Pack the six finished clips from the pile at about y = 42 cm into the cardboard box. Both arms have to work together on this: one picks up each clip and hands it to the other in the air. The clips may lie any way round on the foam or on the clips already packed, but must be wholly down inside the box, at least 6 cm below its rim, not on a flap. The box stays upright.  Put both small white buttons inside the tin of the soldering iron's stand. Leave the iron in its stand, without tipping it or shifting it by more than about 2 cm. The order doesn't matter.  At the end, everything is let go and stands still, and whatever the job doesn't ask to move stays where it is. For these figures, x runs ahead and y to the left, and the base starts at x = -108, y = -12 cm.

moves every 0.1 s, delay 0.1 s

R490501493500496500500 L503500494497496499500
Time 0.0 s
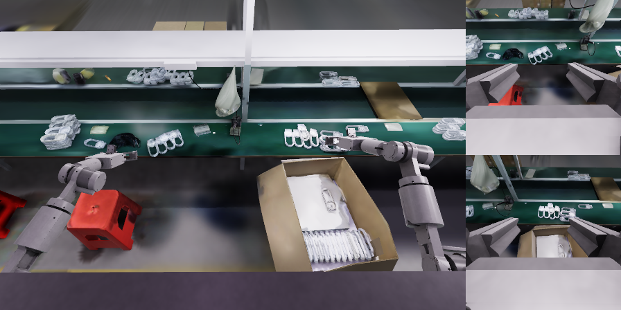C554 R614687409499569572600500502075e620638269 L382699398499570572600500501075e383640259 E500554

R481501486500492499500 L510498490494492497500
R467502474499488499500 L514497481490487496500
R457503466499484498500 L518496476488483495500e527501512
R451504462499482498500 L521496473487481494500e524499517
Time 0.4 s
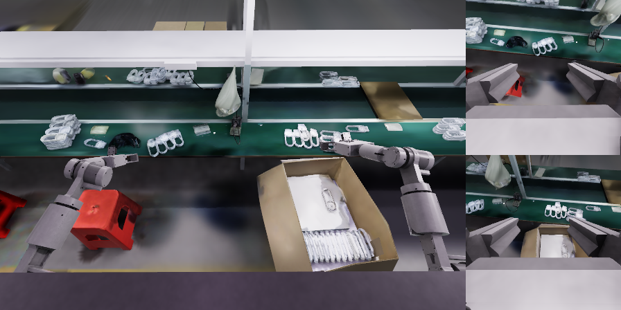C554 R601688400488569571598500517075e622638264 L385700389491579561598496520075e390640262 E500554

R449504461499481499500 L519496472486482495500
R449504461499481499500 L521496472485482494500
R450504461499481498500 L522495473485481494500
R450504461499481498500 L521495474486481494500e511493529
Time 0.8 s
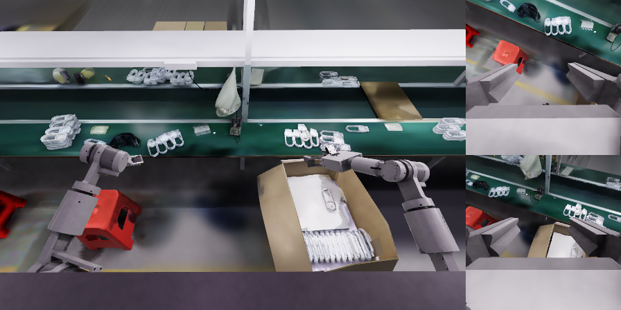C554 R579689384470570564590499543075e626639256 L391699376482591538588498548075e399639270 E500554

R450504461499481499500 L520496475487482494500e503493527
R450504461499481499500 L513496482491488496500
R450503461499481498500 L512496489494492497500
R449503461499481498500 L509498495497496498500e494498510
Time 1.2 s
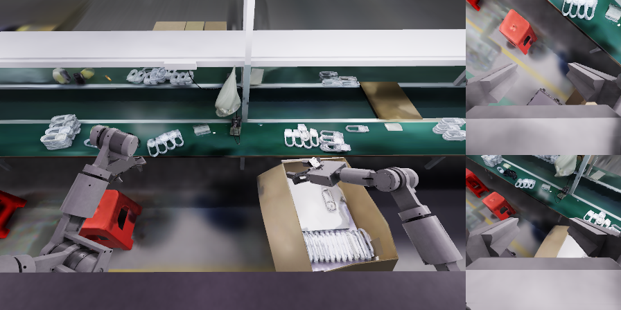C554 R557690367454572552575499566075e628638253 L396698367481596520576501565075e402637279 E500554

R449504461500481499500 L506498501e485499506
R449503461500481499500 L503498502
R450503461499481499500 L504498501
R450503461499481499500 L505499501
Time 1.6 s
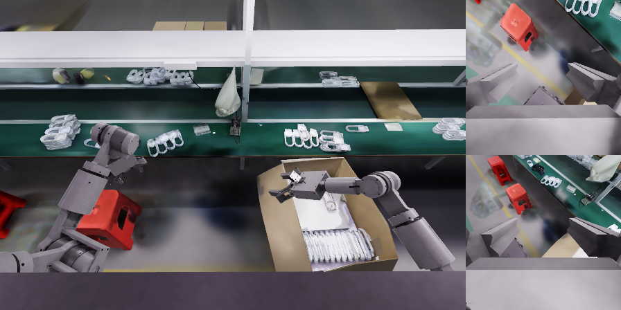C554 R536691350442573537554499584075e627639255 L396698367482596519576501565075e399636281 E500554

R450504461500481499500 L504499502e487499504
R449504461500481499500 L503499501e482499505
R449504461499481499500
R451503463499482499500
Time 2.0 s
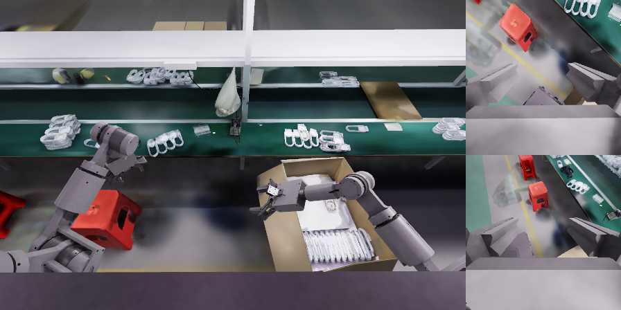C554 R514692334435573519529501596075e620640260 L397697368482596520576501565075e396636282 E500554

R454503465500483499500
R466502474500487499500 Le484498505
R478502483500491499500 Le483498505
R490502492501495499500
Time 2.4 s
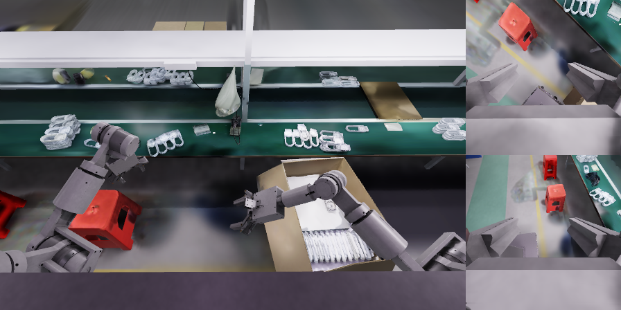C554 R498693322433574506511502599075e612640265 L397697368482596520576501565075e394636282 E500554

R498502498
R501502500
R502501500
R502502500
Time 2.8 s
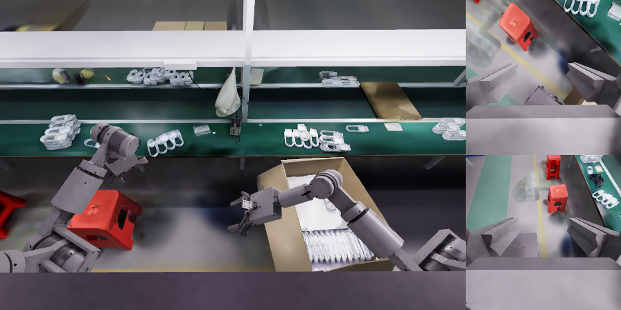C554 R498693322433574505510502600075e611640266 L398697368483597520576500565075e393636282 E500554

R502502500
hold
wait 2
R500507500e500507500 L500507500e500507501
R500514500e500514500 L500514500e500514501
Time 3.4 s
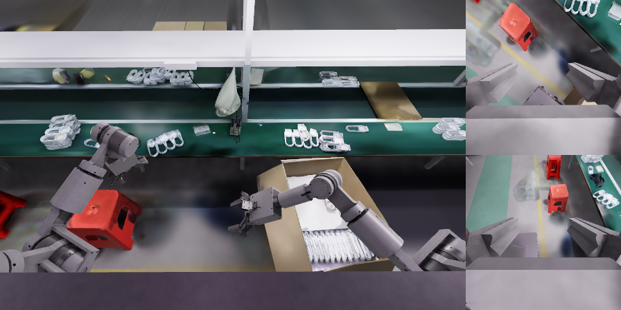C554 R498694321433574505509501600075e611642266 L398698367483597520576500565075e392637282 E500554

R500519500e500517499 L500518500e501516500
R500517500e500519500 L499517500e500518501
R500519500e500520500 L500519500e500520502
R500518500e500518500 L500518500e500518501
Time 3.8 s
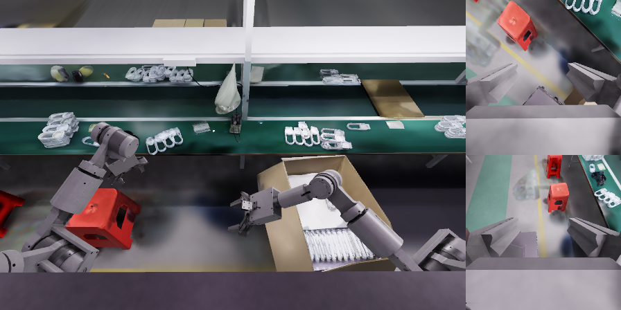C554 R497695320433574506509501600075e610642264 L397700367483597520576501565075e391638282 E500554

R500518500e500518500 L500517500e500517501
R500518500e500518500 L500518500e500518501
R500518500e500518500 L500518500e501518501
R500518500e500518500 L500518500e501518501
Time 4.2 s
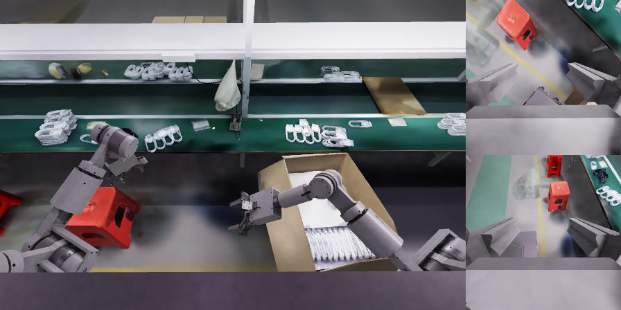C553 R494695324433574505509501600075e607642268 L394700371483597519576501565075e388638286 E500554

R500518500e500518500 L500518501e500517501
R500518500e500518500 L500518501e500517501
R501518500e500518500 L500518500e500518501
R500518500e500518500 L500518500e500518501
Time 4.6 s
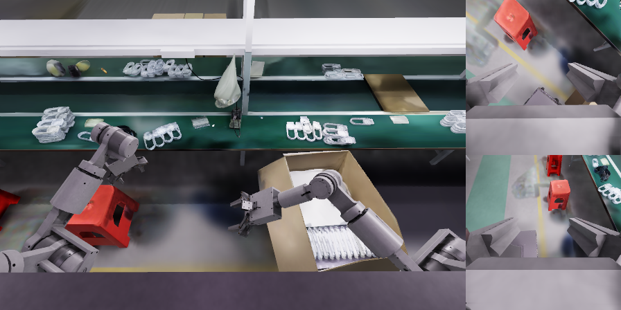C554 R496692322433574505508501600075e609639267 L395696368482597519575501566075e390634283 E500554

R500518500e500518500 L500518500e500518501
R500518500e500518500 L500518500e501517501
R500518500e500518500 L500518500e500517500
R500517500e500518500 L500517500e500517501
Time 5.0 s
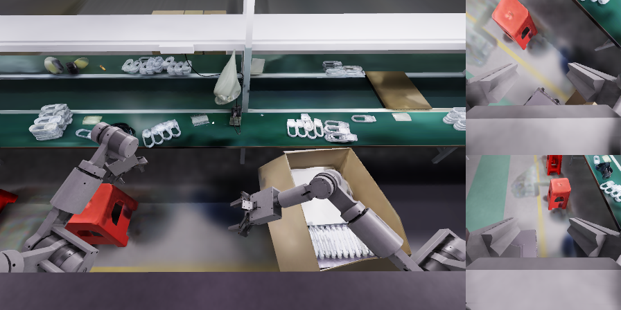C554 R493697322433574506509501600075e606644266 L393701368483597519576501565075e387639283 E500554

R500518500e500518500 L500518500e500518501
R500518500e501518500 L500518500e500518501
R500518500e501518500 L500518500e500518501
R500518500e500518500 L500518500e501518501
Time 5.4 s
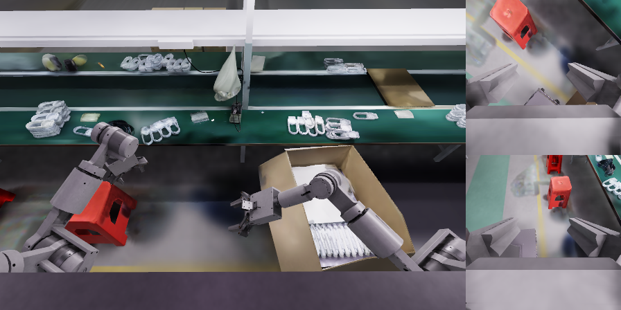C554 R496699323433574506509501600075e609646266 L396703369483597519576501565075e389641285 E500554

R501518500e500518499 L500518500e501517501
R500518500e500518499 L500518500e500517501
R500518500e500518500 L500518500e500517501
R500518500e501518500 L500518500e500518501
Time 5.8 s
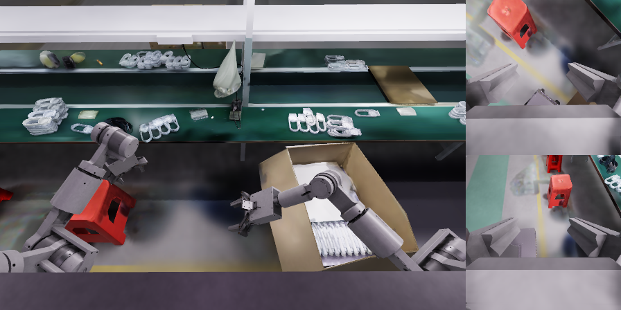C553 R499694323433574505508501600075e613641269 L398698368482597519575501566075e394637283 E500554

R500518500e501518500 L500518500e500518501
R500518500e500518500 L500518500e501518501
R500518500e500518500 L500518500e501517501
R500518500e500518500 L500518500e500517501
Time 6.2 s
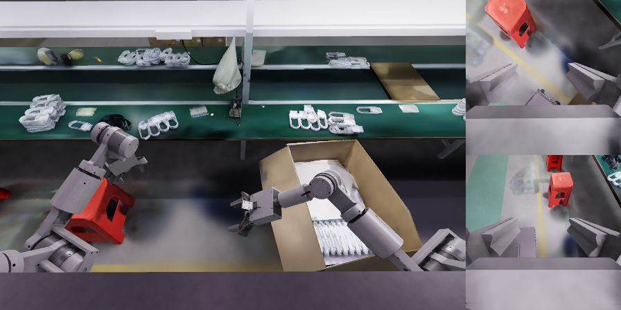C553 R498695322433574505509501600075e611642267 L397699368483597519576501565075e392637283 E500554

R500518500e500518500 L500518500e500517501
R500518500e500518500 L500518500e500517501
R500518500e500518500 L500517500e500517501
R500517500e500518500 L500517500e501518501
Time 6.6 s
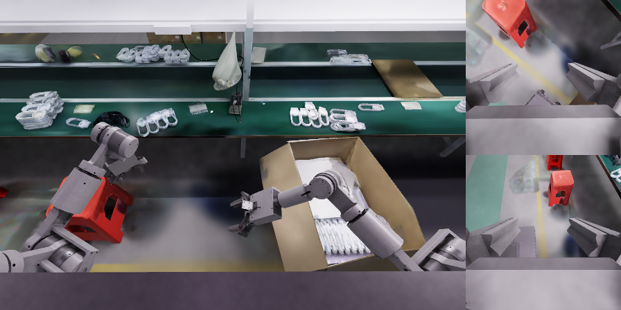C554 R493696320433574506510501599075e606643263 L394700367483597520577501564075e387638282 E500554

R500518500e500518500 L500518501e501518501
R501518500e500518500 L500518500e500518501
R500518500e500518500 L500518500e500517501
R500518500e500518500 L500518500e500517501
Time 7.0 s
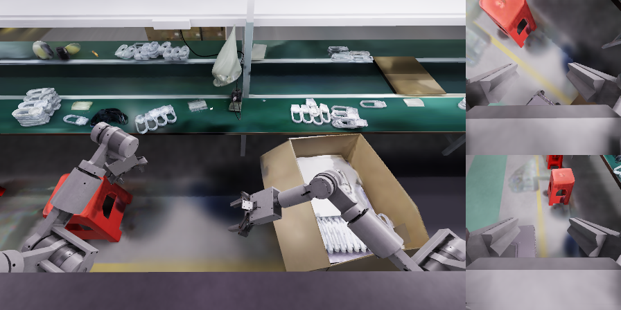C554 R499695323433574505508501600075e612642268 L398699369482597519576501566075e393638284 E500554

R500518500e500518500 L499518500e500517501
R500518500e500518500 L499518500e500518501
R500518500e500518500 L500518500e501518501
R500518500e500518500 L500518500e501517501
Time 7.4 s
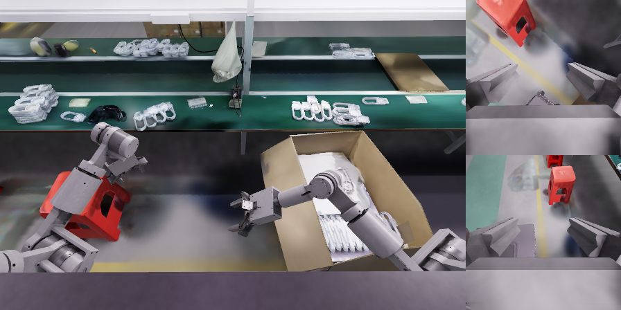C554 R495695322433574505509501600075e608643266 L395700368482597519576501565075e389638283 E500554

R500518500e500518500 L500518500e500517501
R500518500e500518500 L500518500e500517501
R500518500e500518500 L500518500e500518501
R500518500e500518500 L500518500e501518501
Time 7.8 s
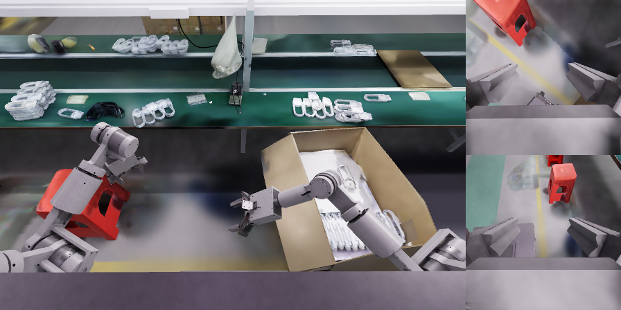C553 R495693321433574505508501600075e609641266 L395698367482597519576501566075e389636282 E500554

R500518500e500518500 L500518500e501518501
R500518500e500518500 L500517500e500517501
R500518500e501518500 L500518500e500517501
R500518500e500518500 L500518500e500517501
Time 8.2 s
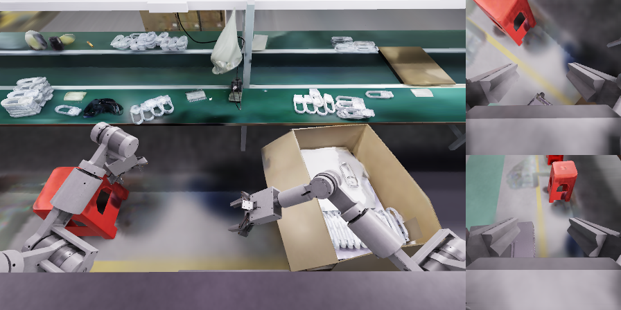C554 R496693326433574505509501600075e610640270 L396698372482597519576501565075e390636287 E500554

R500518500e500518500 L500518500e500518501
R500518500e500518500 L500518500e501518501
R500518500e500518500 L500518500e501517501
R500518500e500518500 L500518500e500517501
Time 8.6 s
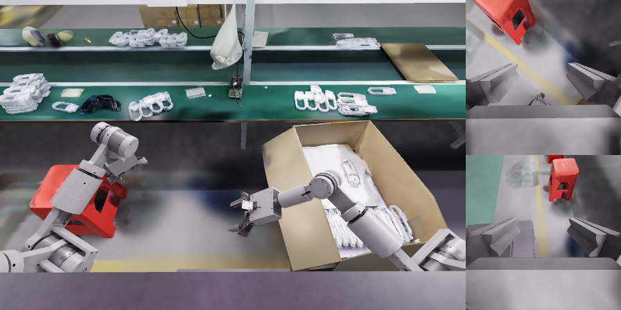C555 R500696321433574505508501600075e614643266 L400700367482597519576501565075e394638282 E500554

R500517500e500518500 L500517501e500517501
R500512500e500512500 L500512500e500512501
R500506500e500506500 L500506500e500506501
R500503500e500504500 L500503500e500503501
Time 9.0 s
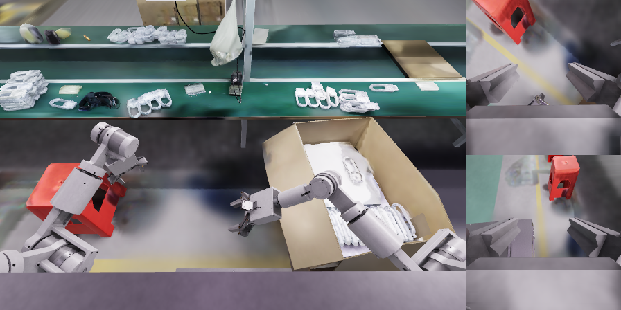C554 R495694322433574506509501600075e609641266 L395699368483597520576501565075e389637283 E500554

R500502500e500505500 L500502500e500504502
R500502500e500505501 L500502500e501505502
R500503500e500504500 L500504500e501504501
R500503500e500503500 L500503500e500503501
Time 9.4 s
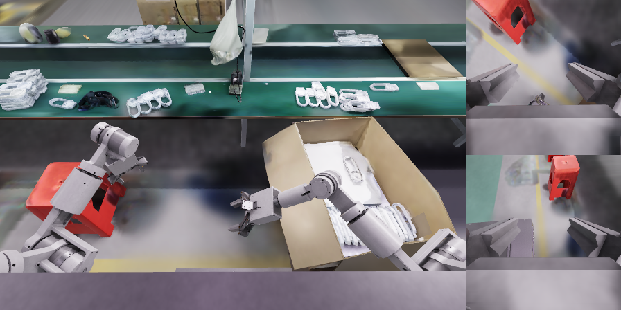C554 R495694322433574506509500600075e609641266 L395699368483597519576501565075e389637283 E500554

R500503500e500504500 L500503500e500504501
R500503500e500505501 L500503500e500505502
R500503500e500506501 L500502500e500505502
R500503500e500505500 L500503500e501504501
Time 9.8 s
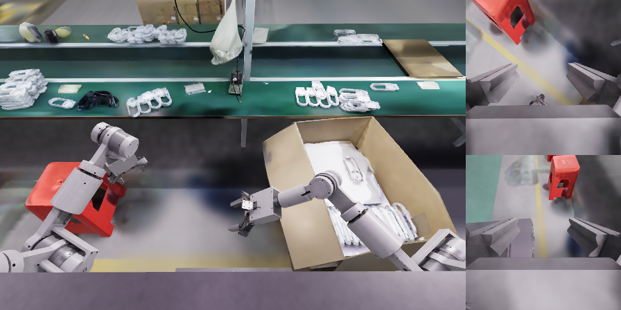C554 R495695321433574506509501600075e608642265 L394700367482597519576501565075e388638282 E500554

R500502500e500503500 L500503500e501503501
R500503500e500504500 L500503500e500504501
R500503500e500505500 L500503500e500504502
R499503500e500506501 L500503500e500505502
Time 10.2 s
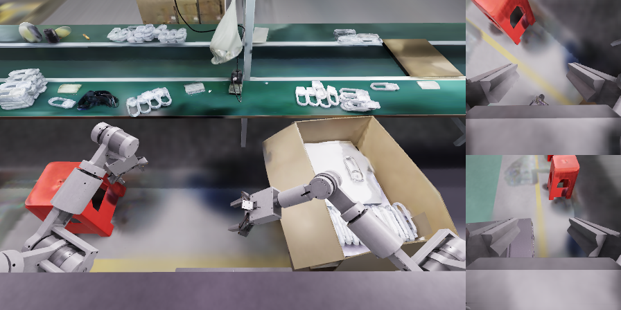C554 R495696321433574506509501600075e608642265 L394700367482596520576501565075e388638282 E500554

R500502500e500504500 L500502500e500503502
Re500502500 Le500501501
Re500502500 Le501501501
Re500502500 Le501501501
Re500502500 Le500501502
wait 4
B505500501
B510500501
B515500500
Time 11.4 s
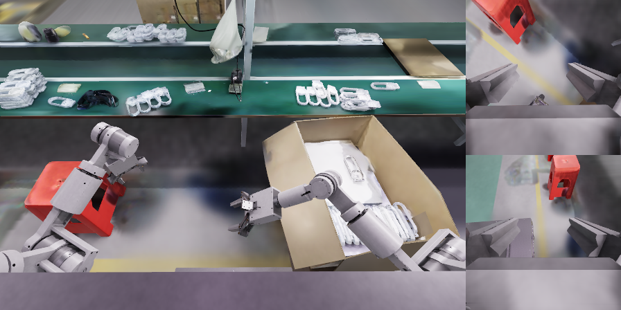C554 R495695322433574506509500600075e608642266 L394699368482597519576501565075e388637283 E500554

B519500500
B520500500
B520500500
B520500500
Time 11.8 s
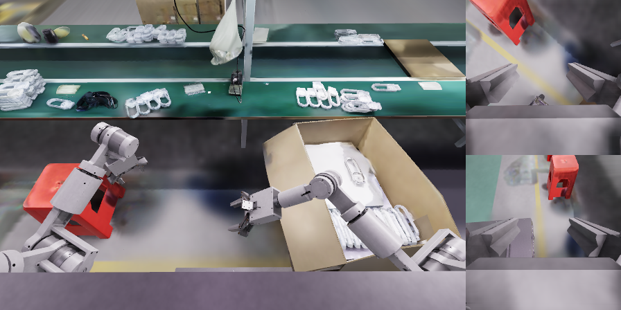C554 R493692323433574506510500600075e605639267 L393697370483597520576501564075e386635285 E500554

B520500500
B520499500
B520499500
B520499499
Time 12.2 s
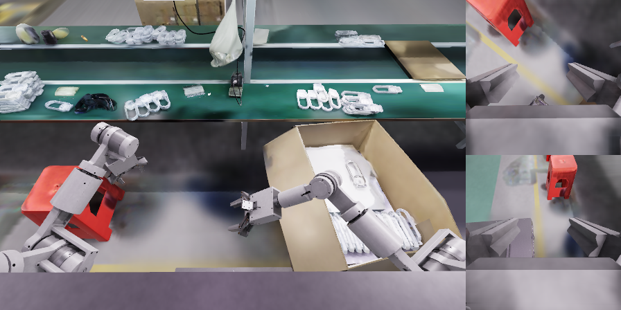C554 R497693324433574505509500600075e610640269 L396698370482597519576501565075e391636285 E500554

B520499499
B521499500
B521499500
B521499500
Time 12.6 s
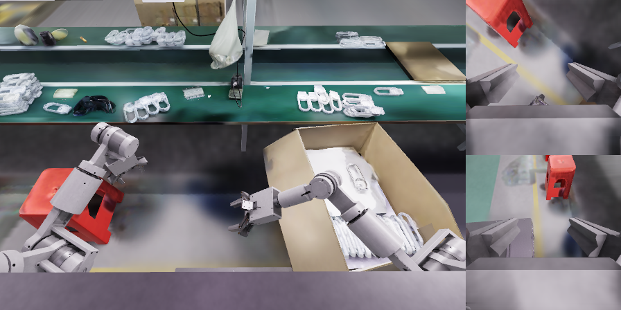C553 R499694323433574505508500600075e612641268 L398698369482597519576501566075e393636283 E500554

B520499500
B520499500
B520499500
B520498499
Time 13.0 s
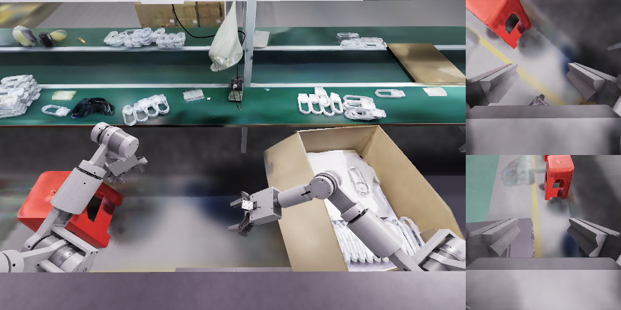C553 R494692324433574505509500600075e607639269 L393697370482597519576501565075e388635285 E500554

B520498499
B520498499
B520498500
B520499500
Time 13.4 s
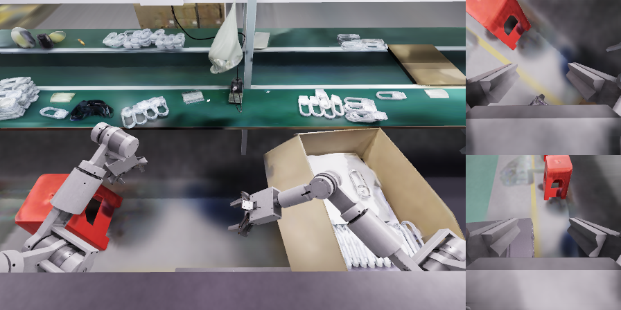C553 R494692325433574505509500600075e607639269 L393697371482597519576501565075e388635286 E500554

B520499500
B521499500
B521498500
B521498500
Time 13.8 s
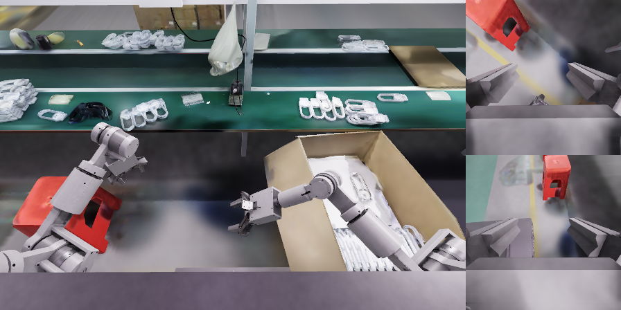C553 R500692325433574505509500600075e613639270 L400697371482597519576501565075e394635286 E500554

B520498499
B520498499
B520499499
B520499500
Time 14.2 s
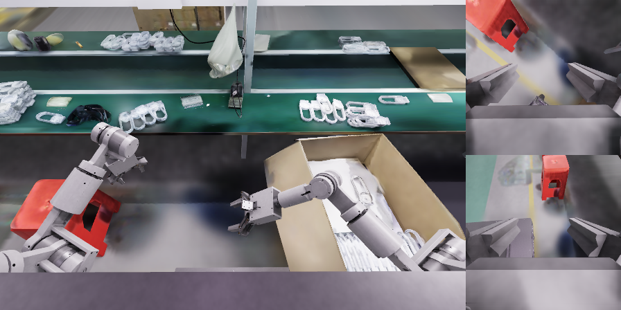C553 R492690327433574504507500600075e606637273 L391695372482597519575501566075e386633287 E500554

B520499500
B520498499
B520498499
B520498500
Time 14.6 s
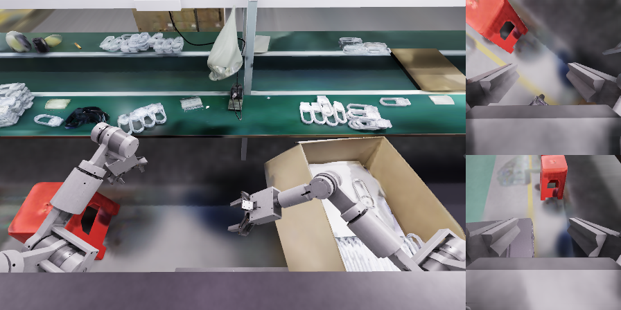C554 R495694321433574506509500600075e608641265 L394698367482597519576501565075e389636282 E500554

B521498500
B521499499
B521499499
B520499499
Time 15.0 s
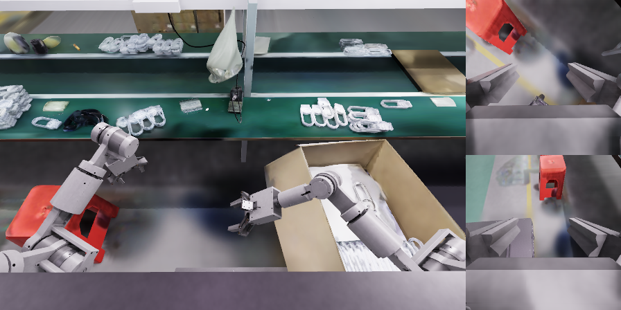C554 R493697324433574505508500600075e607644268 L393701369482597519576501566075e388640284 E500554

B520498500
B520498500
B520498499
B520498499
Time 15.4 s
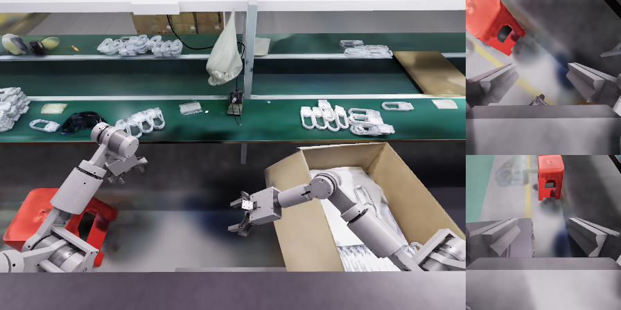C553 R498692324433574505508500600075e612639269 L398696370482597519576501565075e392634285 E500554

B520498499
B520499500
B520499500
B520499499
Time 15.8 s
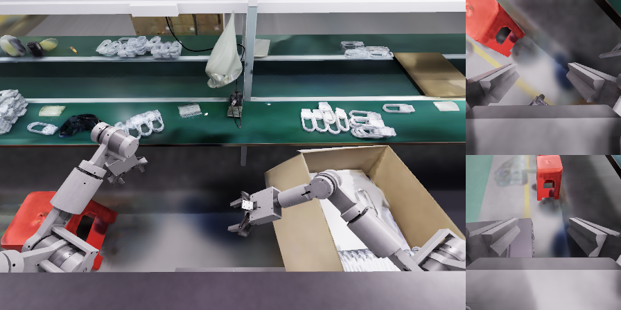C554 R496696322433574505508500600075e609643266 L395700367482597519576501565075e390638282 E500554

B521498499
B521498500
B521498500
B520498499
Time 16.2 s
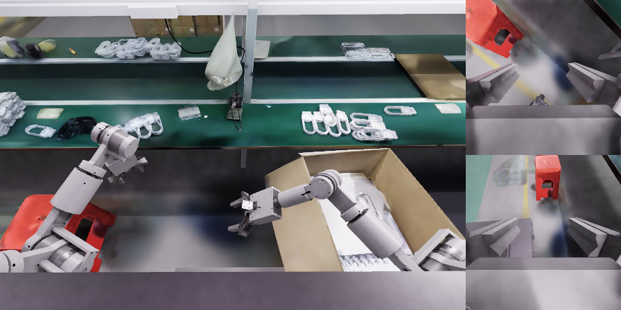C554 R496694325433574505508500600075e610641270 L395698370482597519575501566075e391636284 E500554

B520499499
B520499499
B520499499
B520498500
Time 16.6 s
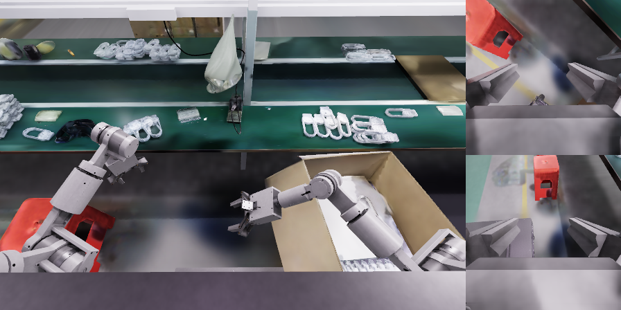C554 R495694322433574505508500600075e609641268 L394699367482597519575501566075e389637282 E500554

B520498500
B520498499
B520498499
B521499500
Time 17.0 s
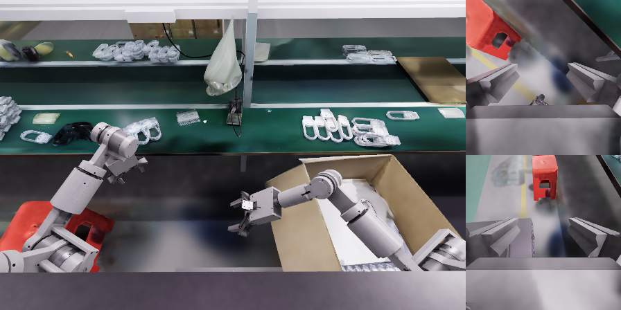C555 R501696321433574505509500600075e614643265 L400701367482597519576501565075e395639282 E500554

B521499500
B521499499
B520498499
B520498500
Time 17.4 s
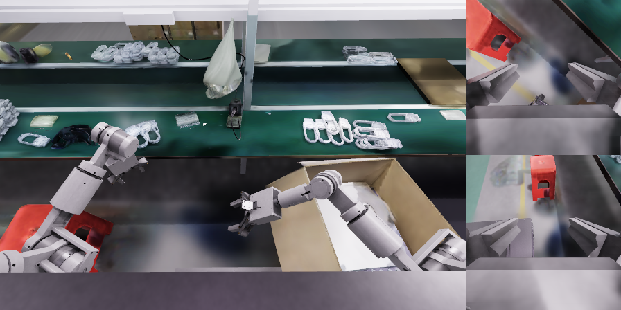C553 R494692326433574505508500600075e608639270 L394696372482597519576501565075e389634286 E500554

B520498500
B520498499
B520499499
B520499499
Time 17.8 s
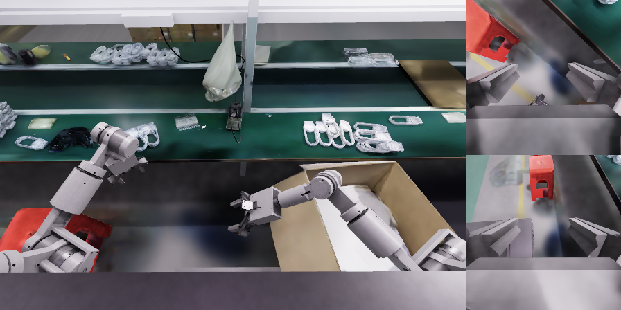C554 R496693324433574505508500600075e609640268 L395698369482597519575501566075e390636284 E500554

B520499499
B520498500
B521498500
B521498499
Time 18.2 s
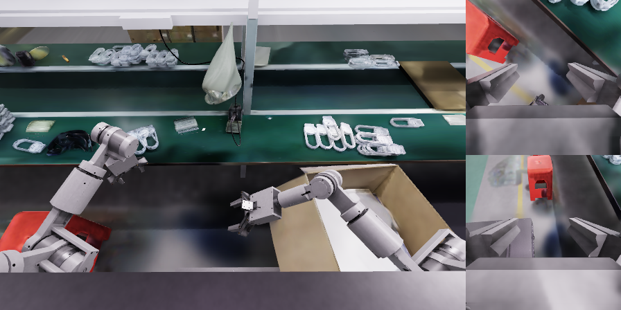C554 R496695327433574505508500600075e610642271 L396700373482597519576501565075e390638288 E500554

B521498499
B520498499
B520498499
B520499500
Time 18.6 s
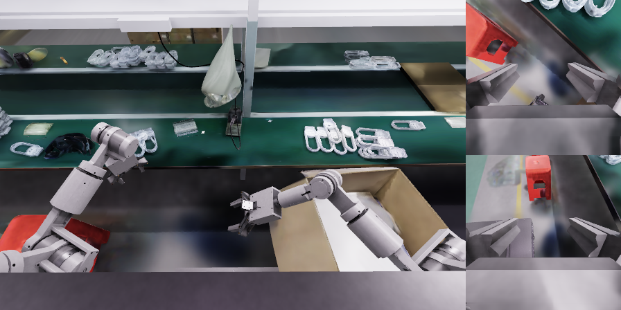C554 R494694323433574506509500600075e606641267 L394699370483597520576501565075e387637285 E500554

B520499500
B520499499
B520498499
B520498500
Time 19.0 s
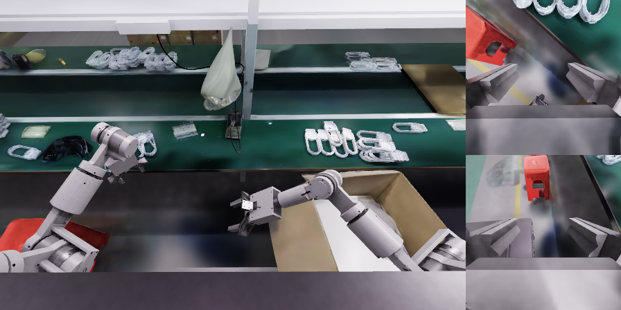C553 R500695326433574505509500600075e613642270 L400700372482597519576501565075e394638287 E500554

B520498500
B521498499
B521499499
B521499499
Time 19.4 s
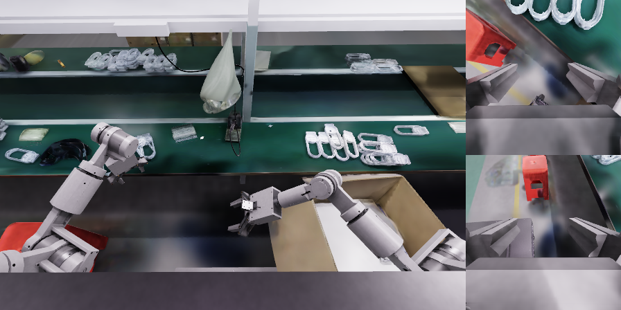C553 R502690323433574505508500600075e615637268 L401695369482597519576501565075e396633284 E500554

B520499499
B520498500
B520498500
B520498499
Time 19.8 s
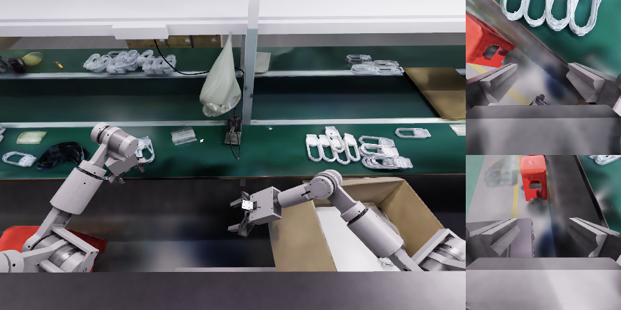C553 R494692321433574506509500600075e607639265 L394696367483597520576501565075e388634282 E500554

B520498499
B520498500
B520498500
B520499499
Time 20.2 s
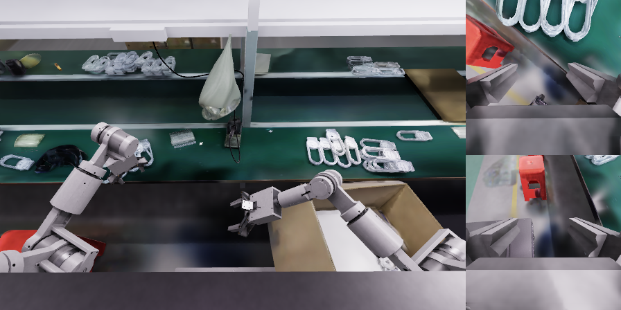C554 R489694321433574506509500600075e602641265 L389699367483597520576501565075e383637282 E500554

B520499499
B521499500
B521498500
B521498499
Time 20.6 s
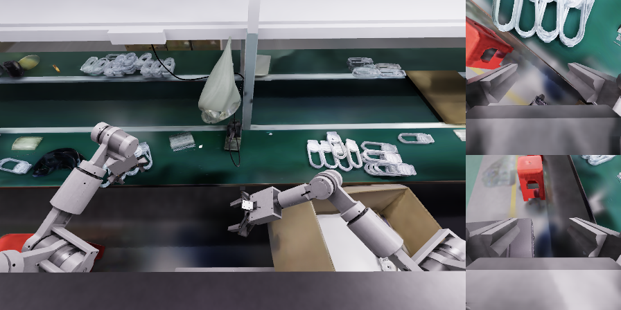C553 R494692325433574505509500600075e607639269 L393696371482597519576501565075e388634286 E500554

B520498499
B520498499
B520499500
B520499500
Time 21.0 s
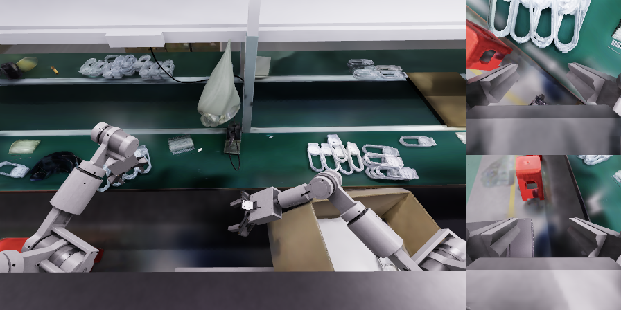C554 R498693322433574506509500600075e611640266 L397698368482597519576501565075e392636283 E500554

B520499499
B520498499
B520498500
B520498499
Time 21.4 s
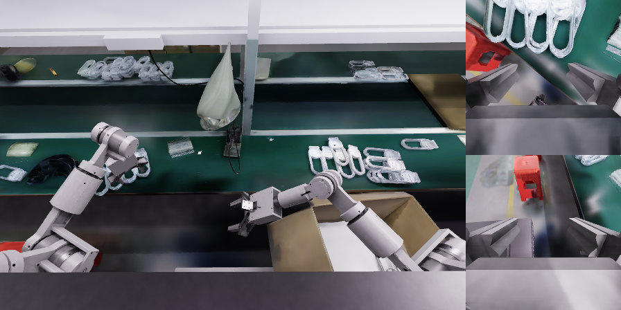C554 R496689324433574506509500600075e609636267 L396694370483597520576501565075e390632285 E500554

B521498499
B521498500
B521498500
B520499499
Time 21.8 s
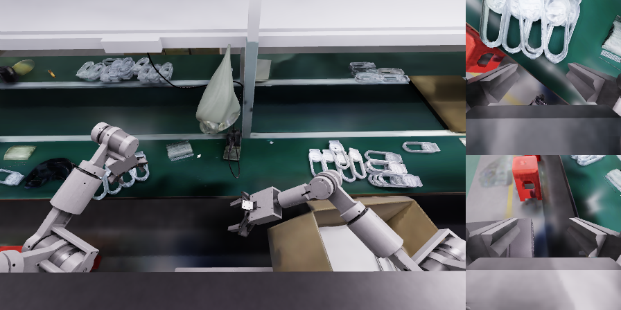C554 R499694321433574506509500600075e611641265 L398698368483597520576501565075e392636283 E500554

B520499499
B520499500
B520498500
B520498499
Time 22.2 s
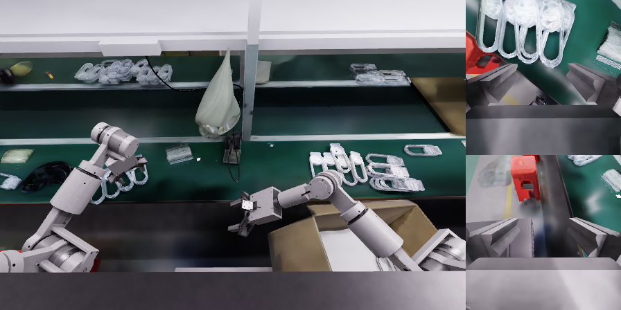C554 R496694322433574506510500600075e608641265 L396699369483597520576501565075e389637284 E500554

B520498499
B520498500
B520499499
B521499499
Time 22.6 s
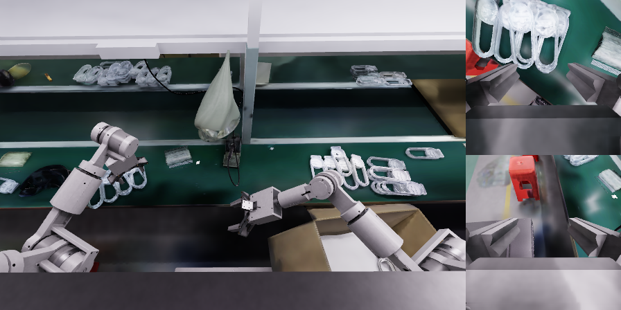C554 R496694321433574505509500600075e609641266 L395699367482597519576501565075e390637282 E500554

B521499499
B521498500
B520498500
B515498499
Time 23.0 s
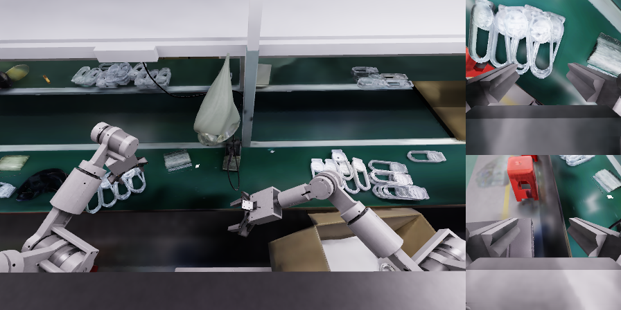C554 R499692319433574505508500600075e612639263 L398697364482597519575501566075e393635279 E500554

B510498500
B506499500
hold
hold
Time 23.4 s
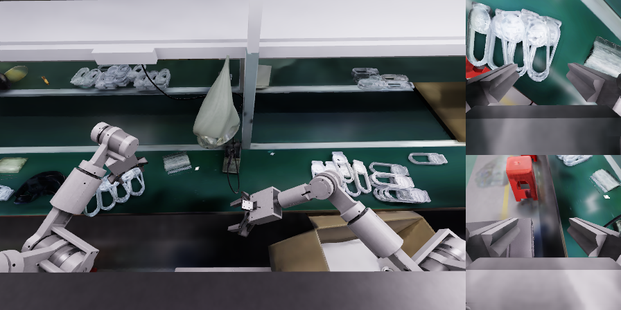C554 R495693323433574506509500600075e608640266 L395698369483597520576501565075e389636284 E500554

hold
hold
L499508504500500500460
L499515508500500500460
L499522510500500500465
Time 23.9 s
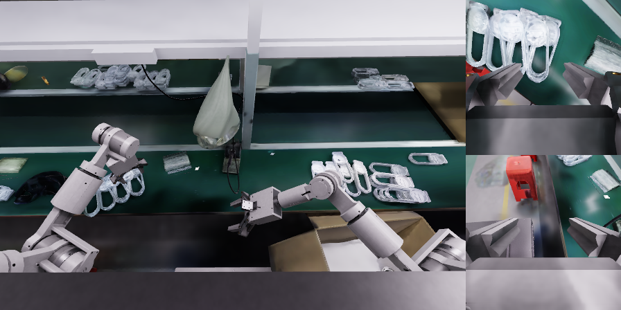C554 R495693323433574506509500600075e608640266 L395701370482597519576501564046e389636285 E500554

L498526513500500500485
L498522511e492497508
L499516508e491497508
L499508504
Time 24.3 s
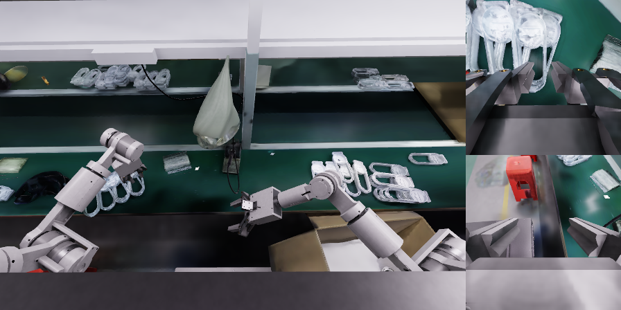C554 R495693323433574506509500600075e608640266 L394710375483597519576501565029e387635287 E500554

L499502501
hold
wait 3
L501508501
L501516503
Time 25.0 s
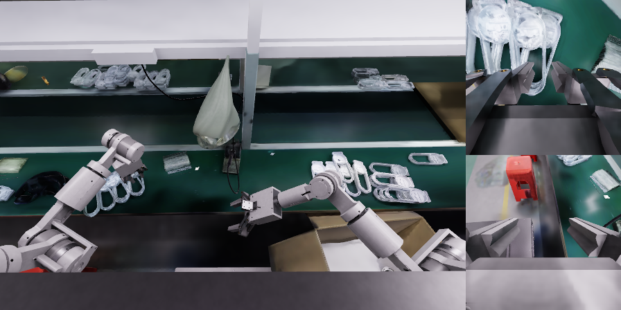C554 R495693323433574506509500600075e608640266 L394712375483597519576501565029e386635287 E500554

L500518502
L500516501
L500509500500500501471
L500503500500500501471
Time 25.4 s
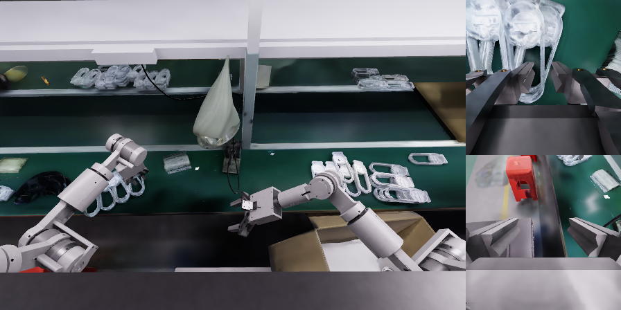C554 R495693323433574506509500600075e608640266 L394718376482596519576501565019e386635287 E500554

L500501500500500500482
L500500500500500500494
L500500500500500500494
L500501500500500500494
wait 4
L500488499
R500501500 L501476499
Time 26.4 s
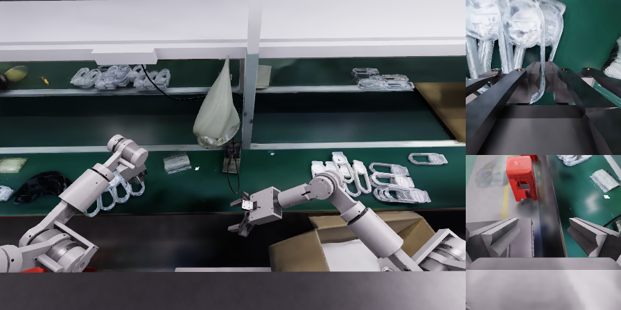C554 R495693323433574506509500600075e608640266 L394716376482596519576502565007e387635287 E500554

L509472494500506500494
L516473488500512500494
L521484484500519500494
L523494481500523500494e485504485
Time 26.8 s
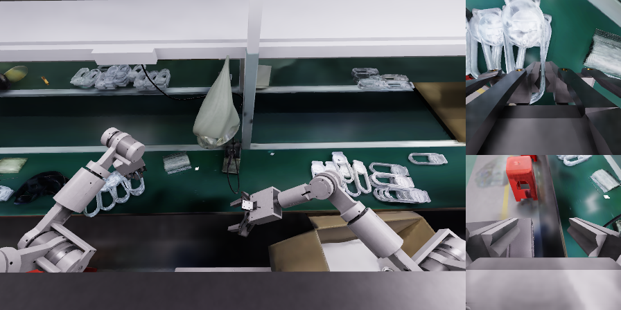C554 R495693323433574506509500600075e608640266 L400705372485596522586501550007e385635285 E500554

L525499478499524500494e483503484
L526500477499524500494
L527500478500524500494
L527501478500524500494
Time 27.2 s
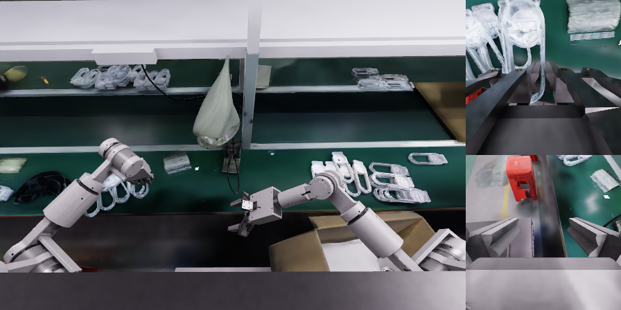C554 R495693323433574506509500600075e608640266 L412704363494597525599502516007e380636279 E500554

L527501478500524500494
L527500478500524500494
L527500478499524500494
L527500478499524500494
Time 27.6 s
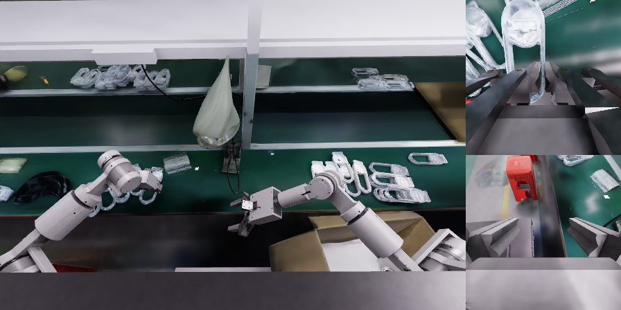C554 R495693323433574506509500600075e608640266 L424704354504597525598502479007e376637275 E500554

L528500478500524499494
L528500478500524499494
L527500478500524500494
L527499478500524500494
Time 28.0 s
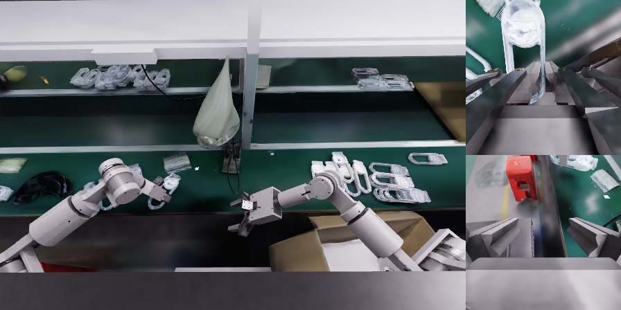C554 R495693323433574506509500600075e608640266 L435704345513597522584501446007e373636275 E500554

L527500478500524500494
L527500479500524500494
L528500478500524500494
L528499479500524500494
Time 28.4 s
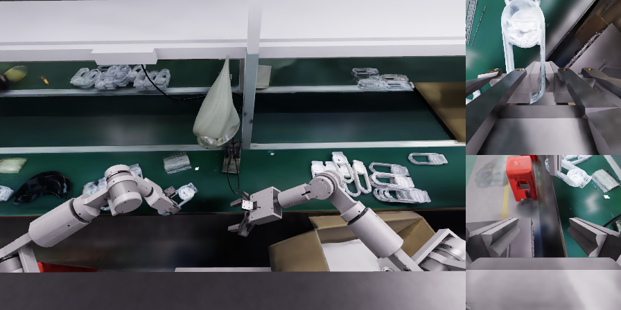C554 R495693323433574506509500600075e608640266 L447704335520597515559501419007e372635278 E500554

L528499479500524500494
L527499479500524500494
L527499479500524500494
L528499479499524500494
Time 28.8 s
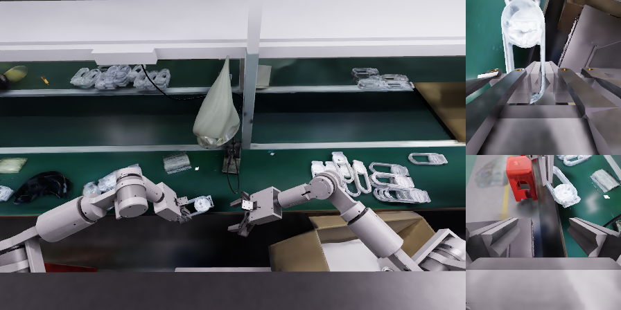C554 R495693323433574506509500600075e608640266 L458704326524597507526501403007e374634283 E500554

L527499480499523500494
L525499481500521500494e516498511
L519499486500516500494e513499507
L514499490500511500494
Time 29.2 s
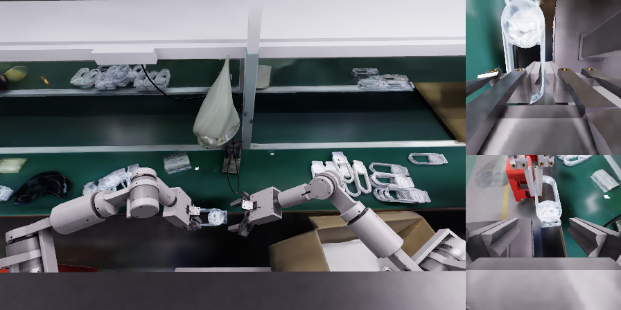C554 R495693323433574506509500600075e608640266 L469703318525597498494500400007e379632289 E500554

L506500496500505500494
L502500499
hold
hold
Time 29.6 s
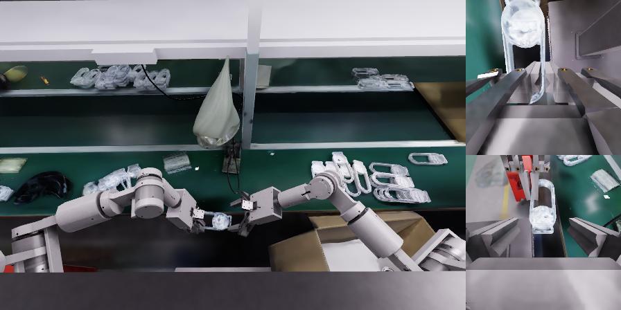C554 R495693323433574506509500600075e608640266 L470703317525597498491500400007e381632290 E500554

R495507500
R489513500500501500500
R484518500
R481521500499500501500
R483519500
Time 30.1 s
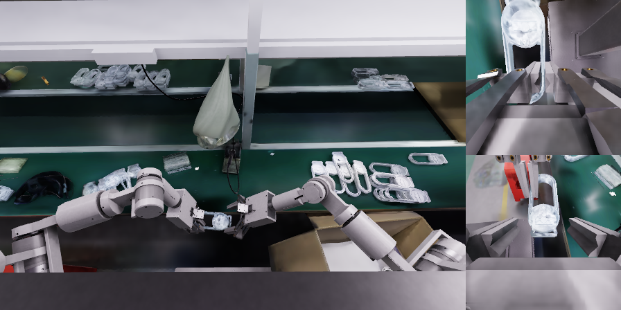C554 R490701323433574506510501599075e604640266 L470703317525597498491500400007e381632290 E500554

R485516501
R487513501
R488511501
R493506501500500500475
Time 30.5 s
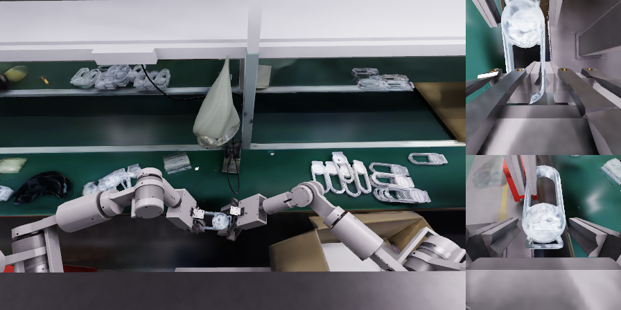C554 R485707323433574506510502599075e600640267 L470703317525597498491500400007e381632290 E500554

R498501500500500500475
R500500500501500500482
R500501500500500500488
R500501500500500500488
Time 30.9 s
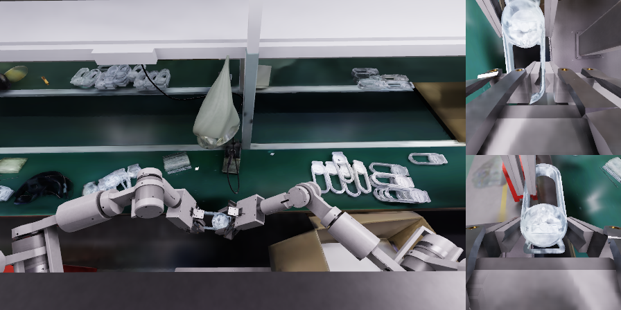C554 R484707323433574506511502599063e599640267 L470703318525597498491500400007e381632290 E500554

R500500500500500500488
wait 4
L500500500500500500524
L500500500500500500524
L500500500500500500521
L500501500500500500505
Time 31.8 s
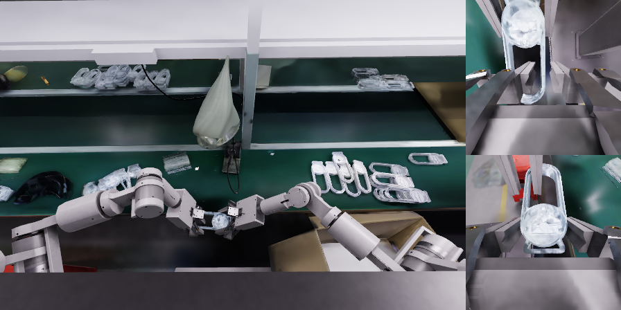C554 R484707323433574506510502599063e599640267 L470703317525597497491500400029e381632290 E500554

hold
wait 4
L496488500
L493475501
R512500496501503500490 L484477508500492500500
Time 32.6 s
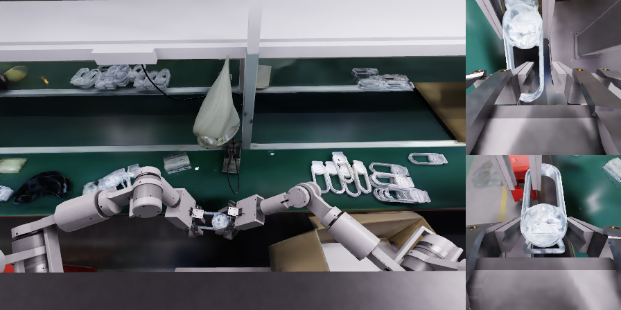C554 R484707323433574506510502599063e601640265 L469698317525597497490500400029e380632290 E500554

R524499492501506501490 L475484513500484500500
R542500485501510501490 L468495516501478500500
R555499482501513501490 L466502518501475500500
R562501478501514501490 L465505518500475500500
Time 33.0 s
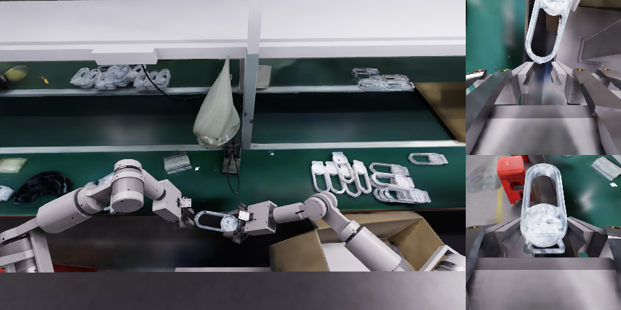C554 R499705318433572516524500597063e611640250 L457694324524597506521501402029e374633286 E500554

R563500478501515501490 L466504519500475500500
R564500477500516501490 L466504519500475500500
R564499477501516501490 L466504518500475500500e496506476
R563499477501515501490 L466504518500475500500e500506477
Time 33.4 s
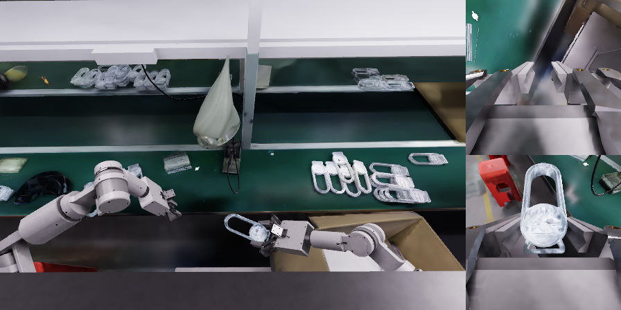C554 R525704310437570533545498589063e629632225 L442696333520597515556501417029e369634277 E500554

R563499477500515501490e540464450 L467504517500475500500
R564498478501515501490 L466504518500475500500
R564498477501515501490 L467504519500475500500
R563499477501515501490 L466504519500475500500
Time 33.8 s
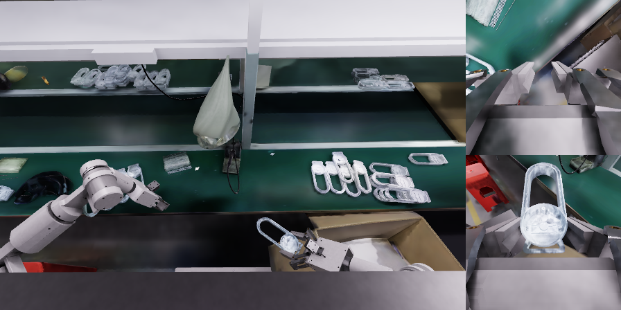C554 R551703301445568548564498577063e645616206 L429697341514597522583501444029e369636270 E500554

R563499477501515501490 L467504518500475500500
R563498477501515501490 L466504518500474500500
R564498477501515501490 L466503519500475500500
R563500477501516501490 L467503519500475500500
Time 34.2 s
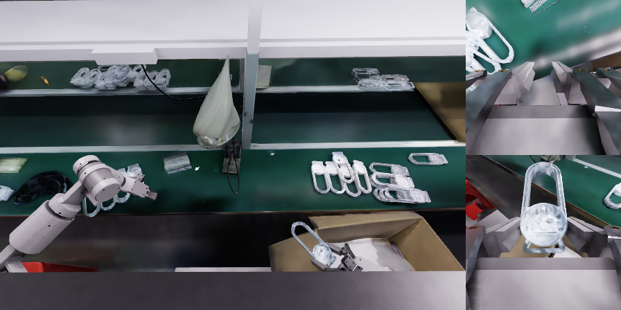C554 R578701293456566561580498560063e659599197 L414698348505597525598501479029e371637268 E500554

R563502477501516501490 L467504519500475500500e514503502
R560512478501517502490 L467504519500475500500e514503505
R558522478501518501490 L467503518500474500500
R547536481498515499490 L467503519500475500500
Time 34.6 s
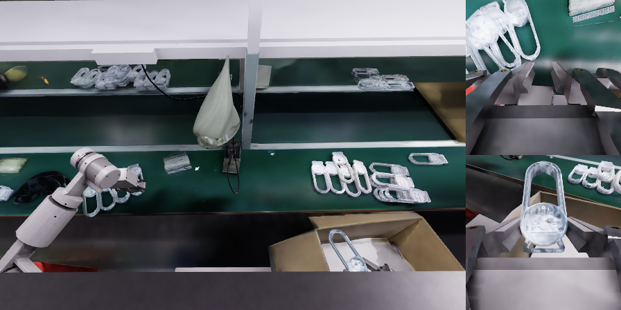C554 R604706284471564571593500538063e666591196 L399700356495597525598501518029e375638270 E500554

R537548483495512499490 L467503520500475500500
R524556488495510499490 L469504519500475500500
R516561491495509498490e470537504 L471505517500475501500
R509560493495509499490e467538507 L476509514500479501500
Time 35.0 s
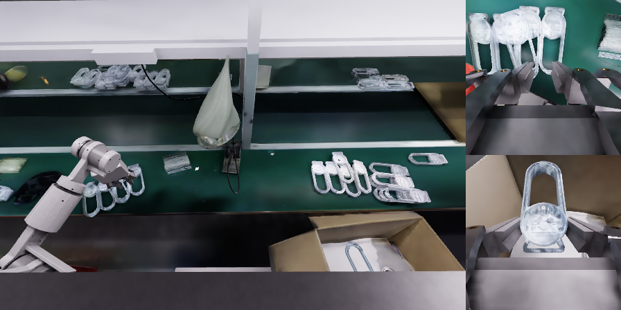C554 R617733276486571569598500520063e658601198 L385702364484597521583502556029e379637276 E500554

R507558494496508499490 L480513513500484500500
R504543497497506499490 L487519508500492500500
R502529499498504499490 L493523505
R501514500 L497514502
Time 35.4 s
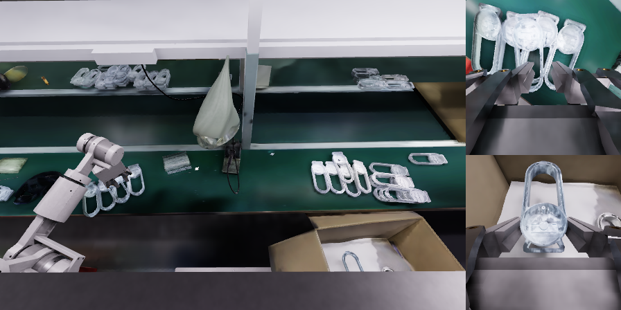C554 R619749274493574566599499512063e650611201 L381709368482596519577501564029e380637279 E500554

R499504501 L499504500
hold
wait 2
R499506500 L498509499501499499500
R497512500 L497517497
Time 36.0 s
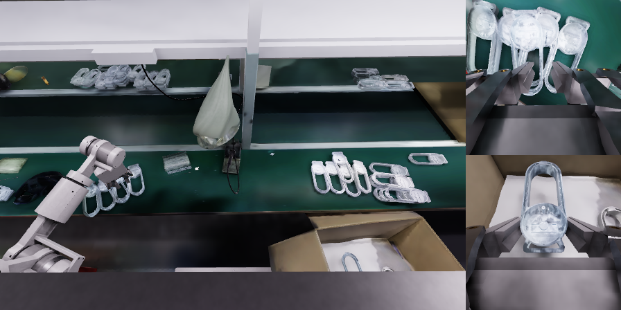C554 R619750274493574566599499511063e648614202 L380711368483596520576500565029e380637278 E500554

R495514500 L498519497
R494515501 L500517499
R495514501 L500509500
R495513501 L499503499
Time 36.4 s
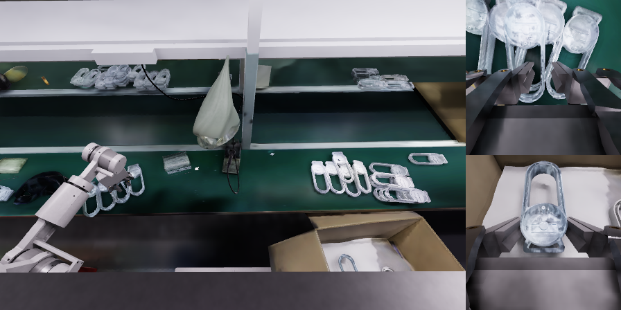C554 R617756274493574566599499511063e645618205 L379717367482596520576501565029e379637276 E500554

R497507500500499500514 L500501500500500500471
R498502501500499500512 L500501500500500500471
R501501500500500500511 L500500500500500500482
L500500500500500500494
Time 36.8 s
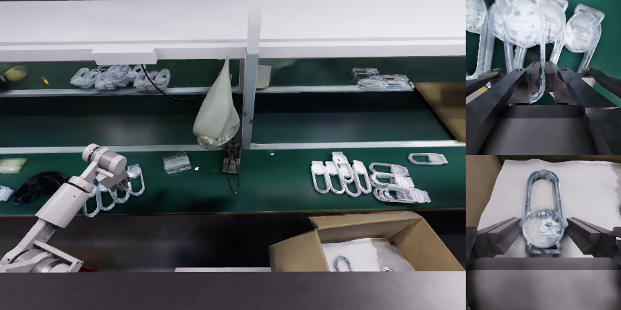C554 R616758274492574566599500512073e644620207 L379717367482596520576500565007e379638276 E500554

L500500500500500500494
L500500500500500500494
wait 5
R498488501501499501500 L501489500
R496476502501497501500 L501476499
R496459503502495500500 L510472495500506500494
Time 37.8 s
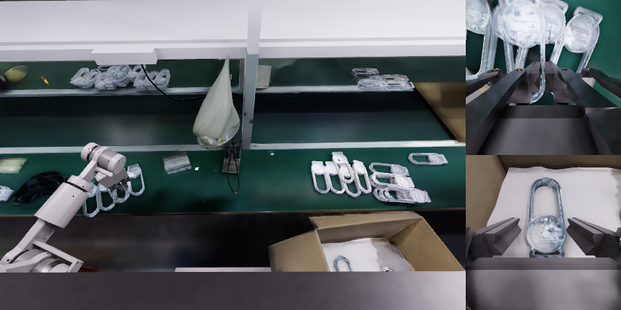C554 R614753276490573567599501514073e647616205 L379713366482596519576501565007e379638276 E500554

R495446505503494501500 L518473491500512500494
R495440504504493501500 L525483487500519500494
R494438504504493501500 L529493483500523500494
R489439506504492501500 L531499481500524500494
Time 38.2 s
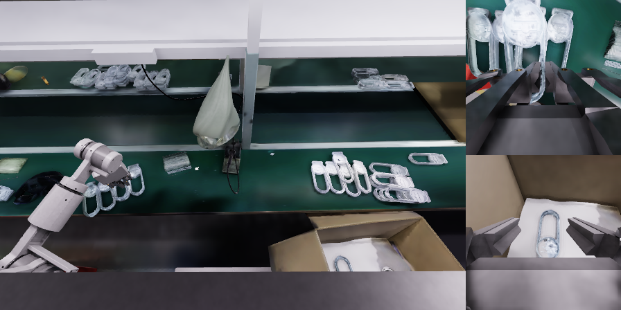C554 R611728279482569570597501524073e657602197 L390705362488596524590500543007e378638272 E500554

R485440508504492501500 L532500481500524500494
R474447511503490501500 L533500481499524500494
R464454514502487501500 L533500481499524500494
R453466518501484500500 L533500481500524500494
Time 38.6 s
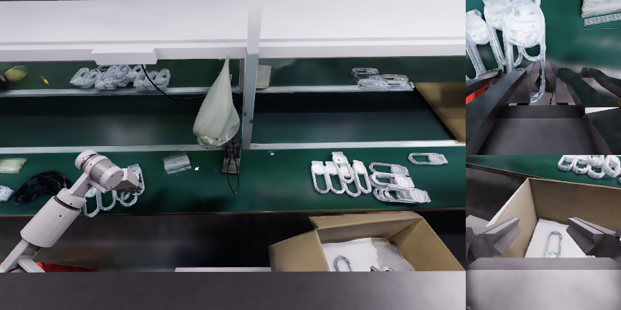C554 R598704285468565569591500542073e663591193 L405704353498597526600501504007e374638266 E500554

R446476520499481498500e496508502 L533501481500524500494
R442487522498482498500 L533501481500524500494
R441494523499483498500 L533500481500524500494
R440496523499484499500 L533499481500525500494
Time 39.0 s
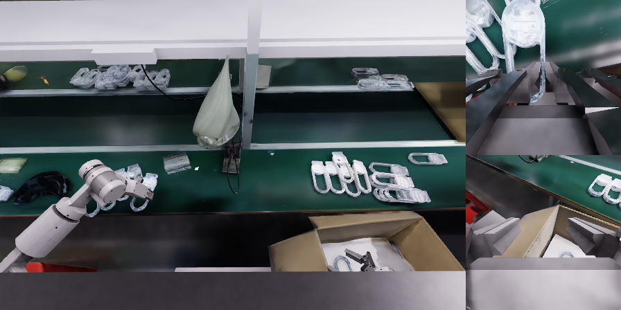C554 R577699292455568558578499562073e660597196 L418704347506597525596501472007e372638265 E500554

R440496524499484499500e478545525 L533499482500525500494
R439496524499483499500e477548534 L532500482500524500494
R439496524500483498500 L533500481500524500494
R438496524499484499500 L533499481500524500494
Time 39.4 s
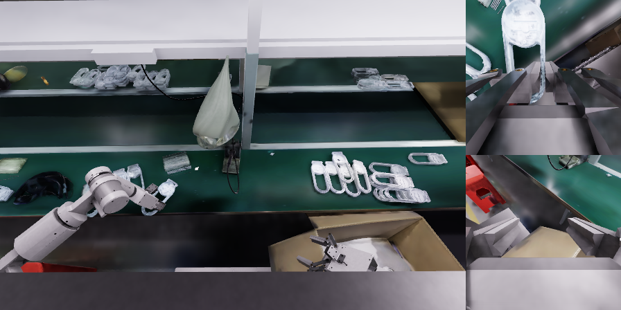C554 R551698301444570544561500579073e649616209 L431705338515597520579501439007e370637267 E500554

R438496524499483498500e470546558 L533499482500524500494
R439495524499483498500 L533499482500524500494
R439495525500483499500 L533499482500524500494
R438495524500483499500 L533499483500524500494
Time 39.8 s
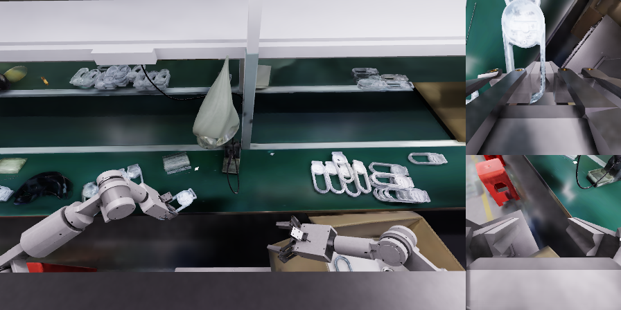C554 R523697311436573525536500593073e633634237 L447704329522597512548500412007e372636273 E500554

R438495524499483499500 L533499483500524500494
R441494523499484499500 L534499482500524500494
R443494522499485499500 L534499482500525500494
R457496516499489499500 L532498483500524500494
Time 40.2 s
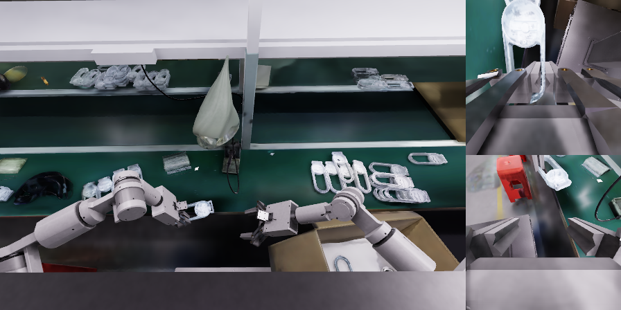C554 R499695320433574509515501599073e617640261 L461704322525597504513500401007e376635281 E500554

R470496511500492499500 L530498484500522500494
R486498505500496500500 L523499488500516500494
R496499501 L516499493500511500494
L508500497500505500494
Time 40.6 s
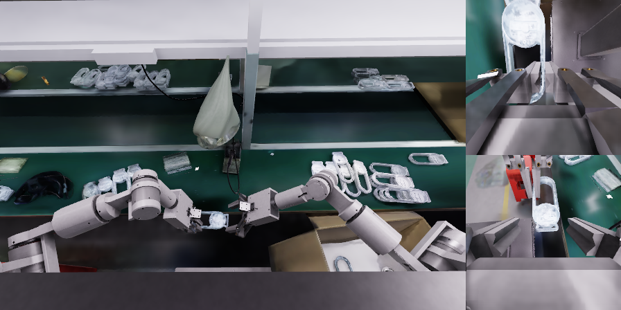C554 R493694322433574506510501600073e610640270 L469704317525597498492500400007e381634286 E500554

L503500499
hold
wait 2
R493510500
R486520501501500501500
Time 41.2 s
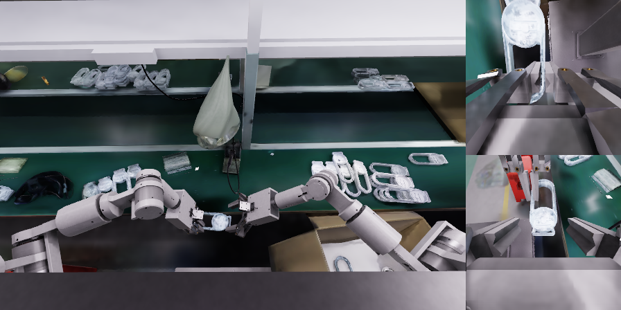C554 R493696322433574505510501600073e609640270 L469704317525597498491500400007e382633287 E500554

R482522501
R482521501
R483518501
R485515501
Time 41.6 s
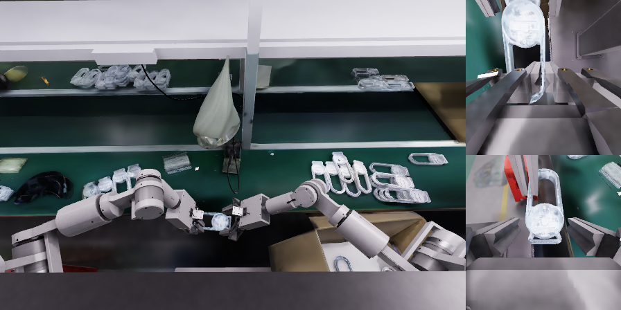C554 R486706322433574506510501600073e605640269 L469703317525597498491500400007e382633287 E500554

R491508500501499500477
R497502500501499500477
R500500501500500500483
R500500500500500500488
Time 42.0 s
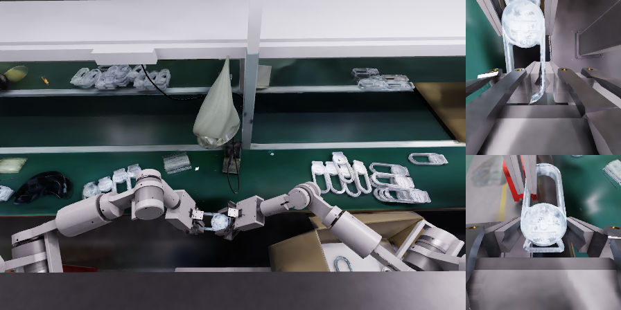C554 R484708323433574506509500600063e602640270 L469704317524597498491500400007e382633287 E500554

R499500500500500500488
R499500500500500500488
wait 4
L500500500500500500524
L499500500500500500524
L500500500500500500521
L500500500500500500505
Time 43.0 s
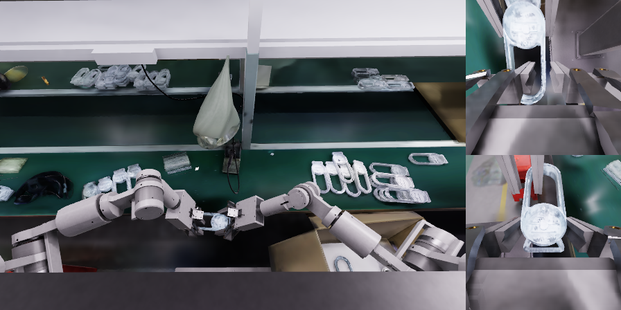C554 R484708323433574506509500600063e602640270 L469704317525597498491500400029e382633287 E500554

hold
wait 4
L497489500
L494477501
R513499497500503500490 L485478509500493500500
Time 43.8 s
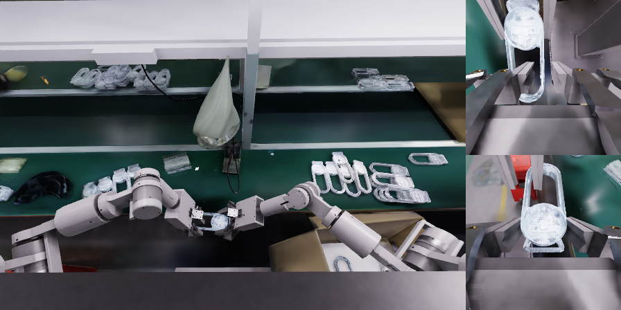C554 R484707323432573507510500600063e605640267 L468698318525597498493500400029e380633287 E500554

R525499493500506501490 L477484516500486500500
R544500487501509501490 L472494522500480500500
R557499484501512501490 L470503524500477500500
R564501482500513501490 L469506525500476500500
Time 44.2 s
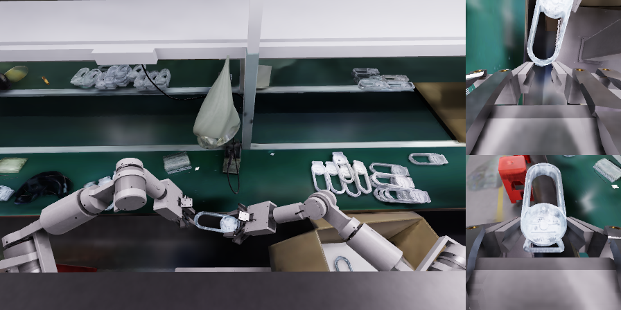C554 R499705319432572516521499598063e615640255 L458695326525597505519500402029e376634285 E500554

R565500482500514501490 L470505525500476500500
R566500481501514501490 L470505524500476500500
R566499481501514501490 L469506525500476500500
R566499480500514501490 L469506525500476500500
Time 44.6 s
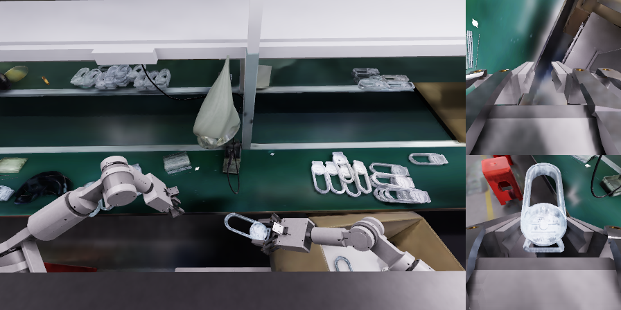C554 R526705312436570530541498591063e635633232 L445697336522597514553500415029e373635279 E500554

R566499481500514501490 L470506525500476500500e502504487
R566499481500514501490 L470506524500476500500e504504488
R565499480501514501490 L470505524500476500500
R565499480501514501490 L470505525500476500500
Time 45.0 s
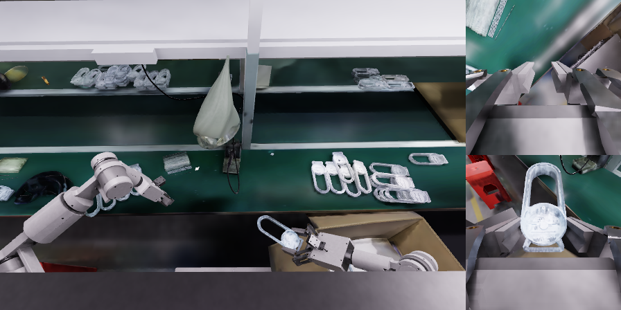C554 R557703304443568546561498579063e655615213 L430699348514597521582501443029e373636275 E500554

R566498481500514501490 L470505525500476500500
R565498481500514501490 L470505525500476500500
R565498481501514501490 L470505525501476500500
R566498480501514501490 L470505526501476500500
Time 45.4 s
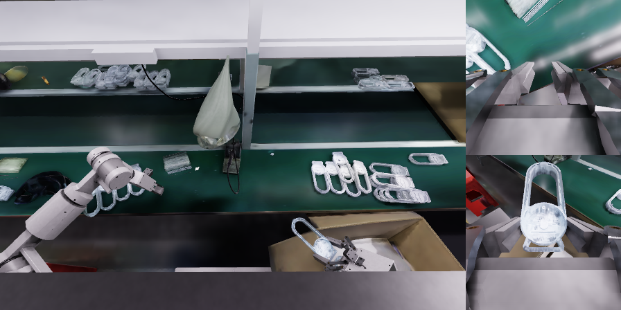C554 R580702298451566557575498566063e668599207 L419702357506597525596501472029e375637275 E500554

R566498481500513501490 L470505525500476500500
R565499482500513500490 L471504526500476500500
R565501482501514500490e515471497 L471504526500476500500
R562511480501516501490 L472506524500477500500
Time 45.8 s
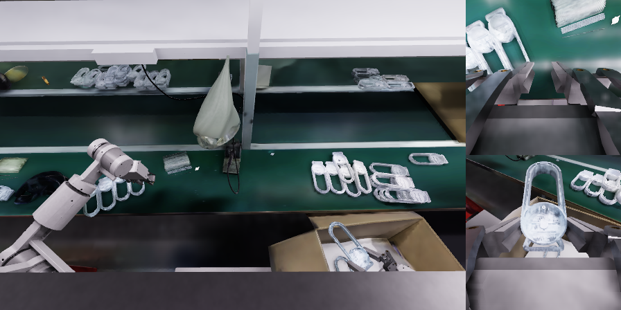C554 R608701290463565566588500548063e679586208 L406704368497597525600501509029e378636279 E500554

R559520480502516501490 L474507522500477500500
R548536482499514500490 L479511519500481500500
R539548484495512498490 L483515516500486500500
R526556489494511498490 L490520510500493500500
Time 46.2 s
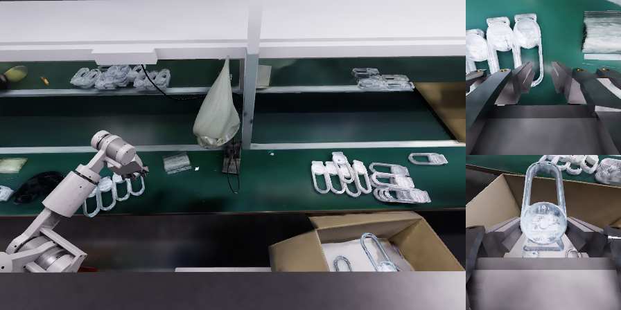C554 R630716282478567571596500529063e676589207 L396709375490597523593501537029e381635284 E500554

R516561491495510499490 L495522506
R509561493496509499490 L498513502
R507559494496508499490e466542505 L499503500
R504544496496506499490
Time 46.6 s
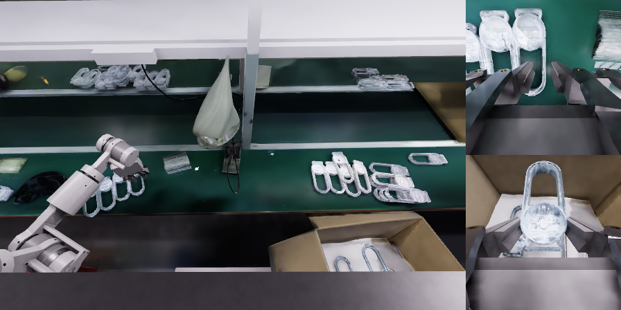C554 R636741278490573568599500515063e667603208 L395714377489597523593501538029e382635285 E500554

R502530498498504499490
R500515499
R499504500
hold
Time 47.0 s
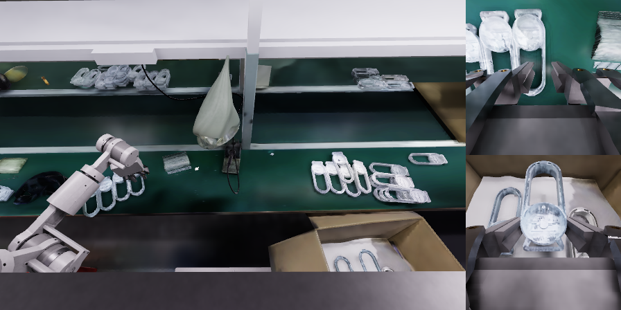C554 R637749277493574567599500511063e660611210 L395714377490597523593501538029e382635285 E500554

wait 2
R499506500 L501509500
R500513500 L502517500
R499515501 L501518500
R499515501499499500490 L500516500
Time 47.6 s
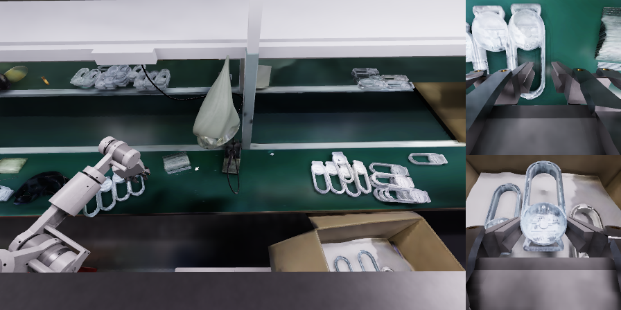C554 R637753277493574567599500511063e658613211 L396719377490597524592501538029e382635285 E500554

R499514500 L500509500
R499513501 L500503500
R498508501500500500514 L500501500500500501471
R499502501500500500512 L500500500500500501471
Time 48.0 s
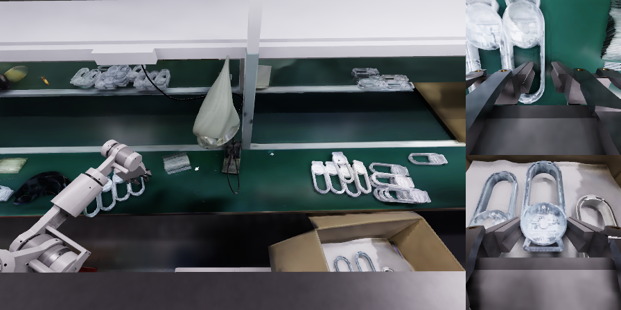C554 R637758277492575566599500512064e656617214 L395721377489597524592501538019e382635285 E500554

R500500500500500500510 L500500500500500500482
L500500500500500500494
L500500500500500500494
L500500500500500500494
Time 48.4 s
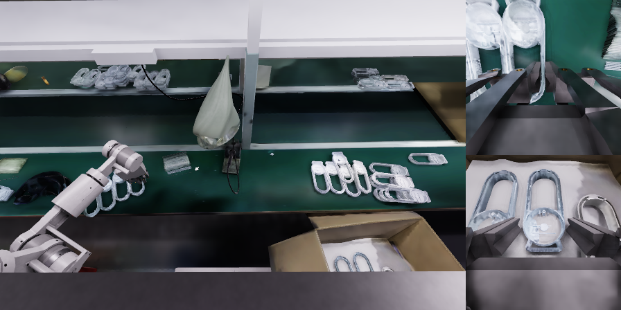C554 R637758277492575566599500512073e656617214 L396721377489597524592501538007e382635285 E500554

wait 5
R498488501501498501500 L500488500
R497475503502497501500 L500475500
R496458504503495500500 L508467494500506500494
R494445504504494501500 L516464487500511500494
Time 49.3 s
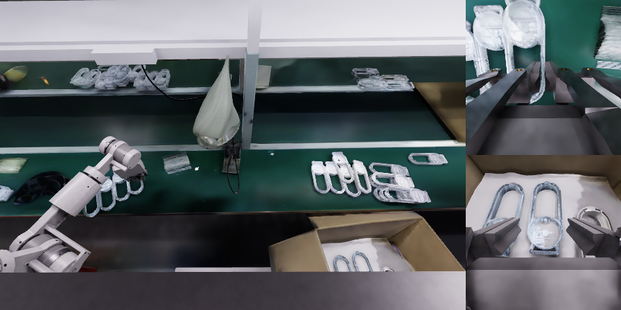C554 R633744279487572568598501518073e664607211 L398710376491596525594501533007e382636283 E500554

R496438504504493501500 L524477482501517500494
R495436505504492501500 L528491477500523500494
R489437507504492501500 L530499473499525500494
R483439508504492501500e519459490 L531499474500525500494
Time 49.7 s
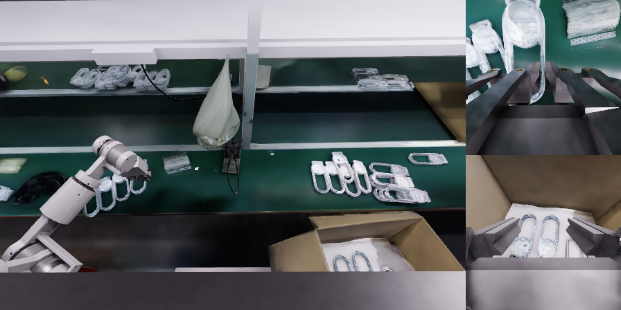C554 R630721282479567571596501528073e674593206 L409706368498596526600501504007e379636279 E500554

R470448511503489501500 L532500473500525500494
R460455513503486500500 L532500473500525500494
R450468516501485500500 L533499473499525499494
R443479517499484499500 L533499473499525499494
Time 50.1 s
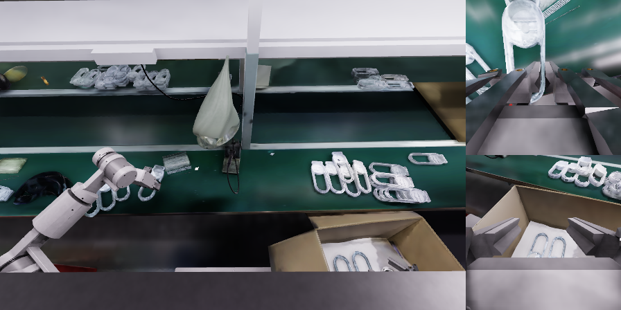C554 R614702287466565568589500546073e679584206 L423705357508597525594501466007e376637274 E500554

R439489518498484498500 L532499473500524500494
R438495519499485499500 L532499473500525500494
R437496520499485499500 L532499473500525500494
R437497520499485499500 L532499473500525500494
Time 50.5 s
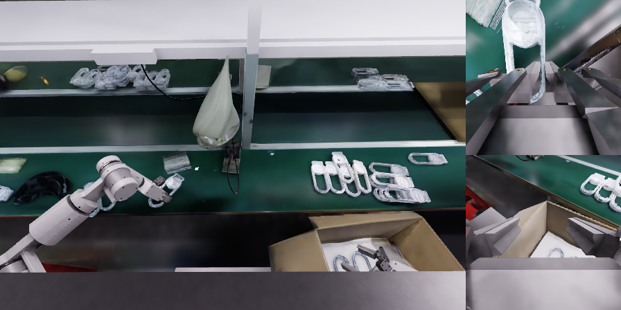C554 R585699296451568555574499567073e673595209 L438705344517597519572501430007e374636274 E500554

R436497519499486499500 L533499473500525500494
R436497519499486499500 L533499474500525500494
R436496520499485499500e473548532 L532499474500525500494
R436496521500485499500e473548542 L532498474500525500494
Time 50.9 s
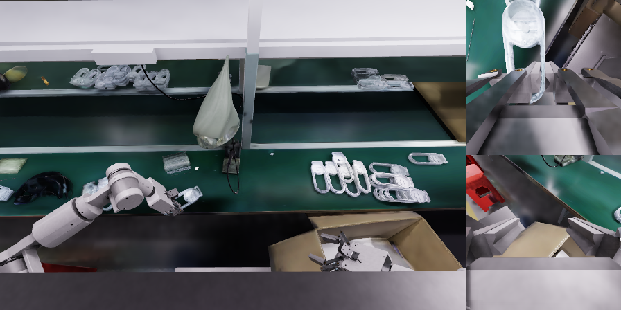C554 R561698302443570543560499580073e663611216 L450705333522597512545500411007e375636277 E500554

R437496521500485498500 L533498474500525500494
R436496520499485498500 L533498474500525500494
R436496521499485499500 L531499475500524500494
R436496520499485499500 L530498476499523500494
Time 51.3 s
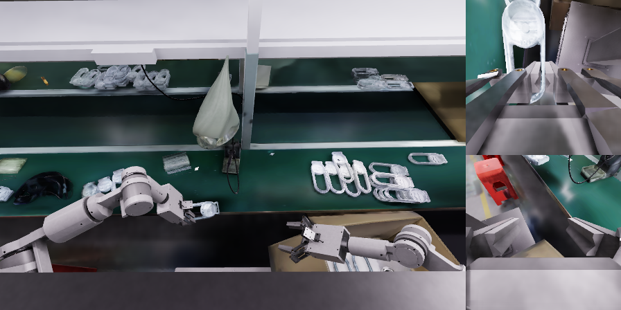C554 R535697310437572529541499591073e648628236 L463704323525597503509500400007e379635282 E500554

R435495520500485499500 L523498483499517500494
R435495520500485499500 L516499489500511500494
R438495519499486499500 L508500494500505500494
R440495518499486499500 L502500498
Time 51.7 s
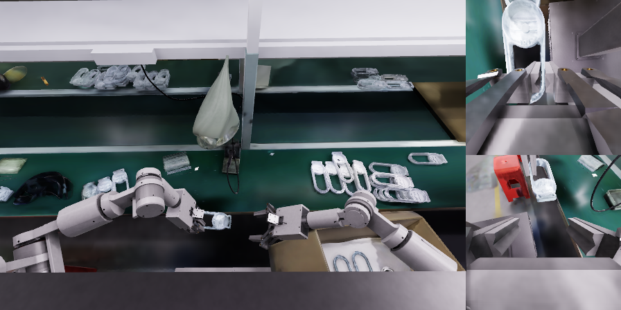C554 R509696318434574513520500598073e629638260 L470703317525597497491499400007e383634286 E500554

R455496514499490500500
R468496510500493500500
R485498504500496500500
R497499501
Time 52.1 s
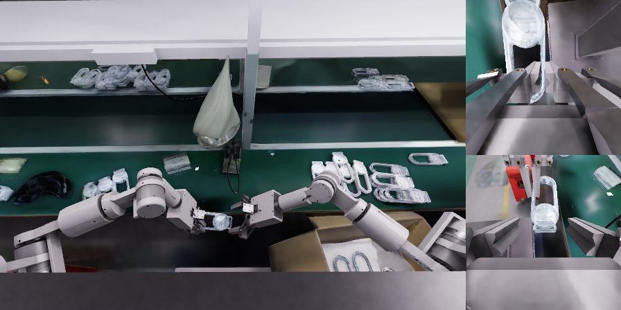C554 R494695322433574505508501600073e617639274 L471703317525597497491499400007e383634286 E500554

hold
hold
hold
R493510502
R486519503500501500500
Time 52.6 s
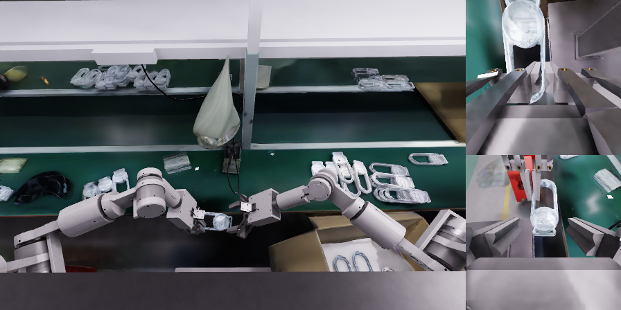C554 R494697322433574505509501600073e614639275 L471703317525597497491499400007e383634286 E500554

R482521502
R482520501
R483517501
R485515501
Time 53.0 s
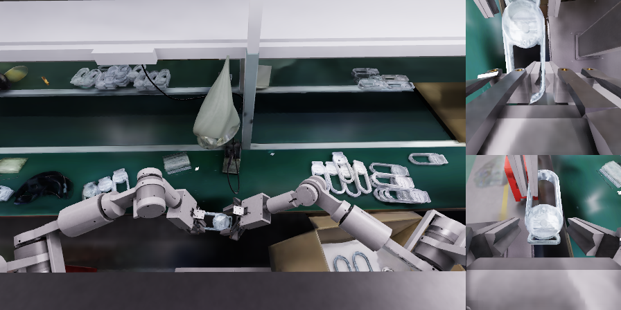C554 R487705323433574505509501600073e609639275 L471703317525597497491499400007e383634286 E500554

R492508500500501500477
R498502500500501500477
R500500500500500500484
R499500500500500500488
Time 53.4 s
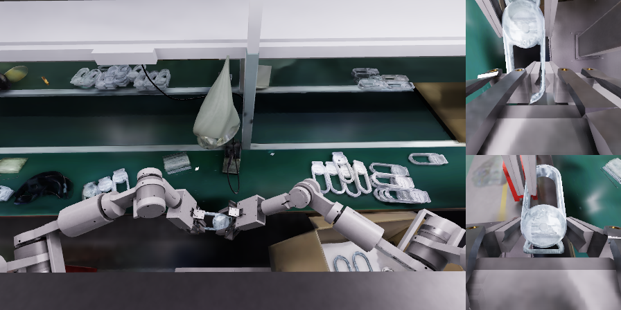C554 R485707323433574506510501600063e606639275 L470703317525597497491499400007e383634286 E500554

R500500500500500500488
R500500500500500500488
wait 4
L500500500500500500524
L500500500500500500524
L500500500500500500521
L500500500500500500505
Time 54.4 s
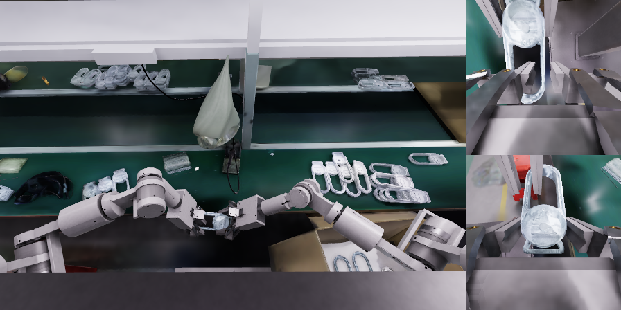C554 R485707323433574506510501600063e606639275 L470703317525597497491499400029e383634286 E500554

hold
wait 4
L497489501
L494477501
R511500496500503500490 L484478508501493500500
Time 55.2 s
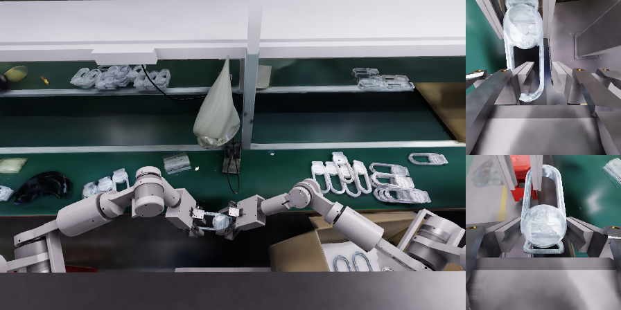C554 R485707323433574506510501600063e608639273 L469699317525597497491499400029e382634286 E500554

R522499492501506501490 L474483514501486500500
R541500486501509501490 L466495519500480500500
R553499482501513501490 L463503522500477500500
R560500479501515500490 L462506522500476500500
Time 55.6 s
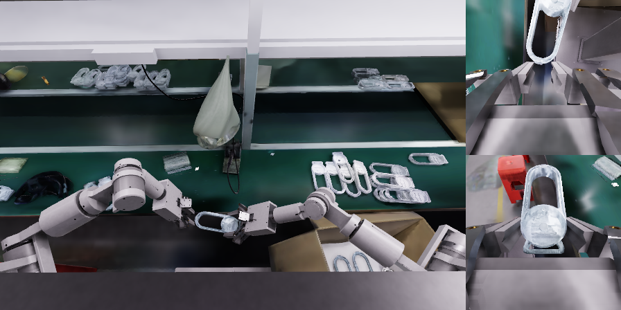C554 R499705318433572516523500597063e619639260 L457695325525597505518500402029e376634283 E500554

R561500478501515501490 L463506522500476500500
R562500479501515501490 L463506521500476500500
R562499478501515501490 L463506521500476500500
R562499477501515501490 L463506522500476501500e497504482
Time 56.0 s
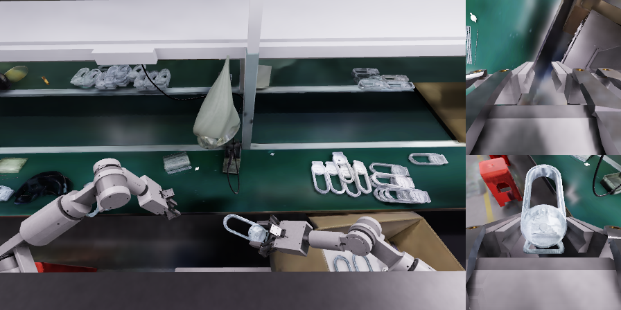C554 R524704310437570532545499590063e637633234 L442697334522597514552500415029e370635275 E500554

R562499477501515501490 L463506522500476501500e500504484
R561499478501515501490 L464505521500476500500
R561498477500515501490 L463505522500476500500
R562498477500515501490 L463506522500476500500
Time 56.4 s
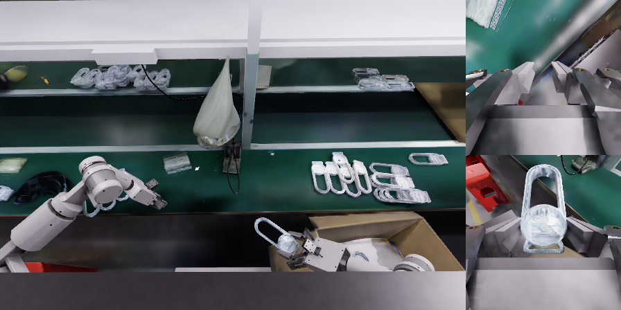C554 R549703302445569547564499577063e650618212 L426699344515597521579501439029e369636270 E500554

R562498478501515501490 L463506522500476500500
R561498478501515501490 L463505522500476500500
R561498477501515501490 L464505522500476500500
R561500477501515501490 L464505522500476500500
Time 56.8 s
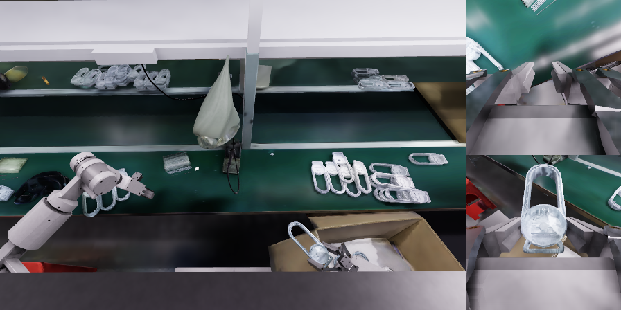C554 R575701293455566560579499561063e658601197 L410702353507597524596501471029e369637269 E500554

R561501477501515501490 L464505522500476500500
R559510477501517501490 L463505523500476501500
R557518477501518502490 L464504523500476501500
R548532480498513500490 L467505522501476500500
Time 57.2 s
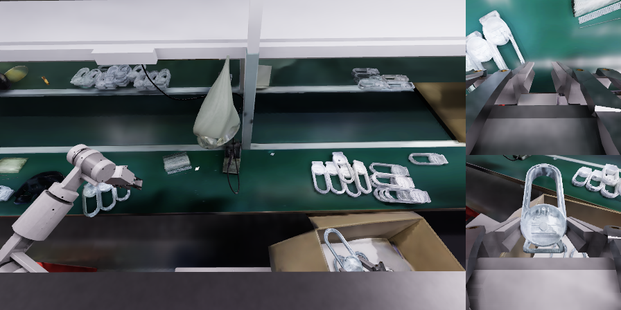C554 R600705284470564570592500539063e662591192 L394704362497597525600501508029e372637272 E500554

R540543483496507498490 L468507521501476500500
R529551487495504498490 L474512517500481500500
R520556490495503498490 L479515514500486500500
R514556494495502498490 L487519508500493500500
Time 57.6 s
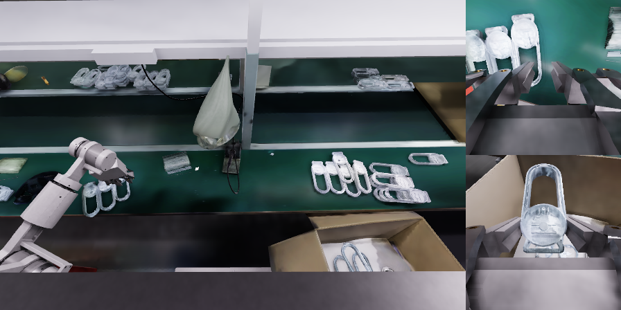C554 R614727277478571567595500531063e660597195 L383709369489597523593502536029e374637276 E500554

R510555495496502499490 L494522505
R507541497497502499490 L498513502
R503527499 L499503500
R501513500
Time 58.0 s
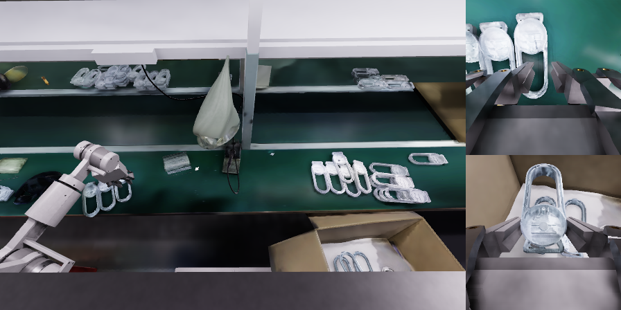C554 R618744274481574564596500529063e657607202 L381714370489597524593501537029e374637277 E500554

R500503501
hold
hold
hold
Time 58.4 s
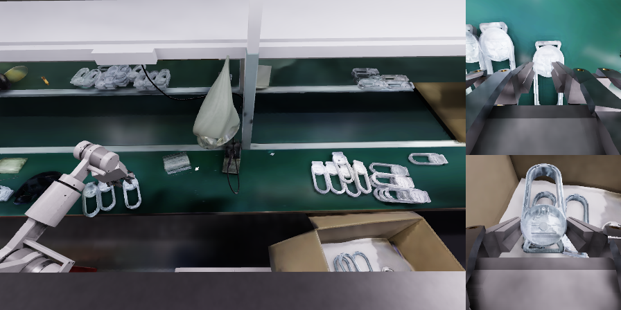C554 R618745274481574564596500529063e656609203 L381714370489597524593501537029e374637277 E500554

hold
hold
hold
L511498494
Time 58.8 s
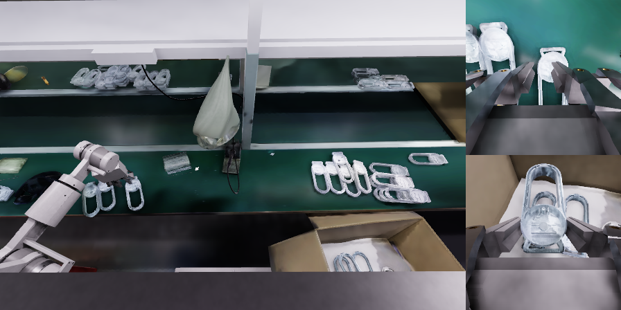C554 R618745274481574564596500529063e656609203 L381714370489597524593501538029e375637276 E500554

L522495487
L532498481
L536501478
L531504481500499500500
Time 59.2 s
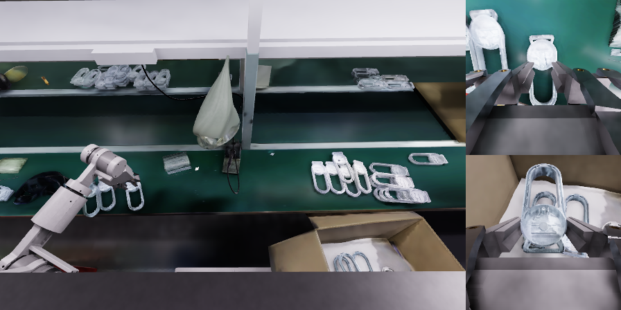C554 R618745274481574564596500529063e656609203 L393713364489596524593501538029e380638273 E500554

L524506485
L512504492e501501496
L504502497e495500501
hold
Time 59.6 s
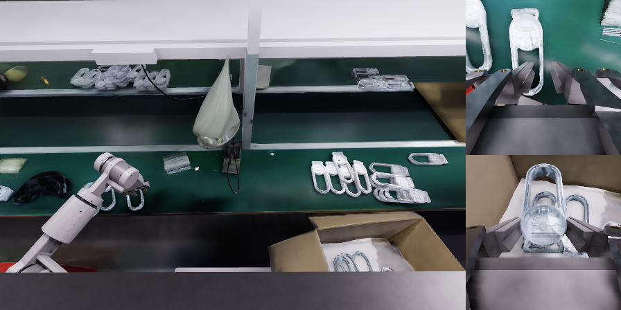C554 R618745274481574564596500529063e656609203 L399714360489596524592501539029e383639269 E500554

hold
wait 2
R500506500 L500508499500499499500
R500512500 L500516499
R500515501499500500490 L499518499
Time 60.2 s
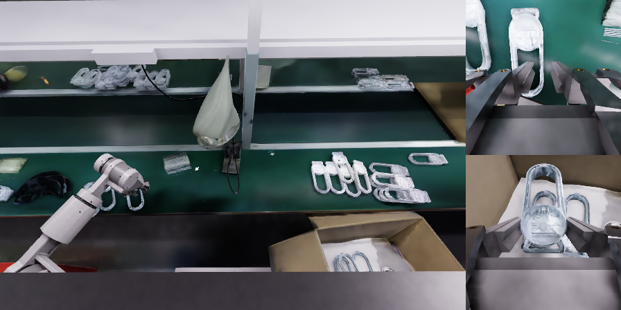C554 R618748274481574564596500529063e656610204 L399717360489596524592500539029e382639269 E500554

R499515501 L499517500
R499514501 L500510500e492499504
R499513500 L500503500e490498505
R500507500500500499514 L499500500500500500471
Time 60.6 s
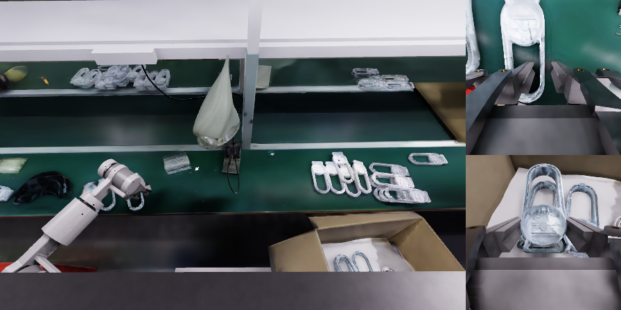C554 R618754274481575564596500529063e654614207 L399722360489597524592500540029e381639269 E500554

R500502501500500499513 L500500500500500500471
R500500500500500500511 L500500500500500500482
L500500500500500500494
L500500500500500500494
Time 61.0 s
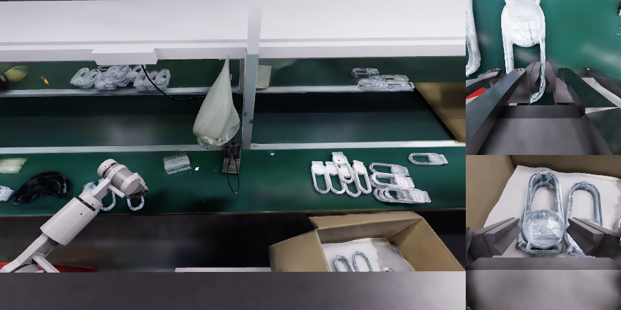C554 R617754275481575564596500529073e653614207 L399722360489597524592500540007e380639269 E500554

L500500500500500500494
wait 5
R498489501501500500500 L500489500
R496477503502499501500 L500477499
R494460504503498501500 L507468496500503500494
R493448505503498501500 L513464493500507500494
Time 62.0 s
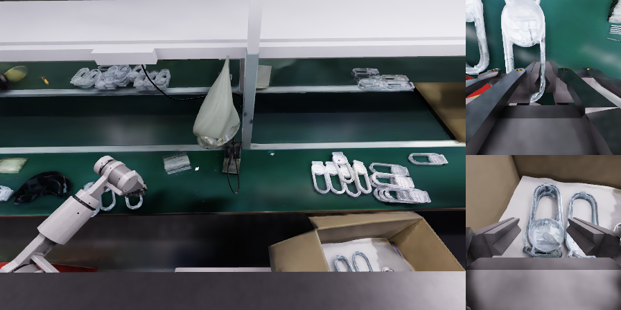C554 R615744277479572566595500531073e656609203 L400713359490597524592500538007e379639269 E500554

R492442504504499502500 L519475490500515500494
R492440504504498502500 L522488488500521500494
R485442507504498502500 L525496484500523500494e484498496
R480444510505498501500 L528498483500523500494e485498496
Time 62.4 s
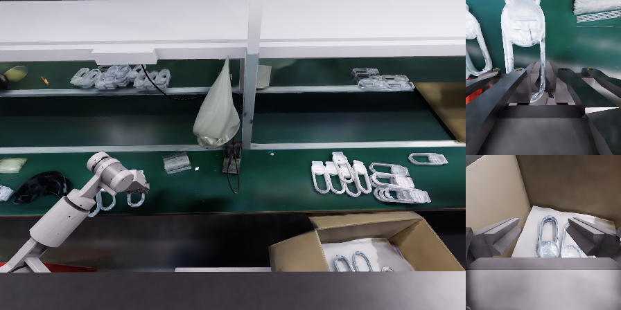C554 R610719280475567570594500534073e661595195 L410706354497597526599500511007e377638268 E500554

R469451513503493501500 L528499482500524501494
R460459515501489501500 L529499483500524500494
R452471519500485499500e502501503 L529499483500523500494
R446480521499482498500e501514511 L528499483500523500494
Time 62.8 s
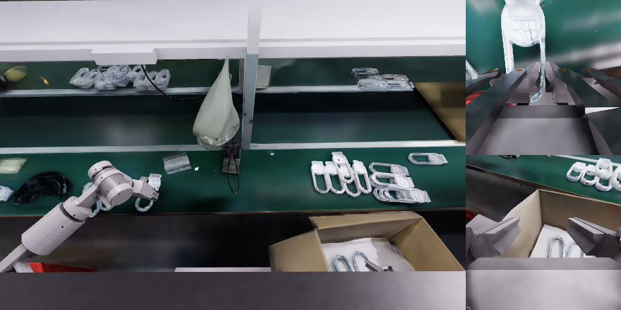C554 R594702286465566566588500547073e663591193 L422705347505597525597501476007e372637267 E500554

R443489522499482498500 L529499483500523500494
R442494523499484499500 L529499483500523500494
R441496524499484499500 L529499483500524500494
R441496524499484499500 L528499483500524500494
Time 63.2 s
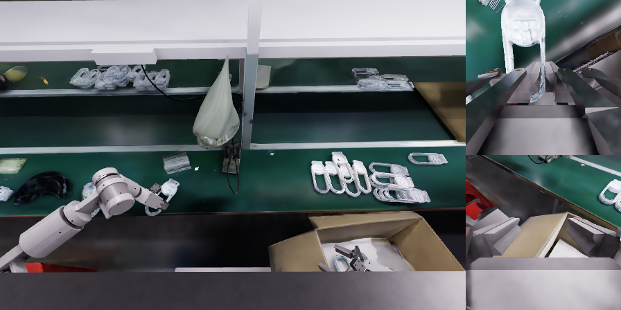C554 R566699296449569552571499570073e659605204 L435705338515597520580501439007e370636270 E500554

R441497524499484498500e487547546 L529498484500523500494
R440496524499483498500e484548554 L529498483500523500494
R441496526500483498500 L529498484500523500494
R441495526499484499500 L529499484500523500494
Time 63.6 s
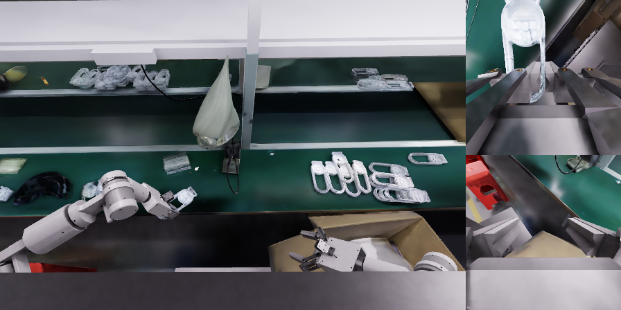C554 R545698304441571539555499584073e652621221 L446704332520597515558500418007e370635275 E500554

R440496524499483499500 L530498484500524500494e510499513
R440496524500483499500 L529498483500524500494e512499514
R440495524500484499500 L530498483500523500494
R440494524499484499500 L529498484500523500494
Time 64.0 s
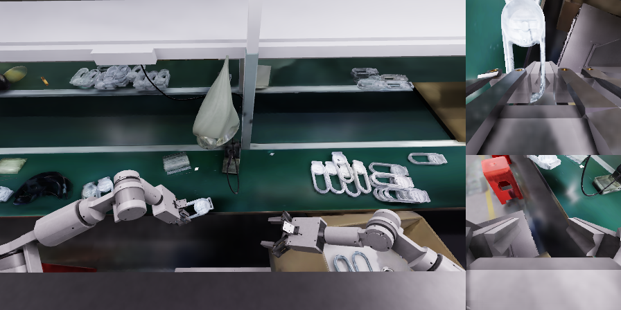C554 R520697314435573523532499595073e637635248 L458704324524597507525500403007e374634281 E500554

R442494523499484499500 L528498485500522500494
R445495522499485499500 L526498486500521500494
R459496517499489499500 L520498490500515500494
R472496511500493500500 L514499493500510500494
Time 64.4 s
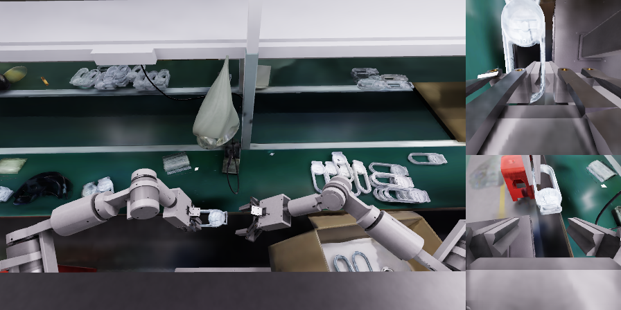C554 R498695322433574508512500599073e622639271 L468703319525597499496500400007e379633288 E500554

R486498505500496500500 L507500497500505500494
R496499502
hold
hold
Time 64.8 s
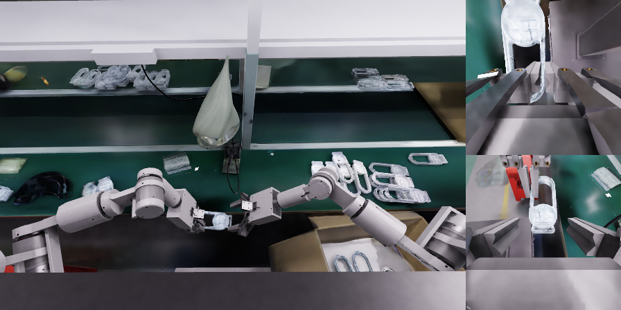C554 R495695323433574505509501600073e616638277 L470703318524597498492500400007e381632290 E500554

hold
R491508500
R482516500500500501500
R478519500
R480519501500500501500
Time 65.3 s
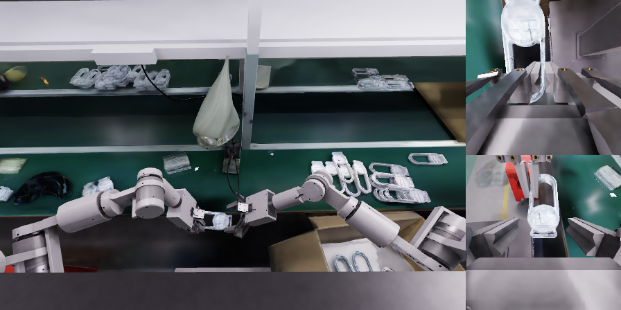C554 R489702323433574505509501600073e611639277 L470703318524597498492500400007e381632290 E500554

R482517501
R485515500
R491507500500500500477
R497502500500500500477
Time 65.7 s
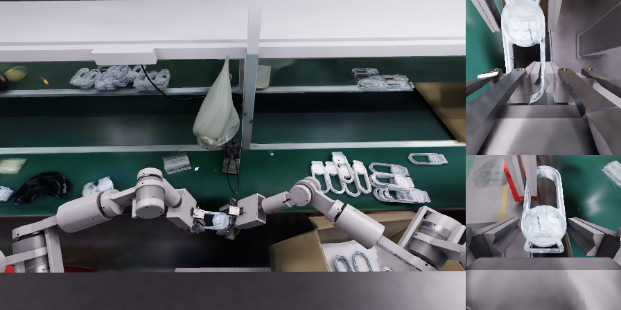C554 R484707323432574505508501600068e607639277 L470703318524597498492500400007e381632290 E500554

R499500500500500500483
R500500500500500500488
R500500500500500500488
R500500500500500500488
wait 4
L500500499500500500524
L500500500500500500524
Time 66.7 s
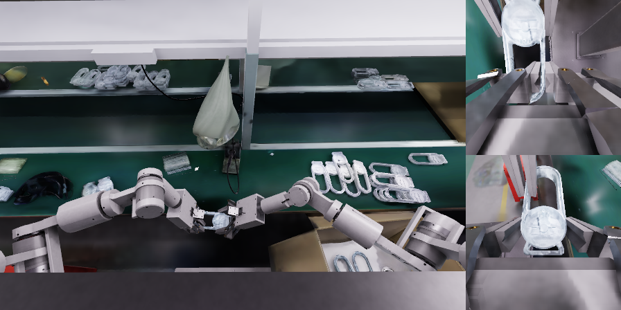C554 R484707324432574505509501600063e606639277 L470704318524597498492500400009e381632290 E500554

L500500500500500500521
L500500500500500500505
hold
hold
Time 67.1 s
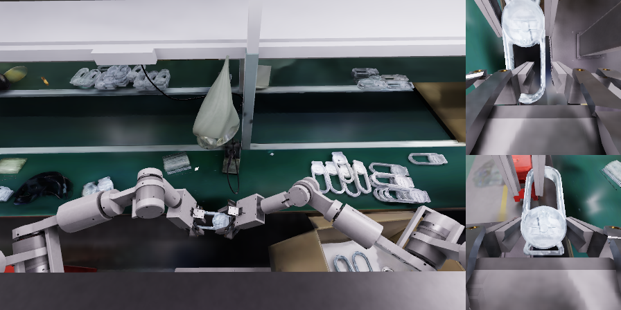C554 R484707324432574505509501600063e607639277 L470704318524597498492500400029e381632290 E500554

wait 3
L496488500
L493477500
R512500497501503501490 L482478506500493500500
R524499494501506501490 L471484511500485500500
R543500488500509501490 L462495515500480500500
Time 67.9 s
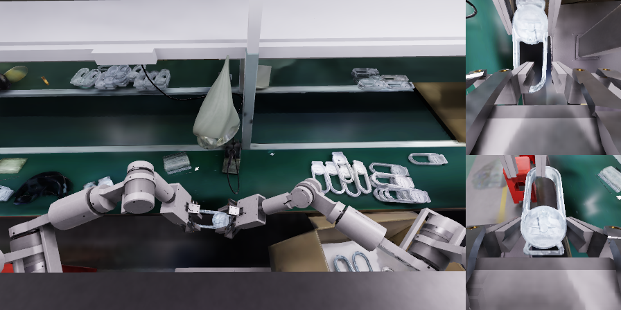C554 R490705322431572510514500599063e615639269 L462694321525597502506500400029e376632287 E500554

R555499484501512501490 L458503516500477500500
R563502482501514500490 L456506516500476500500
R564500481501514501490 L457507516500476500500
R565500481501513501490 L457507517500475500500e485504470
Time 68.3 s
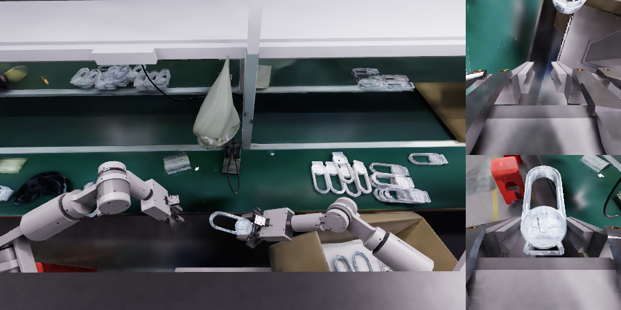C554 R512704316433571523531499595063e631637251 L446696327523597510537500407029e367633279 E500554

R565500481500513501490 L457506516500475500500e489504470
R565499481500514501490 L457506515500476500500
R565499481501514501490 L458506516500476501500
R565499480501514500490 L458506517500476501500
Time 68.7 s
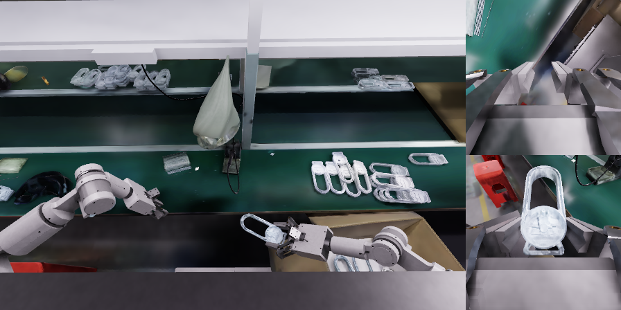C554 R539704309438569537550498587063e649626229 L428698335518597518568501427029e362634269 E500554

R564499480500514500490 L458505517500476500500
R564499480500514501490 L457506516500476500500
R565499481501514501490 L457506516500476500500
R564499480501513501490 L458506516500476500500e504503488
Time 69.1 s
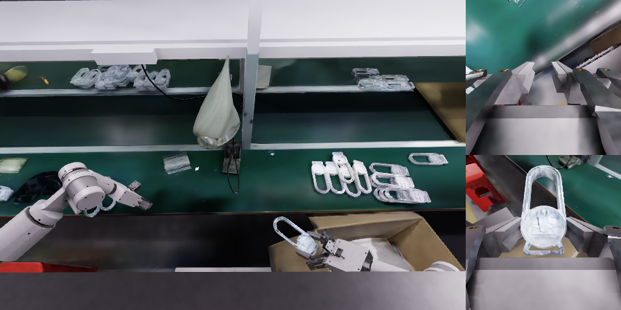C554 R565702302446567550567497575063e663609213 L410700342510597523590501456029e360634263 E500554

R564499480500513501490 L458505517500476500500e507504491
R564498481500514501490 L458506516500475500500
R564498481501514501490 L458505517500475500500
R564499480501514501490 L458505517500476500500
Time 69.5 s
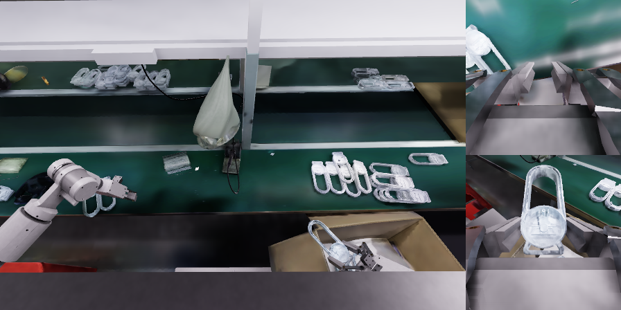C554 R595701294458565563582499557063e674591206 L390703350500597525600501496029e362636261 E500554

R564500480501514501490 L459505518500476500500
R562508480501514501490 L461506516500476500500
R560516481501515501490 L463507516500476500500
R552530483499512500490 L469512513500481500500
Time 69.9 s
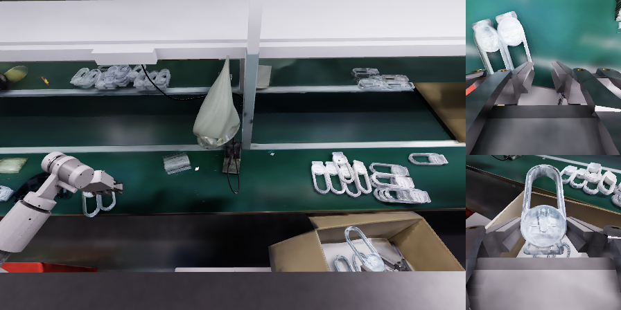C554 R619704287469564571592499540063e678584205 L375705356492597524596501528029e363636263 E500554

R544542483496508499490 L476516511501486500500
R531551487495505498490 L486520506501493500500
R523557491495503497490 L493522503
R514558493495502498490 L497513501
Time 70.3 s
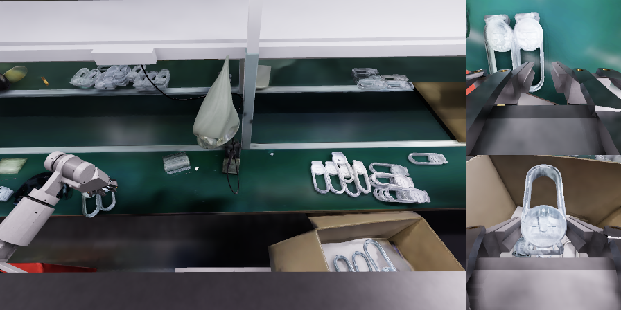C554 R635729279479571567595500531063e674594208 L368713359489596524592501539029e365636265 E500554

R511557494495502498490 L499504500
R506543497497502499490
R503529498498501499490
R501514499
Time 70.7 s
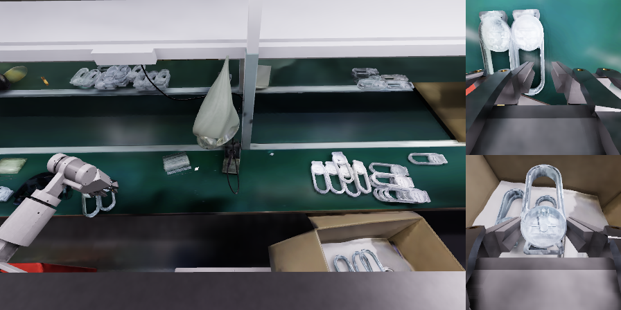C554 R638744277481574564596499528063e670604212 L368714359489596524592501539029e365636265 E500554

R500504501
hold
hold
hold
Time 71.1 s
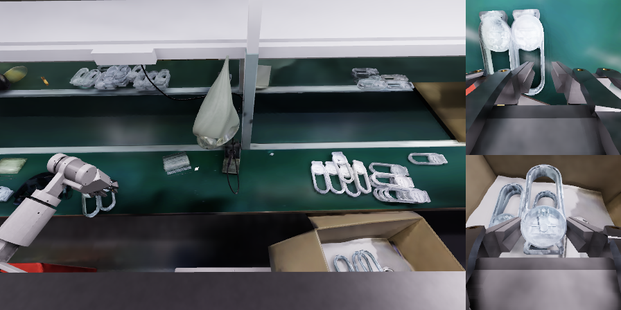C554 R638746277482574564596499528063e668607214 L368715359489596524592501540029e365637265 E500554

R500506500 L499509500499499500500
R500511500 L499517501499498500500
R499514500 L500518501
R499515500 L500517501
R498514501 L500510500
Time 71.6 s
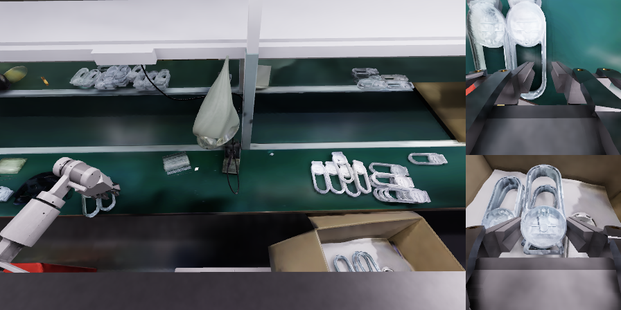C554 R638751277482574564596499528063e666610215 L367721359488597523591502541029e366637265 E500554

R499512501500500501490 L500502500
R499507501500500501514 L500500500500499500471
R499502501500499500513 L500500500500499500471
R499500500500500500511 L500500500500500500482
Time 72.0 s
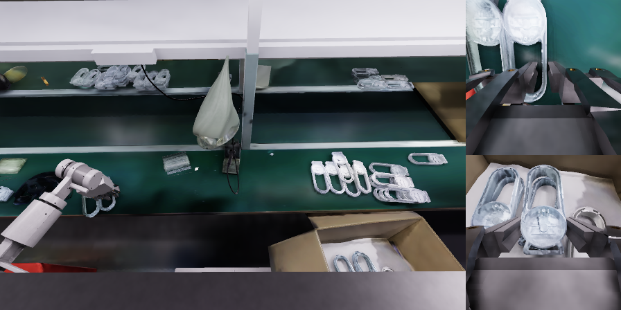C554 R638754277481574564596500528071e664613217 L368722359488597523591502541007e366637265 E500554

L500500500500500500494
L500500500500500500494
L500500500500500500494
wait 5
R498488502501499500500 L500489500
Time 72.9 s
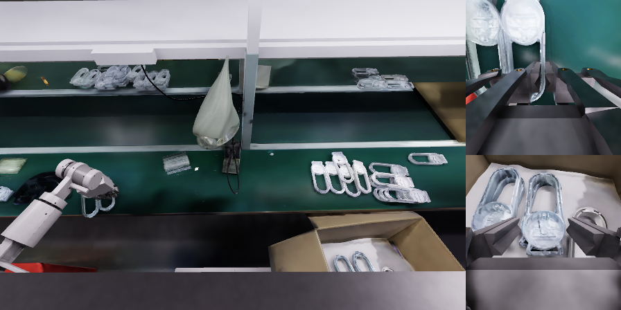C554 R638754277481574564596500528073e665611216 L368722359488597523591502541007e366637265 E500554

R496476503502499501500 L500477500
R495459504503499501500 L509467497500503500494
R494446505504498501500 L517461494500507500494
R492439505504498502500 L527474489500515500494
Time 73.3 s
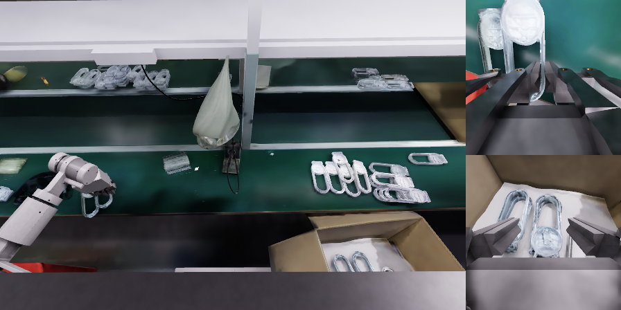C554 R634737280478570567595501531073e670602212 L371709358489597523593501537007e365637264 E500554

R492438505504498501500 L534489486500522500494
R485440507504497501500 L539497483500524499494
R478443509504497502500 L541499483500523499494
R465452512503493501500 L541499482500523500494
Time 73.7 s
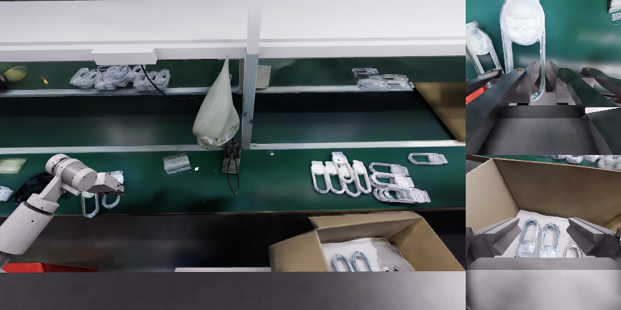C554 R627712284473565571594500535073e677587206 L387706352498597526600501504007e363636261 E500554

R456460514501489500500e505482495 L542499483500524500494
R448473517500486499500 L542499483500524500494
R443483518499484498500 L542499483500524500494
R440491518498485499500 L542499482500524500494
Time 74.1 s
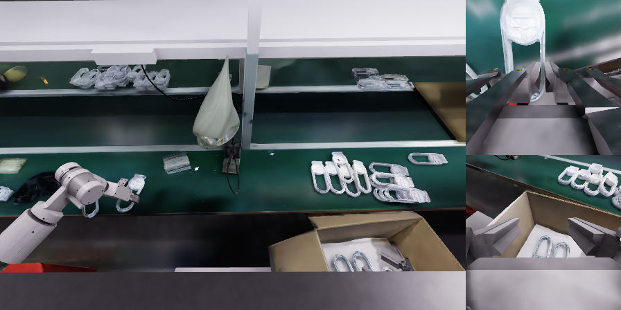C554 R606700290461566564585499553073e678584205 L405705345507597524595501468007e363636260 E500554

R439495519499485499500 L542499482500523500494
R439497520499485499500 L542499483500523500494e507501506
R438497521499485499500 L542498483499524500494
R438496520499486499500 L543498484499524499494
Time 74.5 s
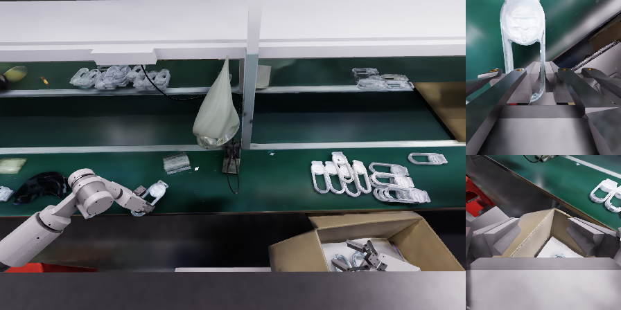C554 R580699298449568552571499570073e673597212 L422705337515597519577501437007e364636263 E500554

R438496520500486499500 L542498484500524499494
R437496521500485499500 L542498483500523500494
R437496521499485499500 L542498483500523500494
R437495521499485499500 L543498484500524500494
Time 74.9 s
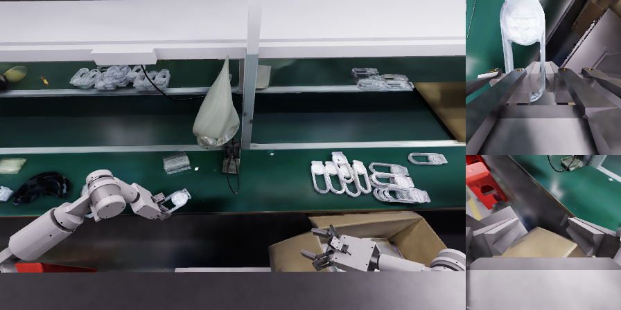C554 R554698306440570539554499584073e663616226 L440704330521597513550500414007e368636270 E500554

R437495520499485499500 L543498484500524500494
R437496520500485498500 L542498484500524499494
R437496521500485498500 L542498484500524499494e523499519
R437495521499485499500 L540498485500522500494e526499518
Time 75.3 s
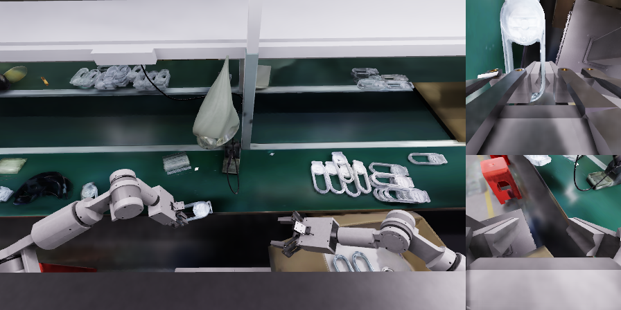C554 R528697313435572524534499594073e647631249 L457704323525597504516500401007e375635278 E500554

R437494520499485499500 L539497485500521500494
R439495519499486499500 L529498489500516500494
R442495518499487499500 L520499493500510500494
R456495514500490500500 L510499497500505500494
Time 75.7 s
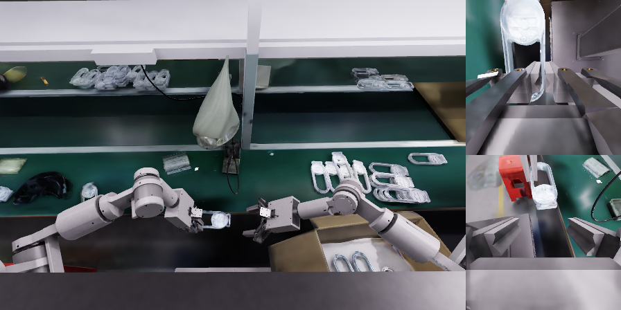C554 R503695321433574509514501599073e628637271 L470704318525597498493499400007e383635284 E500554

R469496510500493500500 L503499499
R485499504500497500500
R496499501
hold
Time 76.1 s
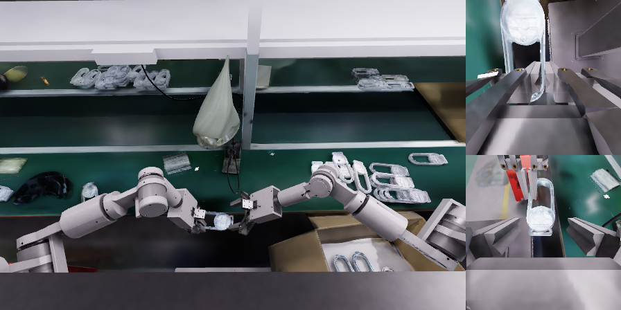C554 R495694324433574505508500600073e619637281 L471703317525597497491499400007e385634285 E500554

hold
hold
R493509498
R486518496499501500500
R483521496
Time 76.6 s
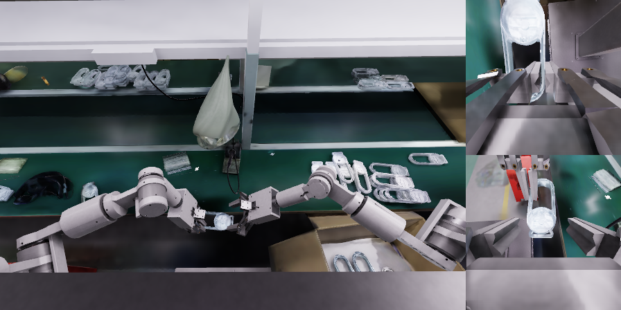C554 R492698323433574505509501600073e617637280 L471703317525597497491499400007e385634285 E500554

R482520498
R484517499
R485514500
R492508501500500501477
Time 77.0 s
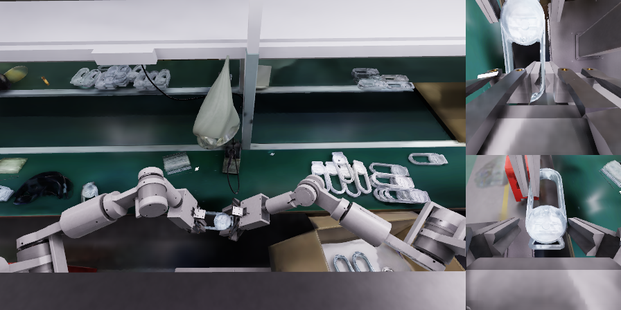C554 R486706322433574505509502600070e611638279 L471703317525597497491499400007e385634285 E500554

R497502500500500501477
R500500500500500500483
R500500500500500500488
R500500500500500500488
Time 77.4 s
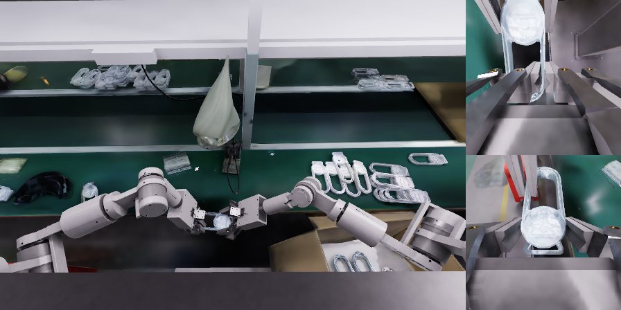C554 R485706323432573505509501600063e610638279 L470703317524597497491499400007e385634285 E500554

R500500500500500500488
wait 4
L500500500500500500524
L500500500500500500524
L500500500500500500521
L500500500500500500505
hold
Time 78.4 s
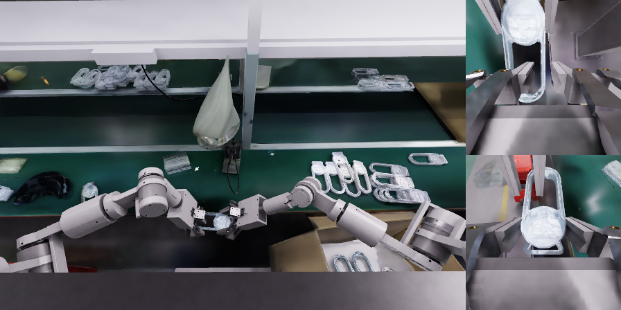C554 R485706323432573505509501600063e610638279 L471703317525597497491499400029e385634285 E500554

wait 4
L497489501
L494477501
R512500495500503500490 L479478506500492500500
R524499492500506500490 L466484510500485500500
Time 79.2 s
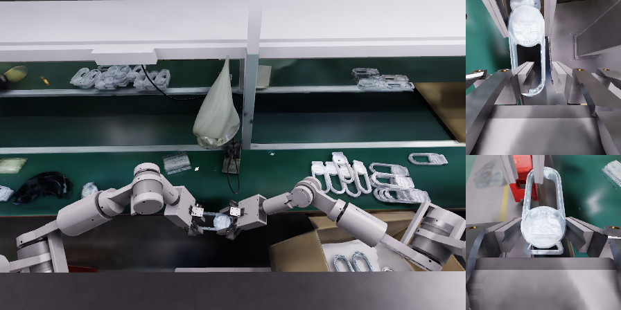C554 R486705322431572506510501599063e614638275 L468696319526597499495500400029e382634284 E500554

R543500485501511500490 L456496512500480500500
R556499482502514501490 L452503513501476500500
R563501478501515501490 L450507513500475500500
R564500478501516501490 L451507513500476500500
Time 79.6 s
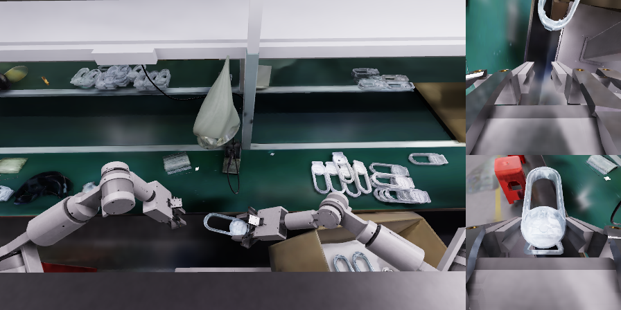C554 R507704315433572520529500596063e629637257 L448696324524597507529500404029e371635276 E500554

R565499477501516501490 L451507514500476500500
R565499477501516501490 L450506513500475500500
R564500477501516501490e534467430 L450506513500475501500e490501470
R564499476501516501490e530462433 L451506513500476501500e494501473
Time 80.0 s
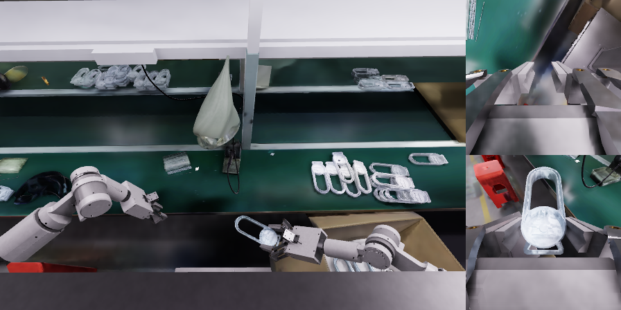C554 R537703306439569539554499584063e648625227 L425698332519597517565501424029e362635263 E500554

R564499476501516501490 L452506513500475500500
R565499476501516501490 L451507514500475500500
R564498476500516501490 L452507513500476500500
R564498476500516501490 L451506513500476500500
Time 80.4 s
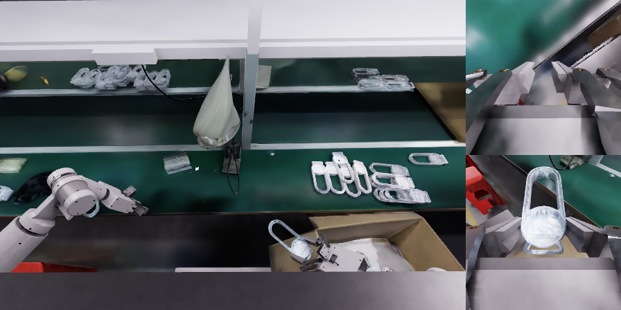C554 R560702298448568552570499571063e657610207 L407700337512597523586501449029e360635255 E500554

R564498477501516501490 L451506514500475500500
R564499476501516501490 L451506514500475500500
R563503476501517501490 L452505514500476500500
R563508476501518501490 L452505514500476500500
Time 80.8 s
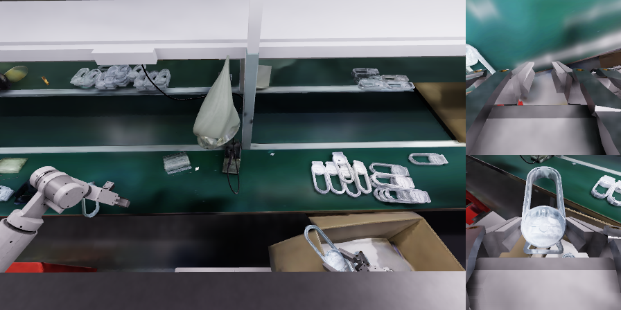C554 R590702288463565566587499550063e660593193 L383703343502597526599501488029e360635252 E500554

R557522477499518501490 L452505514500476500500
R552533478498518500490 L452505515500475500500e507504507
R539545482496516499490 L454506514500475500500e509504510
R529555484494514498490 L457507514500476500500
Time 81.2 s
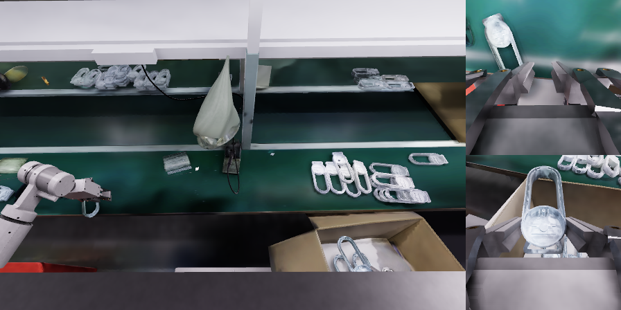C554 R609715278479568570596500529063e656592189 L366705349494597525598501521029e361636254 E500554

R518558489494512499490 L465512512500481500500
R512557491495510499490 L472516510500485500500
R506543496496507499490 L483520505500492500500
R503530498497505499490 L492523503
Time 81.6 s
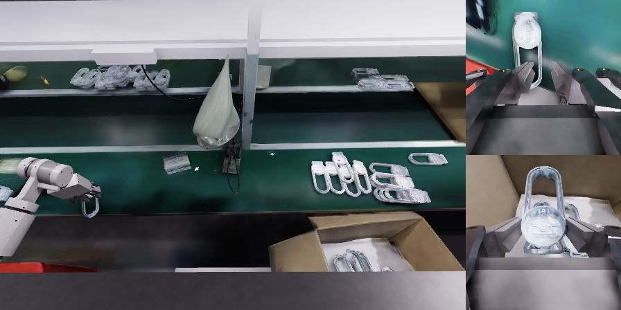C554 R616738274490574566599500515063e647603190 L354711352488597523591501542029e363637258 E500554

R502514499499503500490 L497514501
R500503500 L500503500
hold
hold
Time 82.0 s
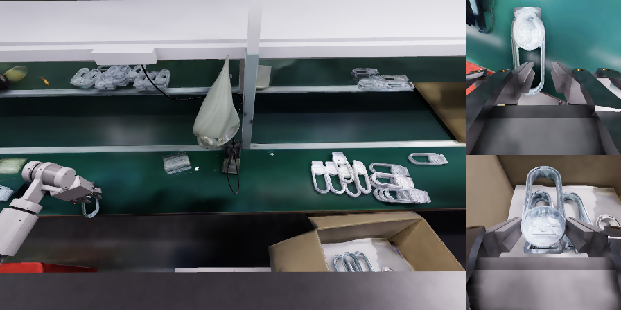C554 R616741274492575566599500512063e644607192 L353715353488597523591501542029e363637257 E500554

hold
R500506500 L499508500
R500512501 L498516500501501500500
R500514501 L499517499
R500515501 L500516499
R500514501 L500509500
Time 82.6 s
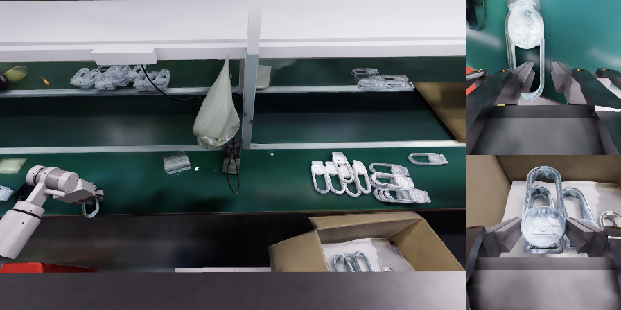C554 R617747274492575566599500511063e643610195 L353721353488596524591501541029e363637257 E500554

R499512502 L500502500
R499507501501500500514 L500500500500501500471
R499502501501500500512 L500500500500501500471
R500500500500500500511 L499500500500500500482
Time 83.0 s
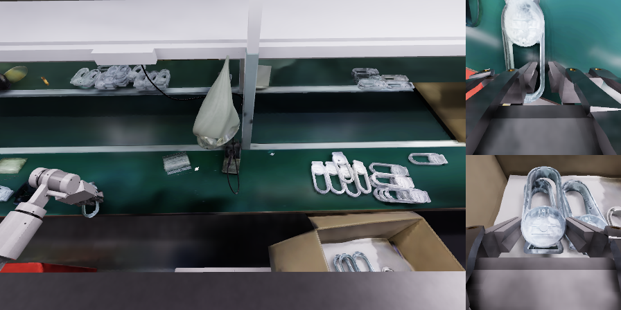C554 R617750274492574566599500511070e642613198 L353722353488596524591501540007e363637256 E500554

L500500500500500500494
L500500500500500500494
L500500500500500500494
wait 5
R498487502501498500500 L500489500
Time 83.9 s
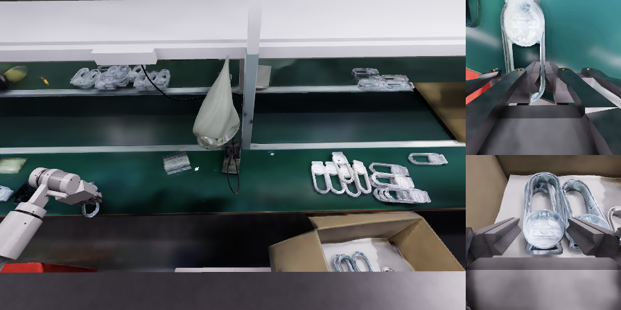C554 R616749275492574567599500512073e644611196 L353721353488596524591501540007e363637256 E500554

R496475504502496500500 L500477500
R495458504503494501500 L508467497500503500494
R493445505504492501500 L517462494500507500494
R490438506505491501500 L531475491499515500494
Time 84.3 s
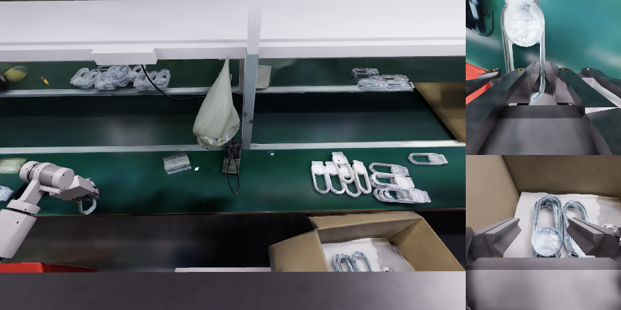C554 R613733278485571569598501520073e649603193 L356709352490596525593501536007e362636256 E500554

R488437507505491501500 L540489488499521500494
R478442510505490501500 L545496485500523500494
R469447513505489501500 L547499484500524500494
R458458517502484500500 L548500484500524500494
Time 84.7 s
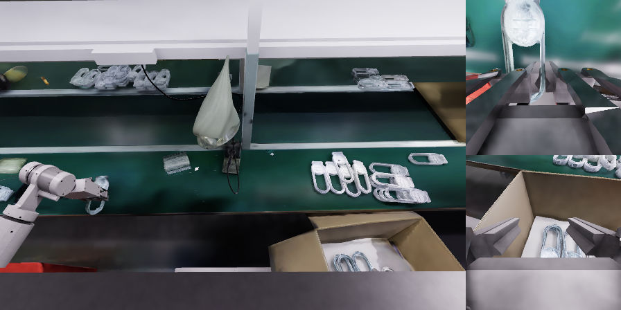C554 R601706283472565570593500537073e659591190 L377705346499596526600502498007e361636252 E500554

R449468519499480499500 L547499484500523500494
R443480521499480498500 L547499484499523500494
R440490522499482498500 L548499485499524500494
R439494523499483498500 L548499485500524500494
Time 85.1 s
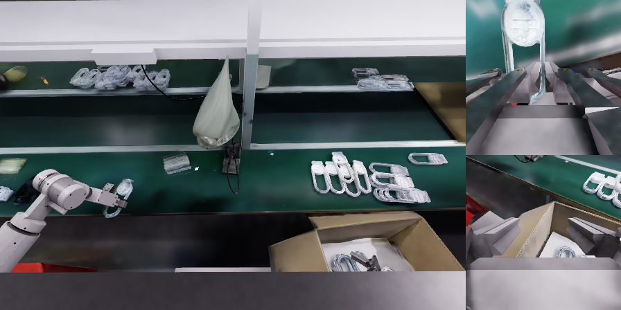C554 R577699291455568558578499562073e662597198 L398705339508597524593501463007e361635251 E500554

R438495524499483499500 L548499485500524499494
R437495524499482499500e492548546 L548499485500523500494
R437495524499482498500 L548498485500523500494e510503511
R437495524499483498500 L548498486500524500494
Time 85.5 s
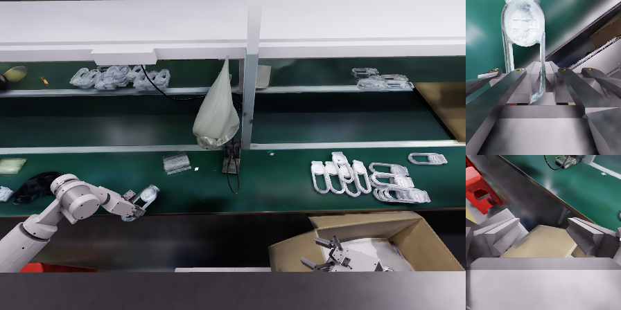C554 R554698299445570545562499578073e657613213 L414705333515597520577501437007e363636254 E500554

R436495524499483499500 L548498486499524500494
R437494524499482499500 L548498486500524500494
R437494524499482498500 L548498486500523500494
R436494525499483499500 L548499485500523500494
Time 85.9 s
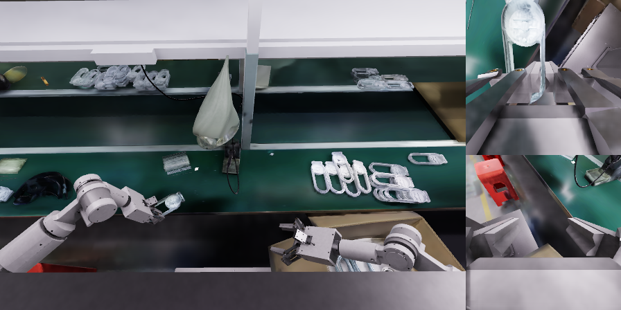C554 R528696309437572528540499592073e645630240 L435704327521597513550501414007e368637262 E500554

R436494524499483499500 L548498486500524500494
R439494523500483499500 L548498486500524500494
R441493522500484499500 L549497486500524499494
R456495517499488499500 L546497487500522499494
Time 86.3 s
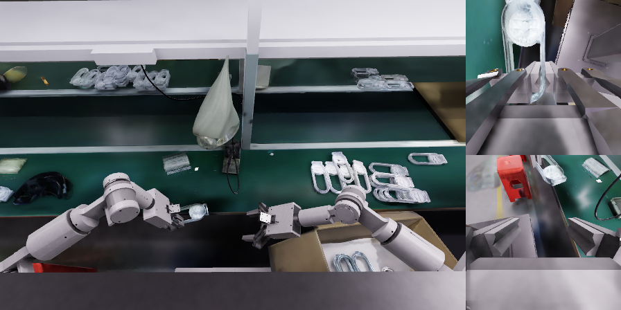C554 R503695318434574511516500599073e627638266 L455704320525597504516500401007e376637272 E500554

R468495512499492500500 L543498488500521500494
R485498505500497500500 L533498491500516500494
R496499501 L523498495500510500494
L511499497500505500494
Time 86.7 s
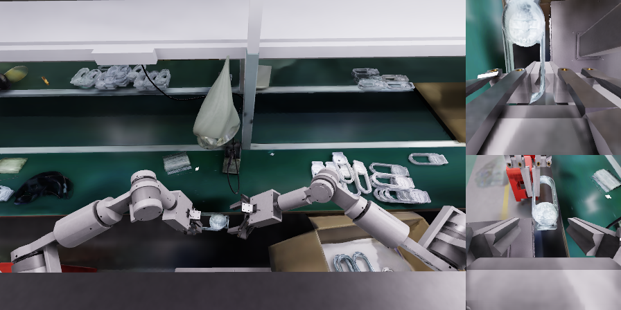C554 R495694321433574506509500600073e618638277 L469704317525597498493500400007e384636279 E500554

L503499499
hold
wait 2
R493505501499500499500
R486511501499500498500
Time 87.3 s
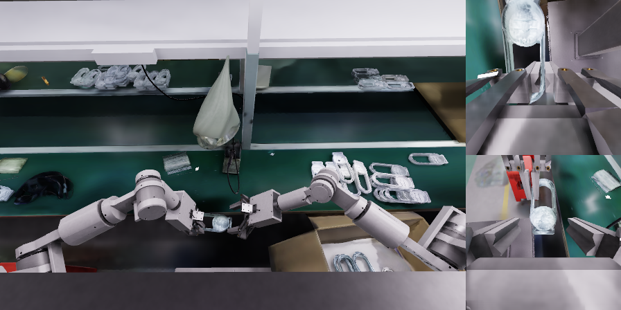C554 R494695320433574506509501600073e616638277 L470703316525597498491500400007e386636280 E500554

R480515502499499498500
R477518502499499497500
R480516502
R484514501
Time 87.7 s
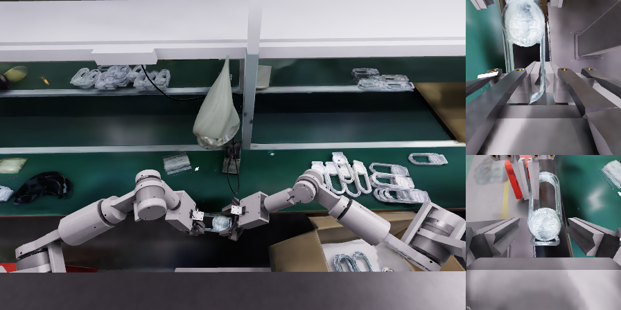C554 R485701321436577504509502600073e608638279 L470703316525597498491500400007e386636280 E500554

R487513500
R489512501
R493506500500500501477
R498502500500500500477
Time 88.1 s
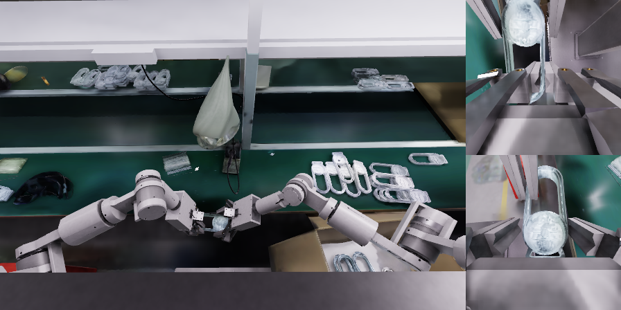C554 R482706322436577504509502600068e604638280 L470703316525597498491500400007e386636280 E500554

R500500500500500500483
R500500500500500500488
R500500500500500500488
R500500500500500500488
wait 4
L501500500500500500524
L500500500500500500524
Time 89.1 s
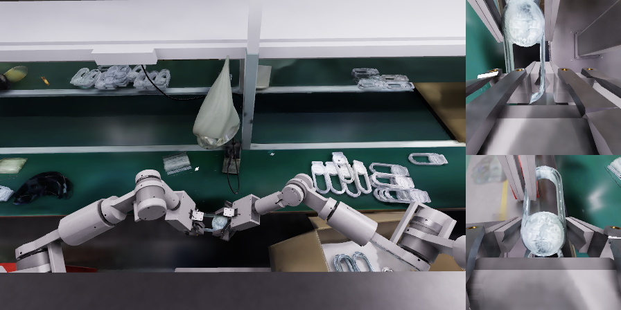C554 R482706322436577504509502600063e603638280 L469703316525597497491499400009e386636280 E500554

L500500500500500500521
L500501500500500500505
hold
hold
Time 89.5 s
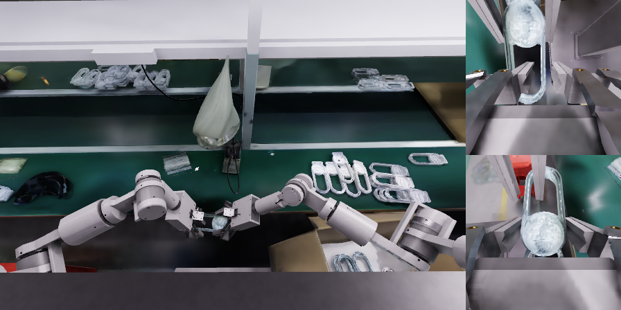C554 R482706322436577504509502600063e604638279 L470703316525597497491500400029e385636281 E500554

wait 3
L497490500
L495479501
R513500497501503500490 L491482508500494498500
R525499494501506500490 L487488516501488496500
R544500488501509501490 L485503523502483495500
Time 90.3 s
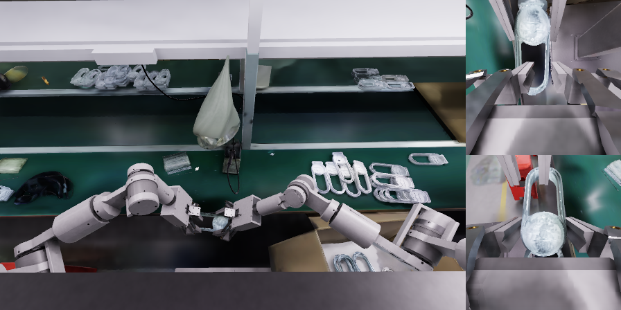C554 R486705320436576508513501599063e609639274 L467696319528596500499501400029e383636279 E500554

R557499485501512501490 L485515526502480494500
R565502483500514500490 L484519526502479493500
R565500483501514501490 L485519527502478493500
R566500482501513501490 L485520526502478493500
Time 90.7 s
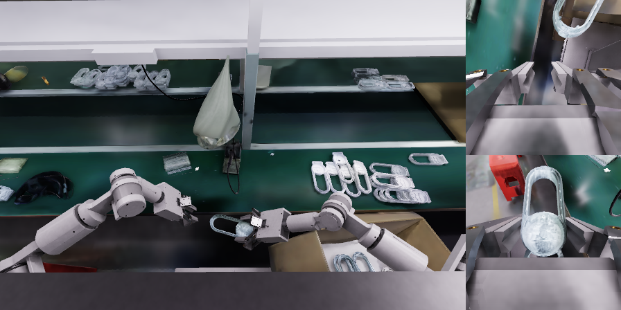C554 R510704314437575521531500595063e629638255 L461703331535593514530503405029e377637269 E500554

R567500481501513501490 L485520526502479493500
R567499482501514501490 L485519524502480494500
R566499482500514500490 L487517523502482494500
R566499481500514500490 L491512517501487495496e497500489
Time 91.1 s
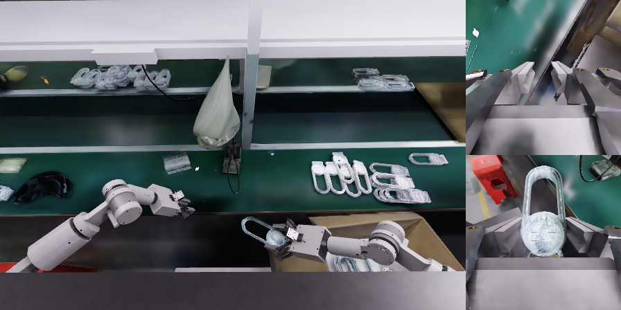C554 R538703308441573534550499587063e649627232 L455710342538588528557502418029e375638260 E500554

R566499481501514501490 L493508512501491497500e496500495
R566499481501514501490 L497504506501496499500
R566499481501514501490 L499502500
R566499481501513501490
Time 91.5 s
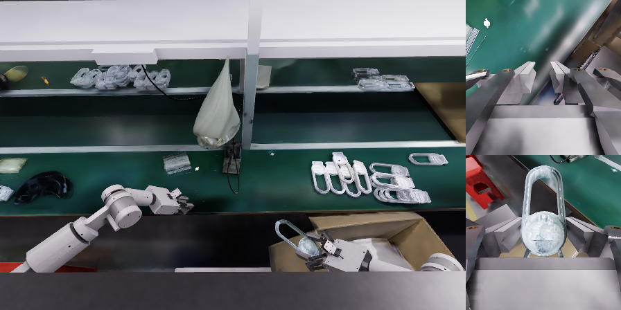C554 R565702301449571548567499574063e662610213 L453712345538587532563501422025e374638257 E500554

R566499481500513500490
R566499481500514500490e518455474
R565498481501514501490
R565499481501514501490 Le494499505
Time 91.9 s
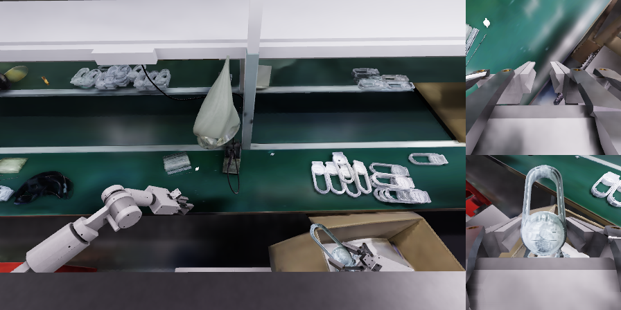C554 R592701294458570558581499559063e671592203 L453712345538587532563501422025e374638257 E500554

R565499481501514501490 Le494499505
R564507481501516501490
R563514482501517501490
R553530483498516500490
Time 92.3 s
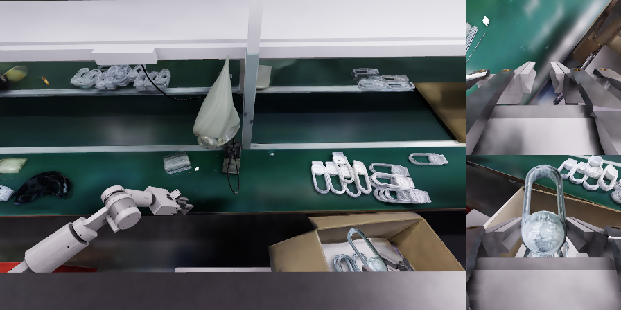C554 R623706285474569568593500536063e672583197 L453713345538587532563501423025e373638258 E500554

R545543485495514498490
R529554490494513498490
R517561493494512499490
R509560496494510499490
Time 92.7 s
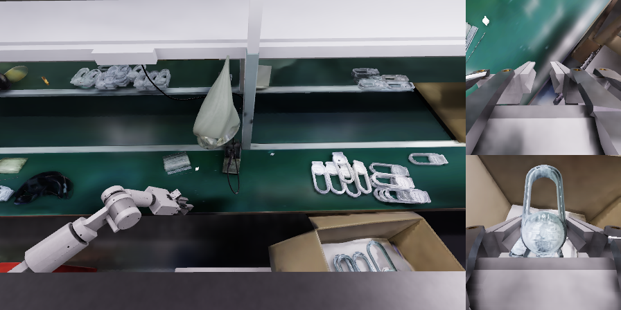C554 R634726280487575565598500520063e666591197 L453713345538587532563501423025e373638258 E500554

R507556497495509499490
R503544499497506500490
R500533500
R500523502
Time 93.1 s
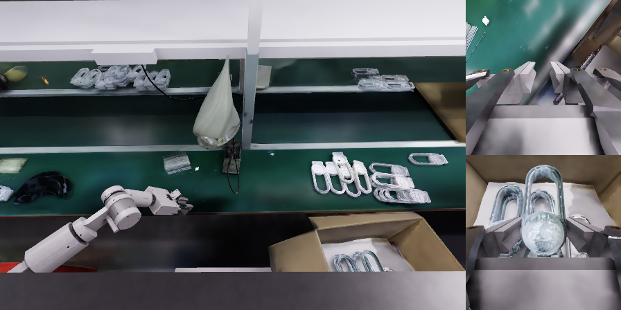C554 R636746278493578562599500511063e658605201 L453713345538587532563501423025e373638258 E500554

R499517502
R499508501501500500514
R499502501501500500512
R500500500500500500510
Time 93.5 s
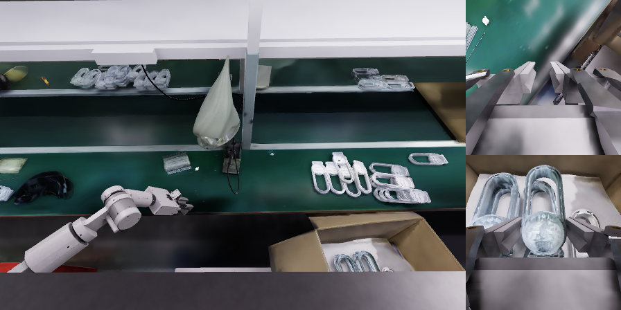C554 R637750279493578563599500511071e657609205 L453713345538587532563501423025e373638258 E500554

hold
hold
hold
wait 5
R498488501501498500500
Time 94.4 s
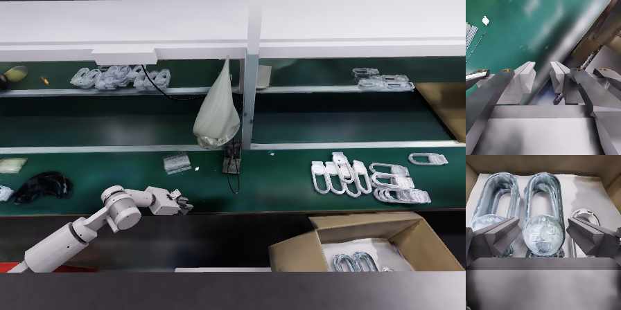C554 R636749279493577563599500511073e658607203 L453713345538587532563501423025e373638258 E500554

R496476502502496500500
R495459502503494501500
R493446503504492501500
R494440503504491501500
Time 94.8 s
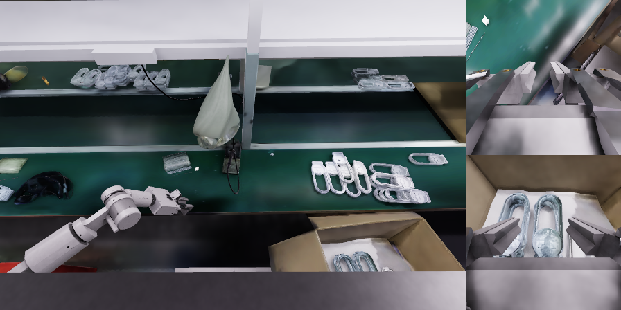C554 R632730282485574566598501521073e665596200 L453713345538587532563501423025e373638258 E500554

R493439503504492501500
R487441508505491501500
R480443512506489501500
R468457522502484499495
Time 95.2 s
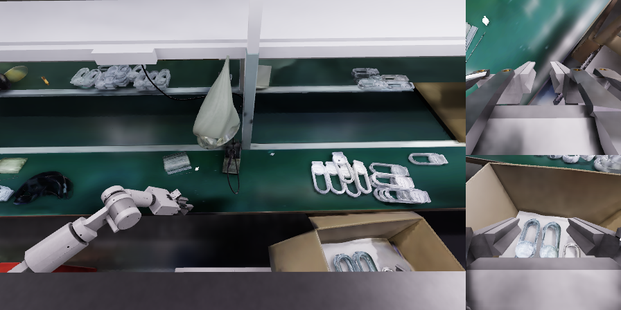C554 R627708286476569569594500533073e674584200 L453713345538587532563501423025e373638258 E500554

R459470529497481496495
R453484537497481496490
R451495538497481496494
R450499540497481496491
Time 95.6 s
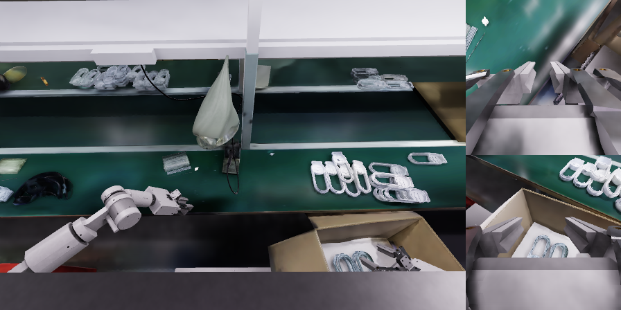C554 R608701298462574556581497558062e680585211 L453713345538587532563501423025e373638258 E500554

R450498541497482496495
R450499543497482496490
R451500544497482496494
R456502549497481496490
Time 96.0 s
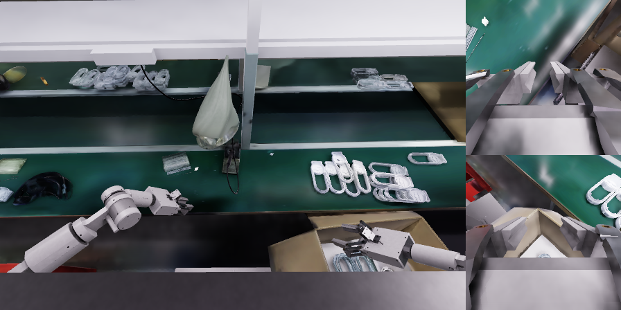C554 R587701315454579540563497578051e681600237 L453713345538587531563501423025e373638258 E500554

R460503553497481496494e487528590
R467505559498484496490
R472508561498486497494
R480511562498487498490
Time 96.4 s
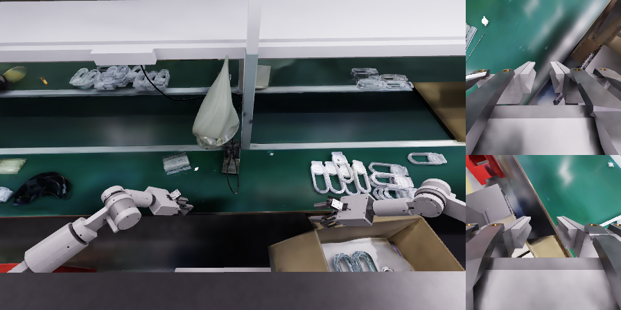C554 R573705337451583524540497591038e674611270 L453713345538587531563500423025e373638258 E500554

R485512563498487498494
R489512560497489498491
R489511557497490498495
R492508543498492498495
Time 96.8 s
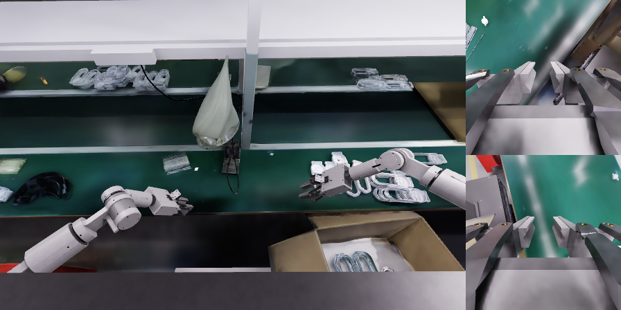C554 R570712362451586512523499597027e660616292 L453713345538587531563500423025e373638258 E500554

R493505529499495499500
R497503514e485504510
R498500504
hold
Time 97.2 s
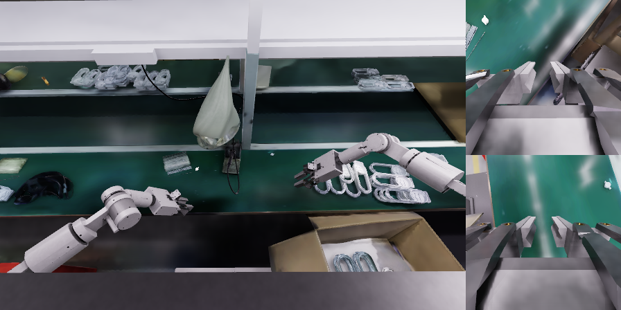C554 R567712370450586510518500598026e652617301 L453713345538587531563500423025e373638258 E500554

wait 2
B505499500
B510499501
B515500501
B518500502
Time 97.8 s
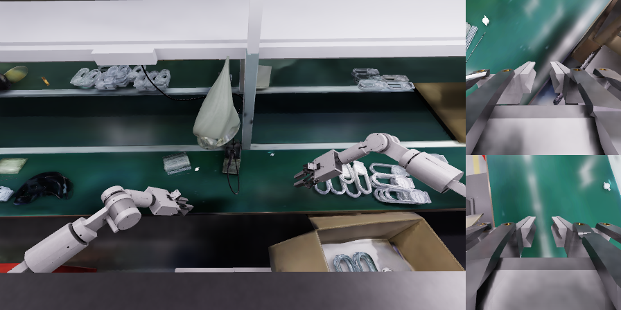C554 R567712371450586510518500598026e651617302 L453713345538587531563500423025e373638259 E500554

B520500502
B520500502
B520500501
B520500501
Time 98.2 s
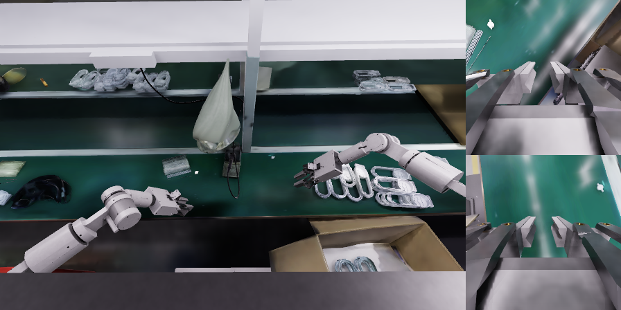C554 R569714371450586509518500598026e653618302 L455714345538587531564500423025e375640258 E500554

B520500502
B520500502
B520500502
B520500502
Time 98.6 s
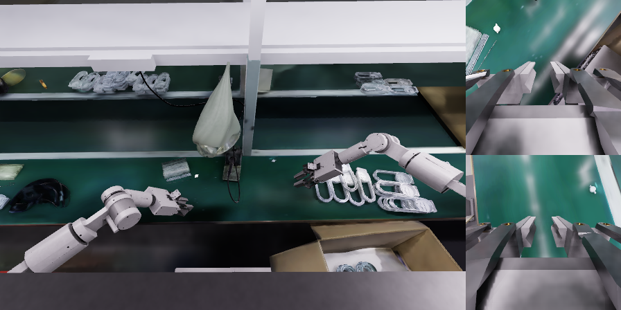C555 R569714362450586508516500599026e654619295 L455715335537587532565500424025e377640246 E500554

B520501502
B520501502
B520501502
B520501502
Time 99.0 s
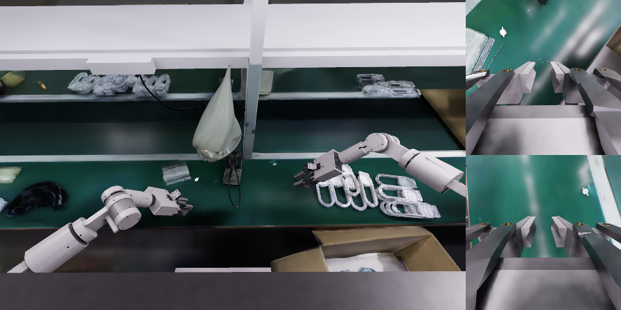C554 R570713373450586509517500599026e655617306 L456713346537587532565500424025e378639258 E500554

B520501502
B520501502
B520501502
B520501502
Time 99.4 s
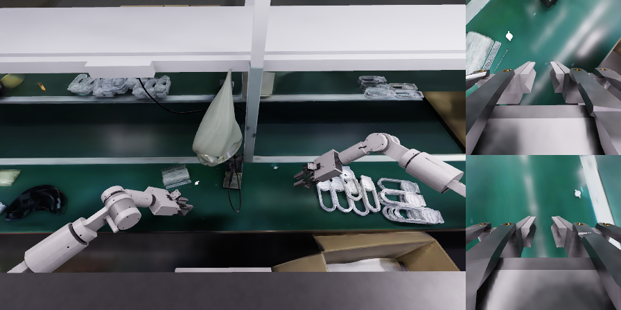C554 R567716367450586509518500598026e651621299 L453717341537587532564500423025e373642254 E500554

B520502502
B520502502
B520502502
B520502502
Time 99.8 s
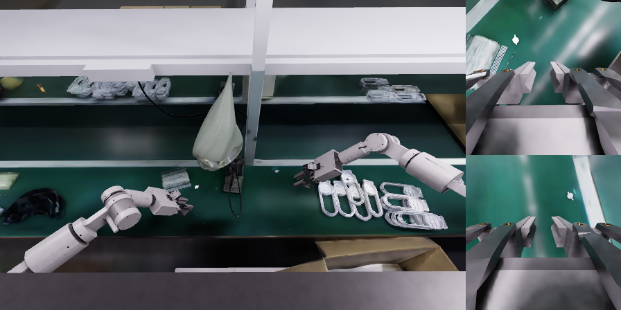C553 R567712372450586509517500598026e652617304 L453713346537587532564500423025e374638258 E500554

B520502502
B520502502
B520502502
B520502502
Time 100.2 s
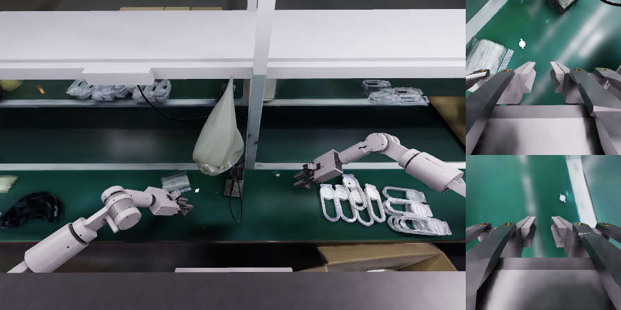C553 R566712372450586509517500598026e650617304 L452713346537587532564500423025e372638258 E500554

B520502502
B520502503
B520502503
B520502502
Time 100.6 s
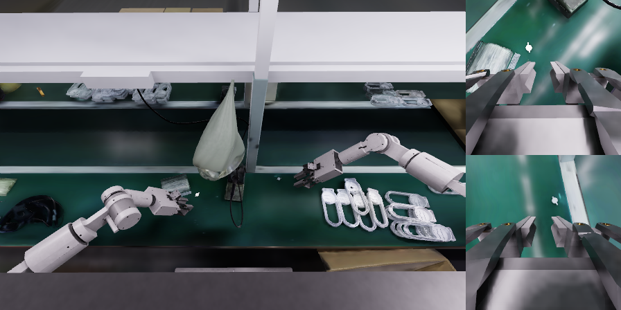C554 R572712371451586510518500598026e656617302 L458713346538587531563500423025e378638260 E500554

B520502502
B520502502
B520502502
B515502502
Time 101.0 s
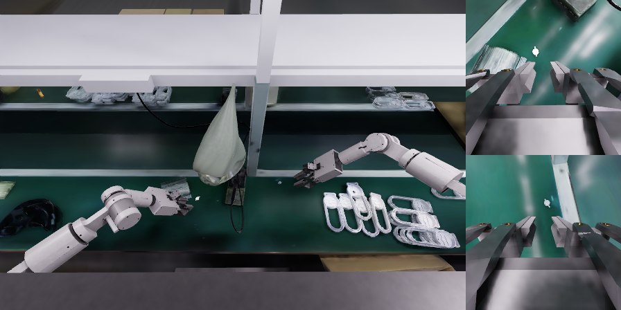C553 R569711372450586509516500599026e654616305 L455712345537587532565500424025e377637256 E500554

B510502501
B505501501
hold
hold
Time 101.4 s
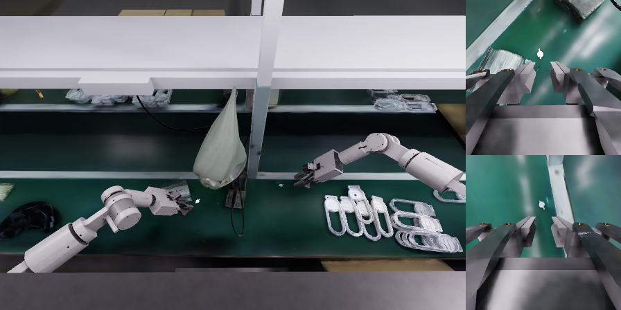C554 R568712371450586509518500598026e651617302 L454713345538587531564500423025e374638260 E500554

hold
R491502501 L506501507
R480504501 L512502513
R470506501 L517502519
R465506504 L520503522500499499500
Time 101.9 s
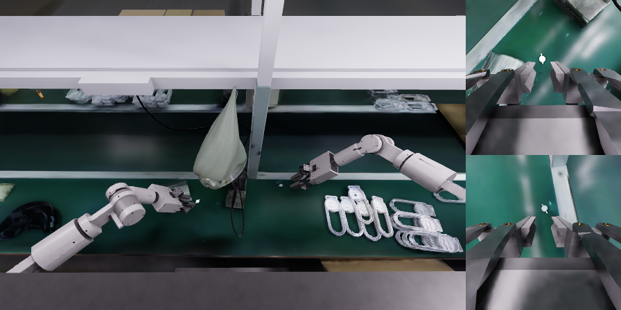C554 R561714370451587509518500598026e647619303 L457714350537587532564501423025e377638263 E500554

R472509503 L515506516
R481511502499500501500 L509509509
R491513500 L504512504e499498509
R497513500 L502513501e496498508
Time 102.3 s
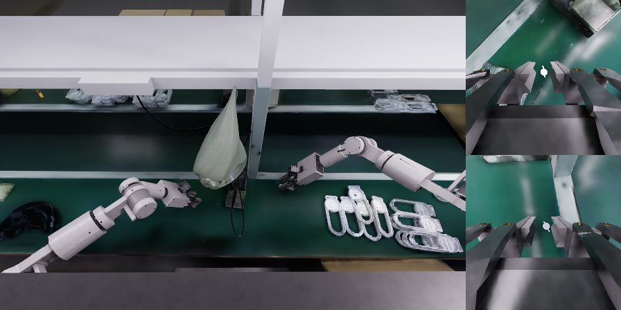C554 R553719371450586508518501598026e639621306 L462717355538587532564500424025e381638268 E500554

R500508500 L499507501
R499502500
hold
hold
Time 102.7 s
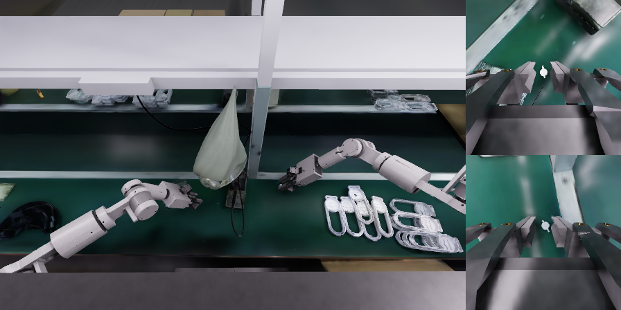C554 R553721372450586508518501598026e638622306 L462719355538587532564500423025e380638269 E500554

hold
R499501501 L501504500
R498502503 L502509500
R499501503 L502507500
R499500502 L501503500
R500500500 L500501500500500500495
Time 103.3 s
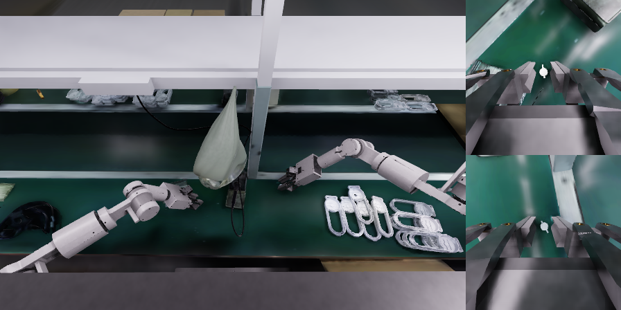C554 R552721372450586508518501598026e637622306 L462722355538587532564500424025e380638269 E500554

L500500500500500500495
L500500500500500500495
L500500500500500501495
L500501500500500501495
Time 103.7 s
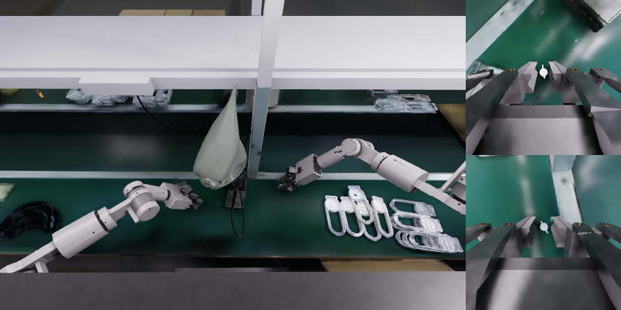C554 R552721372450586508518501598026e637622306 L462722355538587532564500423017e380638269 E500554

L500500500500500500495e496499503
L500500500500500500495e496499503
L500500501500500500495
L500500500500500500495
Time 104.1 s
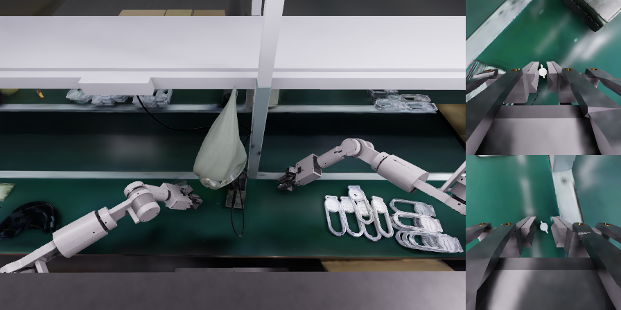C554 R552721372450586508518501598026e637622306 L462722355538587532564500424013e380638270 E500554

L500500500500500500495
L500500500500500500495
L500500500500500500508
hold
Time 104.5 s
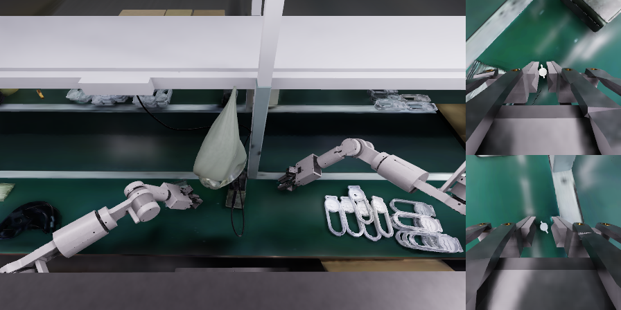C554 R552721372450586508518501598026e637622306 L462722355538587532564500423013e380638270 E500554

hold
hold
R500502501 L500490499
R500503501 L499479498
R500502500500500500495 L503475497502502498500
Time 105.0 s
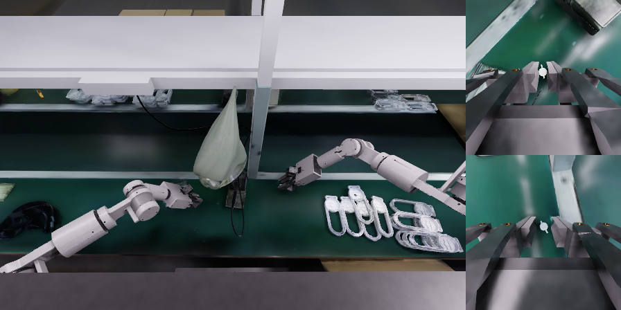C554 R553722372450586508518501598026e636622306 L463717355538587532564500423013e379638269 E500554

R500500500500500500495 L507476495503504497500
R500500500500500500495 L514480493508508493500
R500500500500500500495 L519483493512512490500
R500500500500500500495 L521487490512513489500
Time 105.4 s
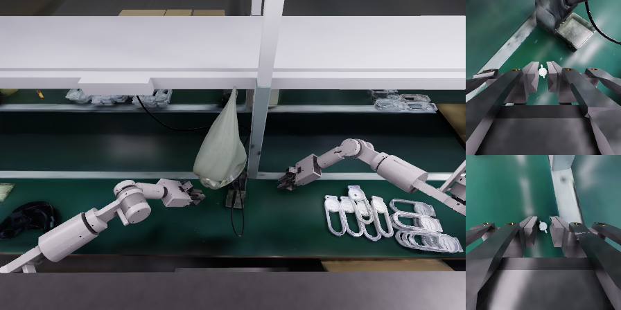C554 R552722373450586509518501598019e636622306 L468708353550579536555504417013e373637267 E500554

R500501499500500500495 L524486490513513488500
R500500500500500500495 L525489491513513487500
R500500500500500500495 L524492492513513487500
R500500500500500500495 L528500500509509491500
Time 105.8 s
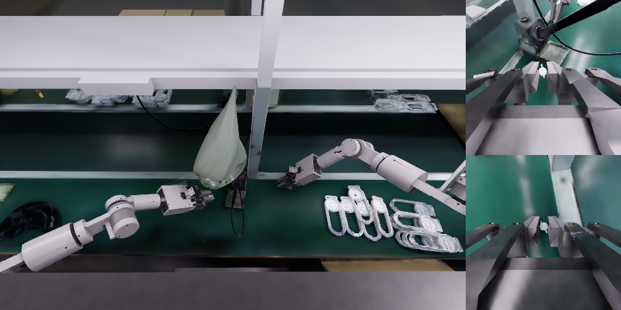C554 R552722373450586509518501598013e636622306 L480703349571560538538512408013e365635266 E500554

R500500500500500500495 L532509506505505496500
R500500500500500500495 L530509509503503498500
R499500500500500500508 L521510509
L510505505
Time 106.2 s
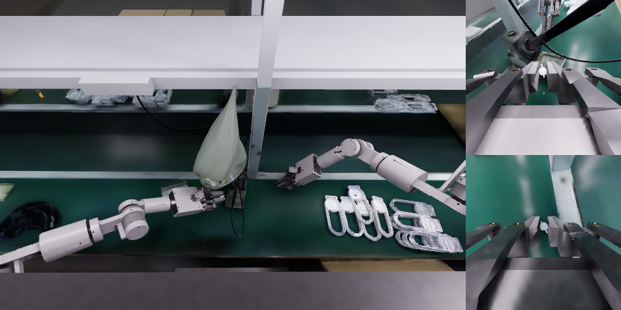C554 R552722373450586509518501598013e636622306 L490708352575555537535515407013e368635272 E500554

L504500501
hold
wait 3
R501489499 L508505502
R503477499 L516509505
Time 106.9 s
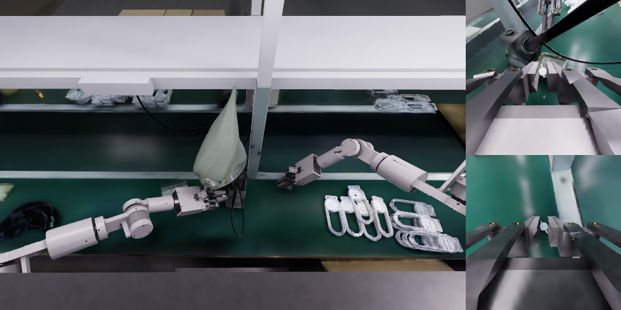C554 R551720372450586508518501598013e638621306 L492709353575555537535515407013e371635274 E500554

R500474492501503502500 L517509506
R497475485501507504500 L515508506
R491480470502513507500 L513507506
R485485459503519510500 L512506506
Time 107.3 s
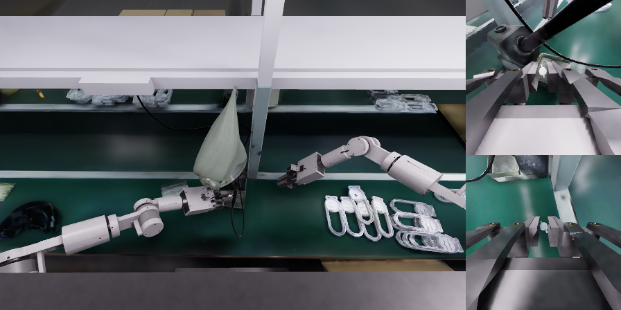C554 R549708367446582516530501595013e646622297 L498712355575555537535515407013e377636277 E500554

R483488452503520512500 L507504503
R483488452503519512500 L503501501
R482488452503520511500e498520417 L501500500499500500514
R481488451503520511500e483521405 L500500500499500500510
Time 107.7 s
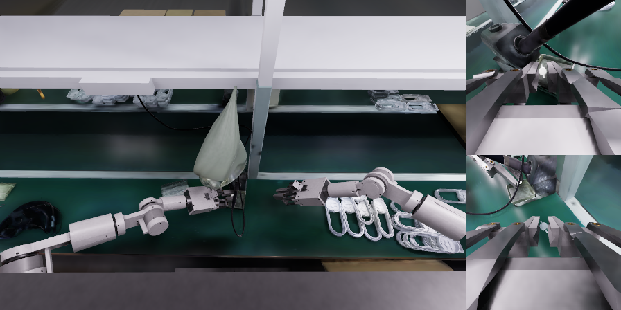C554 R541703348441571537557505582013e651627268 L500713356575555537535515407015e380636279 E500554

R481488450503520512500 L500500500500500500506
R481488450503521512500
R478490456502521512500
R474491461502521512500
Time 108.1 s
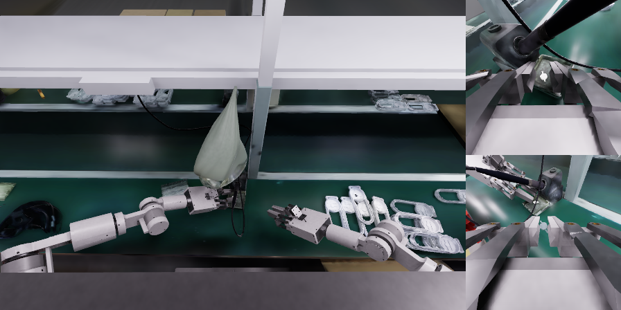C554 R533698328443559558578514561013e635630229 L500713356575555536534515407023e380636279 E500554

R466495476502521512500
R460500486502520512500
R466501497502514509500
R473502501501509506500
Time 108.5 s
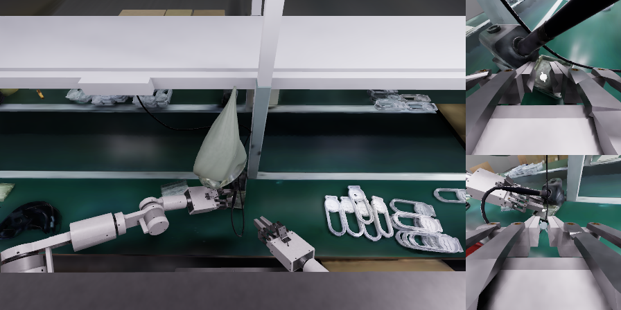C554 R518697322453548574588526540013e610626205 L500713356575555537534515407023e380636279 E500554

R487502503500505503500
R496499501
hold
hold
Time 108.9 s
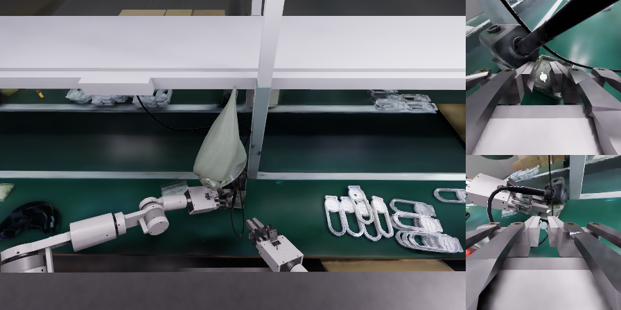C554 R515698322455547576589528536013e601624203 L500713356575555537534515407023e379636279 E500554

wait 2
L492494497
L485488493
R493504510 L476485488
R486507520 L472482485
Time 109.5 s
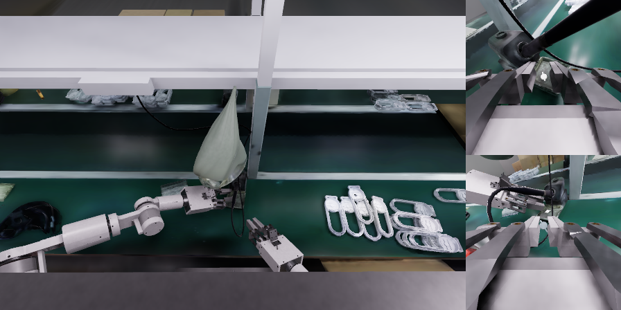C554 R514699325455547576589528535013e598626207 L494707352575555537534515407023e371635274 E500554

R480510528 L465482479500500500523
R478514532 L461483474500500500523
R479516533 L460485472499500501537
R480517533 L462484473499500501523
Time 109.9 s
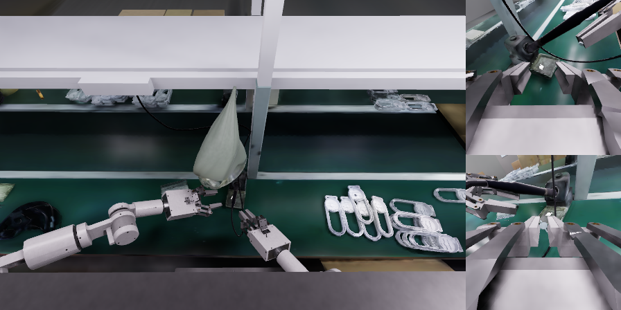C554 R507705336455548575589528535013e593631217 L481700344575555536534515407050e359633265 E500554

R482517531 L471488479500500500524
R483515529 L479493485500500500513
R487511522 L490496492500500500508
R490507516 L497499497
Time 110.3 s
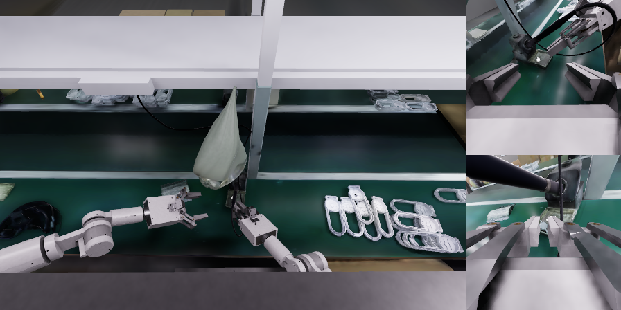C554 R501712347455548576589528536013e587634230 L472696337575555536534515407073e349629259 E500554

R492506512
R493506512
R496504507500500499514
R498500502500500499510
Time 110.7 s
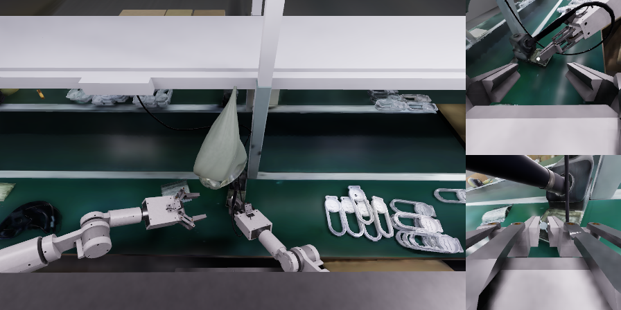C554 R498714351455548576589528535015e584635236 L472696337575555536534515407073e349629258 E500554

R499500500500500500507
hold
hold
hold
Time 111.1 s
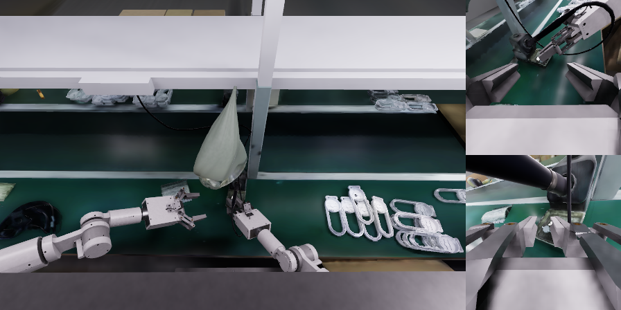C554 R498714351455548576589528536022e583635236 L472696337575555536534515407073e349629258 E500554

hold
hold
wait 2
R505494491
R510489482
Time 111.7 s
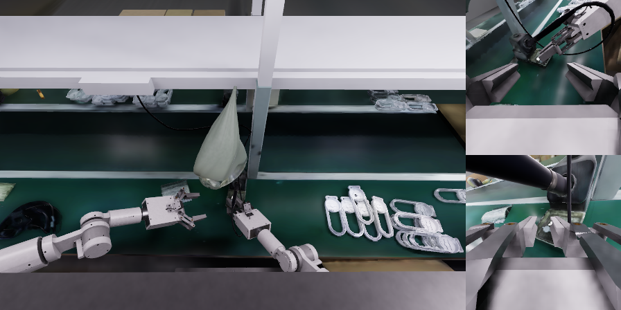C554 R498712351455547576589528536022e584634233 L472696337575555536534515407073e349629258 E500554

R516486473
R520482467
R523479461
R525477457
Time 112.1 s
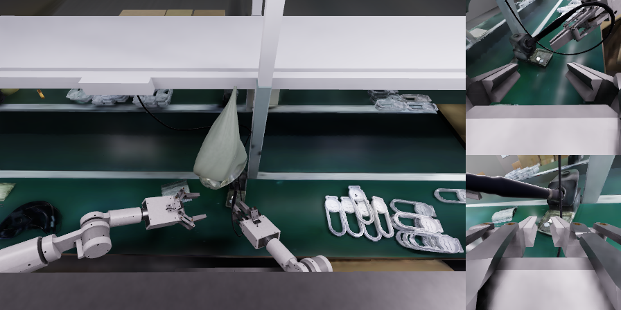C554 R507703336455547576589528536022e592630217 L472696337575555536534515407073e349629258 E500554

R528477457500500500513
R529478458500500500513
R531479459499500500536
R532479460499500500529
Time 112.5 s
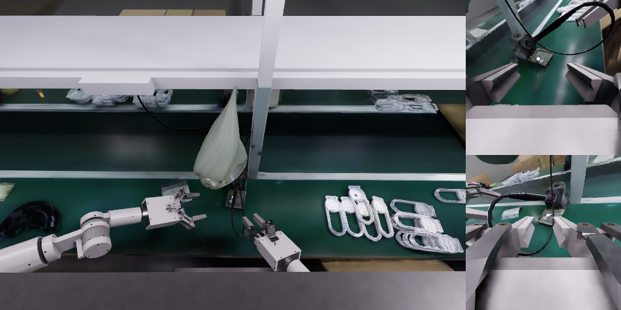C554 R517694321455547576589528536042e602623202 L472696337575555536534515407073e349629258 E500554

R525485469500500499532
R518490477500500499517
R509495489500500500510
R502498498
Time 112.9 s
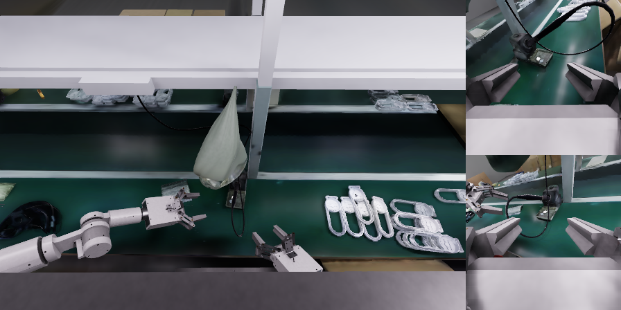C554 R525689311455547576589527536073e609616192 L472696337575555536534515407073e349629258 E500554

hold
hold
hold
hold
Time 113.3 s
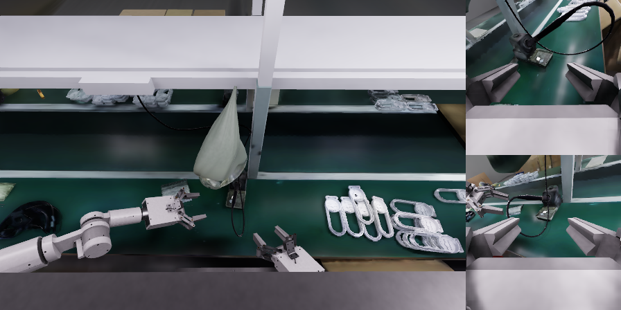C554 R525689311455547576589527536073e610615192 L472696337575555536534515407073e349629258 E500554

hold
hold
hold
hold
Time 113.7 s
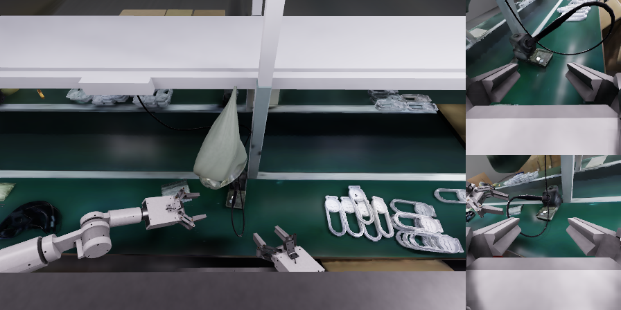C554 R525689311455547576589527536073e610615192 L472696337575555536534515407073e349629258 E500554

hold
hold
hold
hold
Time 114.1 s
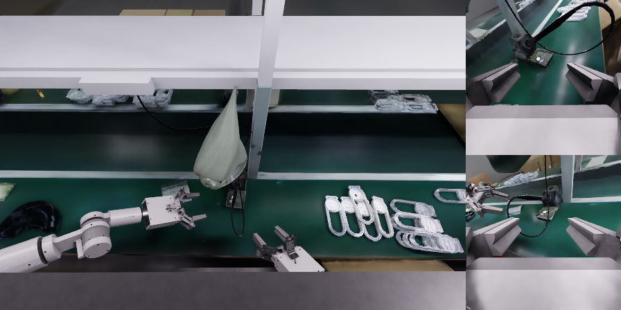C554 R525689311455547576589527536073e610615192 L472696337575555536534515407073e349629258 E500554

done
